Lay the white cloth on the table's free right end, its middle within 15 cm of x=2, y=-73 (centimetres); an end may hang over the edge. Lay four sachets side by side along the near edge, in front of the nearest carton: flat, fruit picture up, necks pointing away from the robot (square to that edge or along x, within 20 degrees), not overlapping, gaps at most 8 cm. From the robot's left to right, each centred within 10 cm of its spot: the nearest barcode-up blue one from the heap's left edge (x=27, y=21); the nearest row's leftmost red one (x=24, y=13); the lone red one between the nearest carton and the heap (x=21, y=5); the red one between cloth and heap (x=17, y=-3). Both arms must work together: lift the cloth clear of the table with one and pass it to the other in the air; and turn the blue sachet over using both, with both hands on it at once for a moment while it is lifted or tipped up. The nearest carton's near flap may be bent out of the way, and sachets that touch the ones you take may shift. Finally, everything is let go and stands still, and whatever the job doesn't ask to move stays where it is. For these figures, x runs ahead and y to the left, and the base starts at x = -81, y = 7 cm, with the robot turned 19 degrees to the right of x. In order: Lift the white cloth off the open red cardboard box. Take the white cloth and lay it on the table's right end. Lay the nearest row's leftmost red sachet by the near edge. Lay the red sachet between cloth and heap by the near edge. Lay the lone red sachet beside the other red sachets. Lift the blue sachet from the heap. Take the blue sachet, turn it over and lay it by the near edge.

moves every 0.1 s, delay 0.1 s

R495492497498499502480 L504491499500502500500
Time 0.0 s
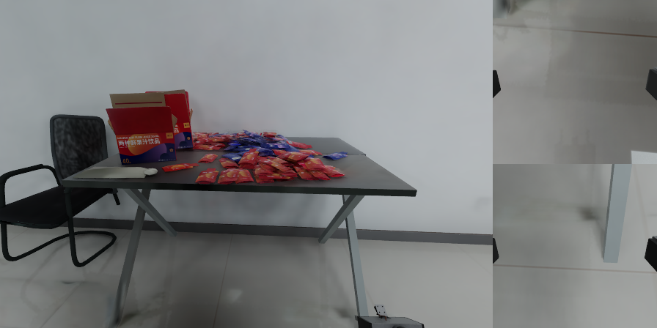C518 R607690401501565576600501499082e613656256 L396710377497571571600500504082e394659234 E500519

R490488491496498503480 L509482497499504500500
R484475487495497505493 L515470496498507501500
R479468484493496507500 L518462494498510501500
R477460483492496508500 L521453493499511501500
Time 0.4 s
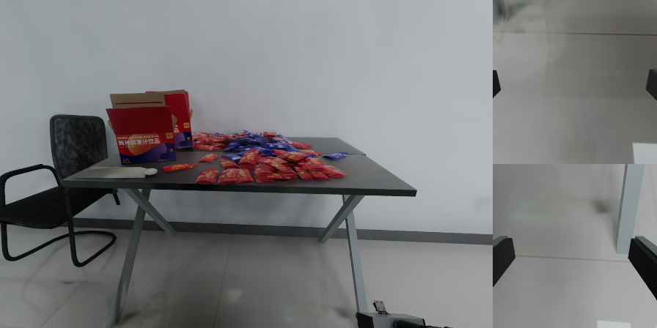C518 R601680396492571570600509503063e613655259 L401698374503573569600502494082e390658236 E500519

R476457482492496508500 L522450492498511502500
R476455482493496508500 L523447492498512502500
R476454481493496508500 L523446492498513501500
R476454481493496508500 L523449492497513501500
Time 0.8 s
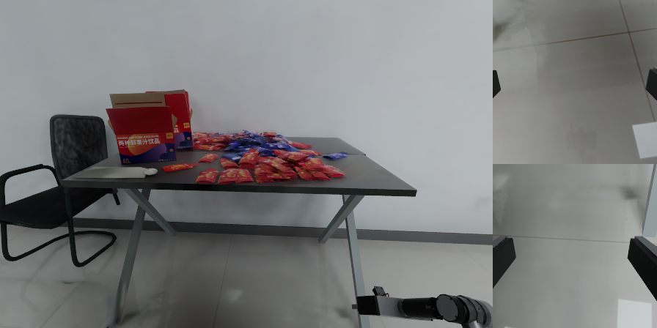C518 R591661387478577560597522506063e612651267 L410677370512576564597504476082e388656241 E500519

R487472489496497505500 L512467495500507501500
R487472489496497505500 L514466496498507499500e715463528
R490483489496498503500e496484503 L510478491498505500500e703463521
R487475490497498504500 L532471485492509495500e645449532
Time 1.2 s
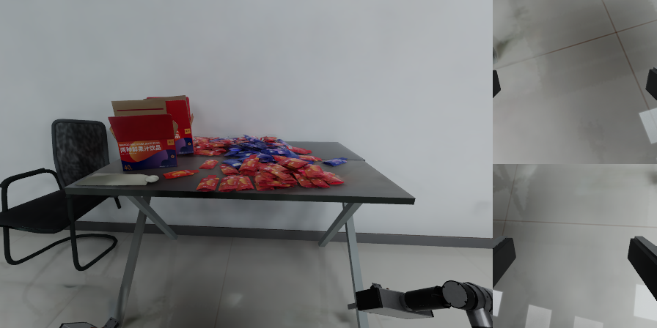C519 R585656383470577556595531509063e611652269 L411673369514576563593511466082e410658245 E500519

R490482488495498503500 L528479486495506495500e560456511
R497493497 L508485498504500497500
R490481489496498503500 L512477493497506499500
R490483488496498503500 L510478493497506500500
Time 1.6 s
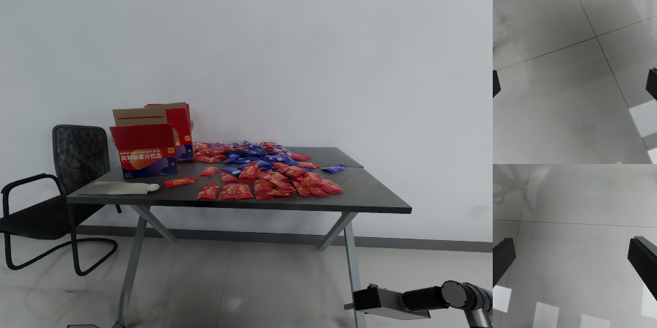C519 R581666378465580549593536508063e608659269 L418683363522581554591504458082e437659249 E500519

R496494496 L504484500504501500500
R491481488496498503500 L509478493498506501500
R491481488496498503500 L510478493497506500500
R497493497 L504484501503501500500
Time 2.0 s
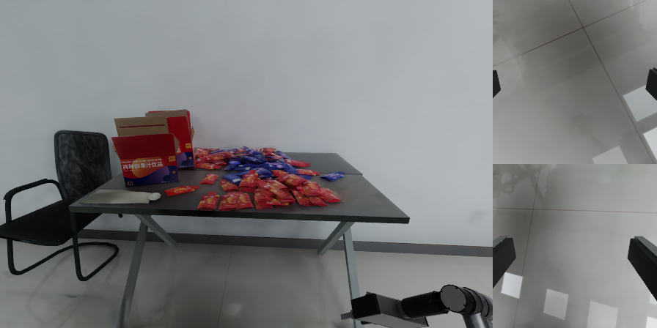C519 R578662377462579548591539509063e606655269 L422676366525580555587506452082e436655250 E500519

R491481489496498503500 L511477494498507500500
R490482488496498503500 L510478493498506500500
R497494497 L502486500503500500500
R492480488496498503500 L508477493497506500500
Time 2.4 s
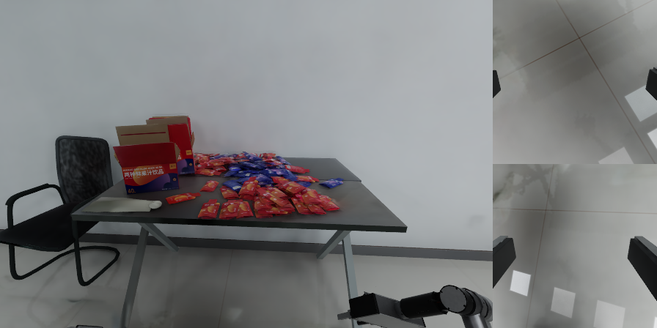C519 R577668376458579545590542509063e607658269 L425682363527580554585506448082e438658249 E500519

R492481488496498503500 L509477493498506500500
R497493497 L503485500504500500500
R491481489496498503500 L509478492497506500500
R492482488496498503500 L509478492497506500500
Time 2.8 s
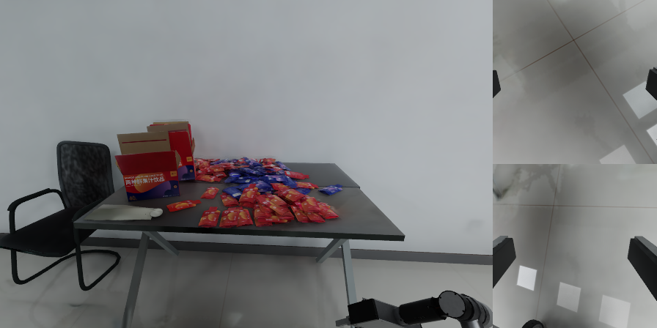C519 R573665370453580538588547509063e606654267 L427680356530583547581504442082e438653246 E500519

R498493496 L503485500503501500500e504480490
R494479489496498503500 L508477493497507500500
R493481488496498503500 L507476492499506501500
R492471488496497504500 L505465497499507501500e506470513
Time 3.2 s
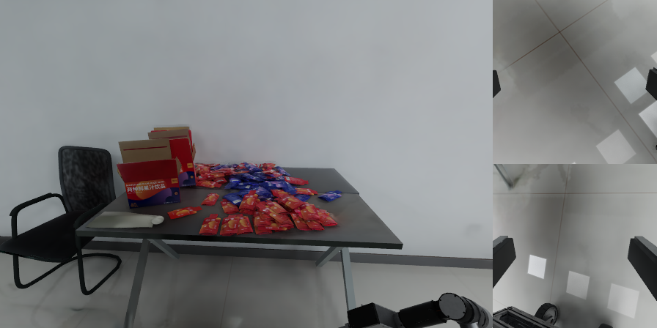C519 R568665368450578537586551510063e602655265 L426679357532582547577507436082e434654246 E500519

R494479489496498503500 L509476492498506499500
R498493497 L503485500505500500500
R495478490496498503500 L506477491498506500500
R496480489496498503500 L506476491497506500500
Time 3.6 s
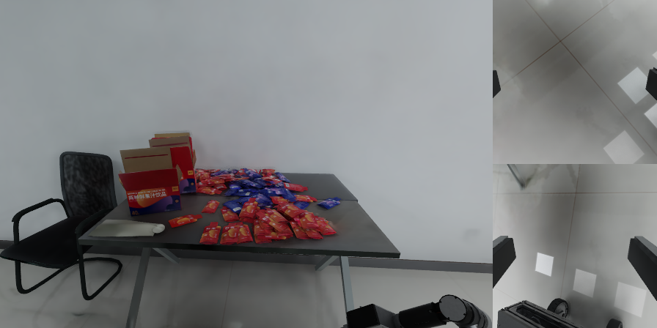C519 R569670364445578531583555507063e603657265 L430685353535585539570503429082e436655248 E500519

R499494498 L502486500503500500500
R496479490496498503500 L507476492498506500500
R496479489496498503500 L506476491499505501500
R496470491497498504500 L506466496499507500500
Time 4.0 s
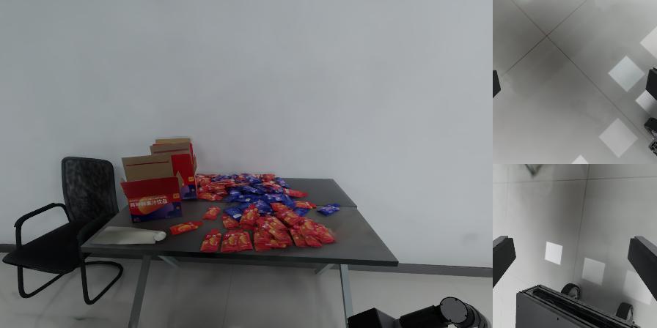C519 R568671369442576529580559508063e604658270 L432685357536584540567506426082e438657252 E500519

R497478490496498503500 L506475490498507500500
R499495496 L502486499504500500500
R497479490496498503500 L505476491498505500500
R497479489496498503500 L505475490499505501500
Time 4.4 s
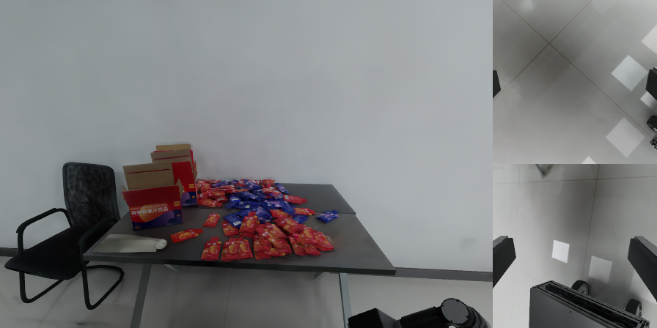C520 R565670357437575522577563506063e602655263 L432685344538587531561502421082e437654245 E500519

R497469490496497504500 L504464498499508501500
R497477490497498503500 L503475491498506500500
R499493497 L501486501504500500500
R497479489496498503500 L503476490498506500500
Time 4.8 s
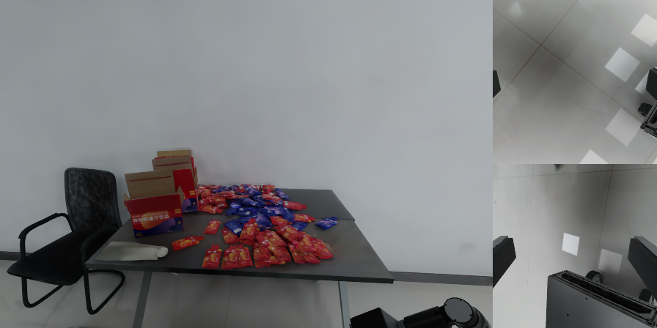C519 R566671358434572520575566507063e604655265 L434685344538586533557505418082e439654247 E500519

R497479490496498503500 L504476490499505500500
R497470491497498503500 L497466497502506501500
R496453484494497506500 L493454491496513501500
R498471490496498504500 L495466498501506501500
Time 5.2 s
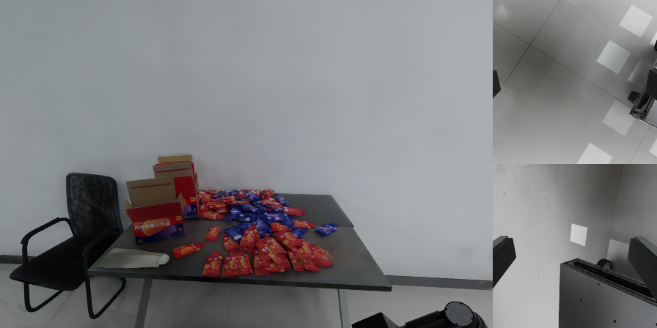C519 R558669352428569513570572504063e596658265 L427684340542589521543501410082e430657251 E500519

R498470492497498503500 L488468503502506501500
R497454485494497505500 L478459498498512502500
R497450485494497506500 L471455507498513503500e456493545
R498456489495497506500 L471462512499511502500e450496543
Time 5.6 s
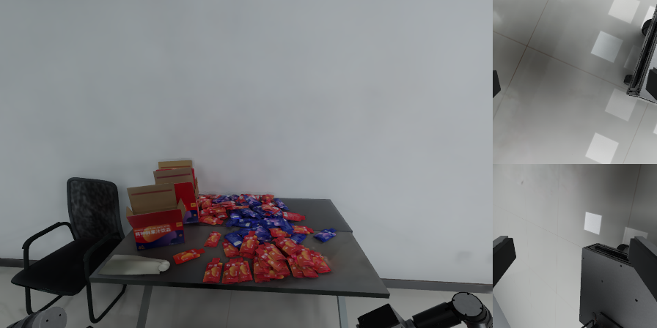C519 R565661349423564506564577501063e603659272 L427678342541590514530501405082e430659264 E500519

R498466491496497505500 L473471509499509502500
R499477494498498503500 L480479506500507501500
R499489496 L491488504500503500500
R499499498 L498496503e492498502
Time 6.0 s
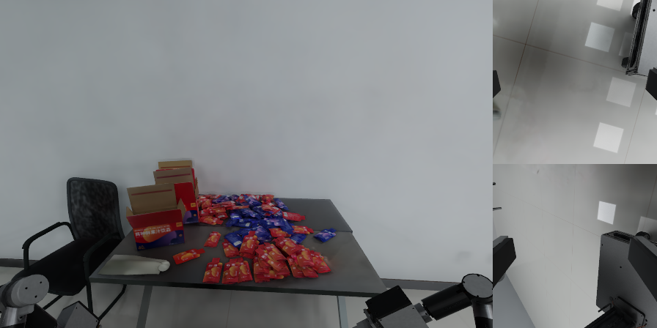C519 R564649347420560501560580500063e602656278 L418669344540591509521501402082e418657275 E500519

R500503498 L502499501e494500498
R500503498
R500502498
R500502498
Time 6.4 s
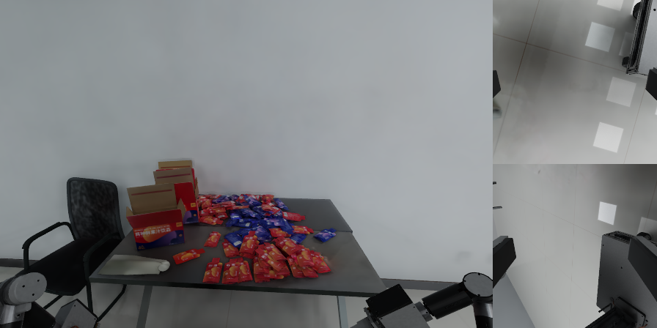C519 R564649347420560501560580500063e602656278 L418669344541591509521500402082e417657276 E500519

hold
hold
hold
E500645
E500645
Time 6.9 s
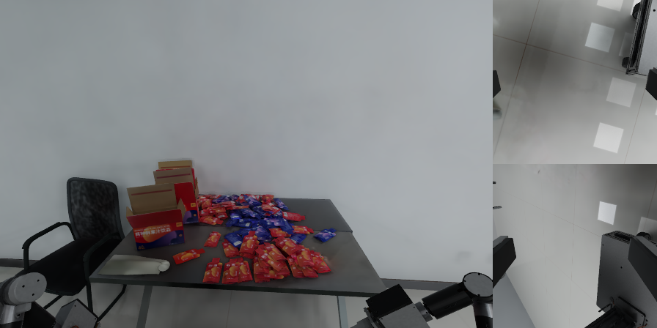C519 R564649347420560501560580500063e602656278 L418669344541591509521500402082e417657276 E500526

E500601
E500531
hold
hold
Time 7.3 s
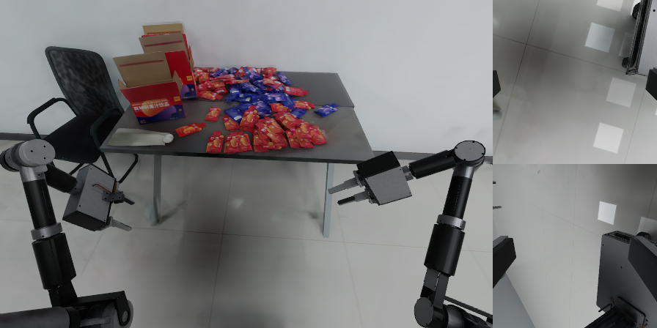C548 R561637340420560502560580500063e599644271 L415658338541591509521500402082e414645270 E500548

hold
B505501500
B510503500
B514504499
B517505499
B518506498
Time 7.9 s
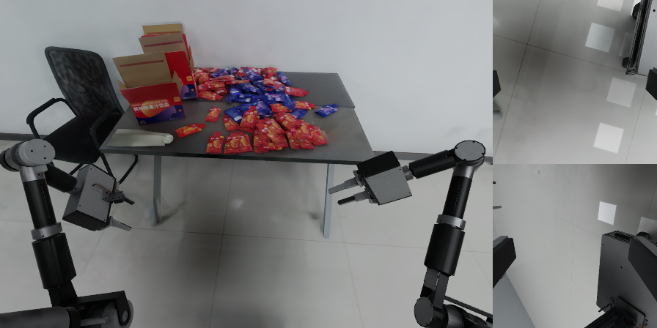C548 R563633339420560501560580500063e601640271 L417653337541591509521500402082e416641269 E500548

B518507498
B518507498
B519507499
B519507499
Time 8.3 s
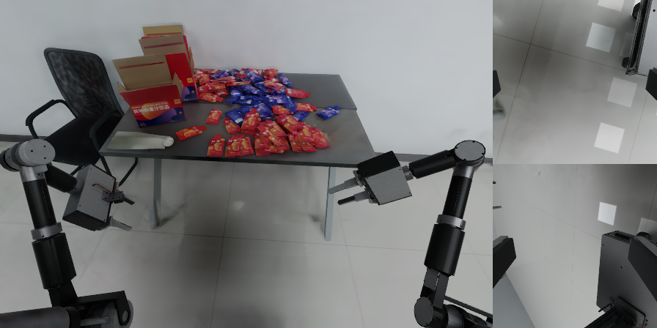C548 R558635343420560501560580501063e597642275 L412656339541591509522500402082e412643271 E500548

B519507498
B518507498
B518507498
B518507498
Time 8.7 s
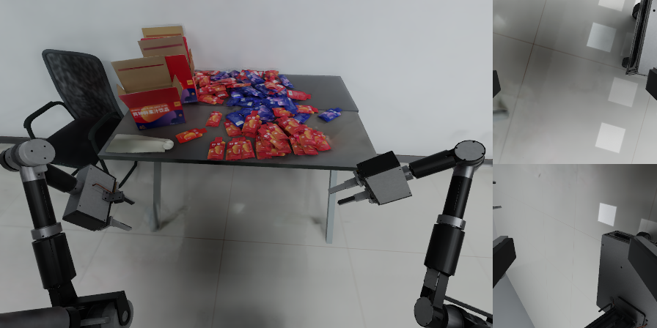C548 R561635343420560501560580500063e599642274 L415655340541591509521500402082e414643271 E500548

B518506498
B518506498
B518506498
B518507498
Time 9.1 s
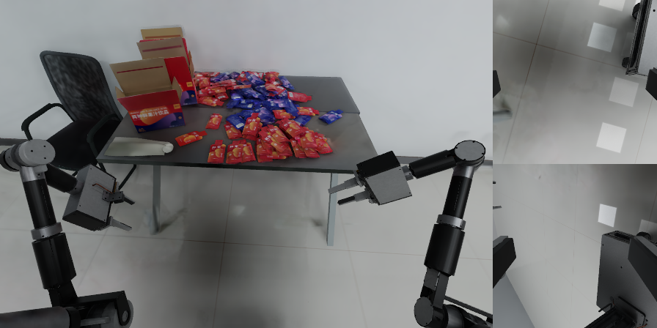C547 R562633343420560502560580500063e599640274 L416653342541591509521500402082e414641273 E500548

B518507498
B519507498
B519507499
B519507499
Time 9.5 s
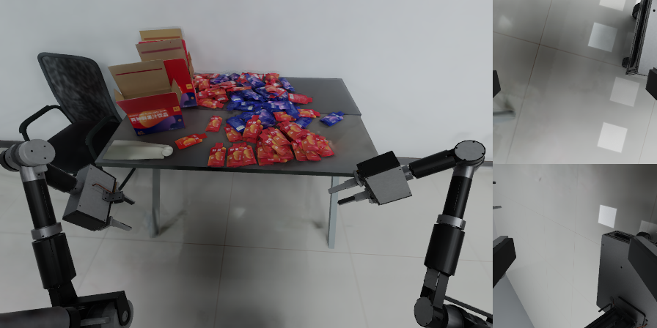C547 R559635342420560501560580500063e597642274 L413655339541591509522500402082e412643270 E500548

B518507498
B518507498
B518507498
B518507498
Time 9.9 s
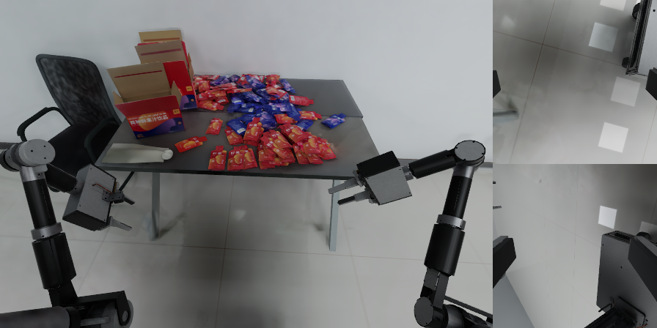C548 R557636339420560501560580500063e595643270 L411656336541591509521500402082e410644268 E500548

B518507498
B518507498
B518506498
B518506498
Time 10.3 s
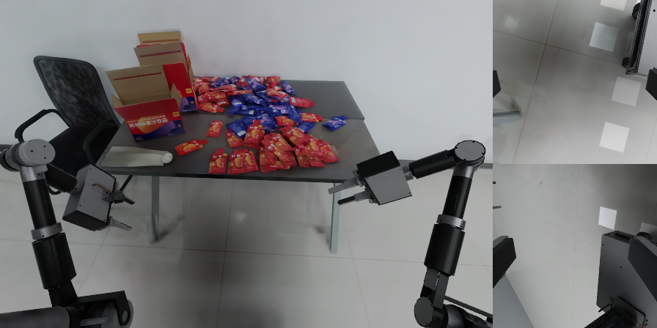C548 R561635344420560501560580500063e599642275 L414655341541591509521500402082e414643272 E500548

B519506498
B519507498
B519507498
B518507498
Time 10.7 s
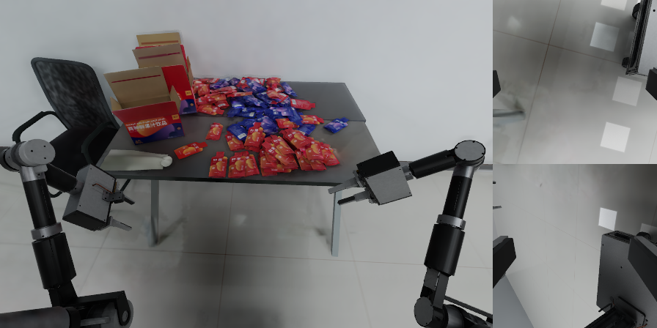C548 R559635341420560501560580500063e596642272 L412656339541591509521500402082e411643270 E500548

B518507498
B518507498
B518507498
B518507498
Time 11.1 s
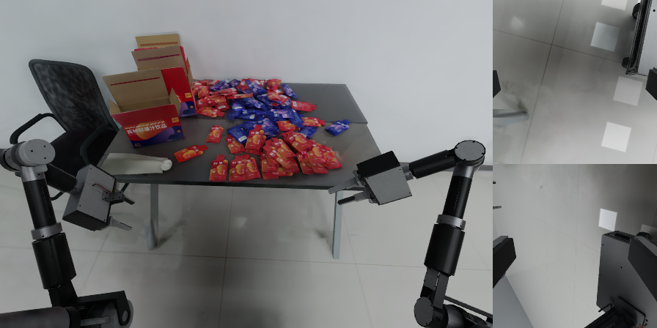C549 R560636347420560500560580501063e599643279 L414657343541591509522500403082e414644274 E500548

B518507498
B518507498
B518507498
B518506498
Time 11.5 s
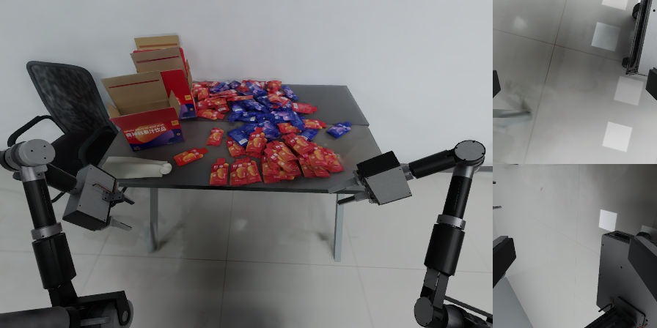C548 R565636343420560501560580500063e603643275 L418656340541591509522500402082e418644271 E500548

B519506498
B519506498
B519507498
B518507499
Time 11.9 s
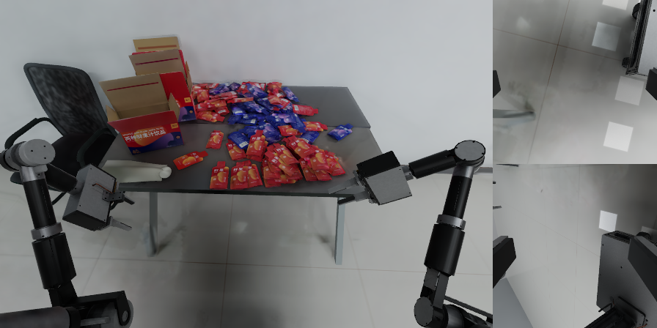C548 R561635345420560503560580499063e597642275 L415655345541591508519500402082e412643276 E500548

B518507498
B518507498
B518507498
B518507498
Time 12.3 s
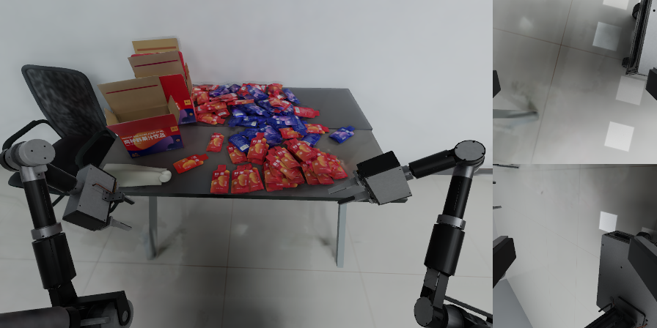C548 R561639339420560502560580500063e599646270 L415659337541591509521500402082e414647269 E500548

B518507498
B518507498
B518507498
B518507498
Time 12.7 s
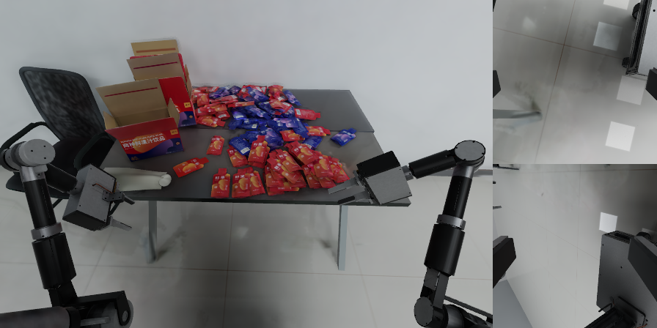C548 R561637345420560500560580501063e599644276 L414657340541591509523500403082e414645271 E500548

B518507498
B519507498
B519506498
B519506498
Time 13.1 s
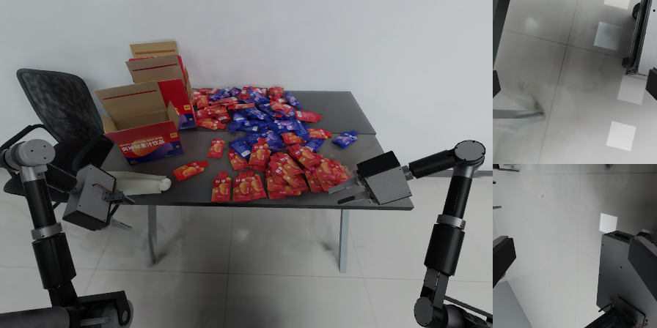C548 R561637344420560502560580500063e598644275 L415657342541591509521500402082e413645274 E500548

B518506498
B518507498
B518507499
B518507499
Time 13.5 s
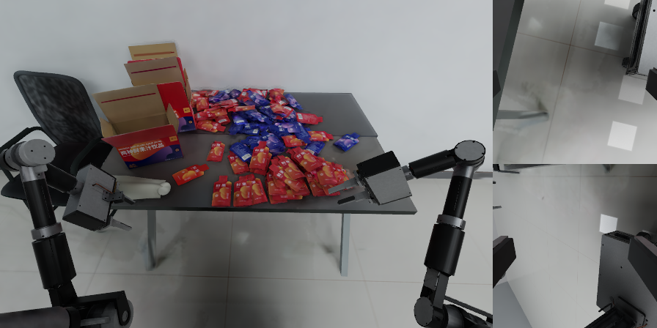C548 R560635344420560501560580500063e597642276 L413655342541591509521500402082e412643274 E500548

B518507498
B518507498
B518507498
B518507498
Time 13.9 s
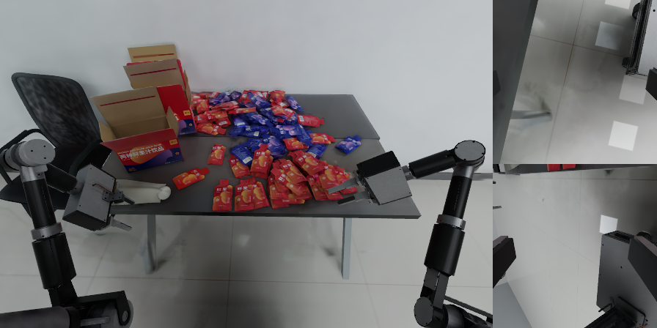C548 R556638343420560501560580500063e594645275 L410659341541591509521500402082e409646272 E500548

B518507498
B518507498
B518507498
B519507498
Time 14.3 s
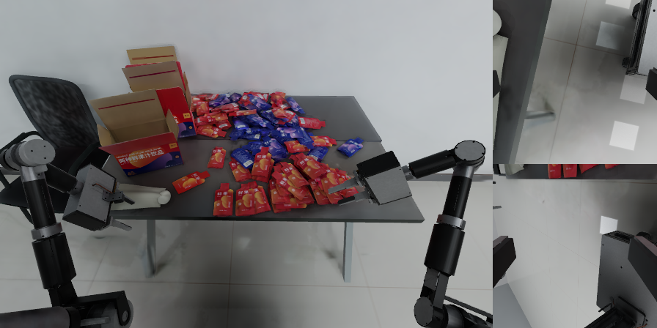C549 R557636341420560501560580501063e596643273 L411657338541591509522500402082e411644269 E500548

B519506498
B519506498
B518506498
B518507498
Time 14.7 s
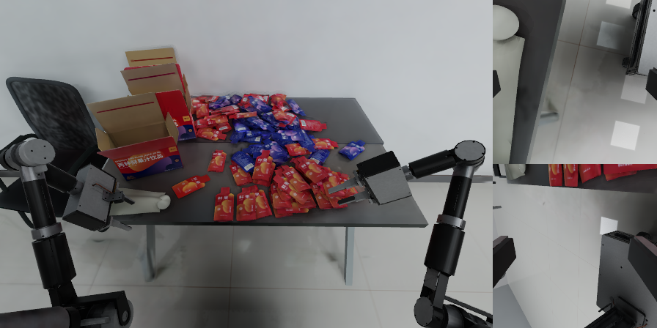C548 R560636342420560501560580500063e598643274 L414657339541591509521500402082e413644271 E500548

B518507498
B518507498
B518507498
B518507498
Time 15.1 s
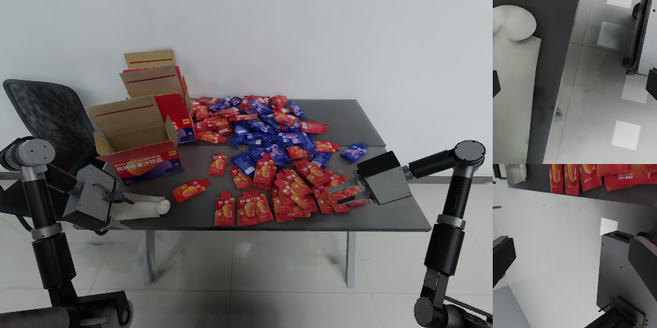C547 R560632344420560501560580500063e599639275 L414652341541591509522500402082e414640272 E500548

B514505499
B509504499
B504503499
hold
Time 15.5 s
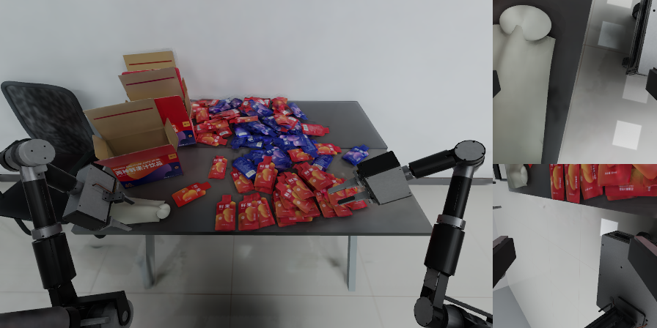C548 R561636341420560501560580500063e600643272 L415657337541591509522500402082e414644269 E500548

hold
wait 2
L504503505500502502500e499499502
L514513516499507507500e497498506
L524524526498512512500e495496511
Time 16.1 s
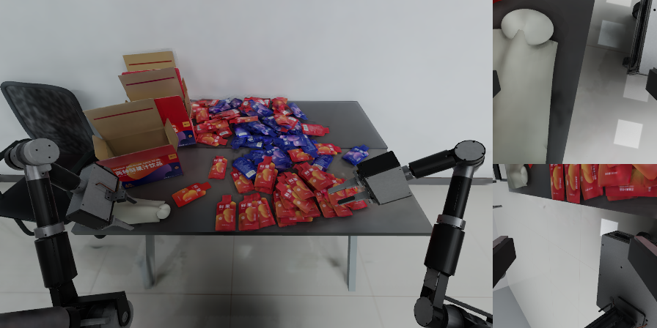C548 R561636341420560501560580501063e600643272 L418660340538592507518500402082e414644270 E500548

L529531527498514515500e495495513
L526528522499514516500e497495512
L516520513499510511500e498496508
L507507505500504504500e499498503
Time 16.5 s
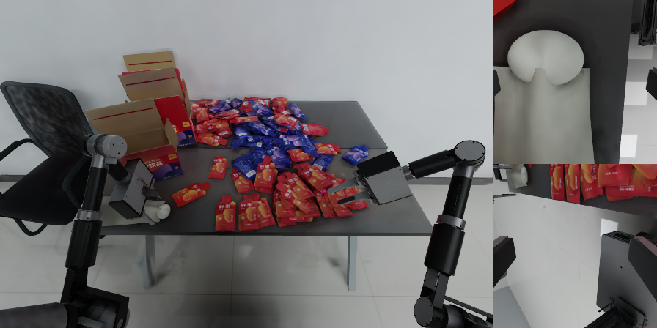C548 R561636341420560501560580500063e600643272 L429671350518598499498500400082e413643274 E500548

L501501501
hold
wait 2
L501501502
L501503504500499500500
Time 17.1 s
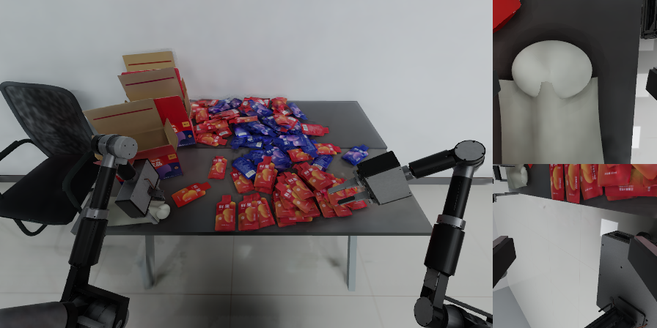C548 R561636341420560501560580501063e600643272 L429672350518598500498500400082e412642274 E500548

L501505505500497500500
L502506506500497500500e488500502
L501504504e484500503
L499505503499499501500
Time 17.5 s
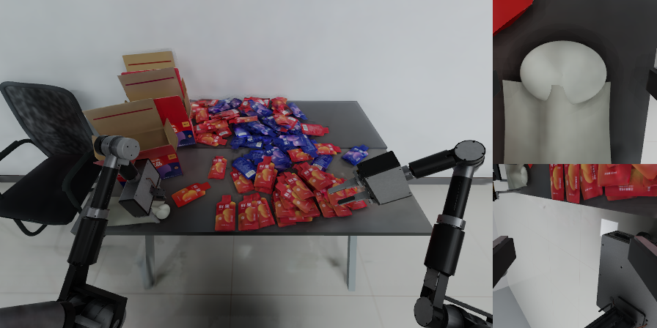C548 R561636341420560501560580501063e600643272 L428674353517599501502500400082e410642275 E500548

L501506504499498500500
L501504503
L500504501500499500500e489501499
L500505501e487501499
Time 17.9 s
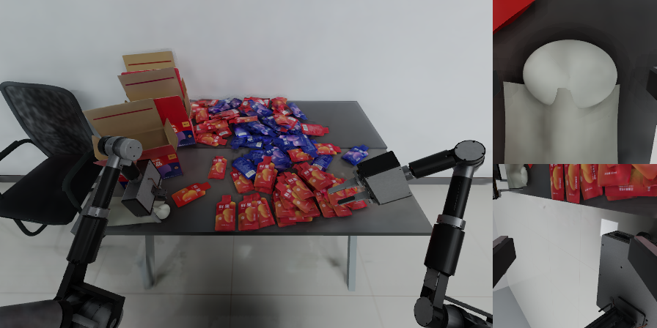C548 R561636341420560501560580500063e600643272 L429676354517598500504500400082e408642275 E500548

L499506501
L499503500
L500502500
L500504500
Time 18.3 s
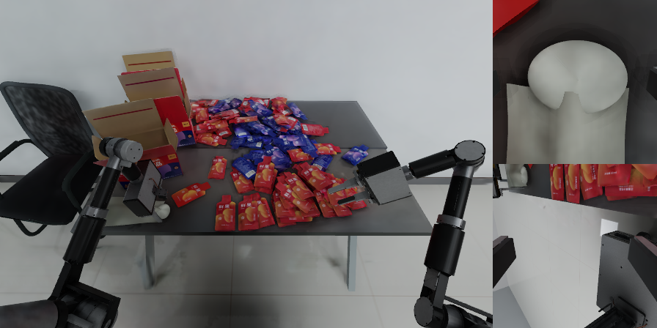C548 R561636341420560501560580501063e600643272 L429677355517599501505500400082e405642275 E500548

L500504499e491501498
L500504499e489501499
L499503500
L499503500
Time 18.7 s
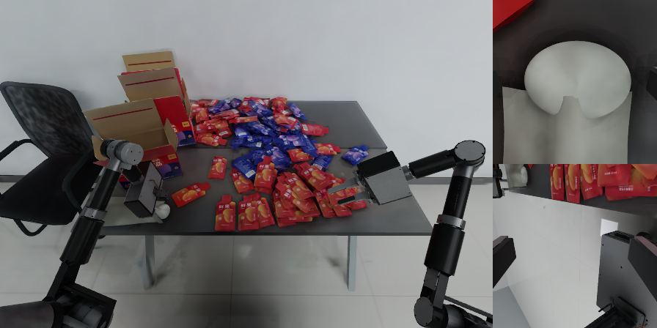C548 R561636341420560501560580501063e600643272 L429679355517599501504500400082e403643275 E500548

L500504500
L500504500
L500503499
L500503499
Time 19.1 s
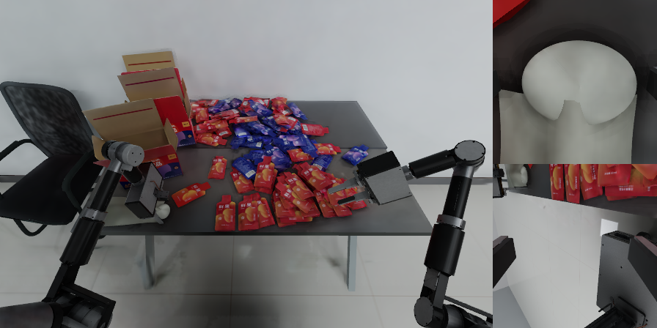C548 R561636341420560501560580501063e600643272 L429680355517599501505500400082e403643275 E500548

L500503500
L499504500e493500499
L500503500e493500499
L499501499500500500469
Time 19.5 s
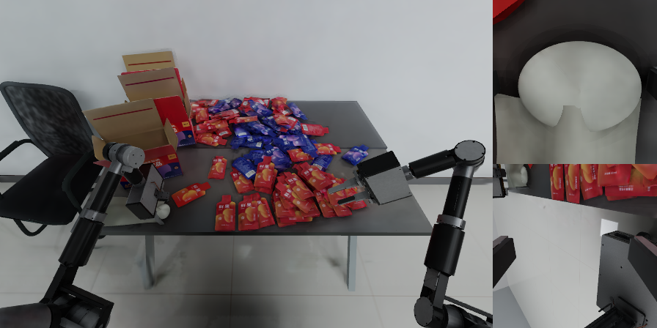C548 R561636341420560501560580501063e600643272 L429682355517599501504500400082e402643274 E500548

L500500499500499500469
L500500500500499500490
hold
hold
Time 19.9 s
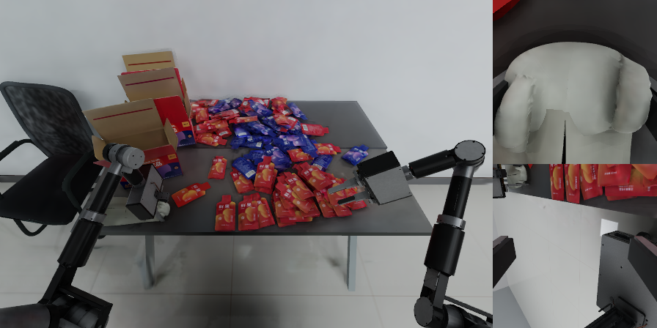C548 R561636341420560501560580501063e600643272 L429682355517599501505500400055e401643274 E500548

hold
L500500500500500500506
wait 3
L503493498
L506486495
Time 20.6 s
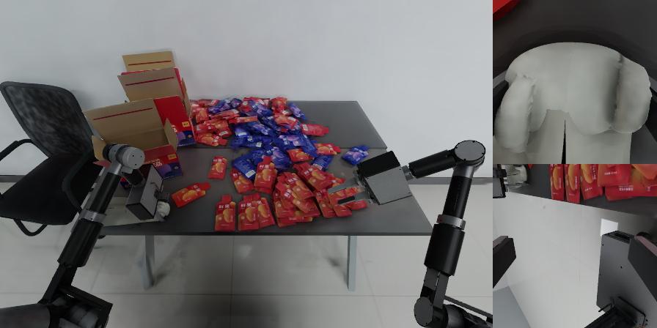C548 R561636341420560501560580501063e600643272 L430681354517599500505500400055e402643274 E500548

L509478493
L512472491
L514470492
L515469492500501499500
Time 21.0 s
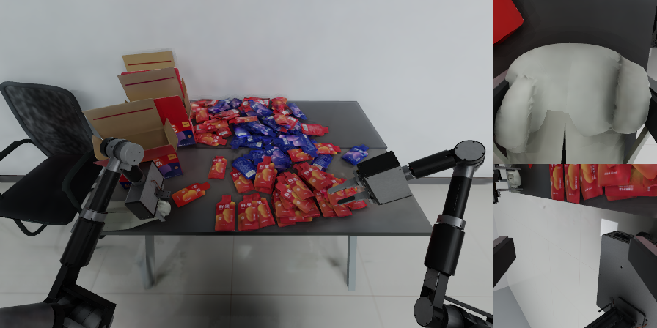C548 R561636341420560501560580501063e600643272 L434671350517598500505499400055e405642276 E500548

L520465495500501494500
L524461499500501490500e508491514
L528458502500502487500e508488517
L528457504500502486500
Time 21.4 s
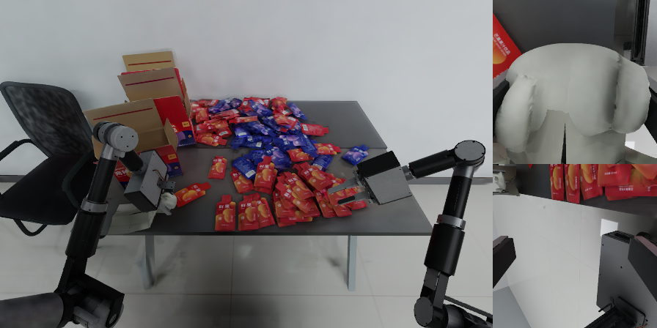C548 R561636341420560501560580501063e600643272 L444655349529596499502498400055e411638281 E500548

L529457508500502485500
L531457511500503485500
L531459517500502486500e504480524
L530462522499502487500e496479526
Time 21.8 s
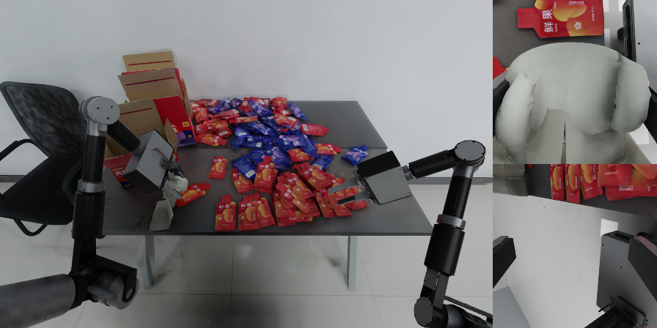C548 R561636341420560501560580501063e600643272 L458637353550586497498498400055e417631290 E500548

L528463524499502487500
L529463525500502487500
L530463524500502487500e497477523
L531461524499502486500e492477523
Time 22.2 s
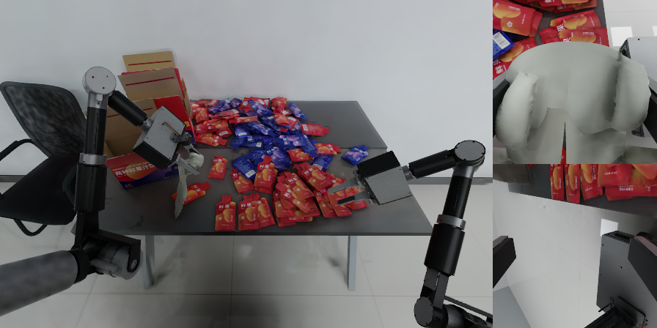C548 R561636341420560501560580500063e600643272 L471621363567574494494498400054e419622300 E500548

L527464523499502488500
L528464522499502488500
L524468516500502490500e495480516
L521471512500502491500e489483514
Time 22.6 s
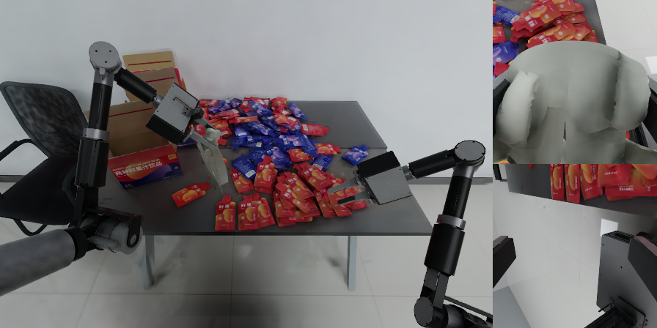C548 R561636341420560501560580500063e600643272 L483607372579561491490498401054e418614307 E500548

L512482507499501495500
L508486504
L504492502e492495504
L502497501e491498502
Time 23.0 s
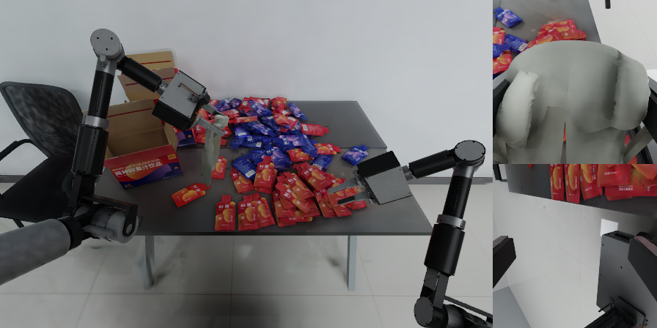C548 R561636341420560501560580500063e600643272 L487601374582557490489498401054e416610310 E500548

hold
hold
hold
R491495507e497497506
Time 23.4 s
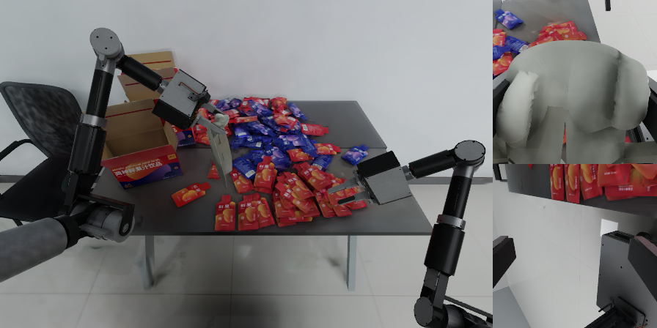C548 R561636341420560501560580501063e599642274 L487601374582557490489498401054e415609311 E500548

R469481523499501500500e489488523
R443463541498501500500e480475542
R421446551498501499500e473462556
R406434551498502497500e467449562
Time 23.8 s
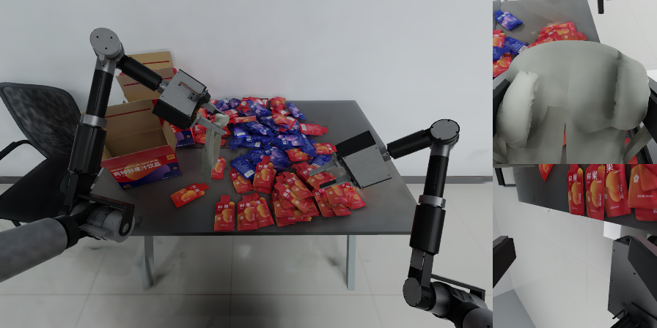C548 R539623356420560500560580495063e592633287 L487601374582557490489498401054e415609311 E500548

R404432543500503494500e466441559
R409436533501504491500e469437552
R420443525502505491500e472439542
R441456517504505492500e478450529
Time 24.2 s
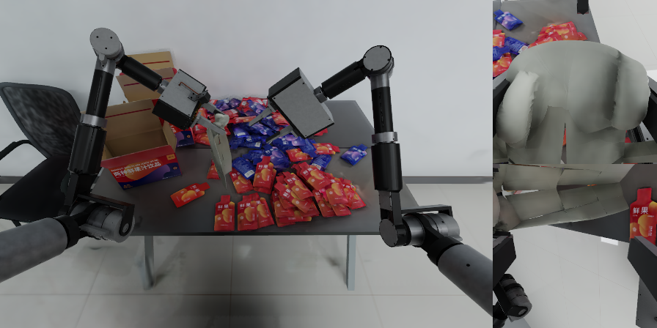C548 R500597372427568506567573490063e579612308 L487601374582557490489498401054e414609310 E500548

R467473509503504495500e487469515
R487490503e495488505
R498497501
hold
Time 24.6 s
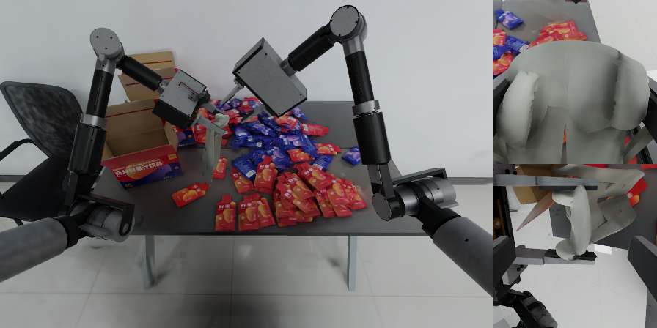C548 R491590374430571510570571490063e575601314 L487601374582557490489498401054e415609311 E500548

hold
hold
hold
hold
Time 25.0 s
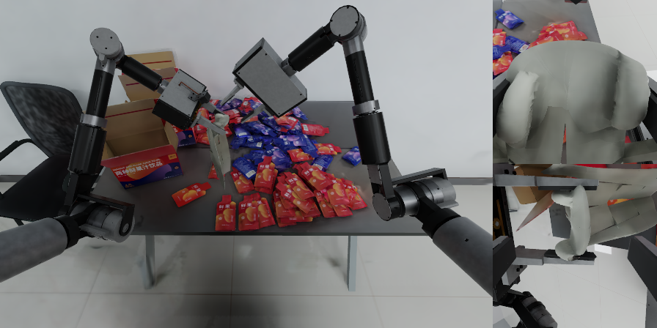C548 R491590374430571510570571490063e575601314 L487601374582557490489498401054e415609311 E500548

hold
hold
hold
hold
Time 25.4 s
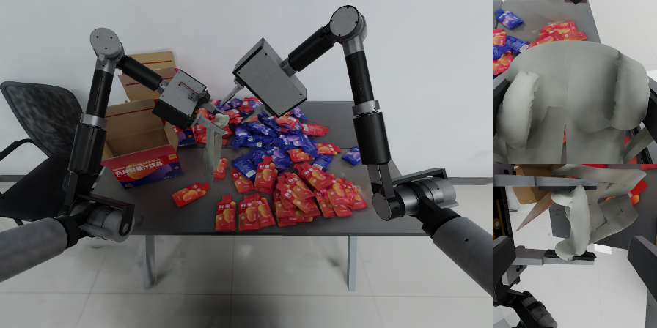C548 R491590374430571510570571490063e575601314 L487601374582557490489498401054e415609311 E500548

hold
hold
hold
hold
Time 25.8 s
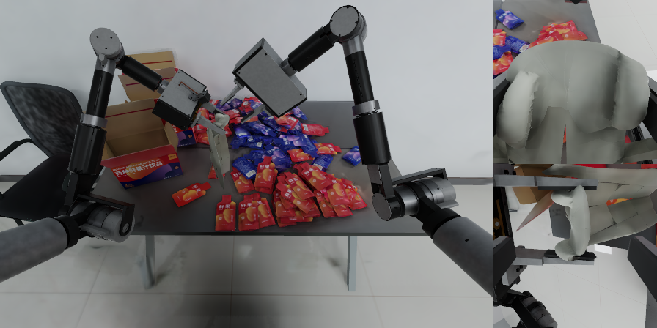C548 R491590374430571510570571490063e575601314 L487601374582557490489498401054e415609311 E500548

hold
hold
hold
hold
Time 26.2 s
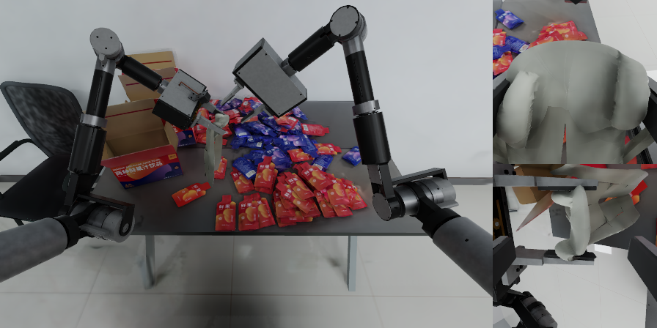C548 R491590374430571510570571490063e575601314 L487601374582557490489498401054e415609311 E500548

hold
hold
hold
hold
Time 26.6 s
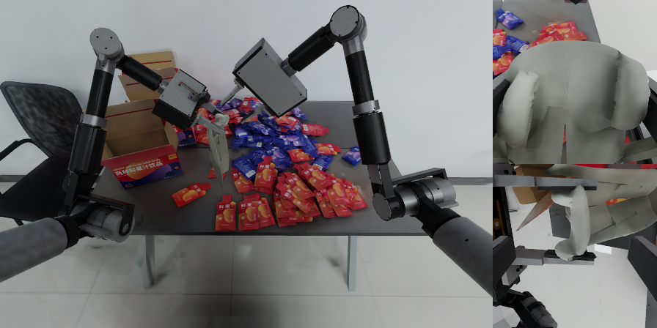C548 R491590374430571510570571490063e575601314 L487601374582557490489498401054e415609311 E500548

hold
hold
hold
hold
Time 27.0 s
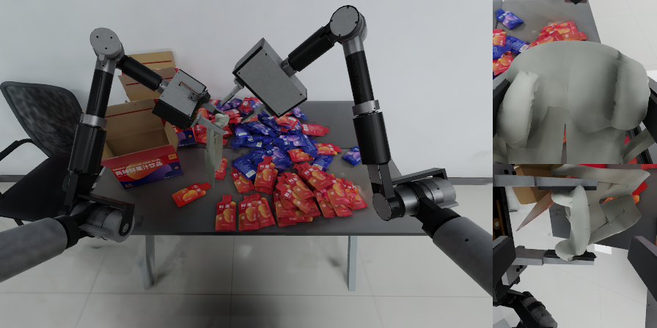C548 R491590374430571510570571490063e575601314 L487601374582557490489498401054e415609311 E500548

hold
hold
hold
hold
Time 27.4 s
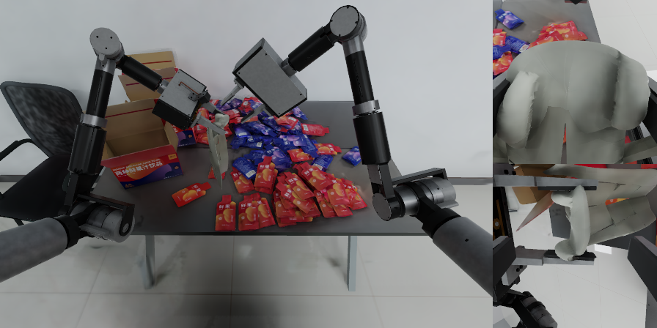C548 R491590374430571510570571490063e575601314 L487601374582557490489498401054e415609311 E500548

hold
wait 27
R499506500
R497511501
R497512501500499500500
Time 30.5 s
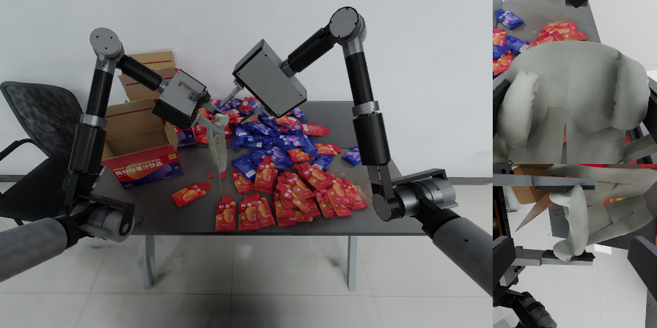C548 R491592374430571510570570490063e575602313 L487601374582557490489498401054e415609311 E500548

R498510500
R496508500
R495507501
R495506500
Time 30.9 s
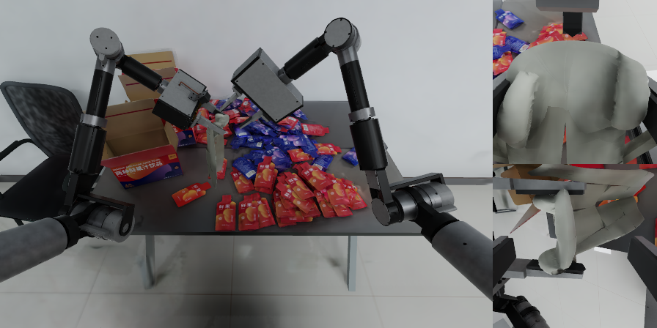C548 R490596375430571510570570490063e575604312 L487601374582557490489498401054e415609311 E500548

R495505500
R495504500
R496504500
R496504501
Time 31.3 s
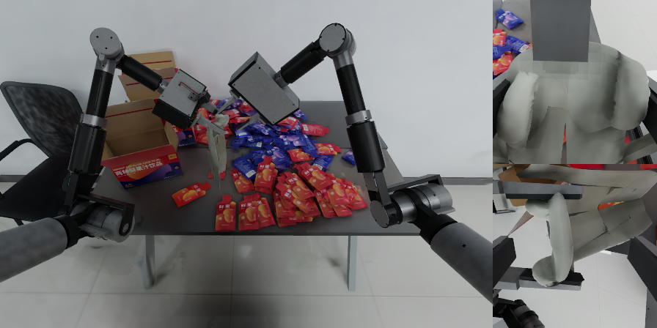C548 R488598375430571510570570490063e574604311 L487601374582557490489498401054e415609311 E500548

R496504501
R496503500
R497503500
R497503500
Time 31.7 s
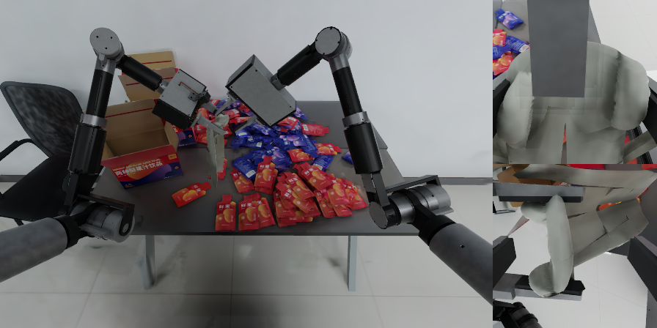C548 R487599375430571510570570490063e573605311 L487601374582557490489498401054e415609311 E500548

R497503500
R496503500
R496503500
R497504500
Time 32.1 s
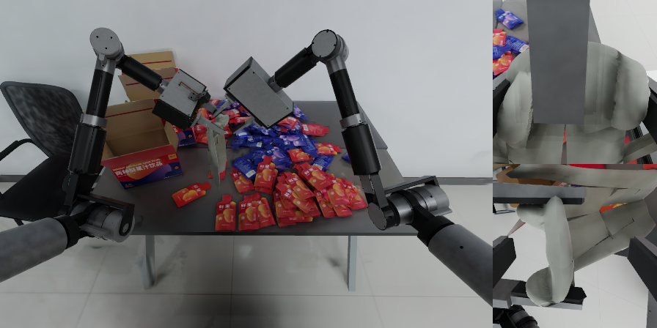C548 R485600375430571510570570490063e573605311 L487601374582557490489498401054e415609311 E500548

R497503500
R498502500501500500460
R498502500501500500460
R499501500500500500471
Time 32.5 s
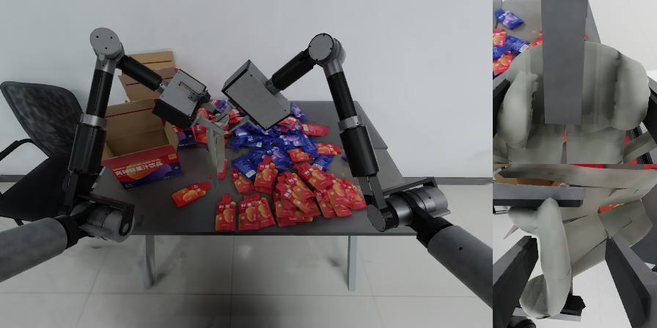C548 R484602376430571510570570490026e572606310 L487601374582557490489498401054e415609311 E500548

R500500500500500500482
R500500500500500500495
R500500500500500500495
R501500501500500500495
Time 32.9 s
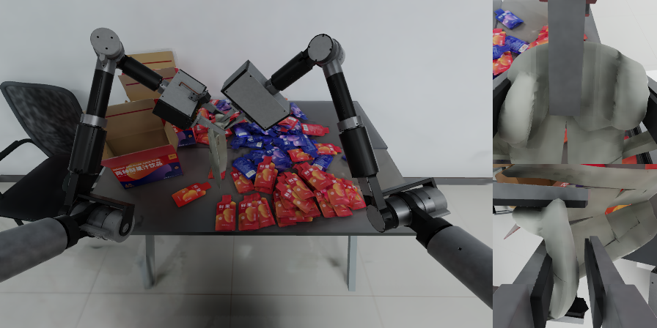C548 R484602376430571510570571491014e572606310 L487601374582557490489498401054e415609311 E500548

L500500500500500499529
L499500500500500499529
L499500500500500500507
hold
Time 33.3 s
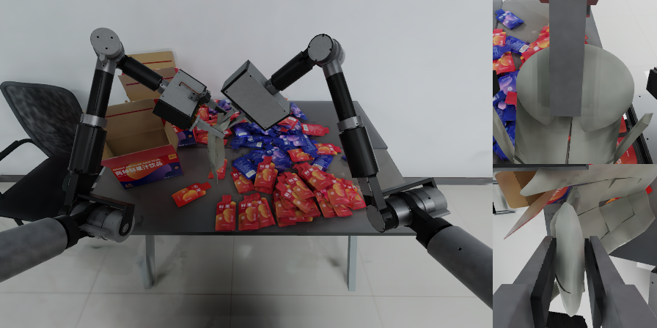C548 R484602376430571510570571491014e572606310 L487601374582557490489498401083e415609311 E500548

hold
hold
L495494501
R500500499500500500504 L489489501
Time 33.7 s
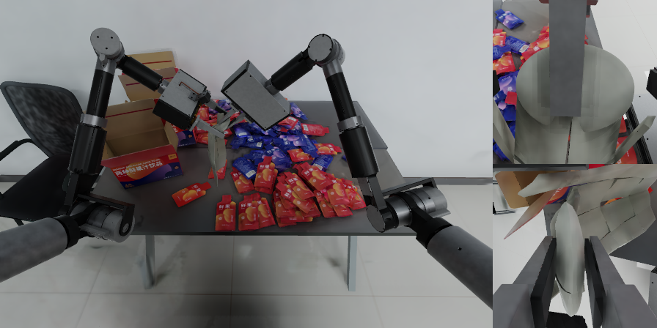C548 R484602376430571510570571491014e572606310 L487601374582557489489498401083e413608311 E500548

R500499500 L482481503
R499499500500500500490 L478476504e475485511
R500500500500500500504 L479475504e474484511
L480478504
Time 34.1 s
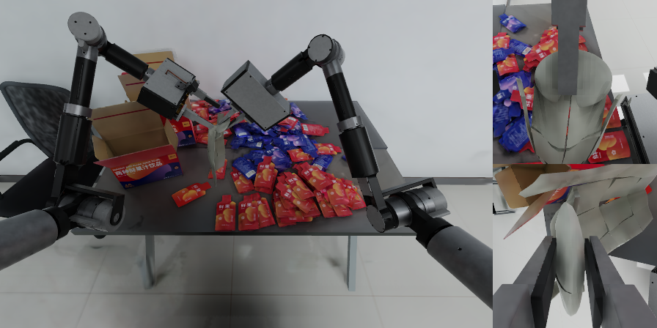C548 R484602376430571510570570491014e572606310 L478591376582556490489498401083e408604314 E500548

R500500500500500500490 L490486502
L498496501
R500499500500500500504
hold
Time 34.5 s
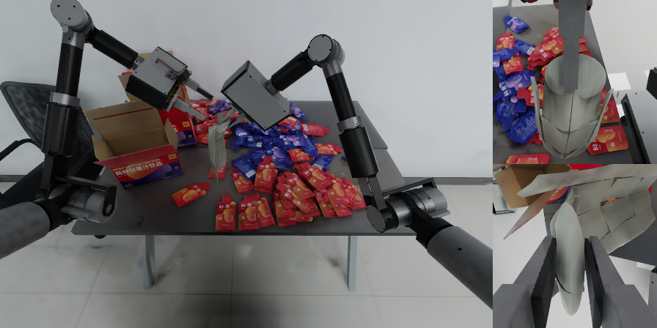C548 R484602376430571510570570491014e572606310 L476588376582557490489499401083e405601316 E500548

R500500500500500500490
R507499507500503501504e502501500
R527496527501511502500e509505499
R556494550502521504490e517509498
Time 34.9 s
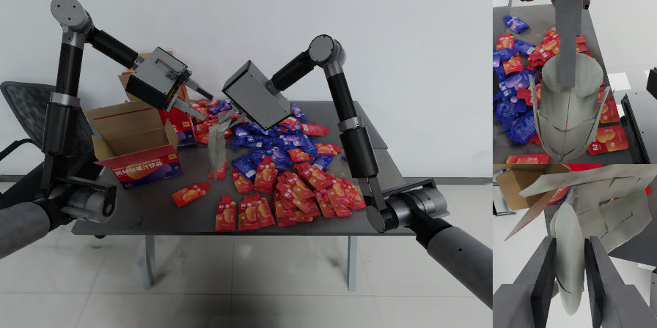C548 R488601380430570515569571486014e575607310 L476588376582557490489499401083e405601316 E500548

R589493568502531505504e525514497
R622495576502539505500e531516495
R652498573503544505490e536518493
R595501539502526503504e522511495
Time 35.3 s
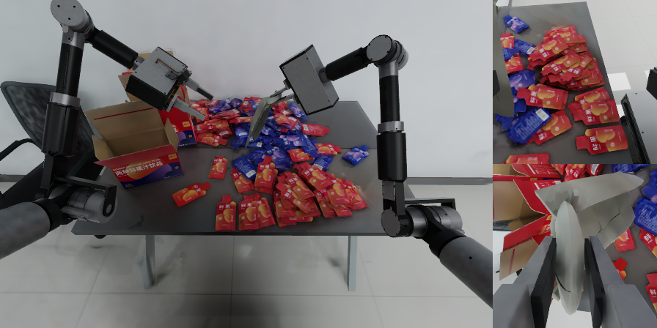C548 R538599412445564554547577456014e585613308 L476588376582557490489499401083e405601316 E500548

R601503527501525503500e522510494
R661505530502540503500e532513491
R611505515501527502500e523509493
R598506501500523501500e519507493
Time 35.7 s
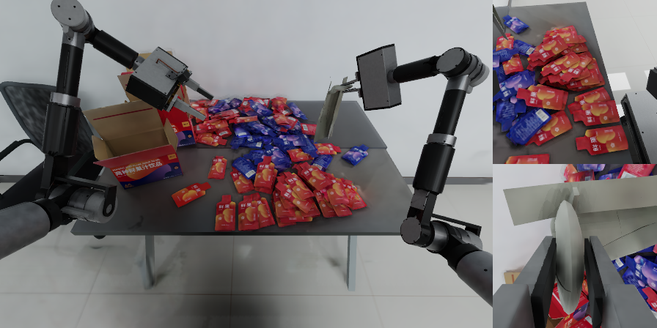C548 R587601422470561574522579444014e596618305 L477588376582557490489499401083e405601316 E500548

R635506494501532500500e525509491
R629505486501530500500e525509490
R575504486501517500500e515505494
R527501494501506500500e505502497
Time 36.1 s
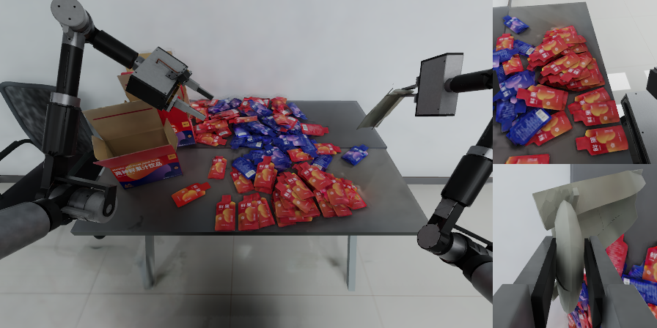C548 R633602418500560580500580440014e604621302 L477588376582557490489499401083e406601316 E500548

R504500499
hold
hold
hold
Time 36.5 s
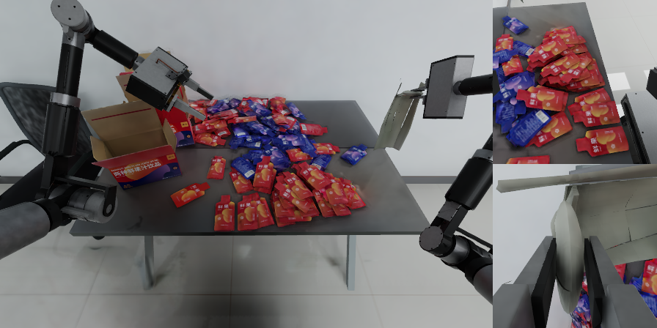C548 R634603418500560580500580440014e605621302 L477588376582557490489499401083e405601316 E500548

hold
R501504498e501503497
R502516493e501512488
R503532485e502523476
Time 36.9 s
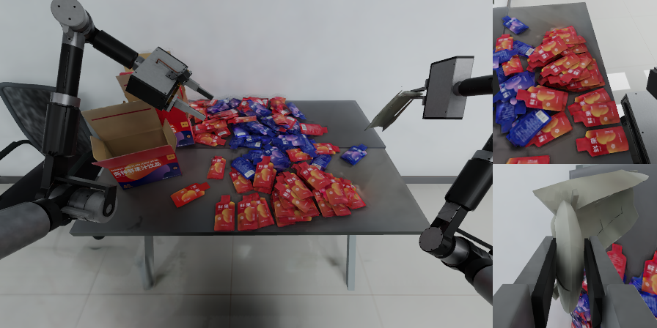C548 R633605417500559581500581441014e605625298 L477588376582557490489499401083e405601316 E500548

R504546476e503532464
R505555468499501500500e504537452
R506560460e505539442
R505562451e506539432
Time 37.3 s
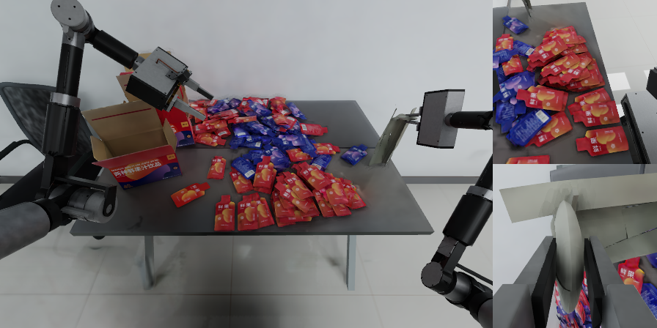C548 R635624405500557582499582443014e606638280 L477588376582557490489499401083e405601316 E500548

R504557446e506533426
R502555441e506528421
R500548440e505521421
R498542442e504513425
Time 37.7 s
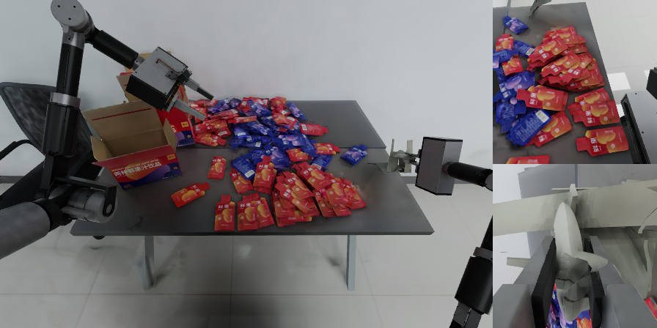C548 R636648381500559581499581441014e609650250 L477588376582557490489499401083e405601316 E500548

R497531449e504506434
R497524456e504502444
R497516466e503499458
R498509480499499500500e502498475
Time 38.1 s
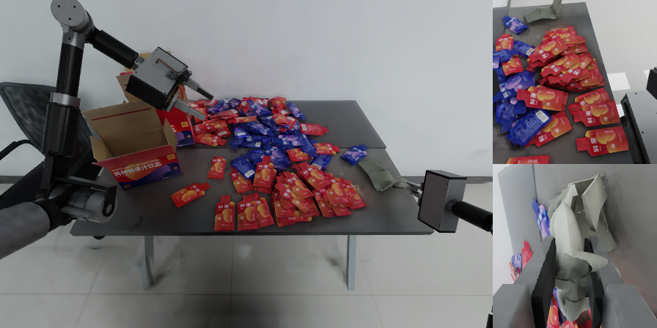C548 R634658363500559581499581441014e611652228 L477588376582557490489499401083e405601316 E500548

R499504492e501499491
R501501498
hold
hold
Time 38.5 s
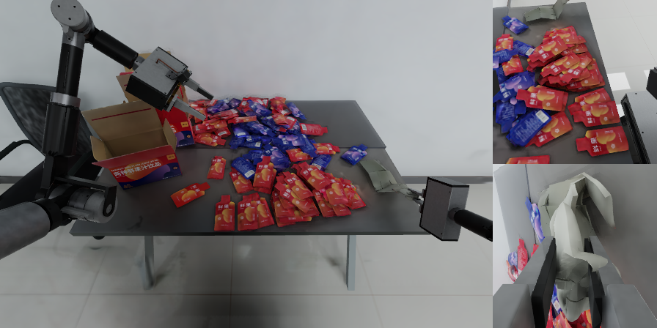C548 R634658361500559580499580441014e611652223 L477588376582557490489499401083e405601316 E500548

hold
hold
R500502499
R500505498
R500509496
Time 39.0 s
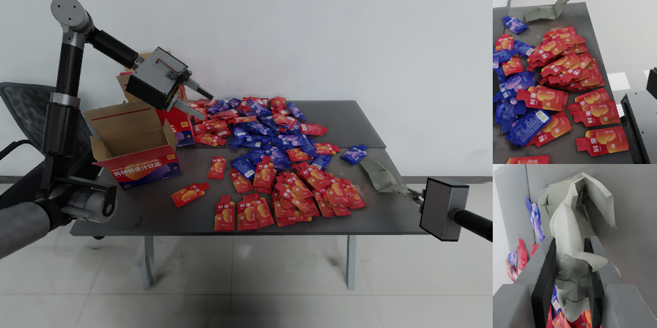C548 R634659361500559581500581441014e611652222 L477588376582557490489499401083e405601316 E500548

R500511495
R500512494
R500512494
R500512494
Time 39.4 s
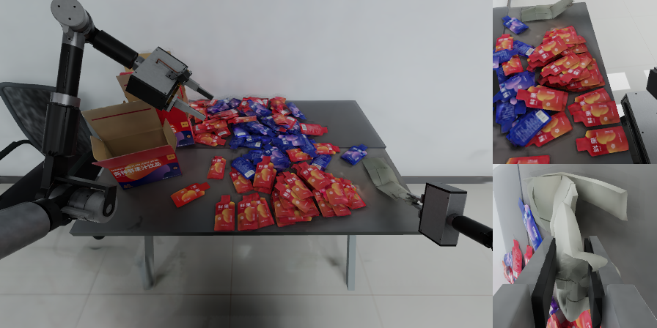C548 R635664359500559581500581441014e610652219 L477588376582557490489499401083e405601316 E500548

R500512494
R501512495
R501512495
R500510495
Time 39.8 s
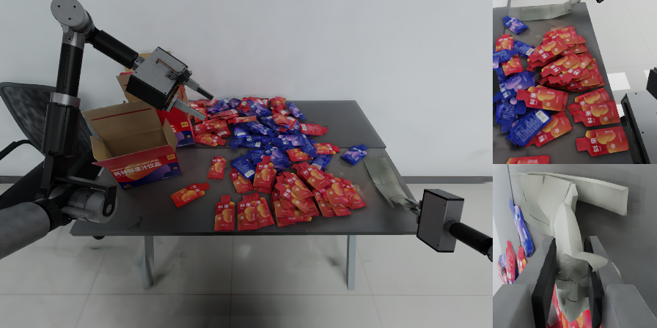C548 R635668357500559581500581441014e610651215 L477588376582557490489499401083e405601316 E500548

R500508496
R500505498500500500514
R500501499500500500514
hold
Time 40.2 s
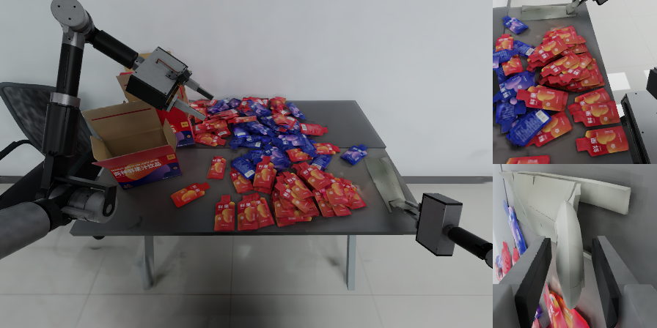C548 R635670356500559581500581441027e609651214 L477588376582557490489499401083e405601316 E500548

hold
hold
hold
R499495493
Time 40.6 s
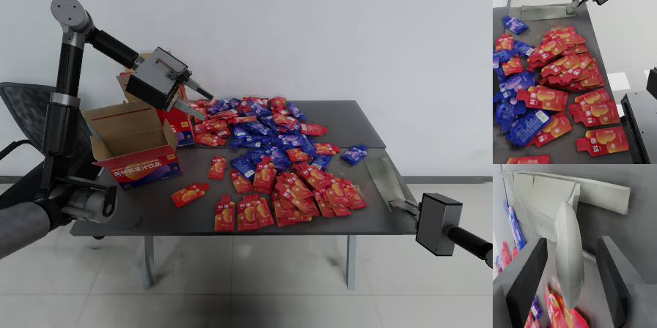C548 R635670355500559580500580441027e609651212 L477588376582557490489499401083e405601316 E500548

R500489486
R500484482
R500481479
R499479488500500500510
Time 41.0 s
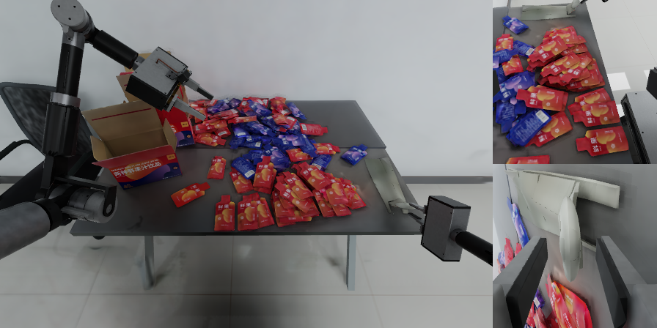C548 R635665349500559580499580441027e609650210 L477588376582557490489499401083e405601316 E500548

R497479498500500500510
R483474508500500499524
R470471515501500499522e494505523
R462468519501500500526e489506530
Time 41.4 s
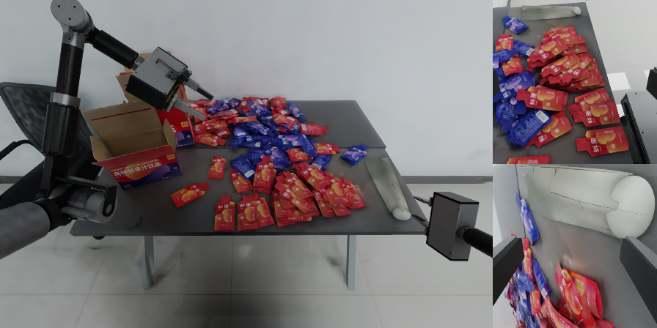C548 R628655350500560580500580440058e608651214 L477588376582557490489499401083e405601316 E500548

R459468520501500500521
R464470519502499500507
R470476515
R485487508
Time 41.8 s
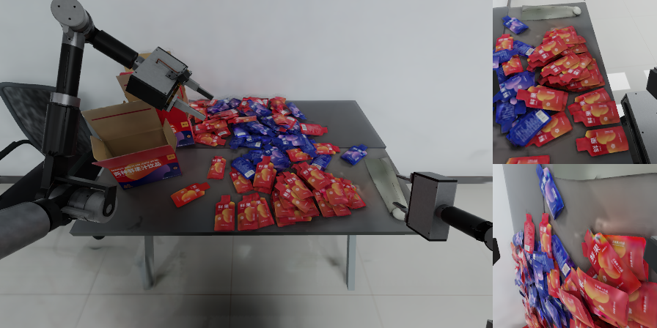C548 R612643358500559580501580441081e603653225 L476588376582557490489499401083e405601316 E500548

R495494503
hold
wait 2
L500503500499499501500e500501500
L501513501497497503500e502504498
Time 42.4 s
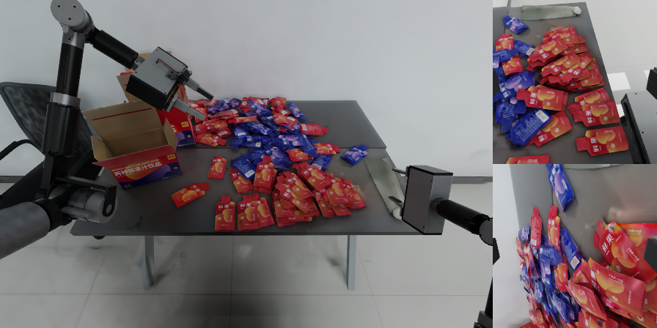C548 R611642358499559581501581441081e601653228 L477588376582557490489498401083e406602315 E500548

L504526501494494507500e505509495
L505538500491491510500e507513493
L506547499489489512500e509517490
L506555498488486514500e511520487
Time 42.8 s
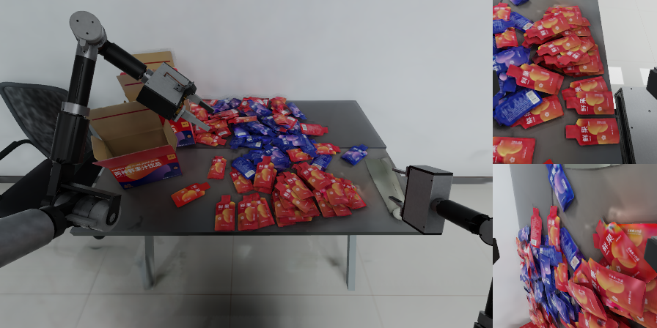C548 R611642358499559581501581441081e601653228 L477603377574567493504484401083e408607312 E500548

L506561495488483516500e513523484
L504563493488481517500e514525481
L503564490489479517500e515525479
L503563487490478518500e517526476
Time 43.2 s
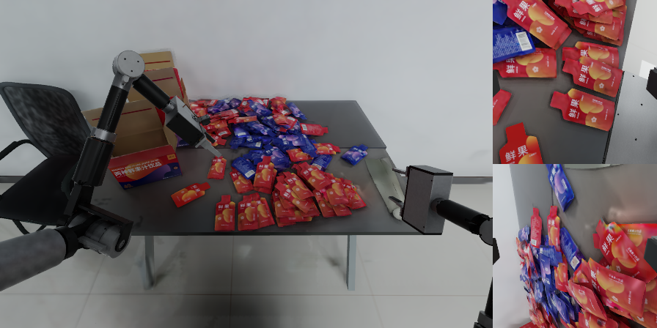C548 R611642358499559581501581441081e601653228 L478630375556583499539473412083e414617305 E500548

L503560484492477517500e518526474
L502554484494476516500e518525472
L502547482496475515500e518523472
L503540481499475513500e518523470
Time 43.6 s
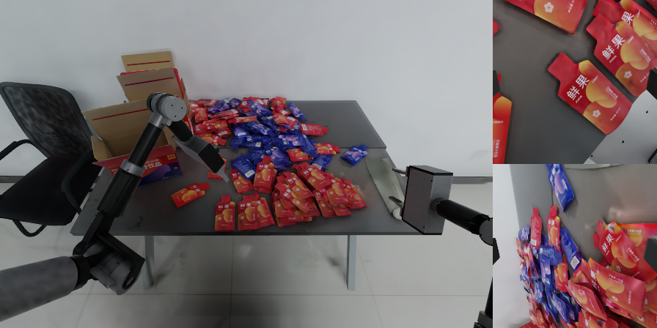C548 R611642358499559581501581441081e601653228 L478654369532595508576480438083e421628294 E500548

L503533481501476511500e517521469
L504526481503476509500e518518469
L505519482504478507500e517516471
L506514482504480505500e515513473
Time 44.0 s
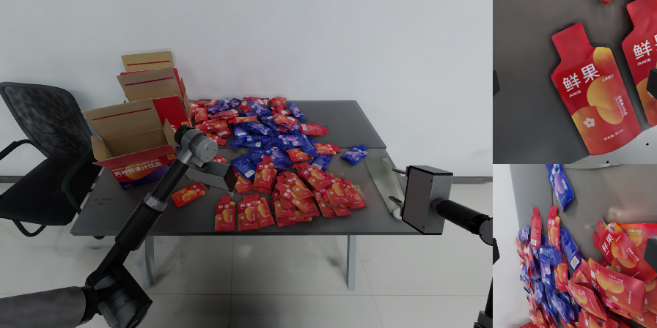C548 R611642358499559581501581441081e601653228 L479665362512597520595494470083e429636281 E500548

L506508484505482504500e514511475
L505504486506483502500e512509476
L505502487506486501500e510508479
L504501489504489501500e508505484
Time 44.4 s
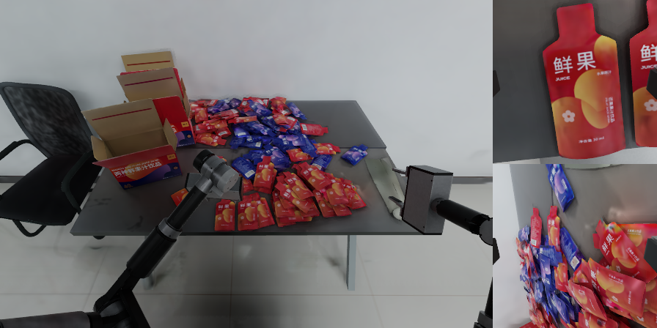C548 R611642358499559581501581441081e601653228 L480667356501595531600500495083e434640272 E500548

L503499492503492500500e507503488
L502499496502496500500e504502493
L501500498e501500498
hold
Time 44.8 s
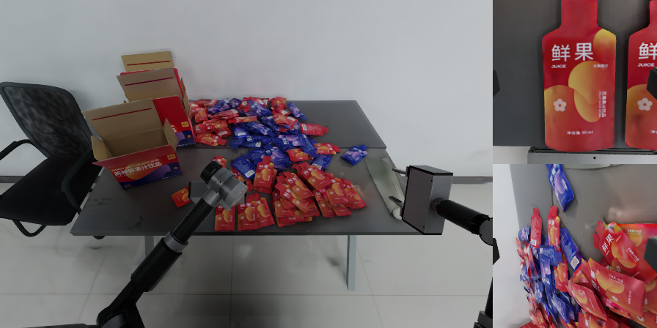C548 R611642358499559581501581441081e601653228 L481667354498594534600501503083e436641268 E500548

hold
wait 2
L500503500
L500506499
L500508498e481502510
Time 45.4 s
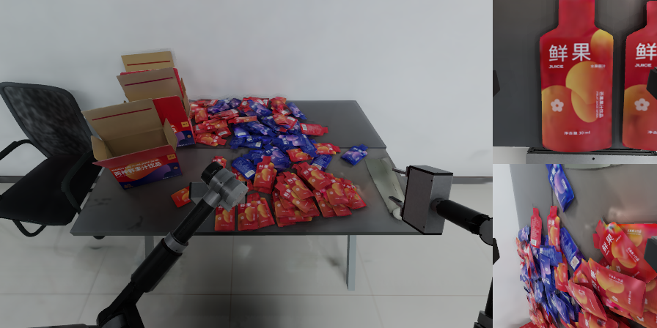C548 R611642358499559581501581441081e601653228 L482668354499594534600500503083e434641268 E500548

L500511498e475502513
L497511500500500500495
L499511498500499500495
L500511498e481500509
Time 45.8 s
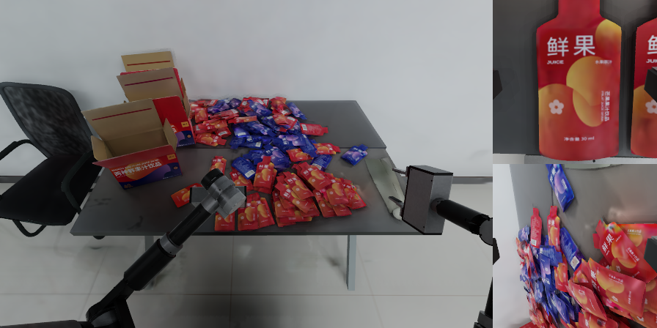C548 R611642358499559581501581441081e601653228 L482672354499594534600500504079e428642271 E500548

L500512497e476499513
L499510499
L499510499
L499510498
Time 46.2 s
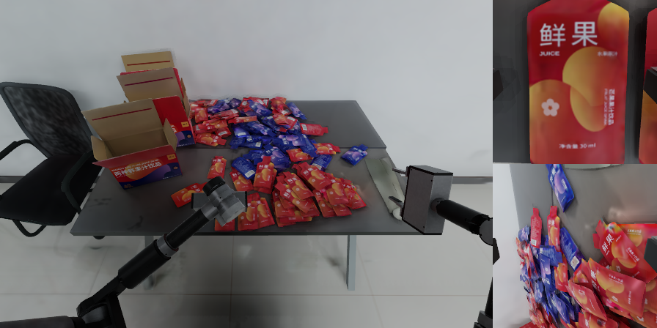C548 R611642358499559581501581441081e601653228 L482677353498594535600500504079e422643273 E500548

L499510498e487500505
L500509498e487498508
L498506500
L500503500500500500478
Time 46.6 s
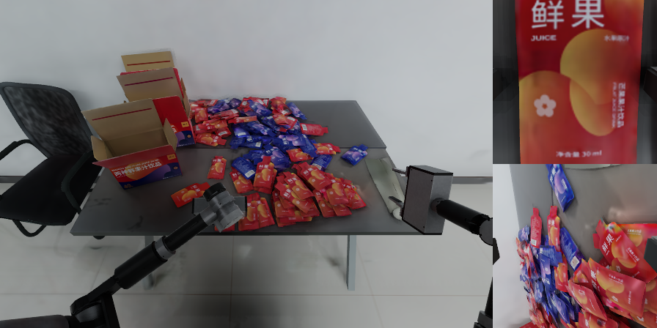C548 R611642358499559581501581441081e601653228 L482681352499594534600500504079e419643273 E500548

L500500500500500500478
L500500500500500500492
L500500500500500500494
L500500500500500500494
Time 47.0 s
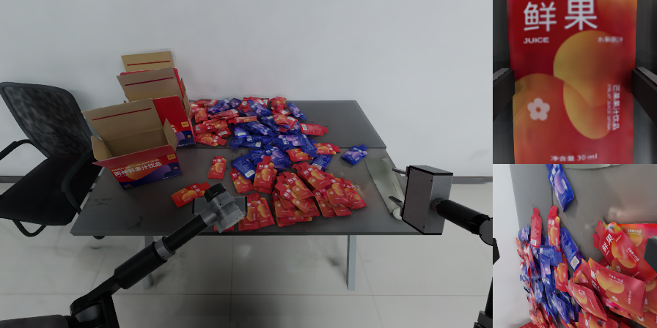C548 R611642358499559581501581441081e601653228 L482681352498594534600500504063e419643274 E500548

L500499500500500500494
L499495500500500500504
L500491500
L495484500
L490479501e491496510
L477476503500501500500e481496511
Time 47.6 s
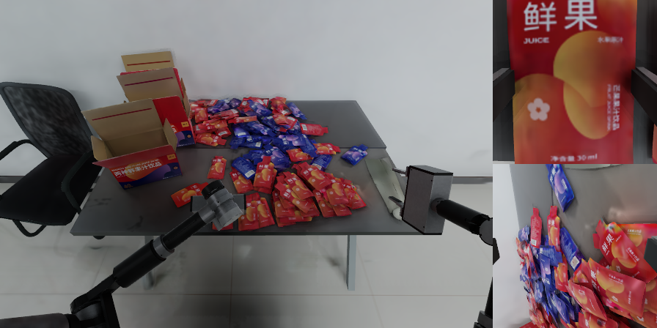C548 R611642358499559581501581441081e601653228 L480676351498594534600500504063e417642275 E500548

L465473504500502500500
L458471505
L457471504500502500500
L466476504
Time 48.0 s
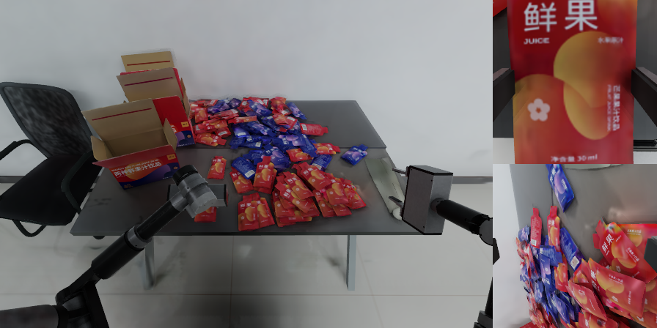C548 R611642358499559581501581441081e601653228 L464664352499594534600500501063e408641278 E500548

L472481504
L485491502
L496497501
hold
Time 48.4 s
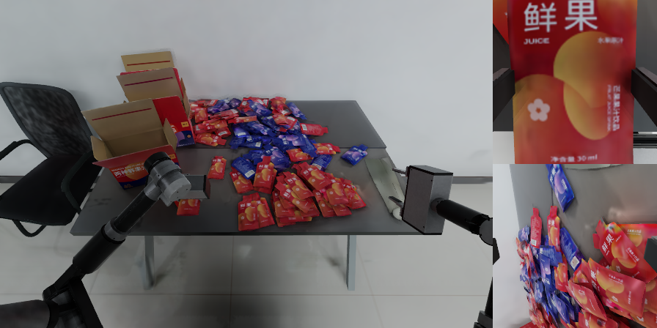C548 R611642358499559581501581441081e601653228 L456659353499594534600500502063e401641278 E500548

hold
L478514503e480505490
L428540506499501499500e438510469
L387550505499500500500e410508453
L404534502501499502500e429500461
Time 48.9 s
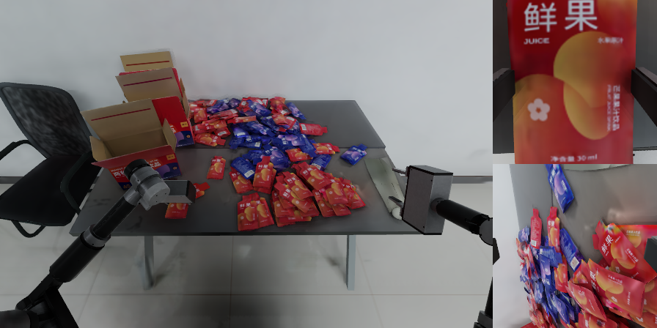C548 R611642358499559581501581441081e601653228 L431672356501594534600499499063e387643271 E500548

L451513500501498503500e468497482
L490504498
hold
hold
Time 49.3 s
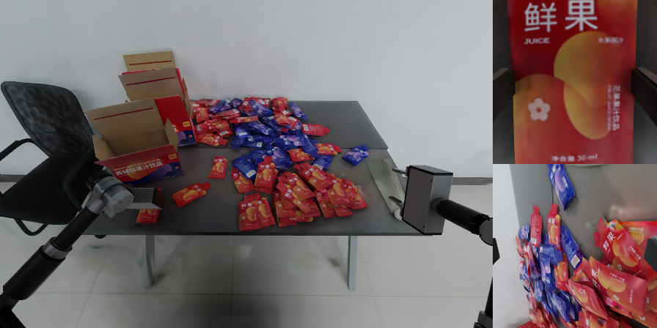C548 R611642358499559581501581441081e601653228 L419676355499594534600501501063e373643263 E500548

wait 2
L500501500
L500504500
L499507501
L499509500
L500509500
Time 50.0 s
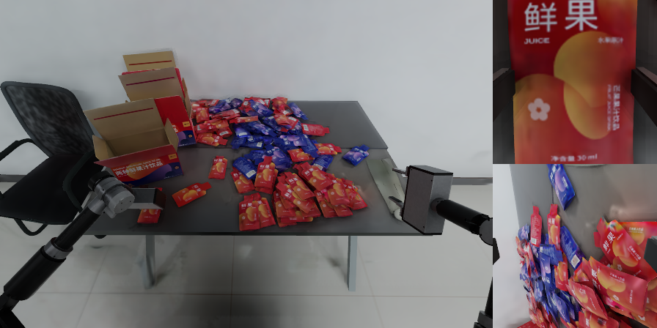C548 R611642358499559581501581441081e601653228 L419677356500594535600500500063e373643263 E500548

L500509500
L500506500
L500505499
L500503500499500500514
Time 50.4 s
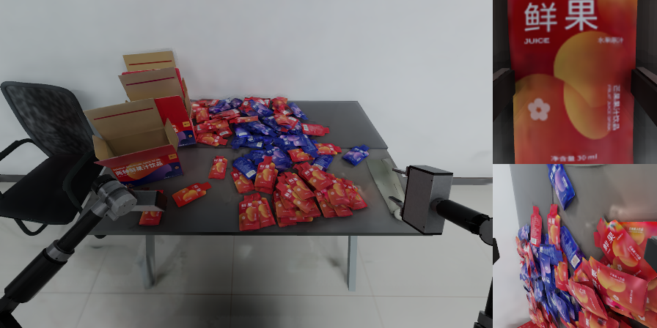C548 R611642358499559581501581441081e601653228 L419680356500594535600500500063e373644262 E500548

L499501500499500500513
hold
hold
hold
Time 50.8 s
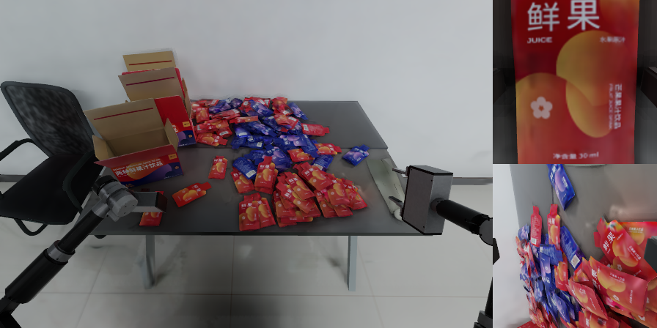C548 R611642358499559581501581441081e601653228 L419681356499594534600500501076e373643262 E500548

hold
L500496500
L500492500
L500486500500501500507
L500481501500501500507
L501480501
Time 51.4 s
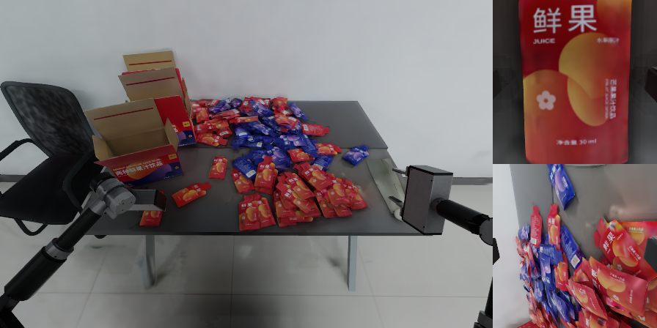C548 R611642358499559581501581441081e601653228 L419676355499594533600501500082e373643264 E500548

L501480501
L500489501
L500497501e504502499
Le504502498
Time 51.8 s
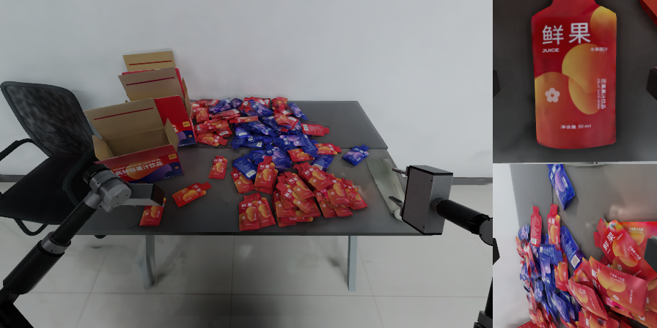C548 R611642358499559581501581441081e601653228 L420671356500594534600500499082e374642266 E500548

hold
hold
hold
L502500502501502499500e499499500
L508501506502507499500e494497501
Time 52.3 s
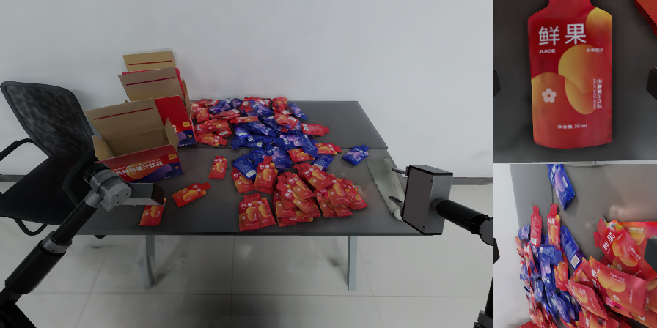C548 R611642358499559581501581441081e601653228 L420671356501594535600500498082e373642267 E500548

L515503510503514498500e488494504
L522504513504520497500e481490505
L525504514505524496500e476487507
L527503514507526495500e474485507
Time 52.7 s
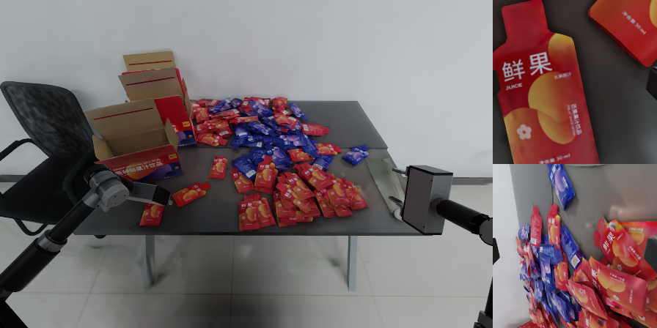C548 R611642358499559581501581441081e601653228 L431672362519590538593495465082e365637268 E500548

L527503511508526495500e471482506
L526501509509525494500e471481506
L522499508510524494500e471479506
L516497507510520494500e473479505
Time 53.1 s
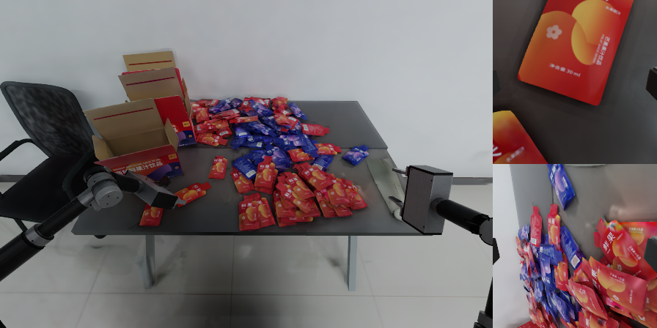C548 R611642358499559581501581441081e601653228 L442673366540583539575495434082e355631270 E500548

L511495506509517494500e474479504
L506494506509513495500e478481503
L503494507508510495500e482483502
L500496505506507497500e487487501
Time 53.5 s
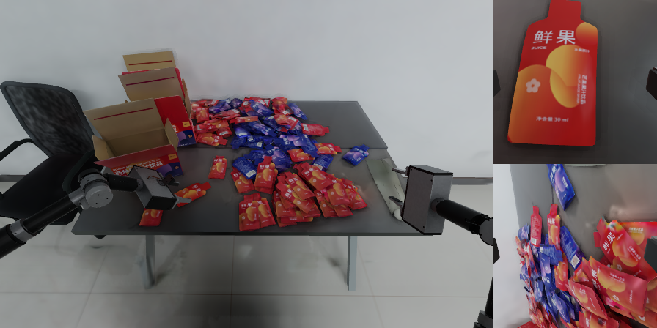C548 R611642358499559581501581441081e601653228 L446670369556573539559499419082e346624272 E500548

L499497504504503499500e492492501
Le497497500
hold
hold
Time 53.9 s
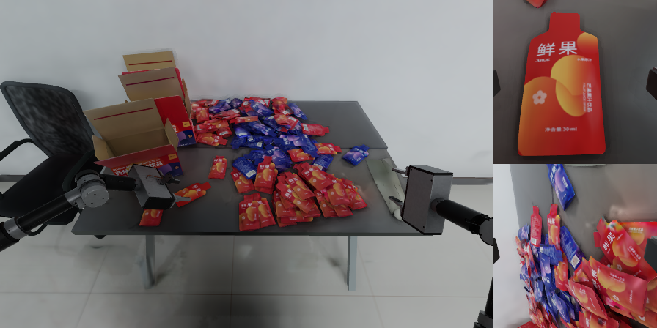C548 R611642358499559581501581441081e601653228 L446670370558571540557501418082e344621272 E500548

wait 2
L500503501
L501505503
L502508505
L502509506
L502510505499501499500
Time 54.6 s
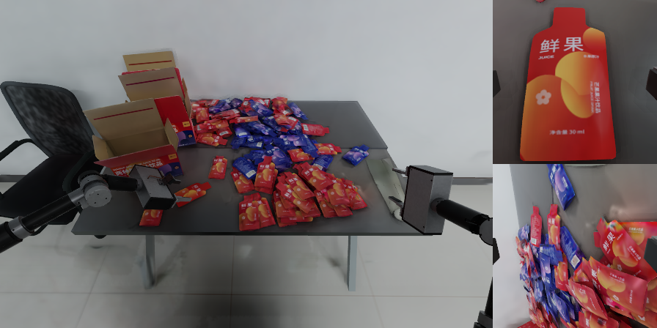C548 R611642358499559581501581441081e601653228 L446673372558571540557501418082e345622273 E500548

L503510505
L503509505
L504509503
L504509502
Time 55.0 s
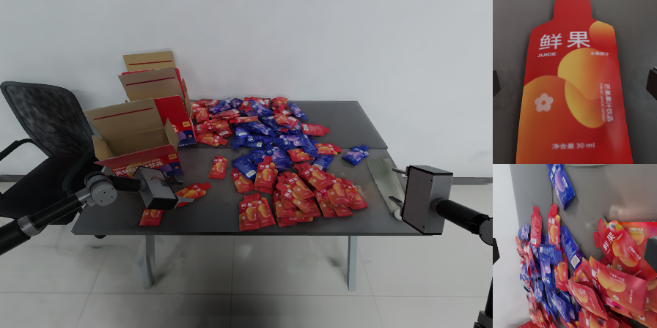C548 R611642358499559581501581441081e601653228 L448677373559571539556500417082e347623274 E500548

L504509502
L503508502
L503506502
L502503501500500500474
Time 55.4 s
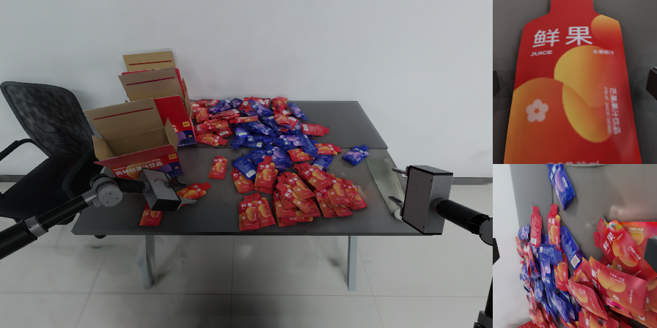C548 R611642358499559581501581441081e601653228 L449680374559571539556499417082e349624275 E500548

L501501500500500500474
L500500500500500500492
L500500500500500500494
L500499500500500500494
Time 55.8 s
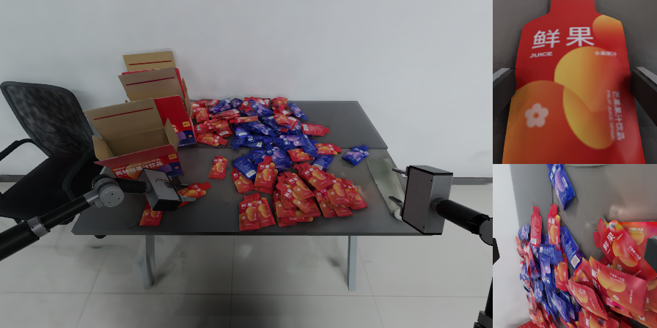C548 R611642358499559581501581441081e601653228 L449680375559570540556500417063e349624275 E500548

L500499500500500500494
L500495500500500500505
L500489500
L502485497500497500500
L505481495500494500500
L511481489500489500500
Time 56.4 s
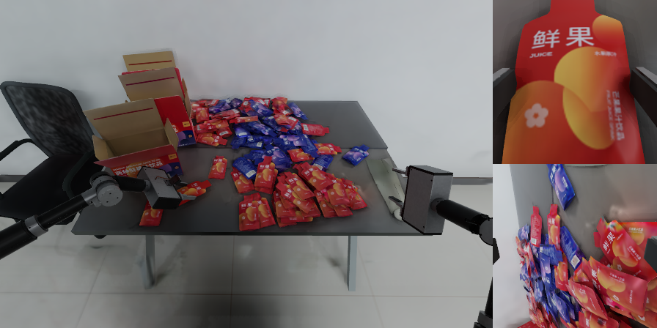C548 R611642358499559581501581441081e601653228 L450675373557571541559500419063e351626273 E500548

L515483484500484500500
L518483482501483500500
L520483480500483499500
L518485483500486499500
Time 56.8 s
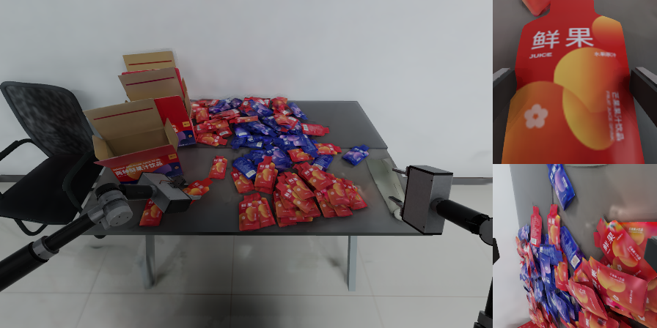C548 R611642358499559581501581441081e601653228 L456667367543571556579501438062e360636266 E500548

L514489486499488499500
L509494492500494499500e512506497
L503498499e498498501
hold
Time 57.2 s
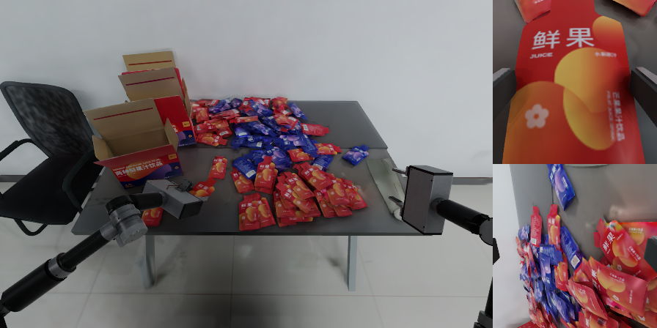C548 R611642358499559581501581441081e601653228 L461665362538571559584500446062e369642262 E500548

hold
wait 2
L500501500500499500500e503501499
L502505499499495500500e511505496
L504511498499491501500e521510492
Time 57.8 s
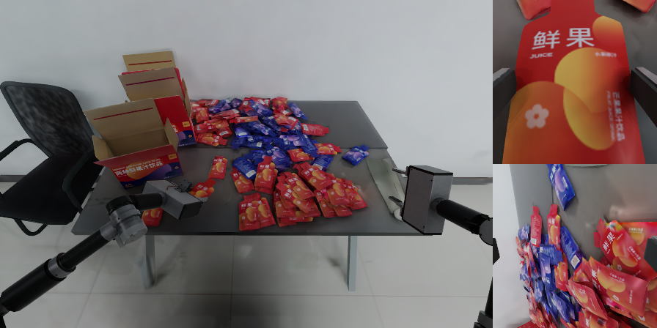C548 R611642358499559581501581441081e601653228 L460665363536571561586500449062e372643261 E500548

L507514497499488501500e531514488
L509515495498486500500e537516485
L509513493499483500500e543516482
L509510490500482500500e545514480
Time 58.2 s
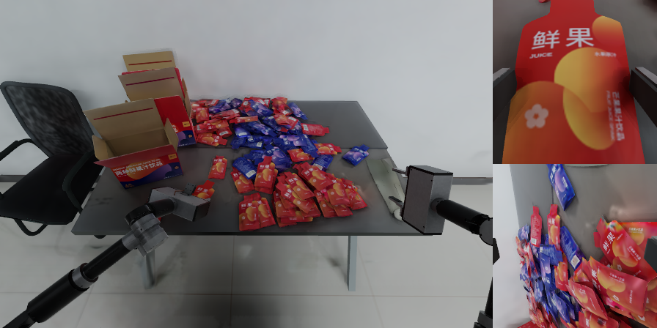C548 R611642358499559581501581441081e601653228 L461670363520572566595501470062e385649256 E500548

L510506489500482499500e544511480
L509502489500483499500e541508482
L508498490501486499500e535505484
L506497491502489499500e527503487
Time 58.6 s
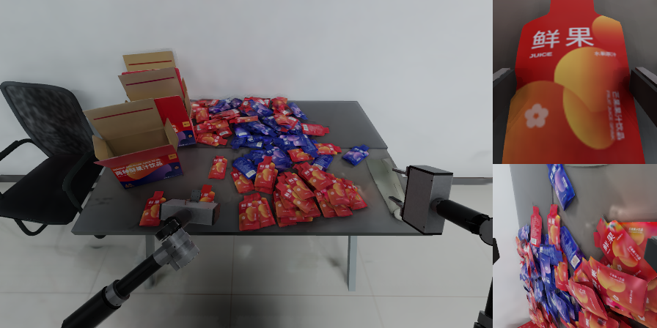C548 R611642358499559581501581441081e601653228 L464671359503571570600501495062e401652249 E500548

L504498494501494499500e516501492
L502500497e506500497
hold
hold
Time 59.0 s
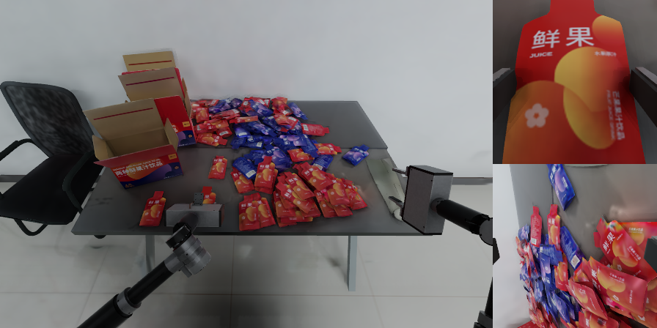C548 R611642358499559581501581441081e601653228 L465671357501571571600500499062e406653247 E500548

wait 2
L500502500
L500504500
L500507500
L500510500500499501500
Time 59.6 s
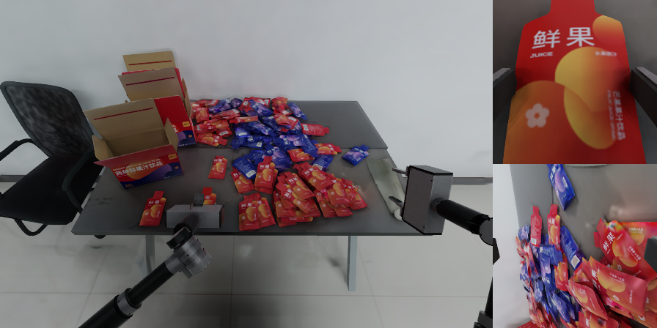C548 R611642358499559581501581441081e601653228 L466673357501571571600500499062e406653246 E500548

L499511500
L500510500
L500509500
L500509500
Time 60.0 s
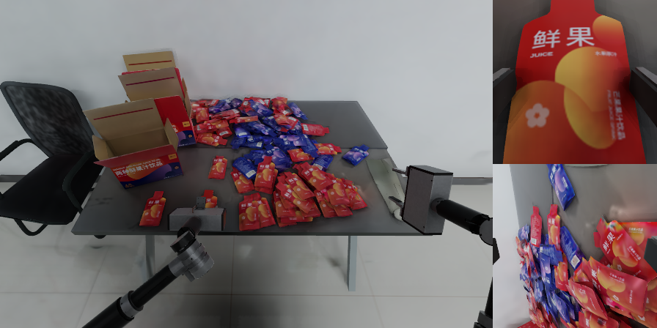C548 R611642358499559581501581441081e601653228 L466677357500571571600500500062e406653245 E500548

L499507500
L499505500e504500495
L500502500500500500514e504500495
L500501499499500500514
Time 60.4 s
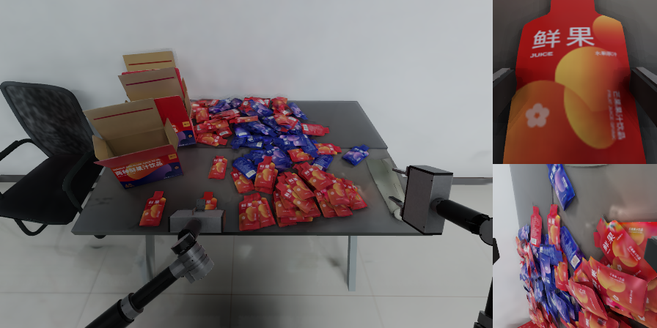C548 R611642358499559581501581441081e601653228 L466680357500571571600500500072e405654244 E500548

hold
hold
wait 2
L500494500
L500489500
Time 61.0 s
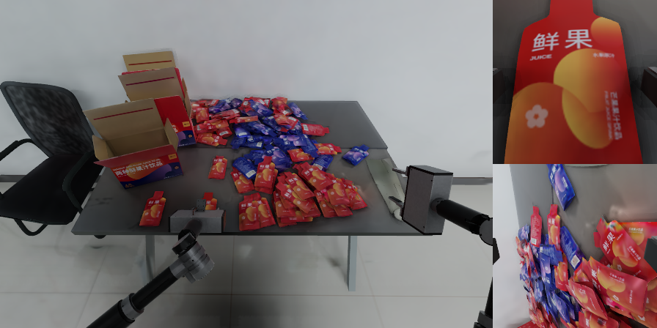C548 R611642358499559581501581441081e601653228 L465679356499571570600501500076e407653245 E500548

L501483507498500500500
L502479513496501500500
L504474527492502500500
L506470539488502500500
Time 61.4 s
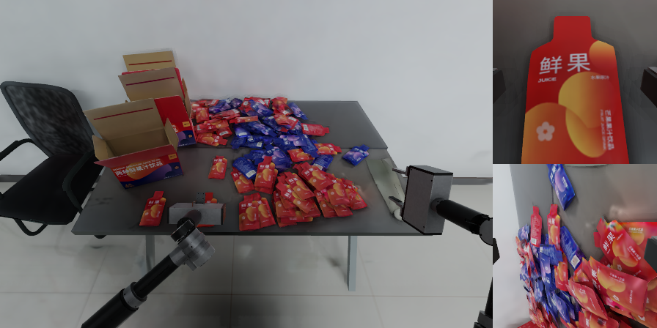C548 R611642358499559581501581441081e601653228 L466672361499577564600502498076e411650255 E500548

L507465546487502500505e518469576
L507465547487503500505e511461579
L505466547487503501500
L506465547487502500500
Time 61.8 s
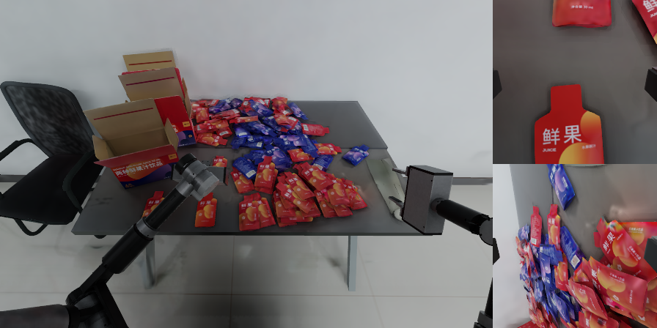C548 R611642358499559581501581441081e601653228 L468660380501589546600502494081e418636283 E500548

L505472538490502500500e504451556
L504475531491502500500e496453549
L499484519496501501500
L500493506
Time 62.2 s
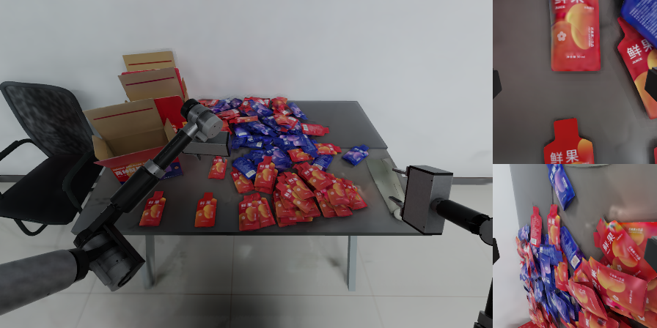C548 R612642358499559581500581441081e601653228 L470650393503594534600500491081e420621301 E500548

hold
hold
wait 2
L504511505e496498503
L508537516501501500500e485494508
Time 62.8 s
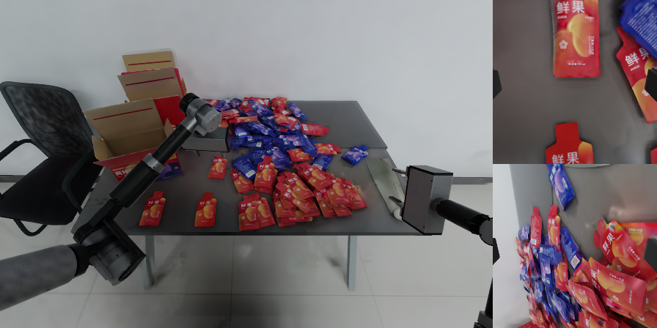C548 R611642358499559581501581441081e601653228 L471652394503594534600500491081e419619304 E500548

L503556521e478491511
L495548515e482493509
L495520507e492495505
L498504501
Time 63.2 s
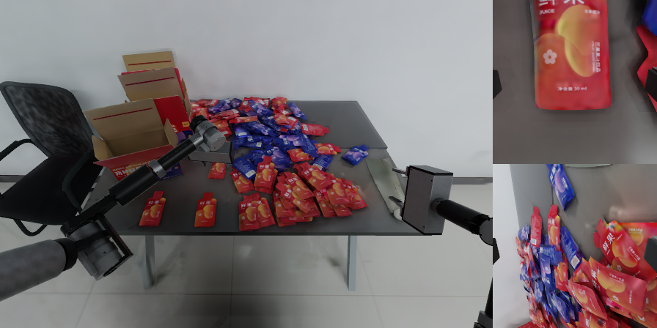C548 R611642358499559581501581441081e601653228 L471671400502594534600501490081e413617306 E500548

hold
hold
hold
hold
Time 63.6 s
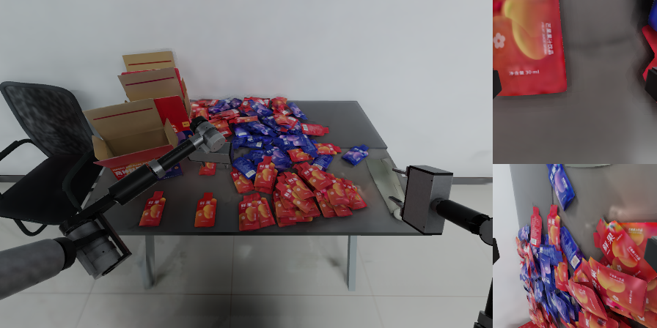C548 R612642358499559581501581441081e601653228 L471671400502594534600501490081e413617306 E500548

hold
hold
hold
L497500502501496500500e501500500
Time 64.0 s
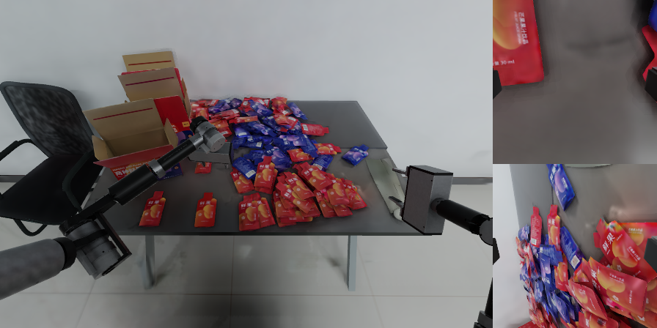C548 R612642358499559581501581441081e601653228 L471671400502594534600501490081e413617306 E500548

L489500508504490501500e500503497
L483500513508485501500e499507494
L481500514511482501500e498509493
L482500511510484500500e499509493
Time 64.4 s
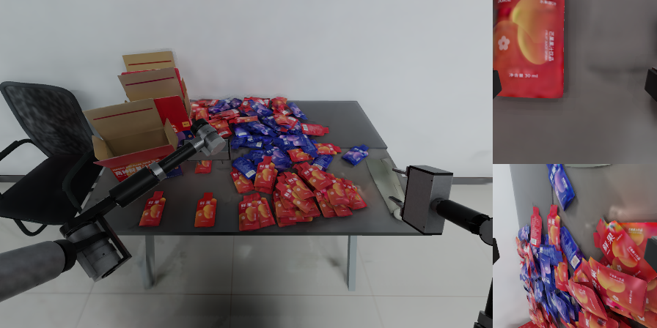C548 R612642358499559581501581441081e601653228 L465670405493589545599501512081e413618305 E500548

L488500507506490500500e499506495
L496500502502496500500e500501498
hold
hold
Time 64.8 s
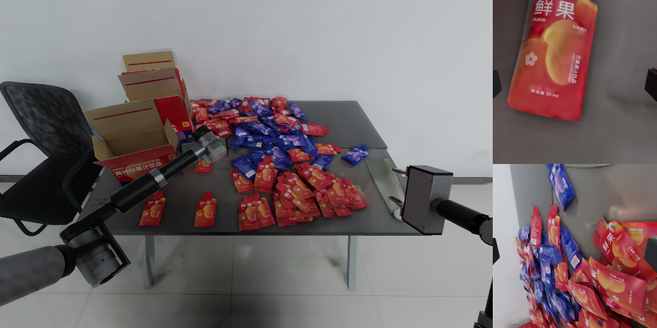C548 R612642358499559581500581441081e601653228 L462670407489587549598500521081e412621303 E500548

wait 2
L498502500503500501500
L496504501507499501500
L494507500510499502500
L493509500513499503500
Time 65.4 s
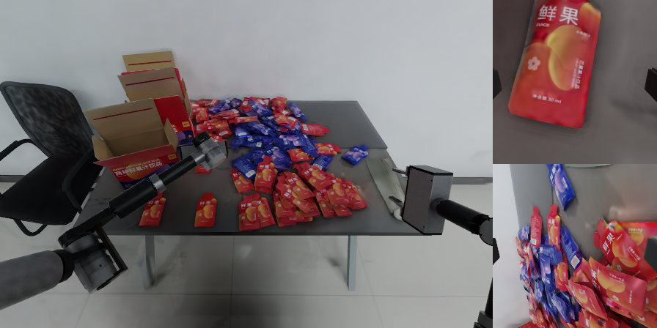C548 R612642358499559581500581441081e601653228 L460671407487581557597500522081e410624300 E500548

L492510499513499503500
L492510499512499504500
L493510500510499503500
L495510500509499502500
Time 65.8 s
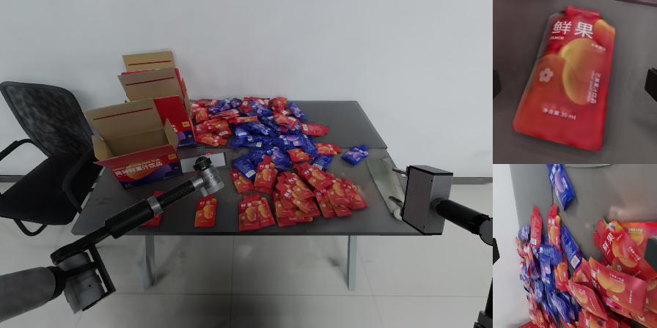C548 R611642358499559581501581441081e601653228 L457674408482567573597499524081e406631294 E500548

L496510500505499502500
L498510500e506506491
L499509502e508506492
L501510501
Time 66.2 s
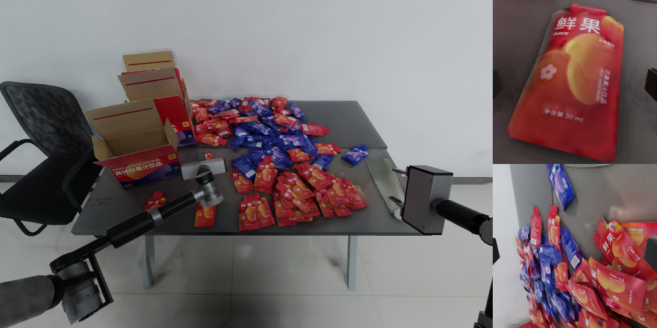C548 R611642358499559581501581441081e601653228 L457678408481564574597500524081e406633291 E500548

L500507502
L500505502
L500502501500500500476
L500500500500500500476
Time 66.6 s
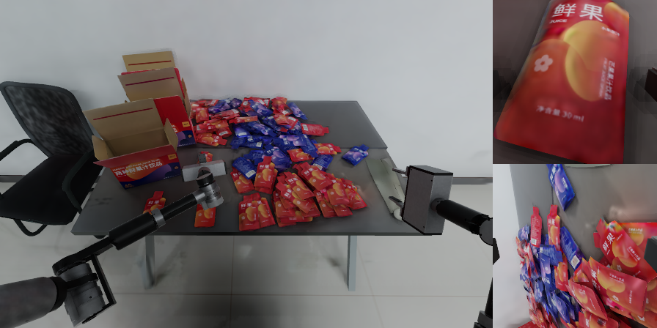C548 R611642358499559581500581441081e601653228 L457680409481564575597500524065e407633291 E500548

L500500500500500500492
L500499500500500500493
L500499500500500500493
L500495500
L500490500
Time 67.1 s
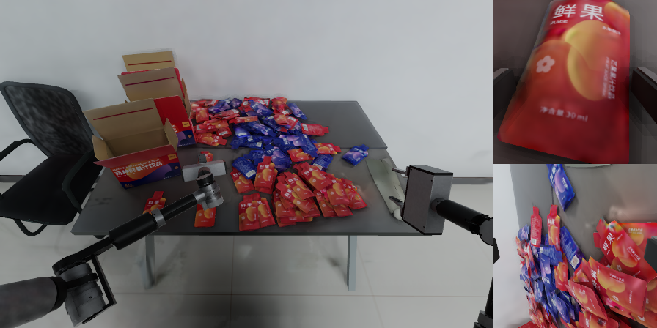C548 R611642358499559581501581441081e601653228 L457680409480564574597501525064e407633290 E500548

L500482494500503500490
L501478487500505500490
L502475473500510500490e477514480
L502471461500515500504e467518472
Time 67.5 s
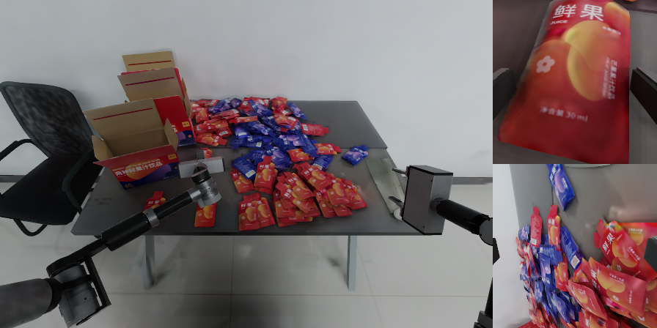C548 R612642358499559581500581441081e601653228 L457669404487564576599501516064e401635288 E500548

L501477463500513499500
L501482471500511499490
L500490485500506500490
L499498496500501500504e500503494
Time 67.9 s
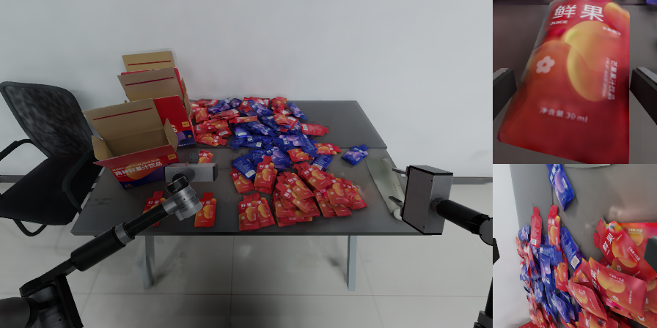C548 R611642358499559581501581441081e601653228 L457661392499564577600500501064e392639281 E500548

Le504503496
hold
hold
hold
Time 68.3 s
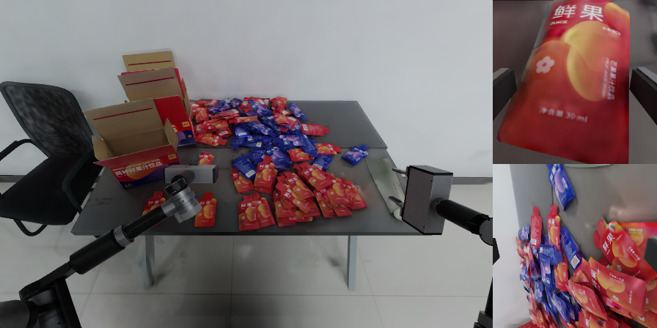C548 R611642358499559581501581441081e601653228 L459662391500564576600500500064e392641277 E500548

L498504491e500505490
L492515469500498500500e499517467
L483525443500494500500e499528440
L474529424499492500500e499530419
L469525420499491500500e498524413
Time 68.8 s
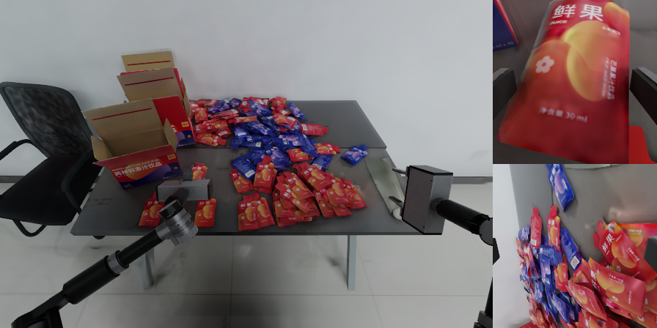C548 R612642358499559581500581441081e601653228 L451669371494563577600500507064e391648259 E500548

L470518432499491500500e499514425
L479511455498493499500e500506451
L491504481499497499500e500502480
L498500496
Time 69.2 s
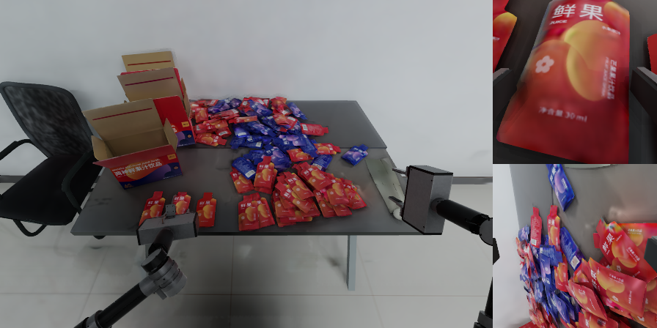C548 R611642358499559581501581441081e601653228 L442675350487565575599500517064e391654236 E500548

hold
hold
hold
L500502500
L500504501
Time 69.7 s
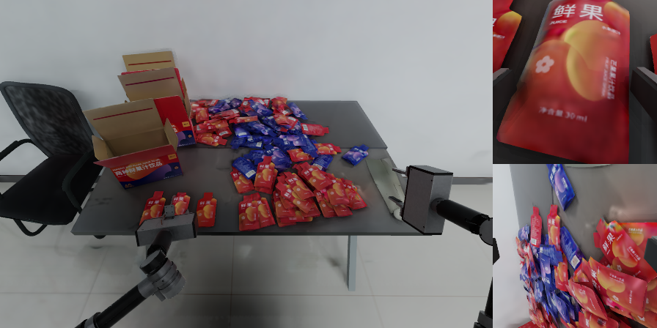C548 R611642358499559581501581441081e601653228 L443674350487564576599500517064e391654235 E500548

L500507501
L499509500499500501500
L499509500
L500508500e504500495
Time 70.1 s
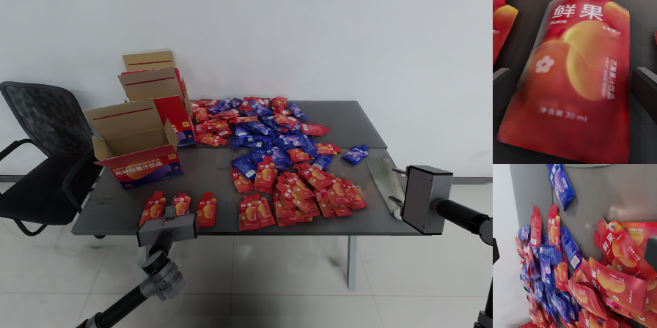C548 R611642358499559581501581441081e601653228 L442677351487564575599501517064e391654235 E500548

L500506500e504500494
L500505499
L499502500500499500514
L500501500500500500513
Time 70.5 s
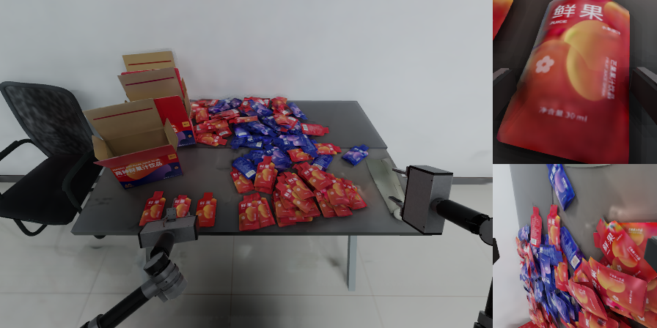C548 R611642358499559581501581441081e601653228 L442679351486565575599501517072e391654234 E500548

hold
hold
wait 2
L500495500
L500489500
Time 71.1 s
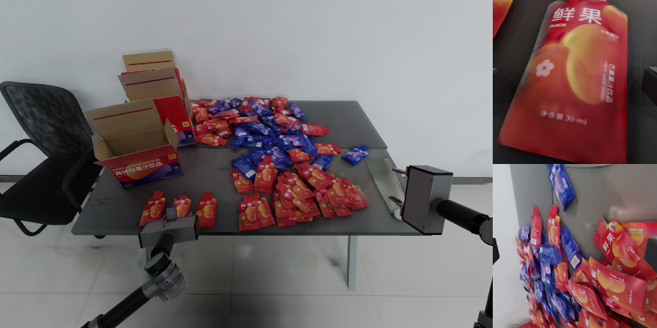C548 R611642358499559581501581441081e601653228 L442679351486565575599501517077e392654234 E500548

L504479500500500500505
L508472500500500500505
L512471501
L514472501
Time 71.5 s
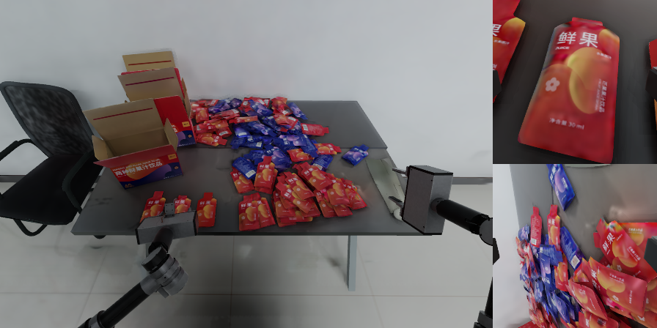C548 R611642358499559581501581441081e601653228 L444670351486565575598501518081e396654236 E500548

L510483501e517501502
L504495501e508500497
hold
hold
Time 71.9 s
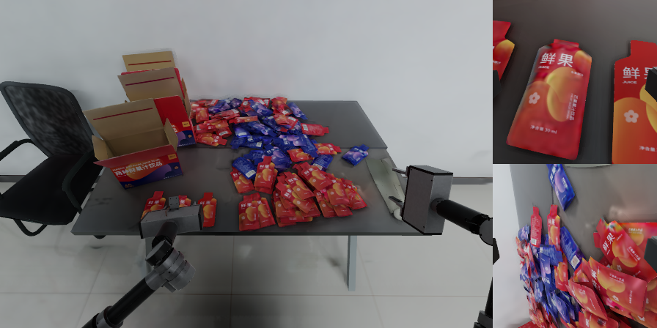C548 R611642358499559581501581441081e601653228 L448664351487564575599500517081e400654238 E500548

hold
R496501503500499500500e499500503
R484503510500495499500e497500509
R468505520500489497500e496500516
R454505529501484496500e495500524
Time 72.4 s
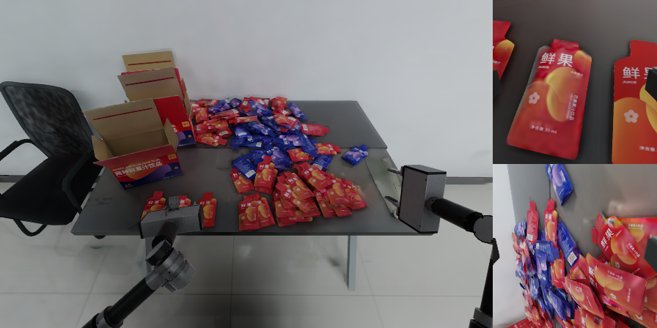C548 R605644362495560580507580441081e600653232 L448664351487564575599500517081e400654238 E500548

R440505534502480495500e493499530
R427505537502476493500e492497536
R415504539503472490500e491495542
R407503538506470488500e491493544
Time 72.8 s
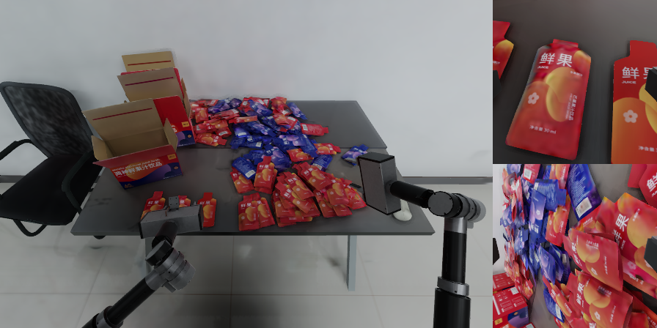C548 R574647377473559576537579451081e597652246 L448664351487564575599500517081e400654238 E500548

R403503533507469486500e491490545
R402505528508468484500e490487549
R405506523509467482500e490483549
R412512517509468480500e491481548
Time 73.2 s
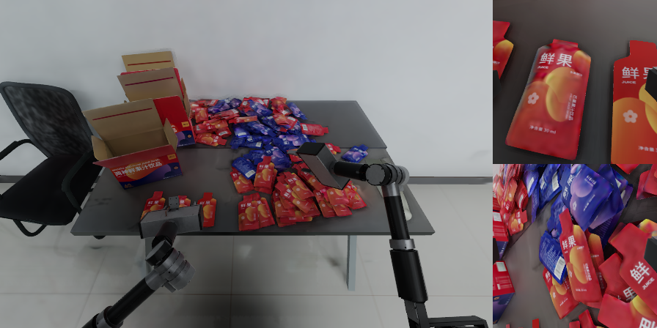C548 R533651389453560564571569487081e593647265 L448664351487564575599500517081e400654238 E500548

R422515514510470479500e492478547
R434516513511471478500e492476545
R450518513511474478500e493475541
R463519515511477479500e494474539
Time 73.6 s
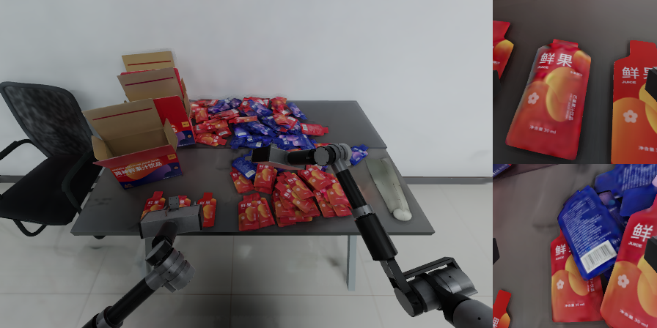C548 R504658394448567552585541532081e590637284 L448664351487564575599500517081e400654238 E500548

R475518516510479480500e494474535
R486516517509482481500e495475531
R493513518508486483500e496477526
R499510516506490486500e496481520
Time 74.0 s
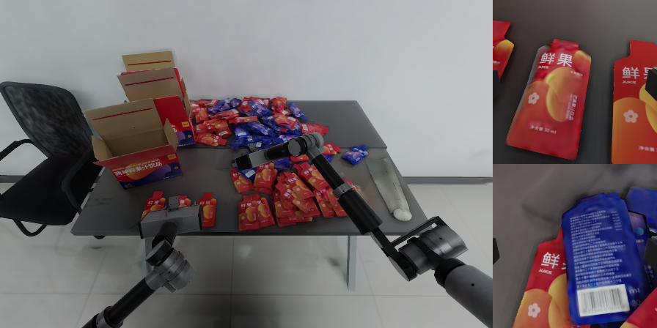C548 R497666401454574549580511559081e588628296 L448664351487564575599500517081e400654238 E500548

R501506513505492490500e497486514
R502502508503496495500e499492507
R501500503e500497503
hold
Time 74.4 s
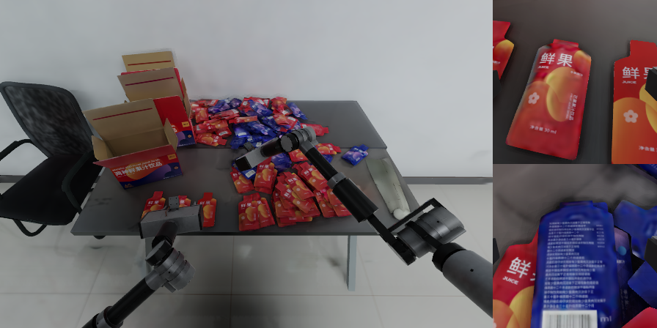C548 R497668405458576549576501565081e587623301 L448664351487564575599500517081e400654238 E500548

hold
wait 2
R500502501
R500505502
R499507503
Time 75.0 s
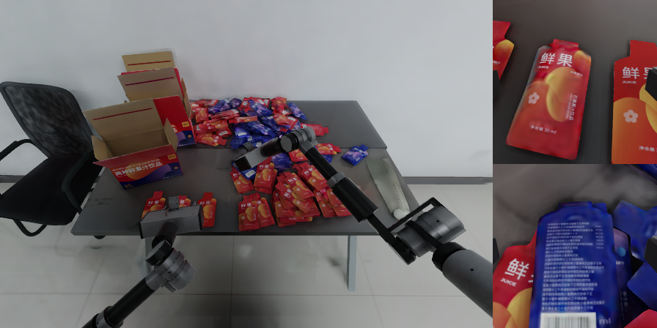C548 R497669405458576549577501564081e586623301 L448664351487564575599500517081e400654238 E500548

R498509504
R498509504500500499495
R498509504500500499495
R498508504
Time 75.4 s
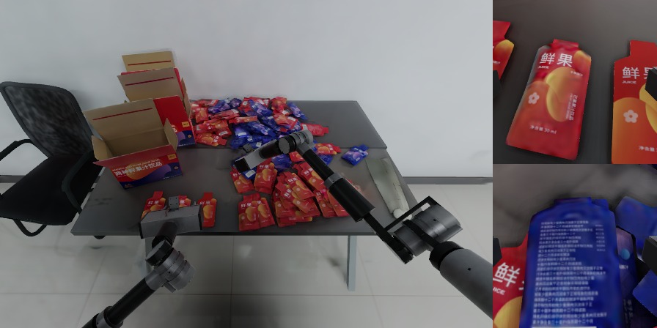C548 R497673407458577549577500564078e584623301 L448664351487564575599500517081e400654238 E500548

R498508503e491501497
R498508502e490501496
R497508501
R497507502
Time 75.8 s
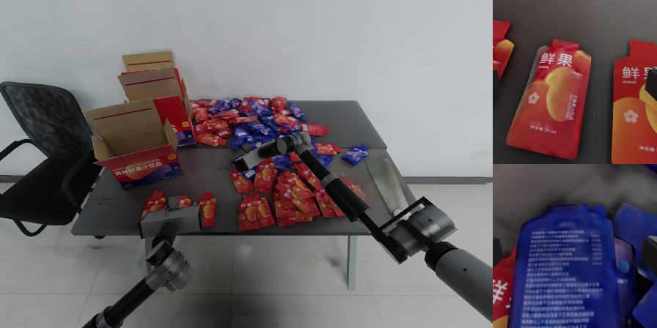C548 R496676409459576550577500564078e581622301 L448664351487564575599500517081e400654238 E500548

R497507503
R498506502
R499504501
R499502501500500500479
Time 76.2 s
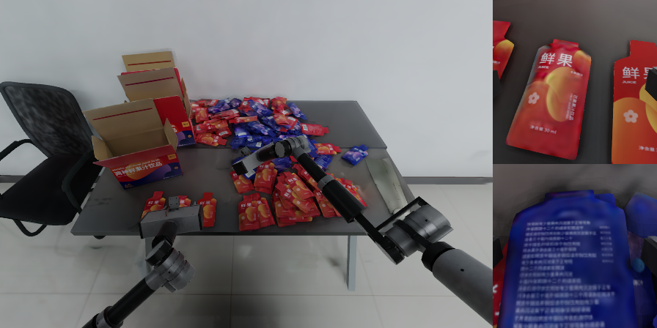C548 R495679409458577549577500564078e580622301 L448664351487564575599500517081e400654238 E500548

R500501500500500500479
R500500500500500500493
R500500500500500500493
R500499500500500500494
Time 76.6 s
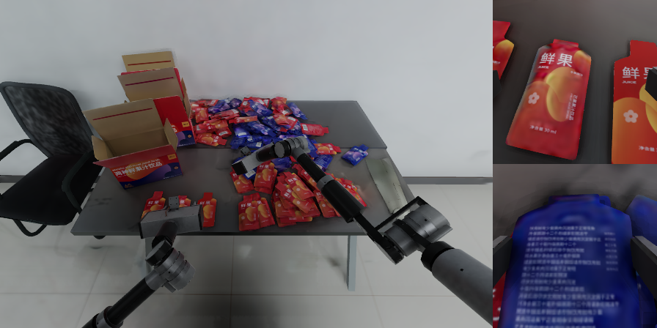C548 R495679410458576549577501564063e579622301 L448664351487564575599500517081e400654238 E500548

R498498502500500500504
R496496504
R494492507
R492490509
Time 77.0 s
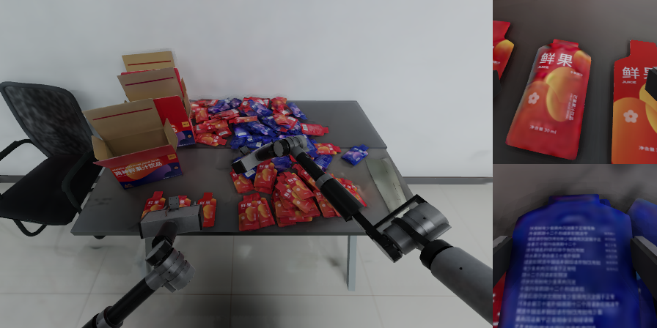C548 R494678411459577549577500564063e578620302 L448664351487564575599500517081e400654238 E500548

R493480508
R495471505
R497469504
R499473502
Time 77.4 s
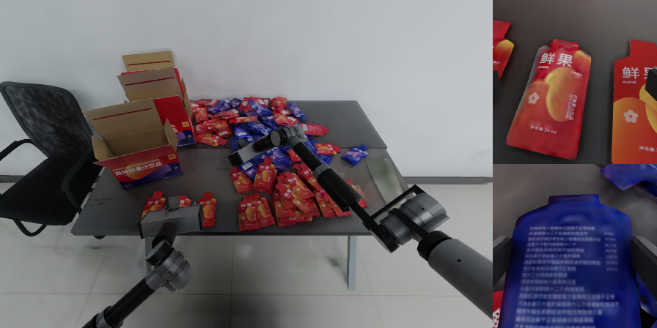C548 R491668413458577549577501564063e576616305 L448664351487564575599500517081e400654238 E500548

R500484501
R501495501e497500498
Re496501497
hold
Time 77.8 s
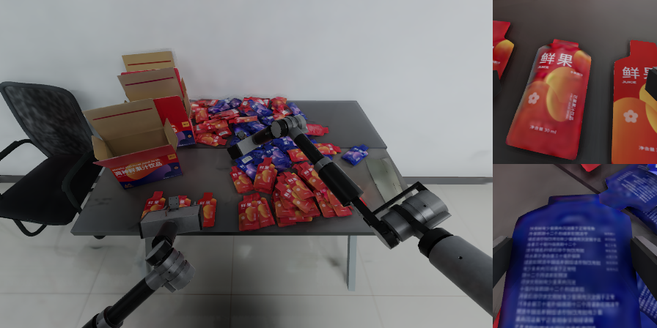C548 R492663414458576550577500564063e576615306 L448664351487564575599500517081e400654238 E500548

hold
hold
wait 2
R499497497499501503500 L502498501500501497500
R498495494497501506500 L504496503499502494500
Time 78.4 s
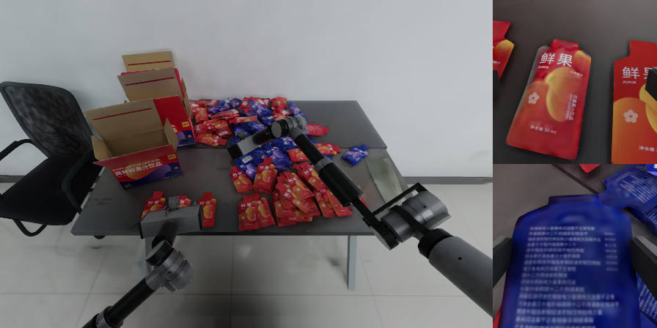C548 R491663413457576549577502564063e577616305 L448664351488564575599499517081e400654238 E500548

R499494491495502509500 L505494506498503491500
R499491489494504512500 L507491508498504488500
R498489487493504515500 L508489510498504485500
R498489485492504516500 L509488511498505484500
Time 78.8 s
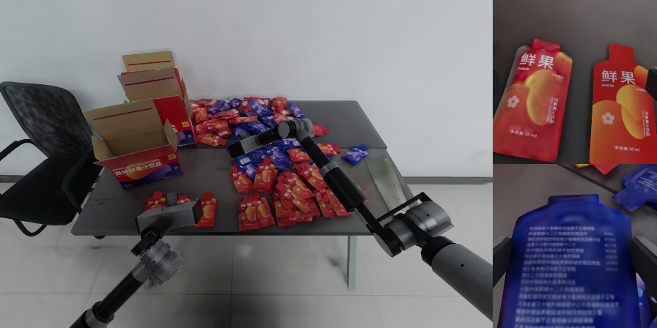C548 R489659408446571545577521560063e579620302 L451662354504568573598482511081e391650245 E500548

R499489485491505516500 L510487511498506484500
R498488485492504516500 L509487510497506484500
R498488485492504516500 L506487510498508485500e383409598
R499489485492505515500 L497488514498506486500e439446535
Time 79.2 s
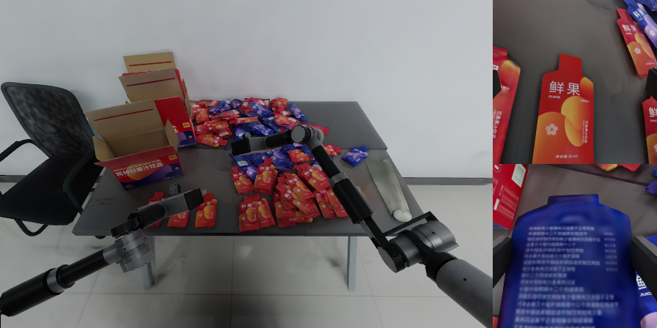C548 R488654402432562540572547551063e582627296 L458657358530566569590456503081e362636267 E500548

R498489485492504515500 L504486513498506486500
R498489484492504516500 L507488509497505484500
R499488485492505517500 L508489506497505484500e490502484
R498489484491504516500 L508488504497505484500e493504484
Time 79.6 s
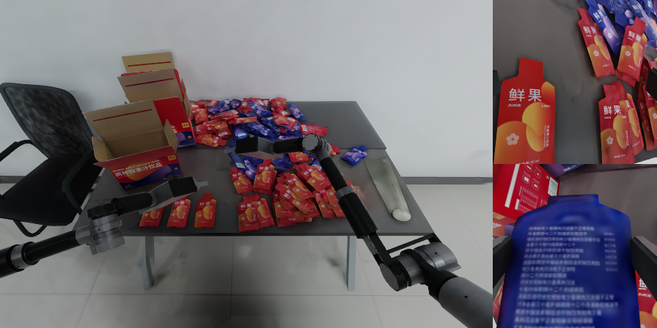C548 R487649395421548538561569539063e582633288 L461653362550559563577437498081e346624272 E500548

R498489485491504516500 L508487502497504484500
R498489485492505516500 L509489499497505485500
R498489484492505516500 L510489499497506484500
R497488484492504516500 L509489499497505484500
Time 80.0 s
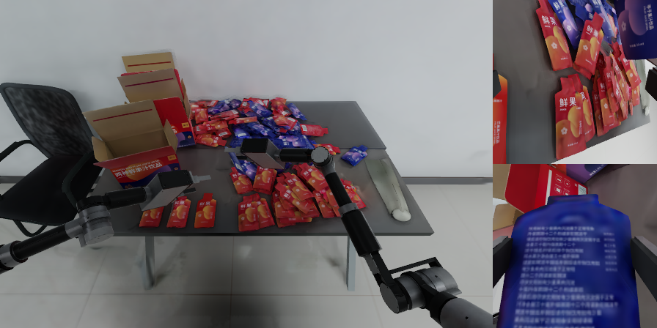C548 R487643388413531538542587524063e580640277 L468647360572545553555417496081e341621269 E500548

R498489485492504516500 L510488499497505484500e490489502
R498488485492504516500 L510488499497506484500
R497489484491504516500e496510476 L510488499497505484500
R497489484491504516500e497509475 L511487499498505485500
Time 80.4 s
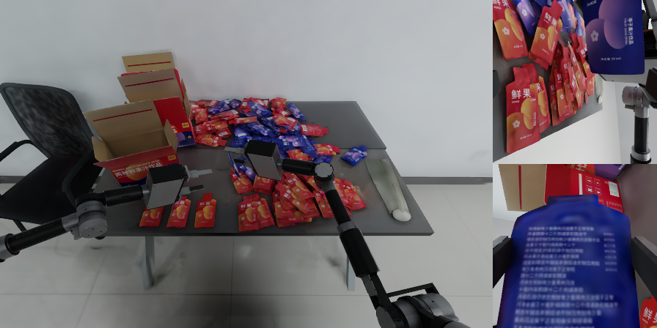C548 R486637383410515541522597512063e577643268 L472641361584529547534406496081e337614273 E500548

R498491485493504515500 L511488498498506485500
R498491486493504514500 L509488499497506485500
R498495491495502508500 L507494498498505490500
R499498496498501503500e506502497 L505499497499503494500
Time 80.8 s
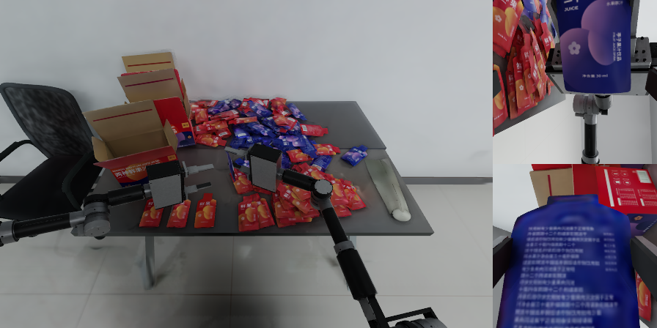C548 R485635377410503544505600502063e575646260 L475636360591512540514401497081e335605281 E500548

R501498499e510502500 L503499498499501497500
R500500498499500501500 L503497499499501497500
R500499498 L503497500500502496500
R499498498499500502500 L503497500500502496500e505510496
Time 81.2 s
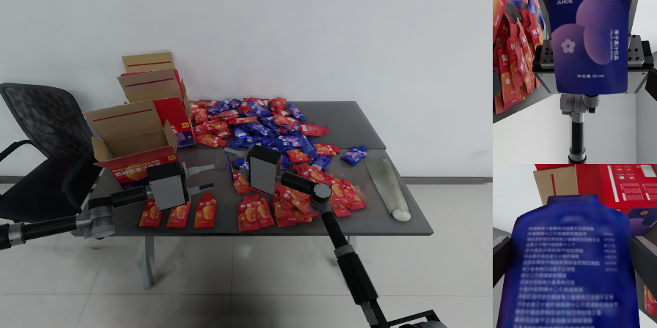C548 R485633377411501545502600501063e576647258 L477636359593507537508400498081e337608280 E500548

R500498498499500503500 L503497500499501497500e505512494
Re509502501 L502497501499500496500
Re511502502 L502498499499501496500
L502497499499502496500
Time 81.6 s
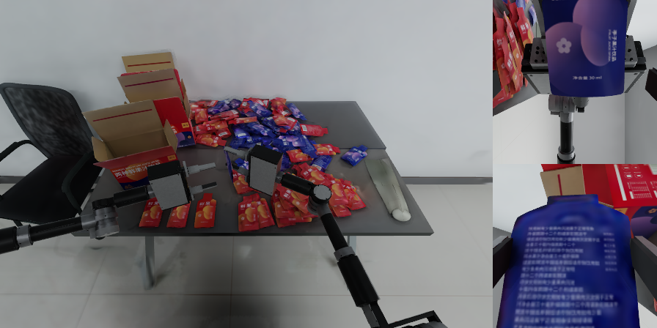C548 R484634376410500545499600499063e577647258 L478634359594502535502400499081e339611279 E500548

L502498500500501497500
Le504510493
Le503508494
hold
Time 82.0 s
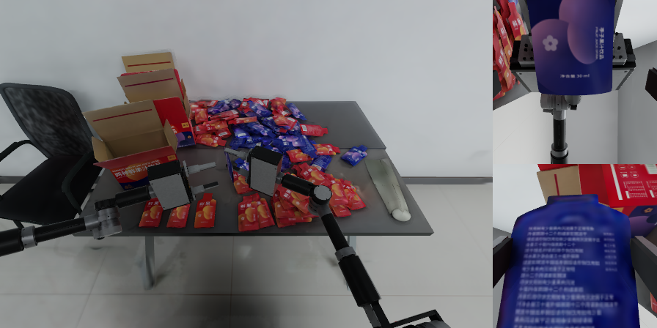C548 R485634376411500545499600499063e578647258 L479634359594500534500400499081e340613279 E500548

hold
hold
hold
hold
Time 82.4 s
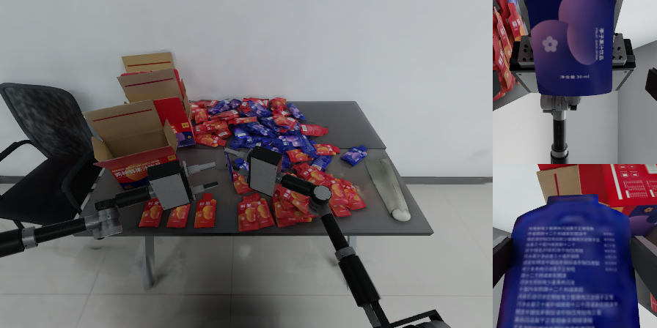C548 R485634376411500545499600499063e578647258 L479634359594500534500400499081e340613279 E500548

L505499501499500500500
L509499502497501500500
L510498502
L509498503499500500500e509510499
L509499502498500500500e510512497
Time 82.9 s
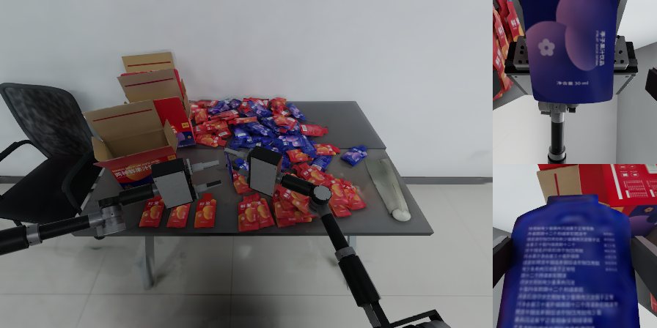C548 R485634376411500545499600499063e578647258 L483633360594501534500400502081e342614280 E500548

L506499502
L505499502
L506499502
L506499502
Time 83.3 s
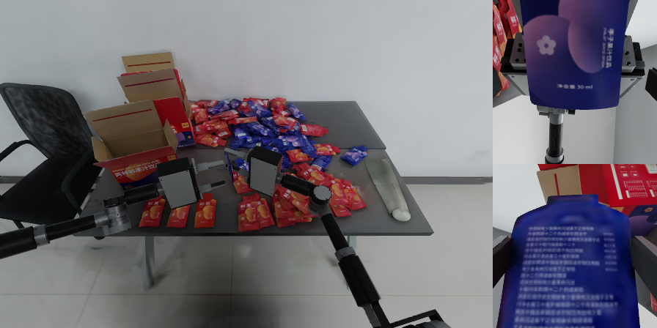C548 R485634376411500545499600499063e578647258 L485634361594501534500400504081e345617280 E500548

L505500502e508510496
L505500501e508511495
L504500502
L504499501
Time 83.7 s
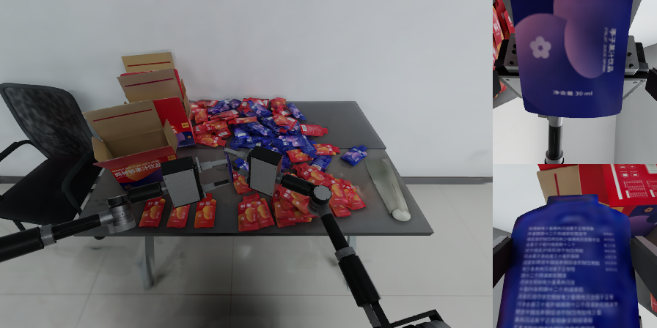C548 R485634376411500545499600499063e578647258 L487633361594501534500400503081e348619280 E500548

L503500501
L503500502
L504499502e506507497
L504499501e507509496
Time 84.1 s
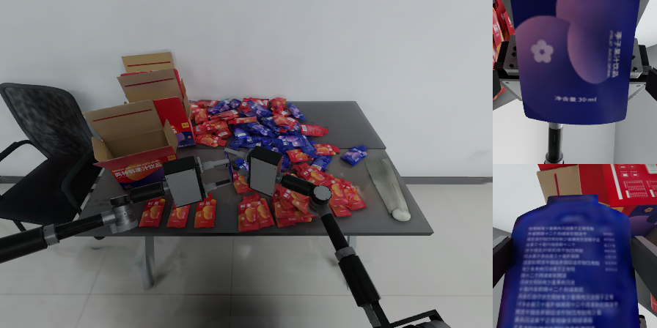C548 R485634376411500545499600499063e578647258 L489633362594501534500400503081e349621280 E500548

L503499502
L504500501
L503500502
L503499501500500499475
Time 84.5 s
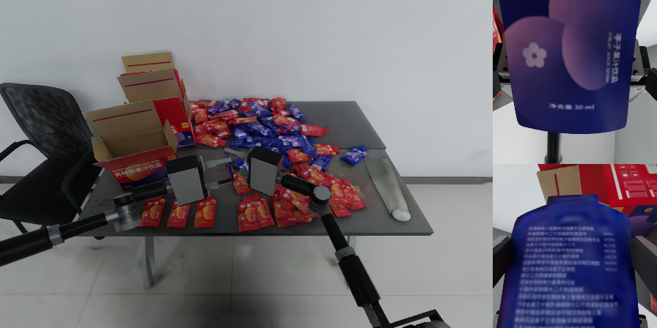C548 R485634376411500545499600499063e578648258 L490634363594501534500400504073e351622280 E500548

L503499501500500500475
L501500501500500500492
L500500499500500500494e503505496
L500500500499500500494e502504496
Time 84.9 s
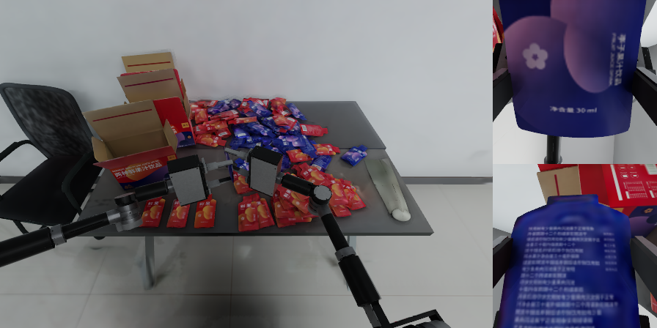C548 R485634376411500545499600499063e578648258 L491633363594501534500400504063e352623280 E500548

L500499501500500500494
L500499500500500500504
hold
R500500500500500500520
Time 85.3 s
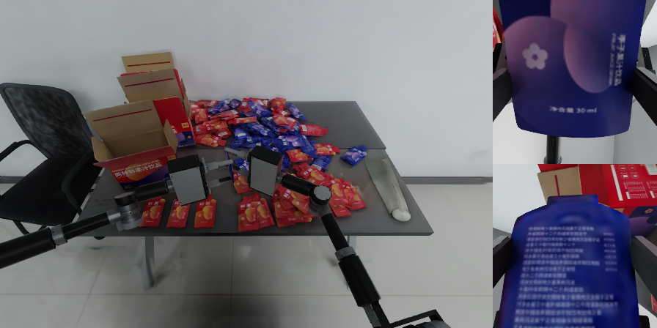C548 R485633376411500545499600499063e578647258 L491633363594501534500400504063e352624279 E500548

R500499501500500500520
R500499501500501500506
hold
hold
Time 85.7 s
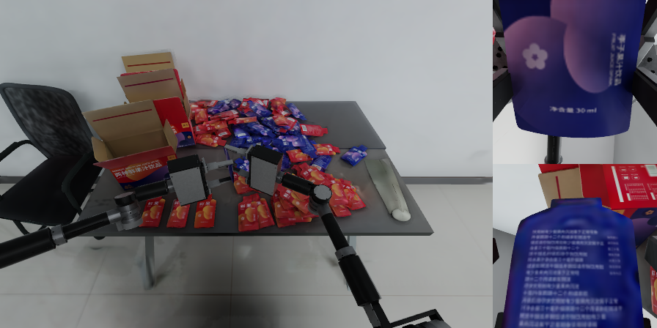C548 R485633376411499546499600500082e578647258 L491634363594501534500400504063e352624279 E500548

hold
R503500501
R506500501
R509499502
R512500503
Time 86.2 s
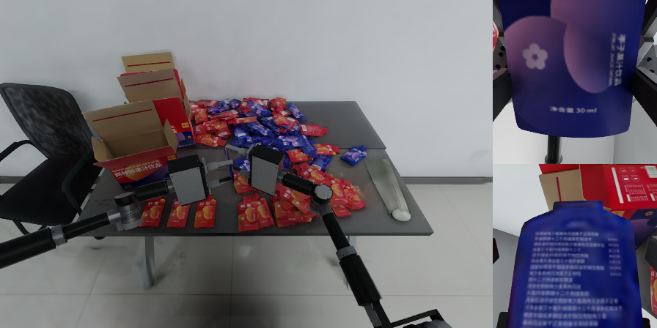C548 R487633377411500545499600500082e580648258 L491634363594501534500400504063e352624279 E500548

R513497503e513501504
R513494503e514501505
R512495503
R507496502
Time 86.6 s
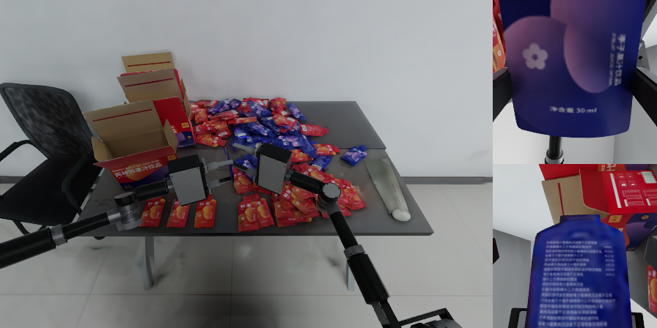C548 R492632378411500545499600499082e584648260 L491634363594501534500400504063e352624279 E500548

R519483504
R534468507
R534468509
R528473508
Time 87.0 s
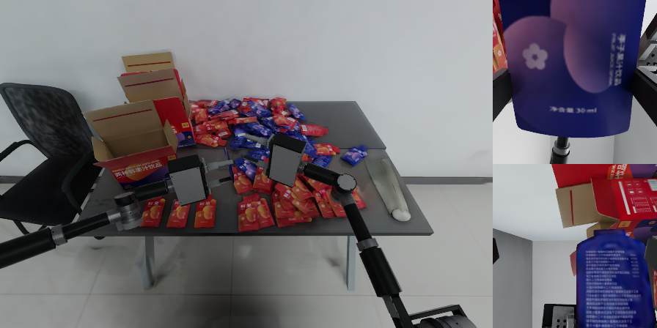C548 R503621380411499545499600499082e590648262 L491634363594501534500400504063e352624279 E500548

R514485504
R504496502
hold
hold
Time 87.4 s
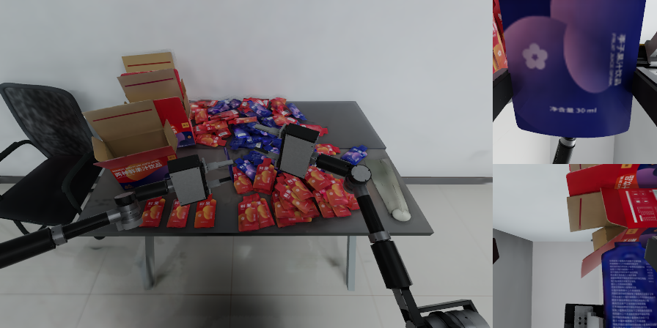C548 R507618381411499546499600500082e594647265 L491634363594501534500400504063e352624279 E500548

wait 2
L500500501e501500500
L499500505501498501500e501500500
L498500510501496502500e500499501
L496502514501494503500e500499502
L495502518501492505500e500498502
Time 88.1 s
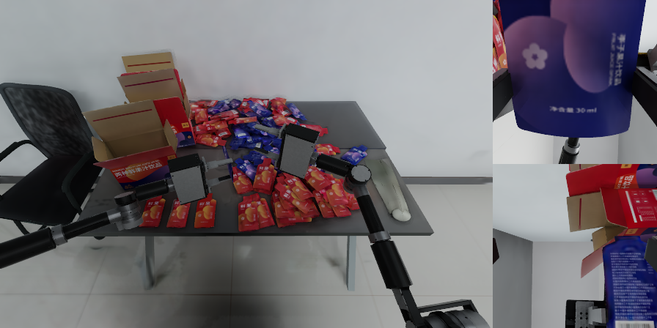C548 R507618381411499546499600500082e594647265 L489635367592504540503400503063e352624279 E500548

L494504519501492506500e500498503
L492505521501491508500e500498503
L489508521501490509500e500497503
L487509520500490510500e500497503
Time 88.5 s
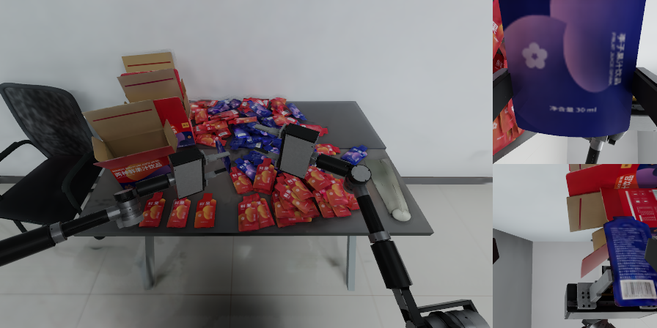C548 R507618381411499546499600500082e594647265 L485638377584514553515401503063e352623281 E500548

L486513519499490512500e500495505
L484516515498491514500e501496505
L482520510497492516500e500496504
L481521505497494517500e501496505
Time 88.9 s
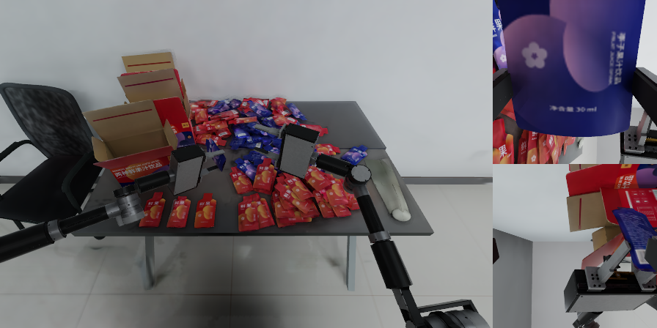C548 R507618381411499546499600500082e594647265 L477646384570533564535407510063e353621282 E500548

L479524500495496518500e501496505
L478525494493497519500e501496505
L477524487493499520500e501496505
L476524480492501520500e500496505
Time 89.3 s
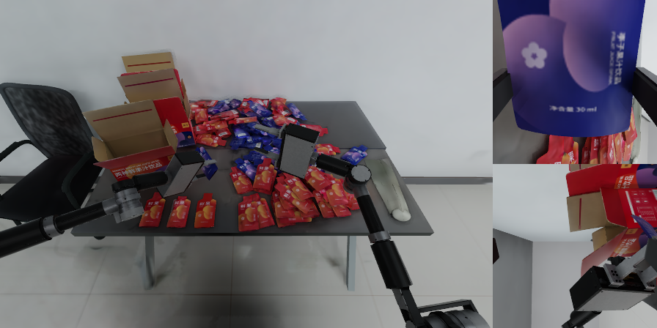C548 R507618381411499546499600500082e594647265 L465659379551561561563426522063e353620285 E500548

L476524475491503520500e500496505
L476522471491505520500e501495505
L475518468491507520500e501496505
L474515464490508519500e501496505
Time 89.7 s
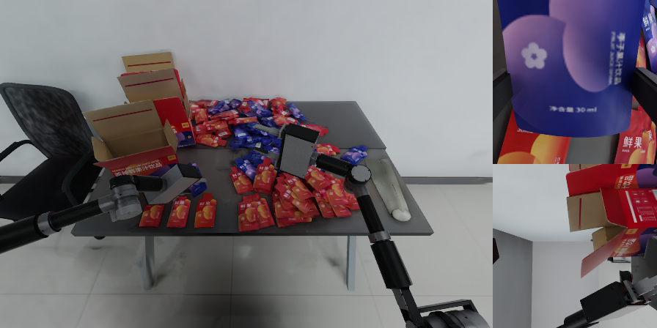C548 R507618381411499546499600500082e594647265 L455668368535580548583449525063e353618286 E500548

L474512463489509518500e500496505
L475509464490510517500e501496504
L476504466491510515500e500497504
L476502466491511514500e500497503
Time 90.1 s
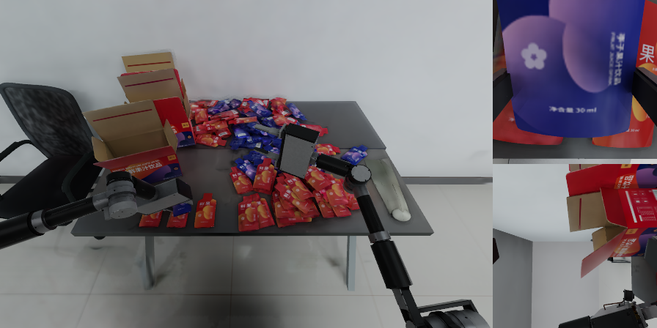C548 R507618381411499546499600500082e594647265 L444673351517594530596477518063e353617288 E500548

L478500470492510512500e500497503
L481499474492509511500e501497503
L483498478493508509500e501498503
L487496483495506506500e500498502
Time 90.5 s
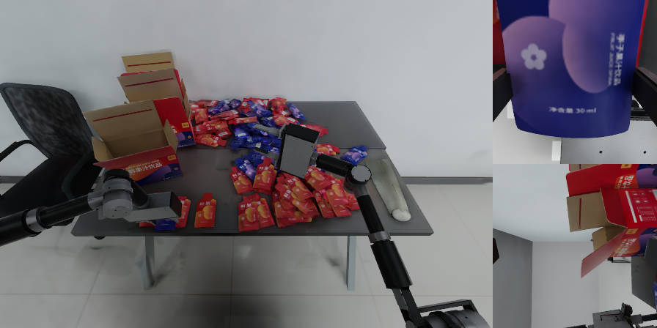C548 R507618381411499546499600500082e594647265 L434673337503599515600496504063e353616289 E500548

L489497489497504505500e500498501
L494498495499503503500e501499501
L499499499e500499501
hold
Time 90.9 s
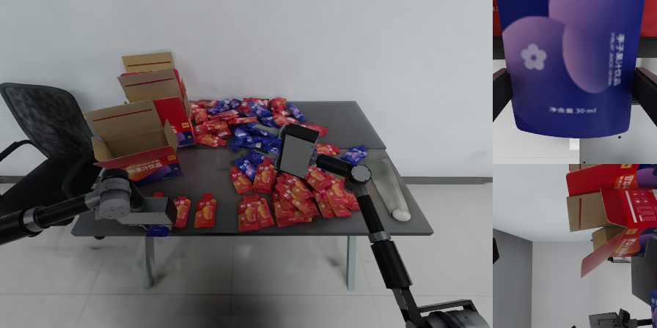C548 R507618381411499546499600500082e594647265 L432672335500599513600500500063e353615289 E500548

hold
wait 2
L494500505e498501496
L478503515500499499500e492506486
L457506526e486511474
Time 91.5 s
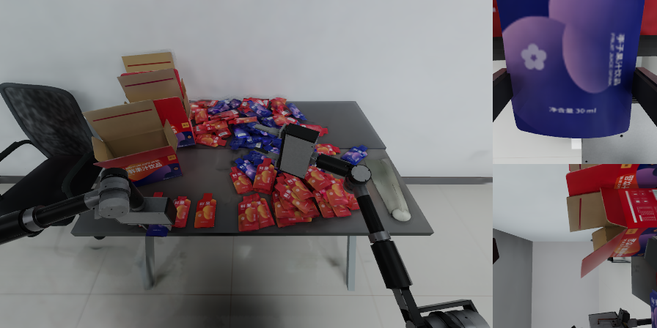C548 R507618381411499546499600500082e594647265 L429672337501599513600499499063e351617286 E500548

L440509528e483513467
L432511524e483511465
L437510516e486508469
L457505509500499501500e491505480
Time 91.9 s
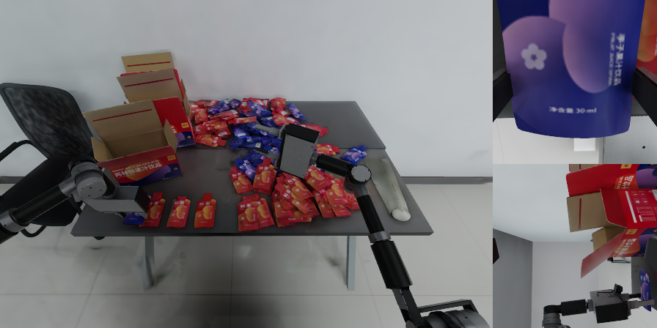C548 R507618381411499546499600500082e594647265 L402676348500599513600500499063e345621275 E500548

L482503502e497501493
L496500501
hold
hold
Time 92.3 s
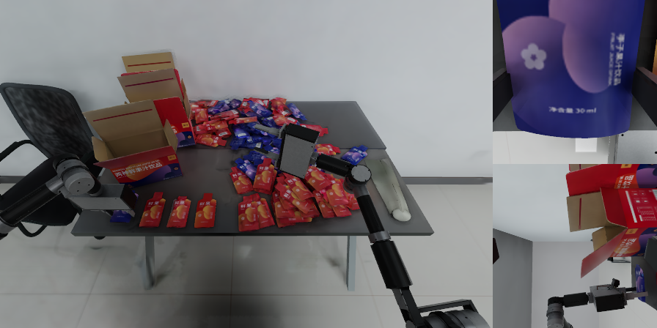C548 R507618381411499546499600500082e594647265 L397677349499599513600501500063e344621271 E500548

hold
L500503500
L500505500
L500507499
L500509499
L500509499
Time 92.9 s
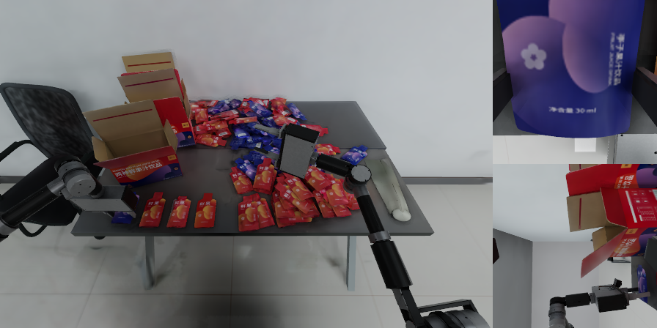C548 R507618381411499546499600500082e594647265 L397679349500599513600500500063e344622270 E500548

L500509500499499499500
L500506500
L500505500
L500502500500500500514
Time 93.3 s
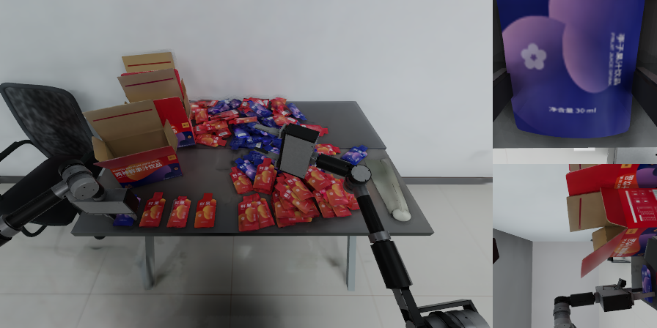C548 R507618381411499546499600500082e594647265 L397683349500599512600500501063e344623270 E500548

L500500500500500500513
hold
hold
hold
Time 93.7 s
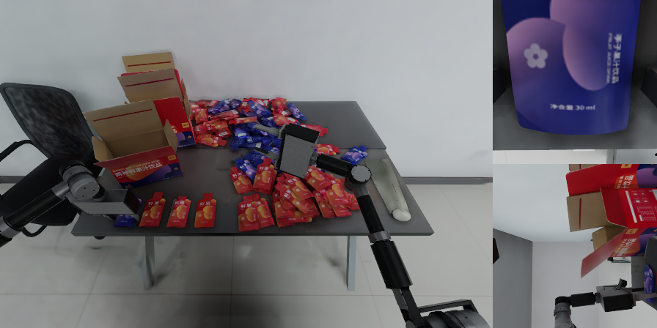C548 R507618381411499546499600500082e594647265 L397683348500599512600500501076e344623270 E500548

hold
L499495500
L500490500
L504480500500500500506
L508471501501500500506
L511469502
L514471502
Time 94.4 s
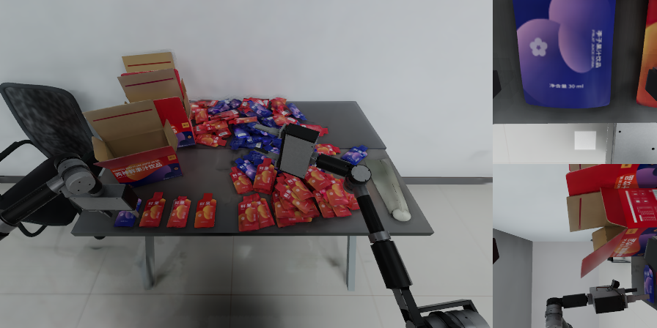C548 R507618381411499546499600500082e594647265 L399673348500599512600500501081e345621273 E500548

L509484502
L503495501
hold
hold
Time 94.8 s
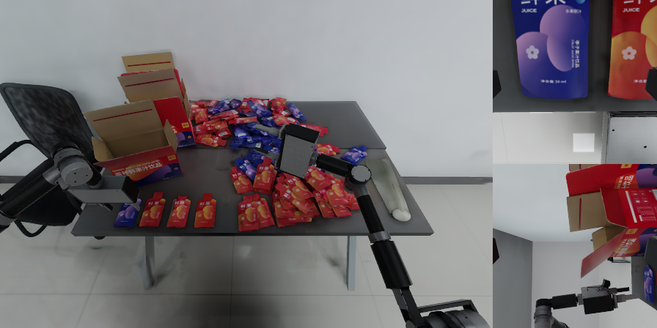C548 R507618381411499546499600500082e594647265 L402667349500599513600500501081e346620276 E500548

hold
hold
hold
hold
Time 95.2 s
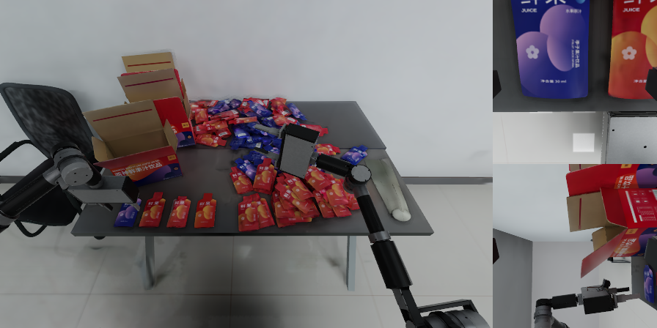C548 R507618381411499546499600500082e594647265 L402667349500599513600500501081e346620276 E500548

hold
hold
hold
hold
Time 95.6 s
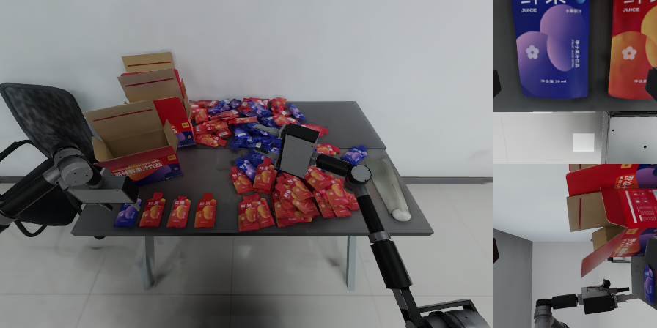C548 R507618381411499546499600500082e594647265 L402667349500599513600500501081e346620276 E500548

hold
hold
hold
hold
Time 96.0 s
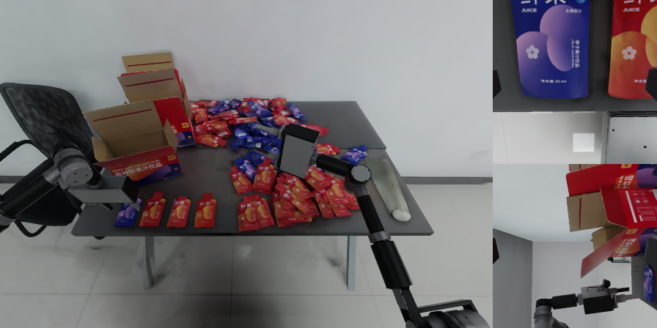C548 R507618381411499546499600500082e594647265 L402667349500599513600500501081e346620276 E500548

done
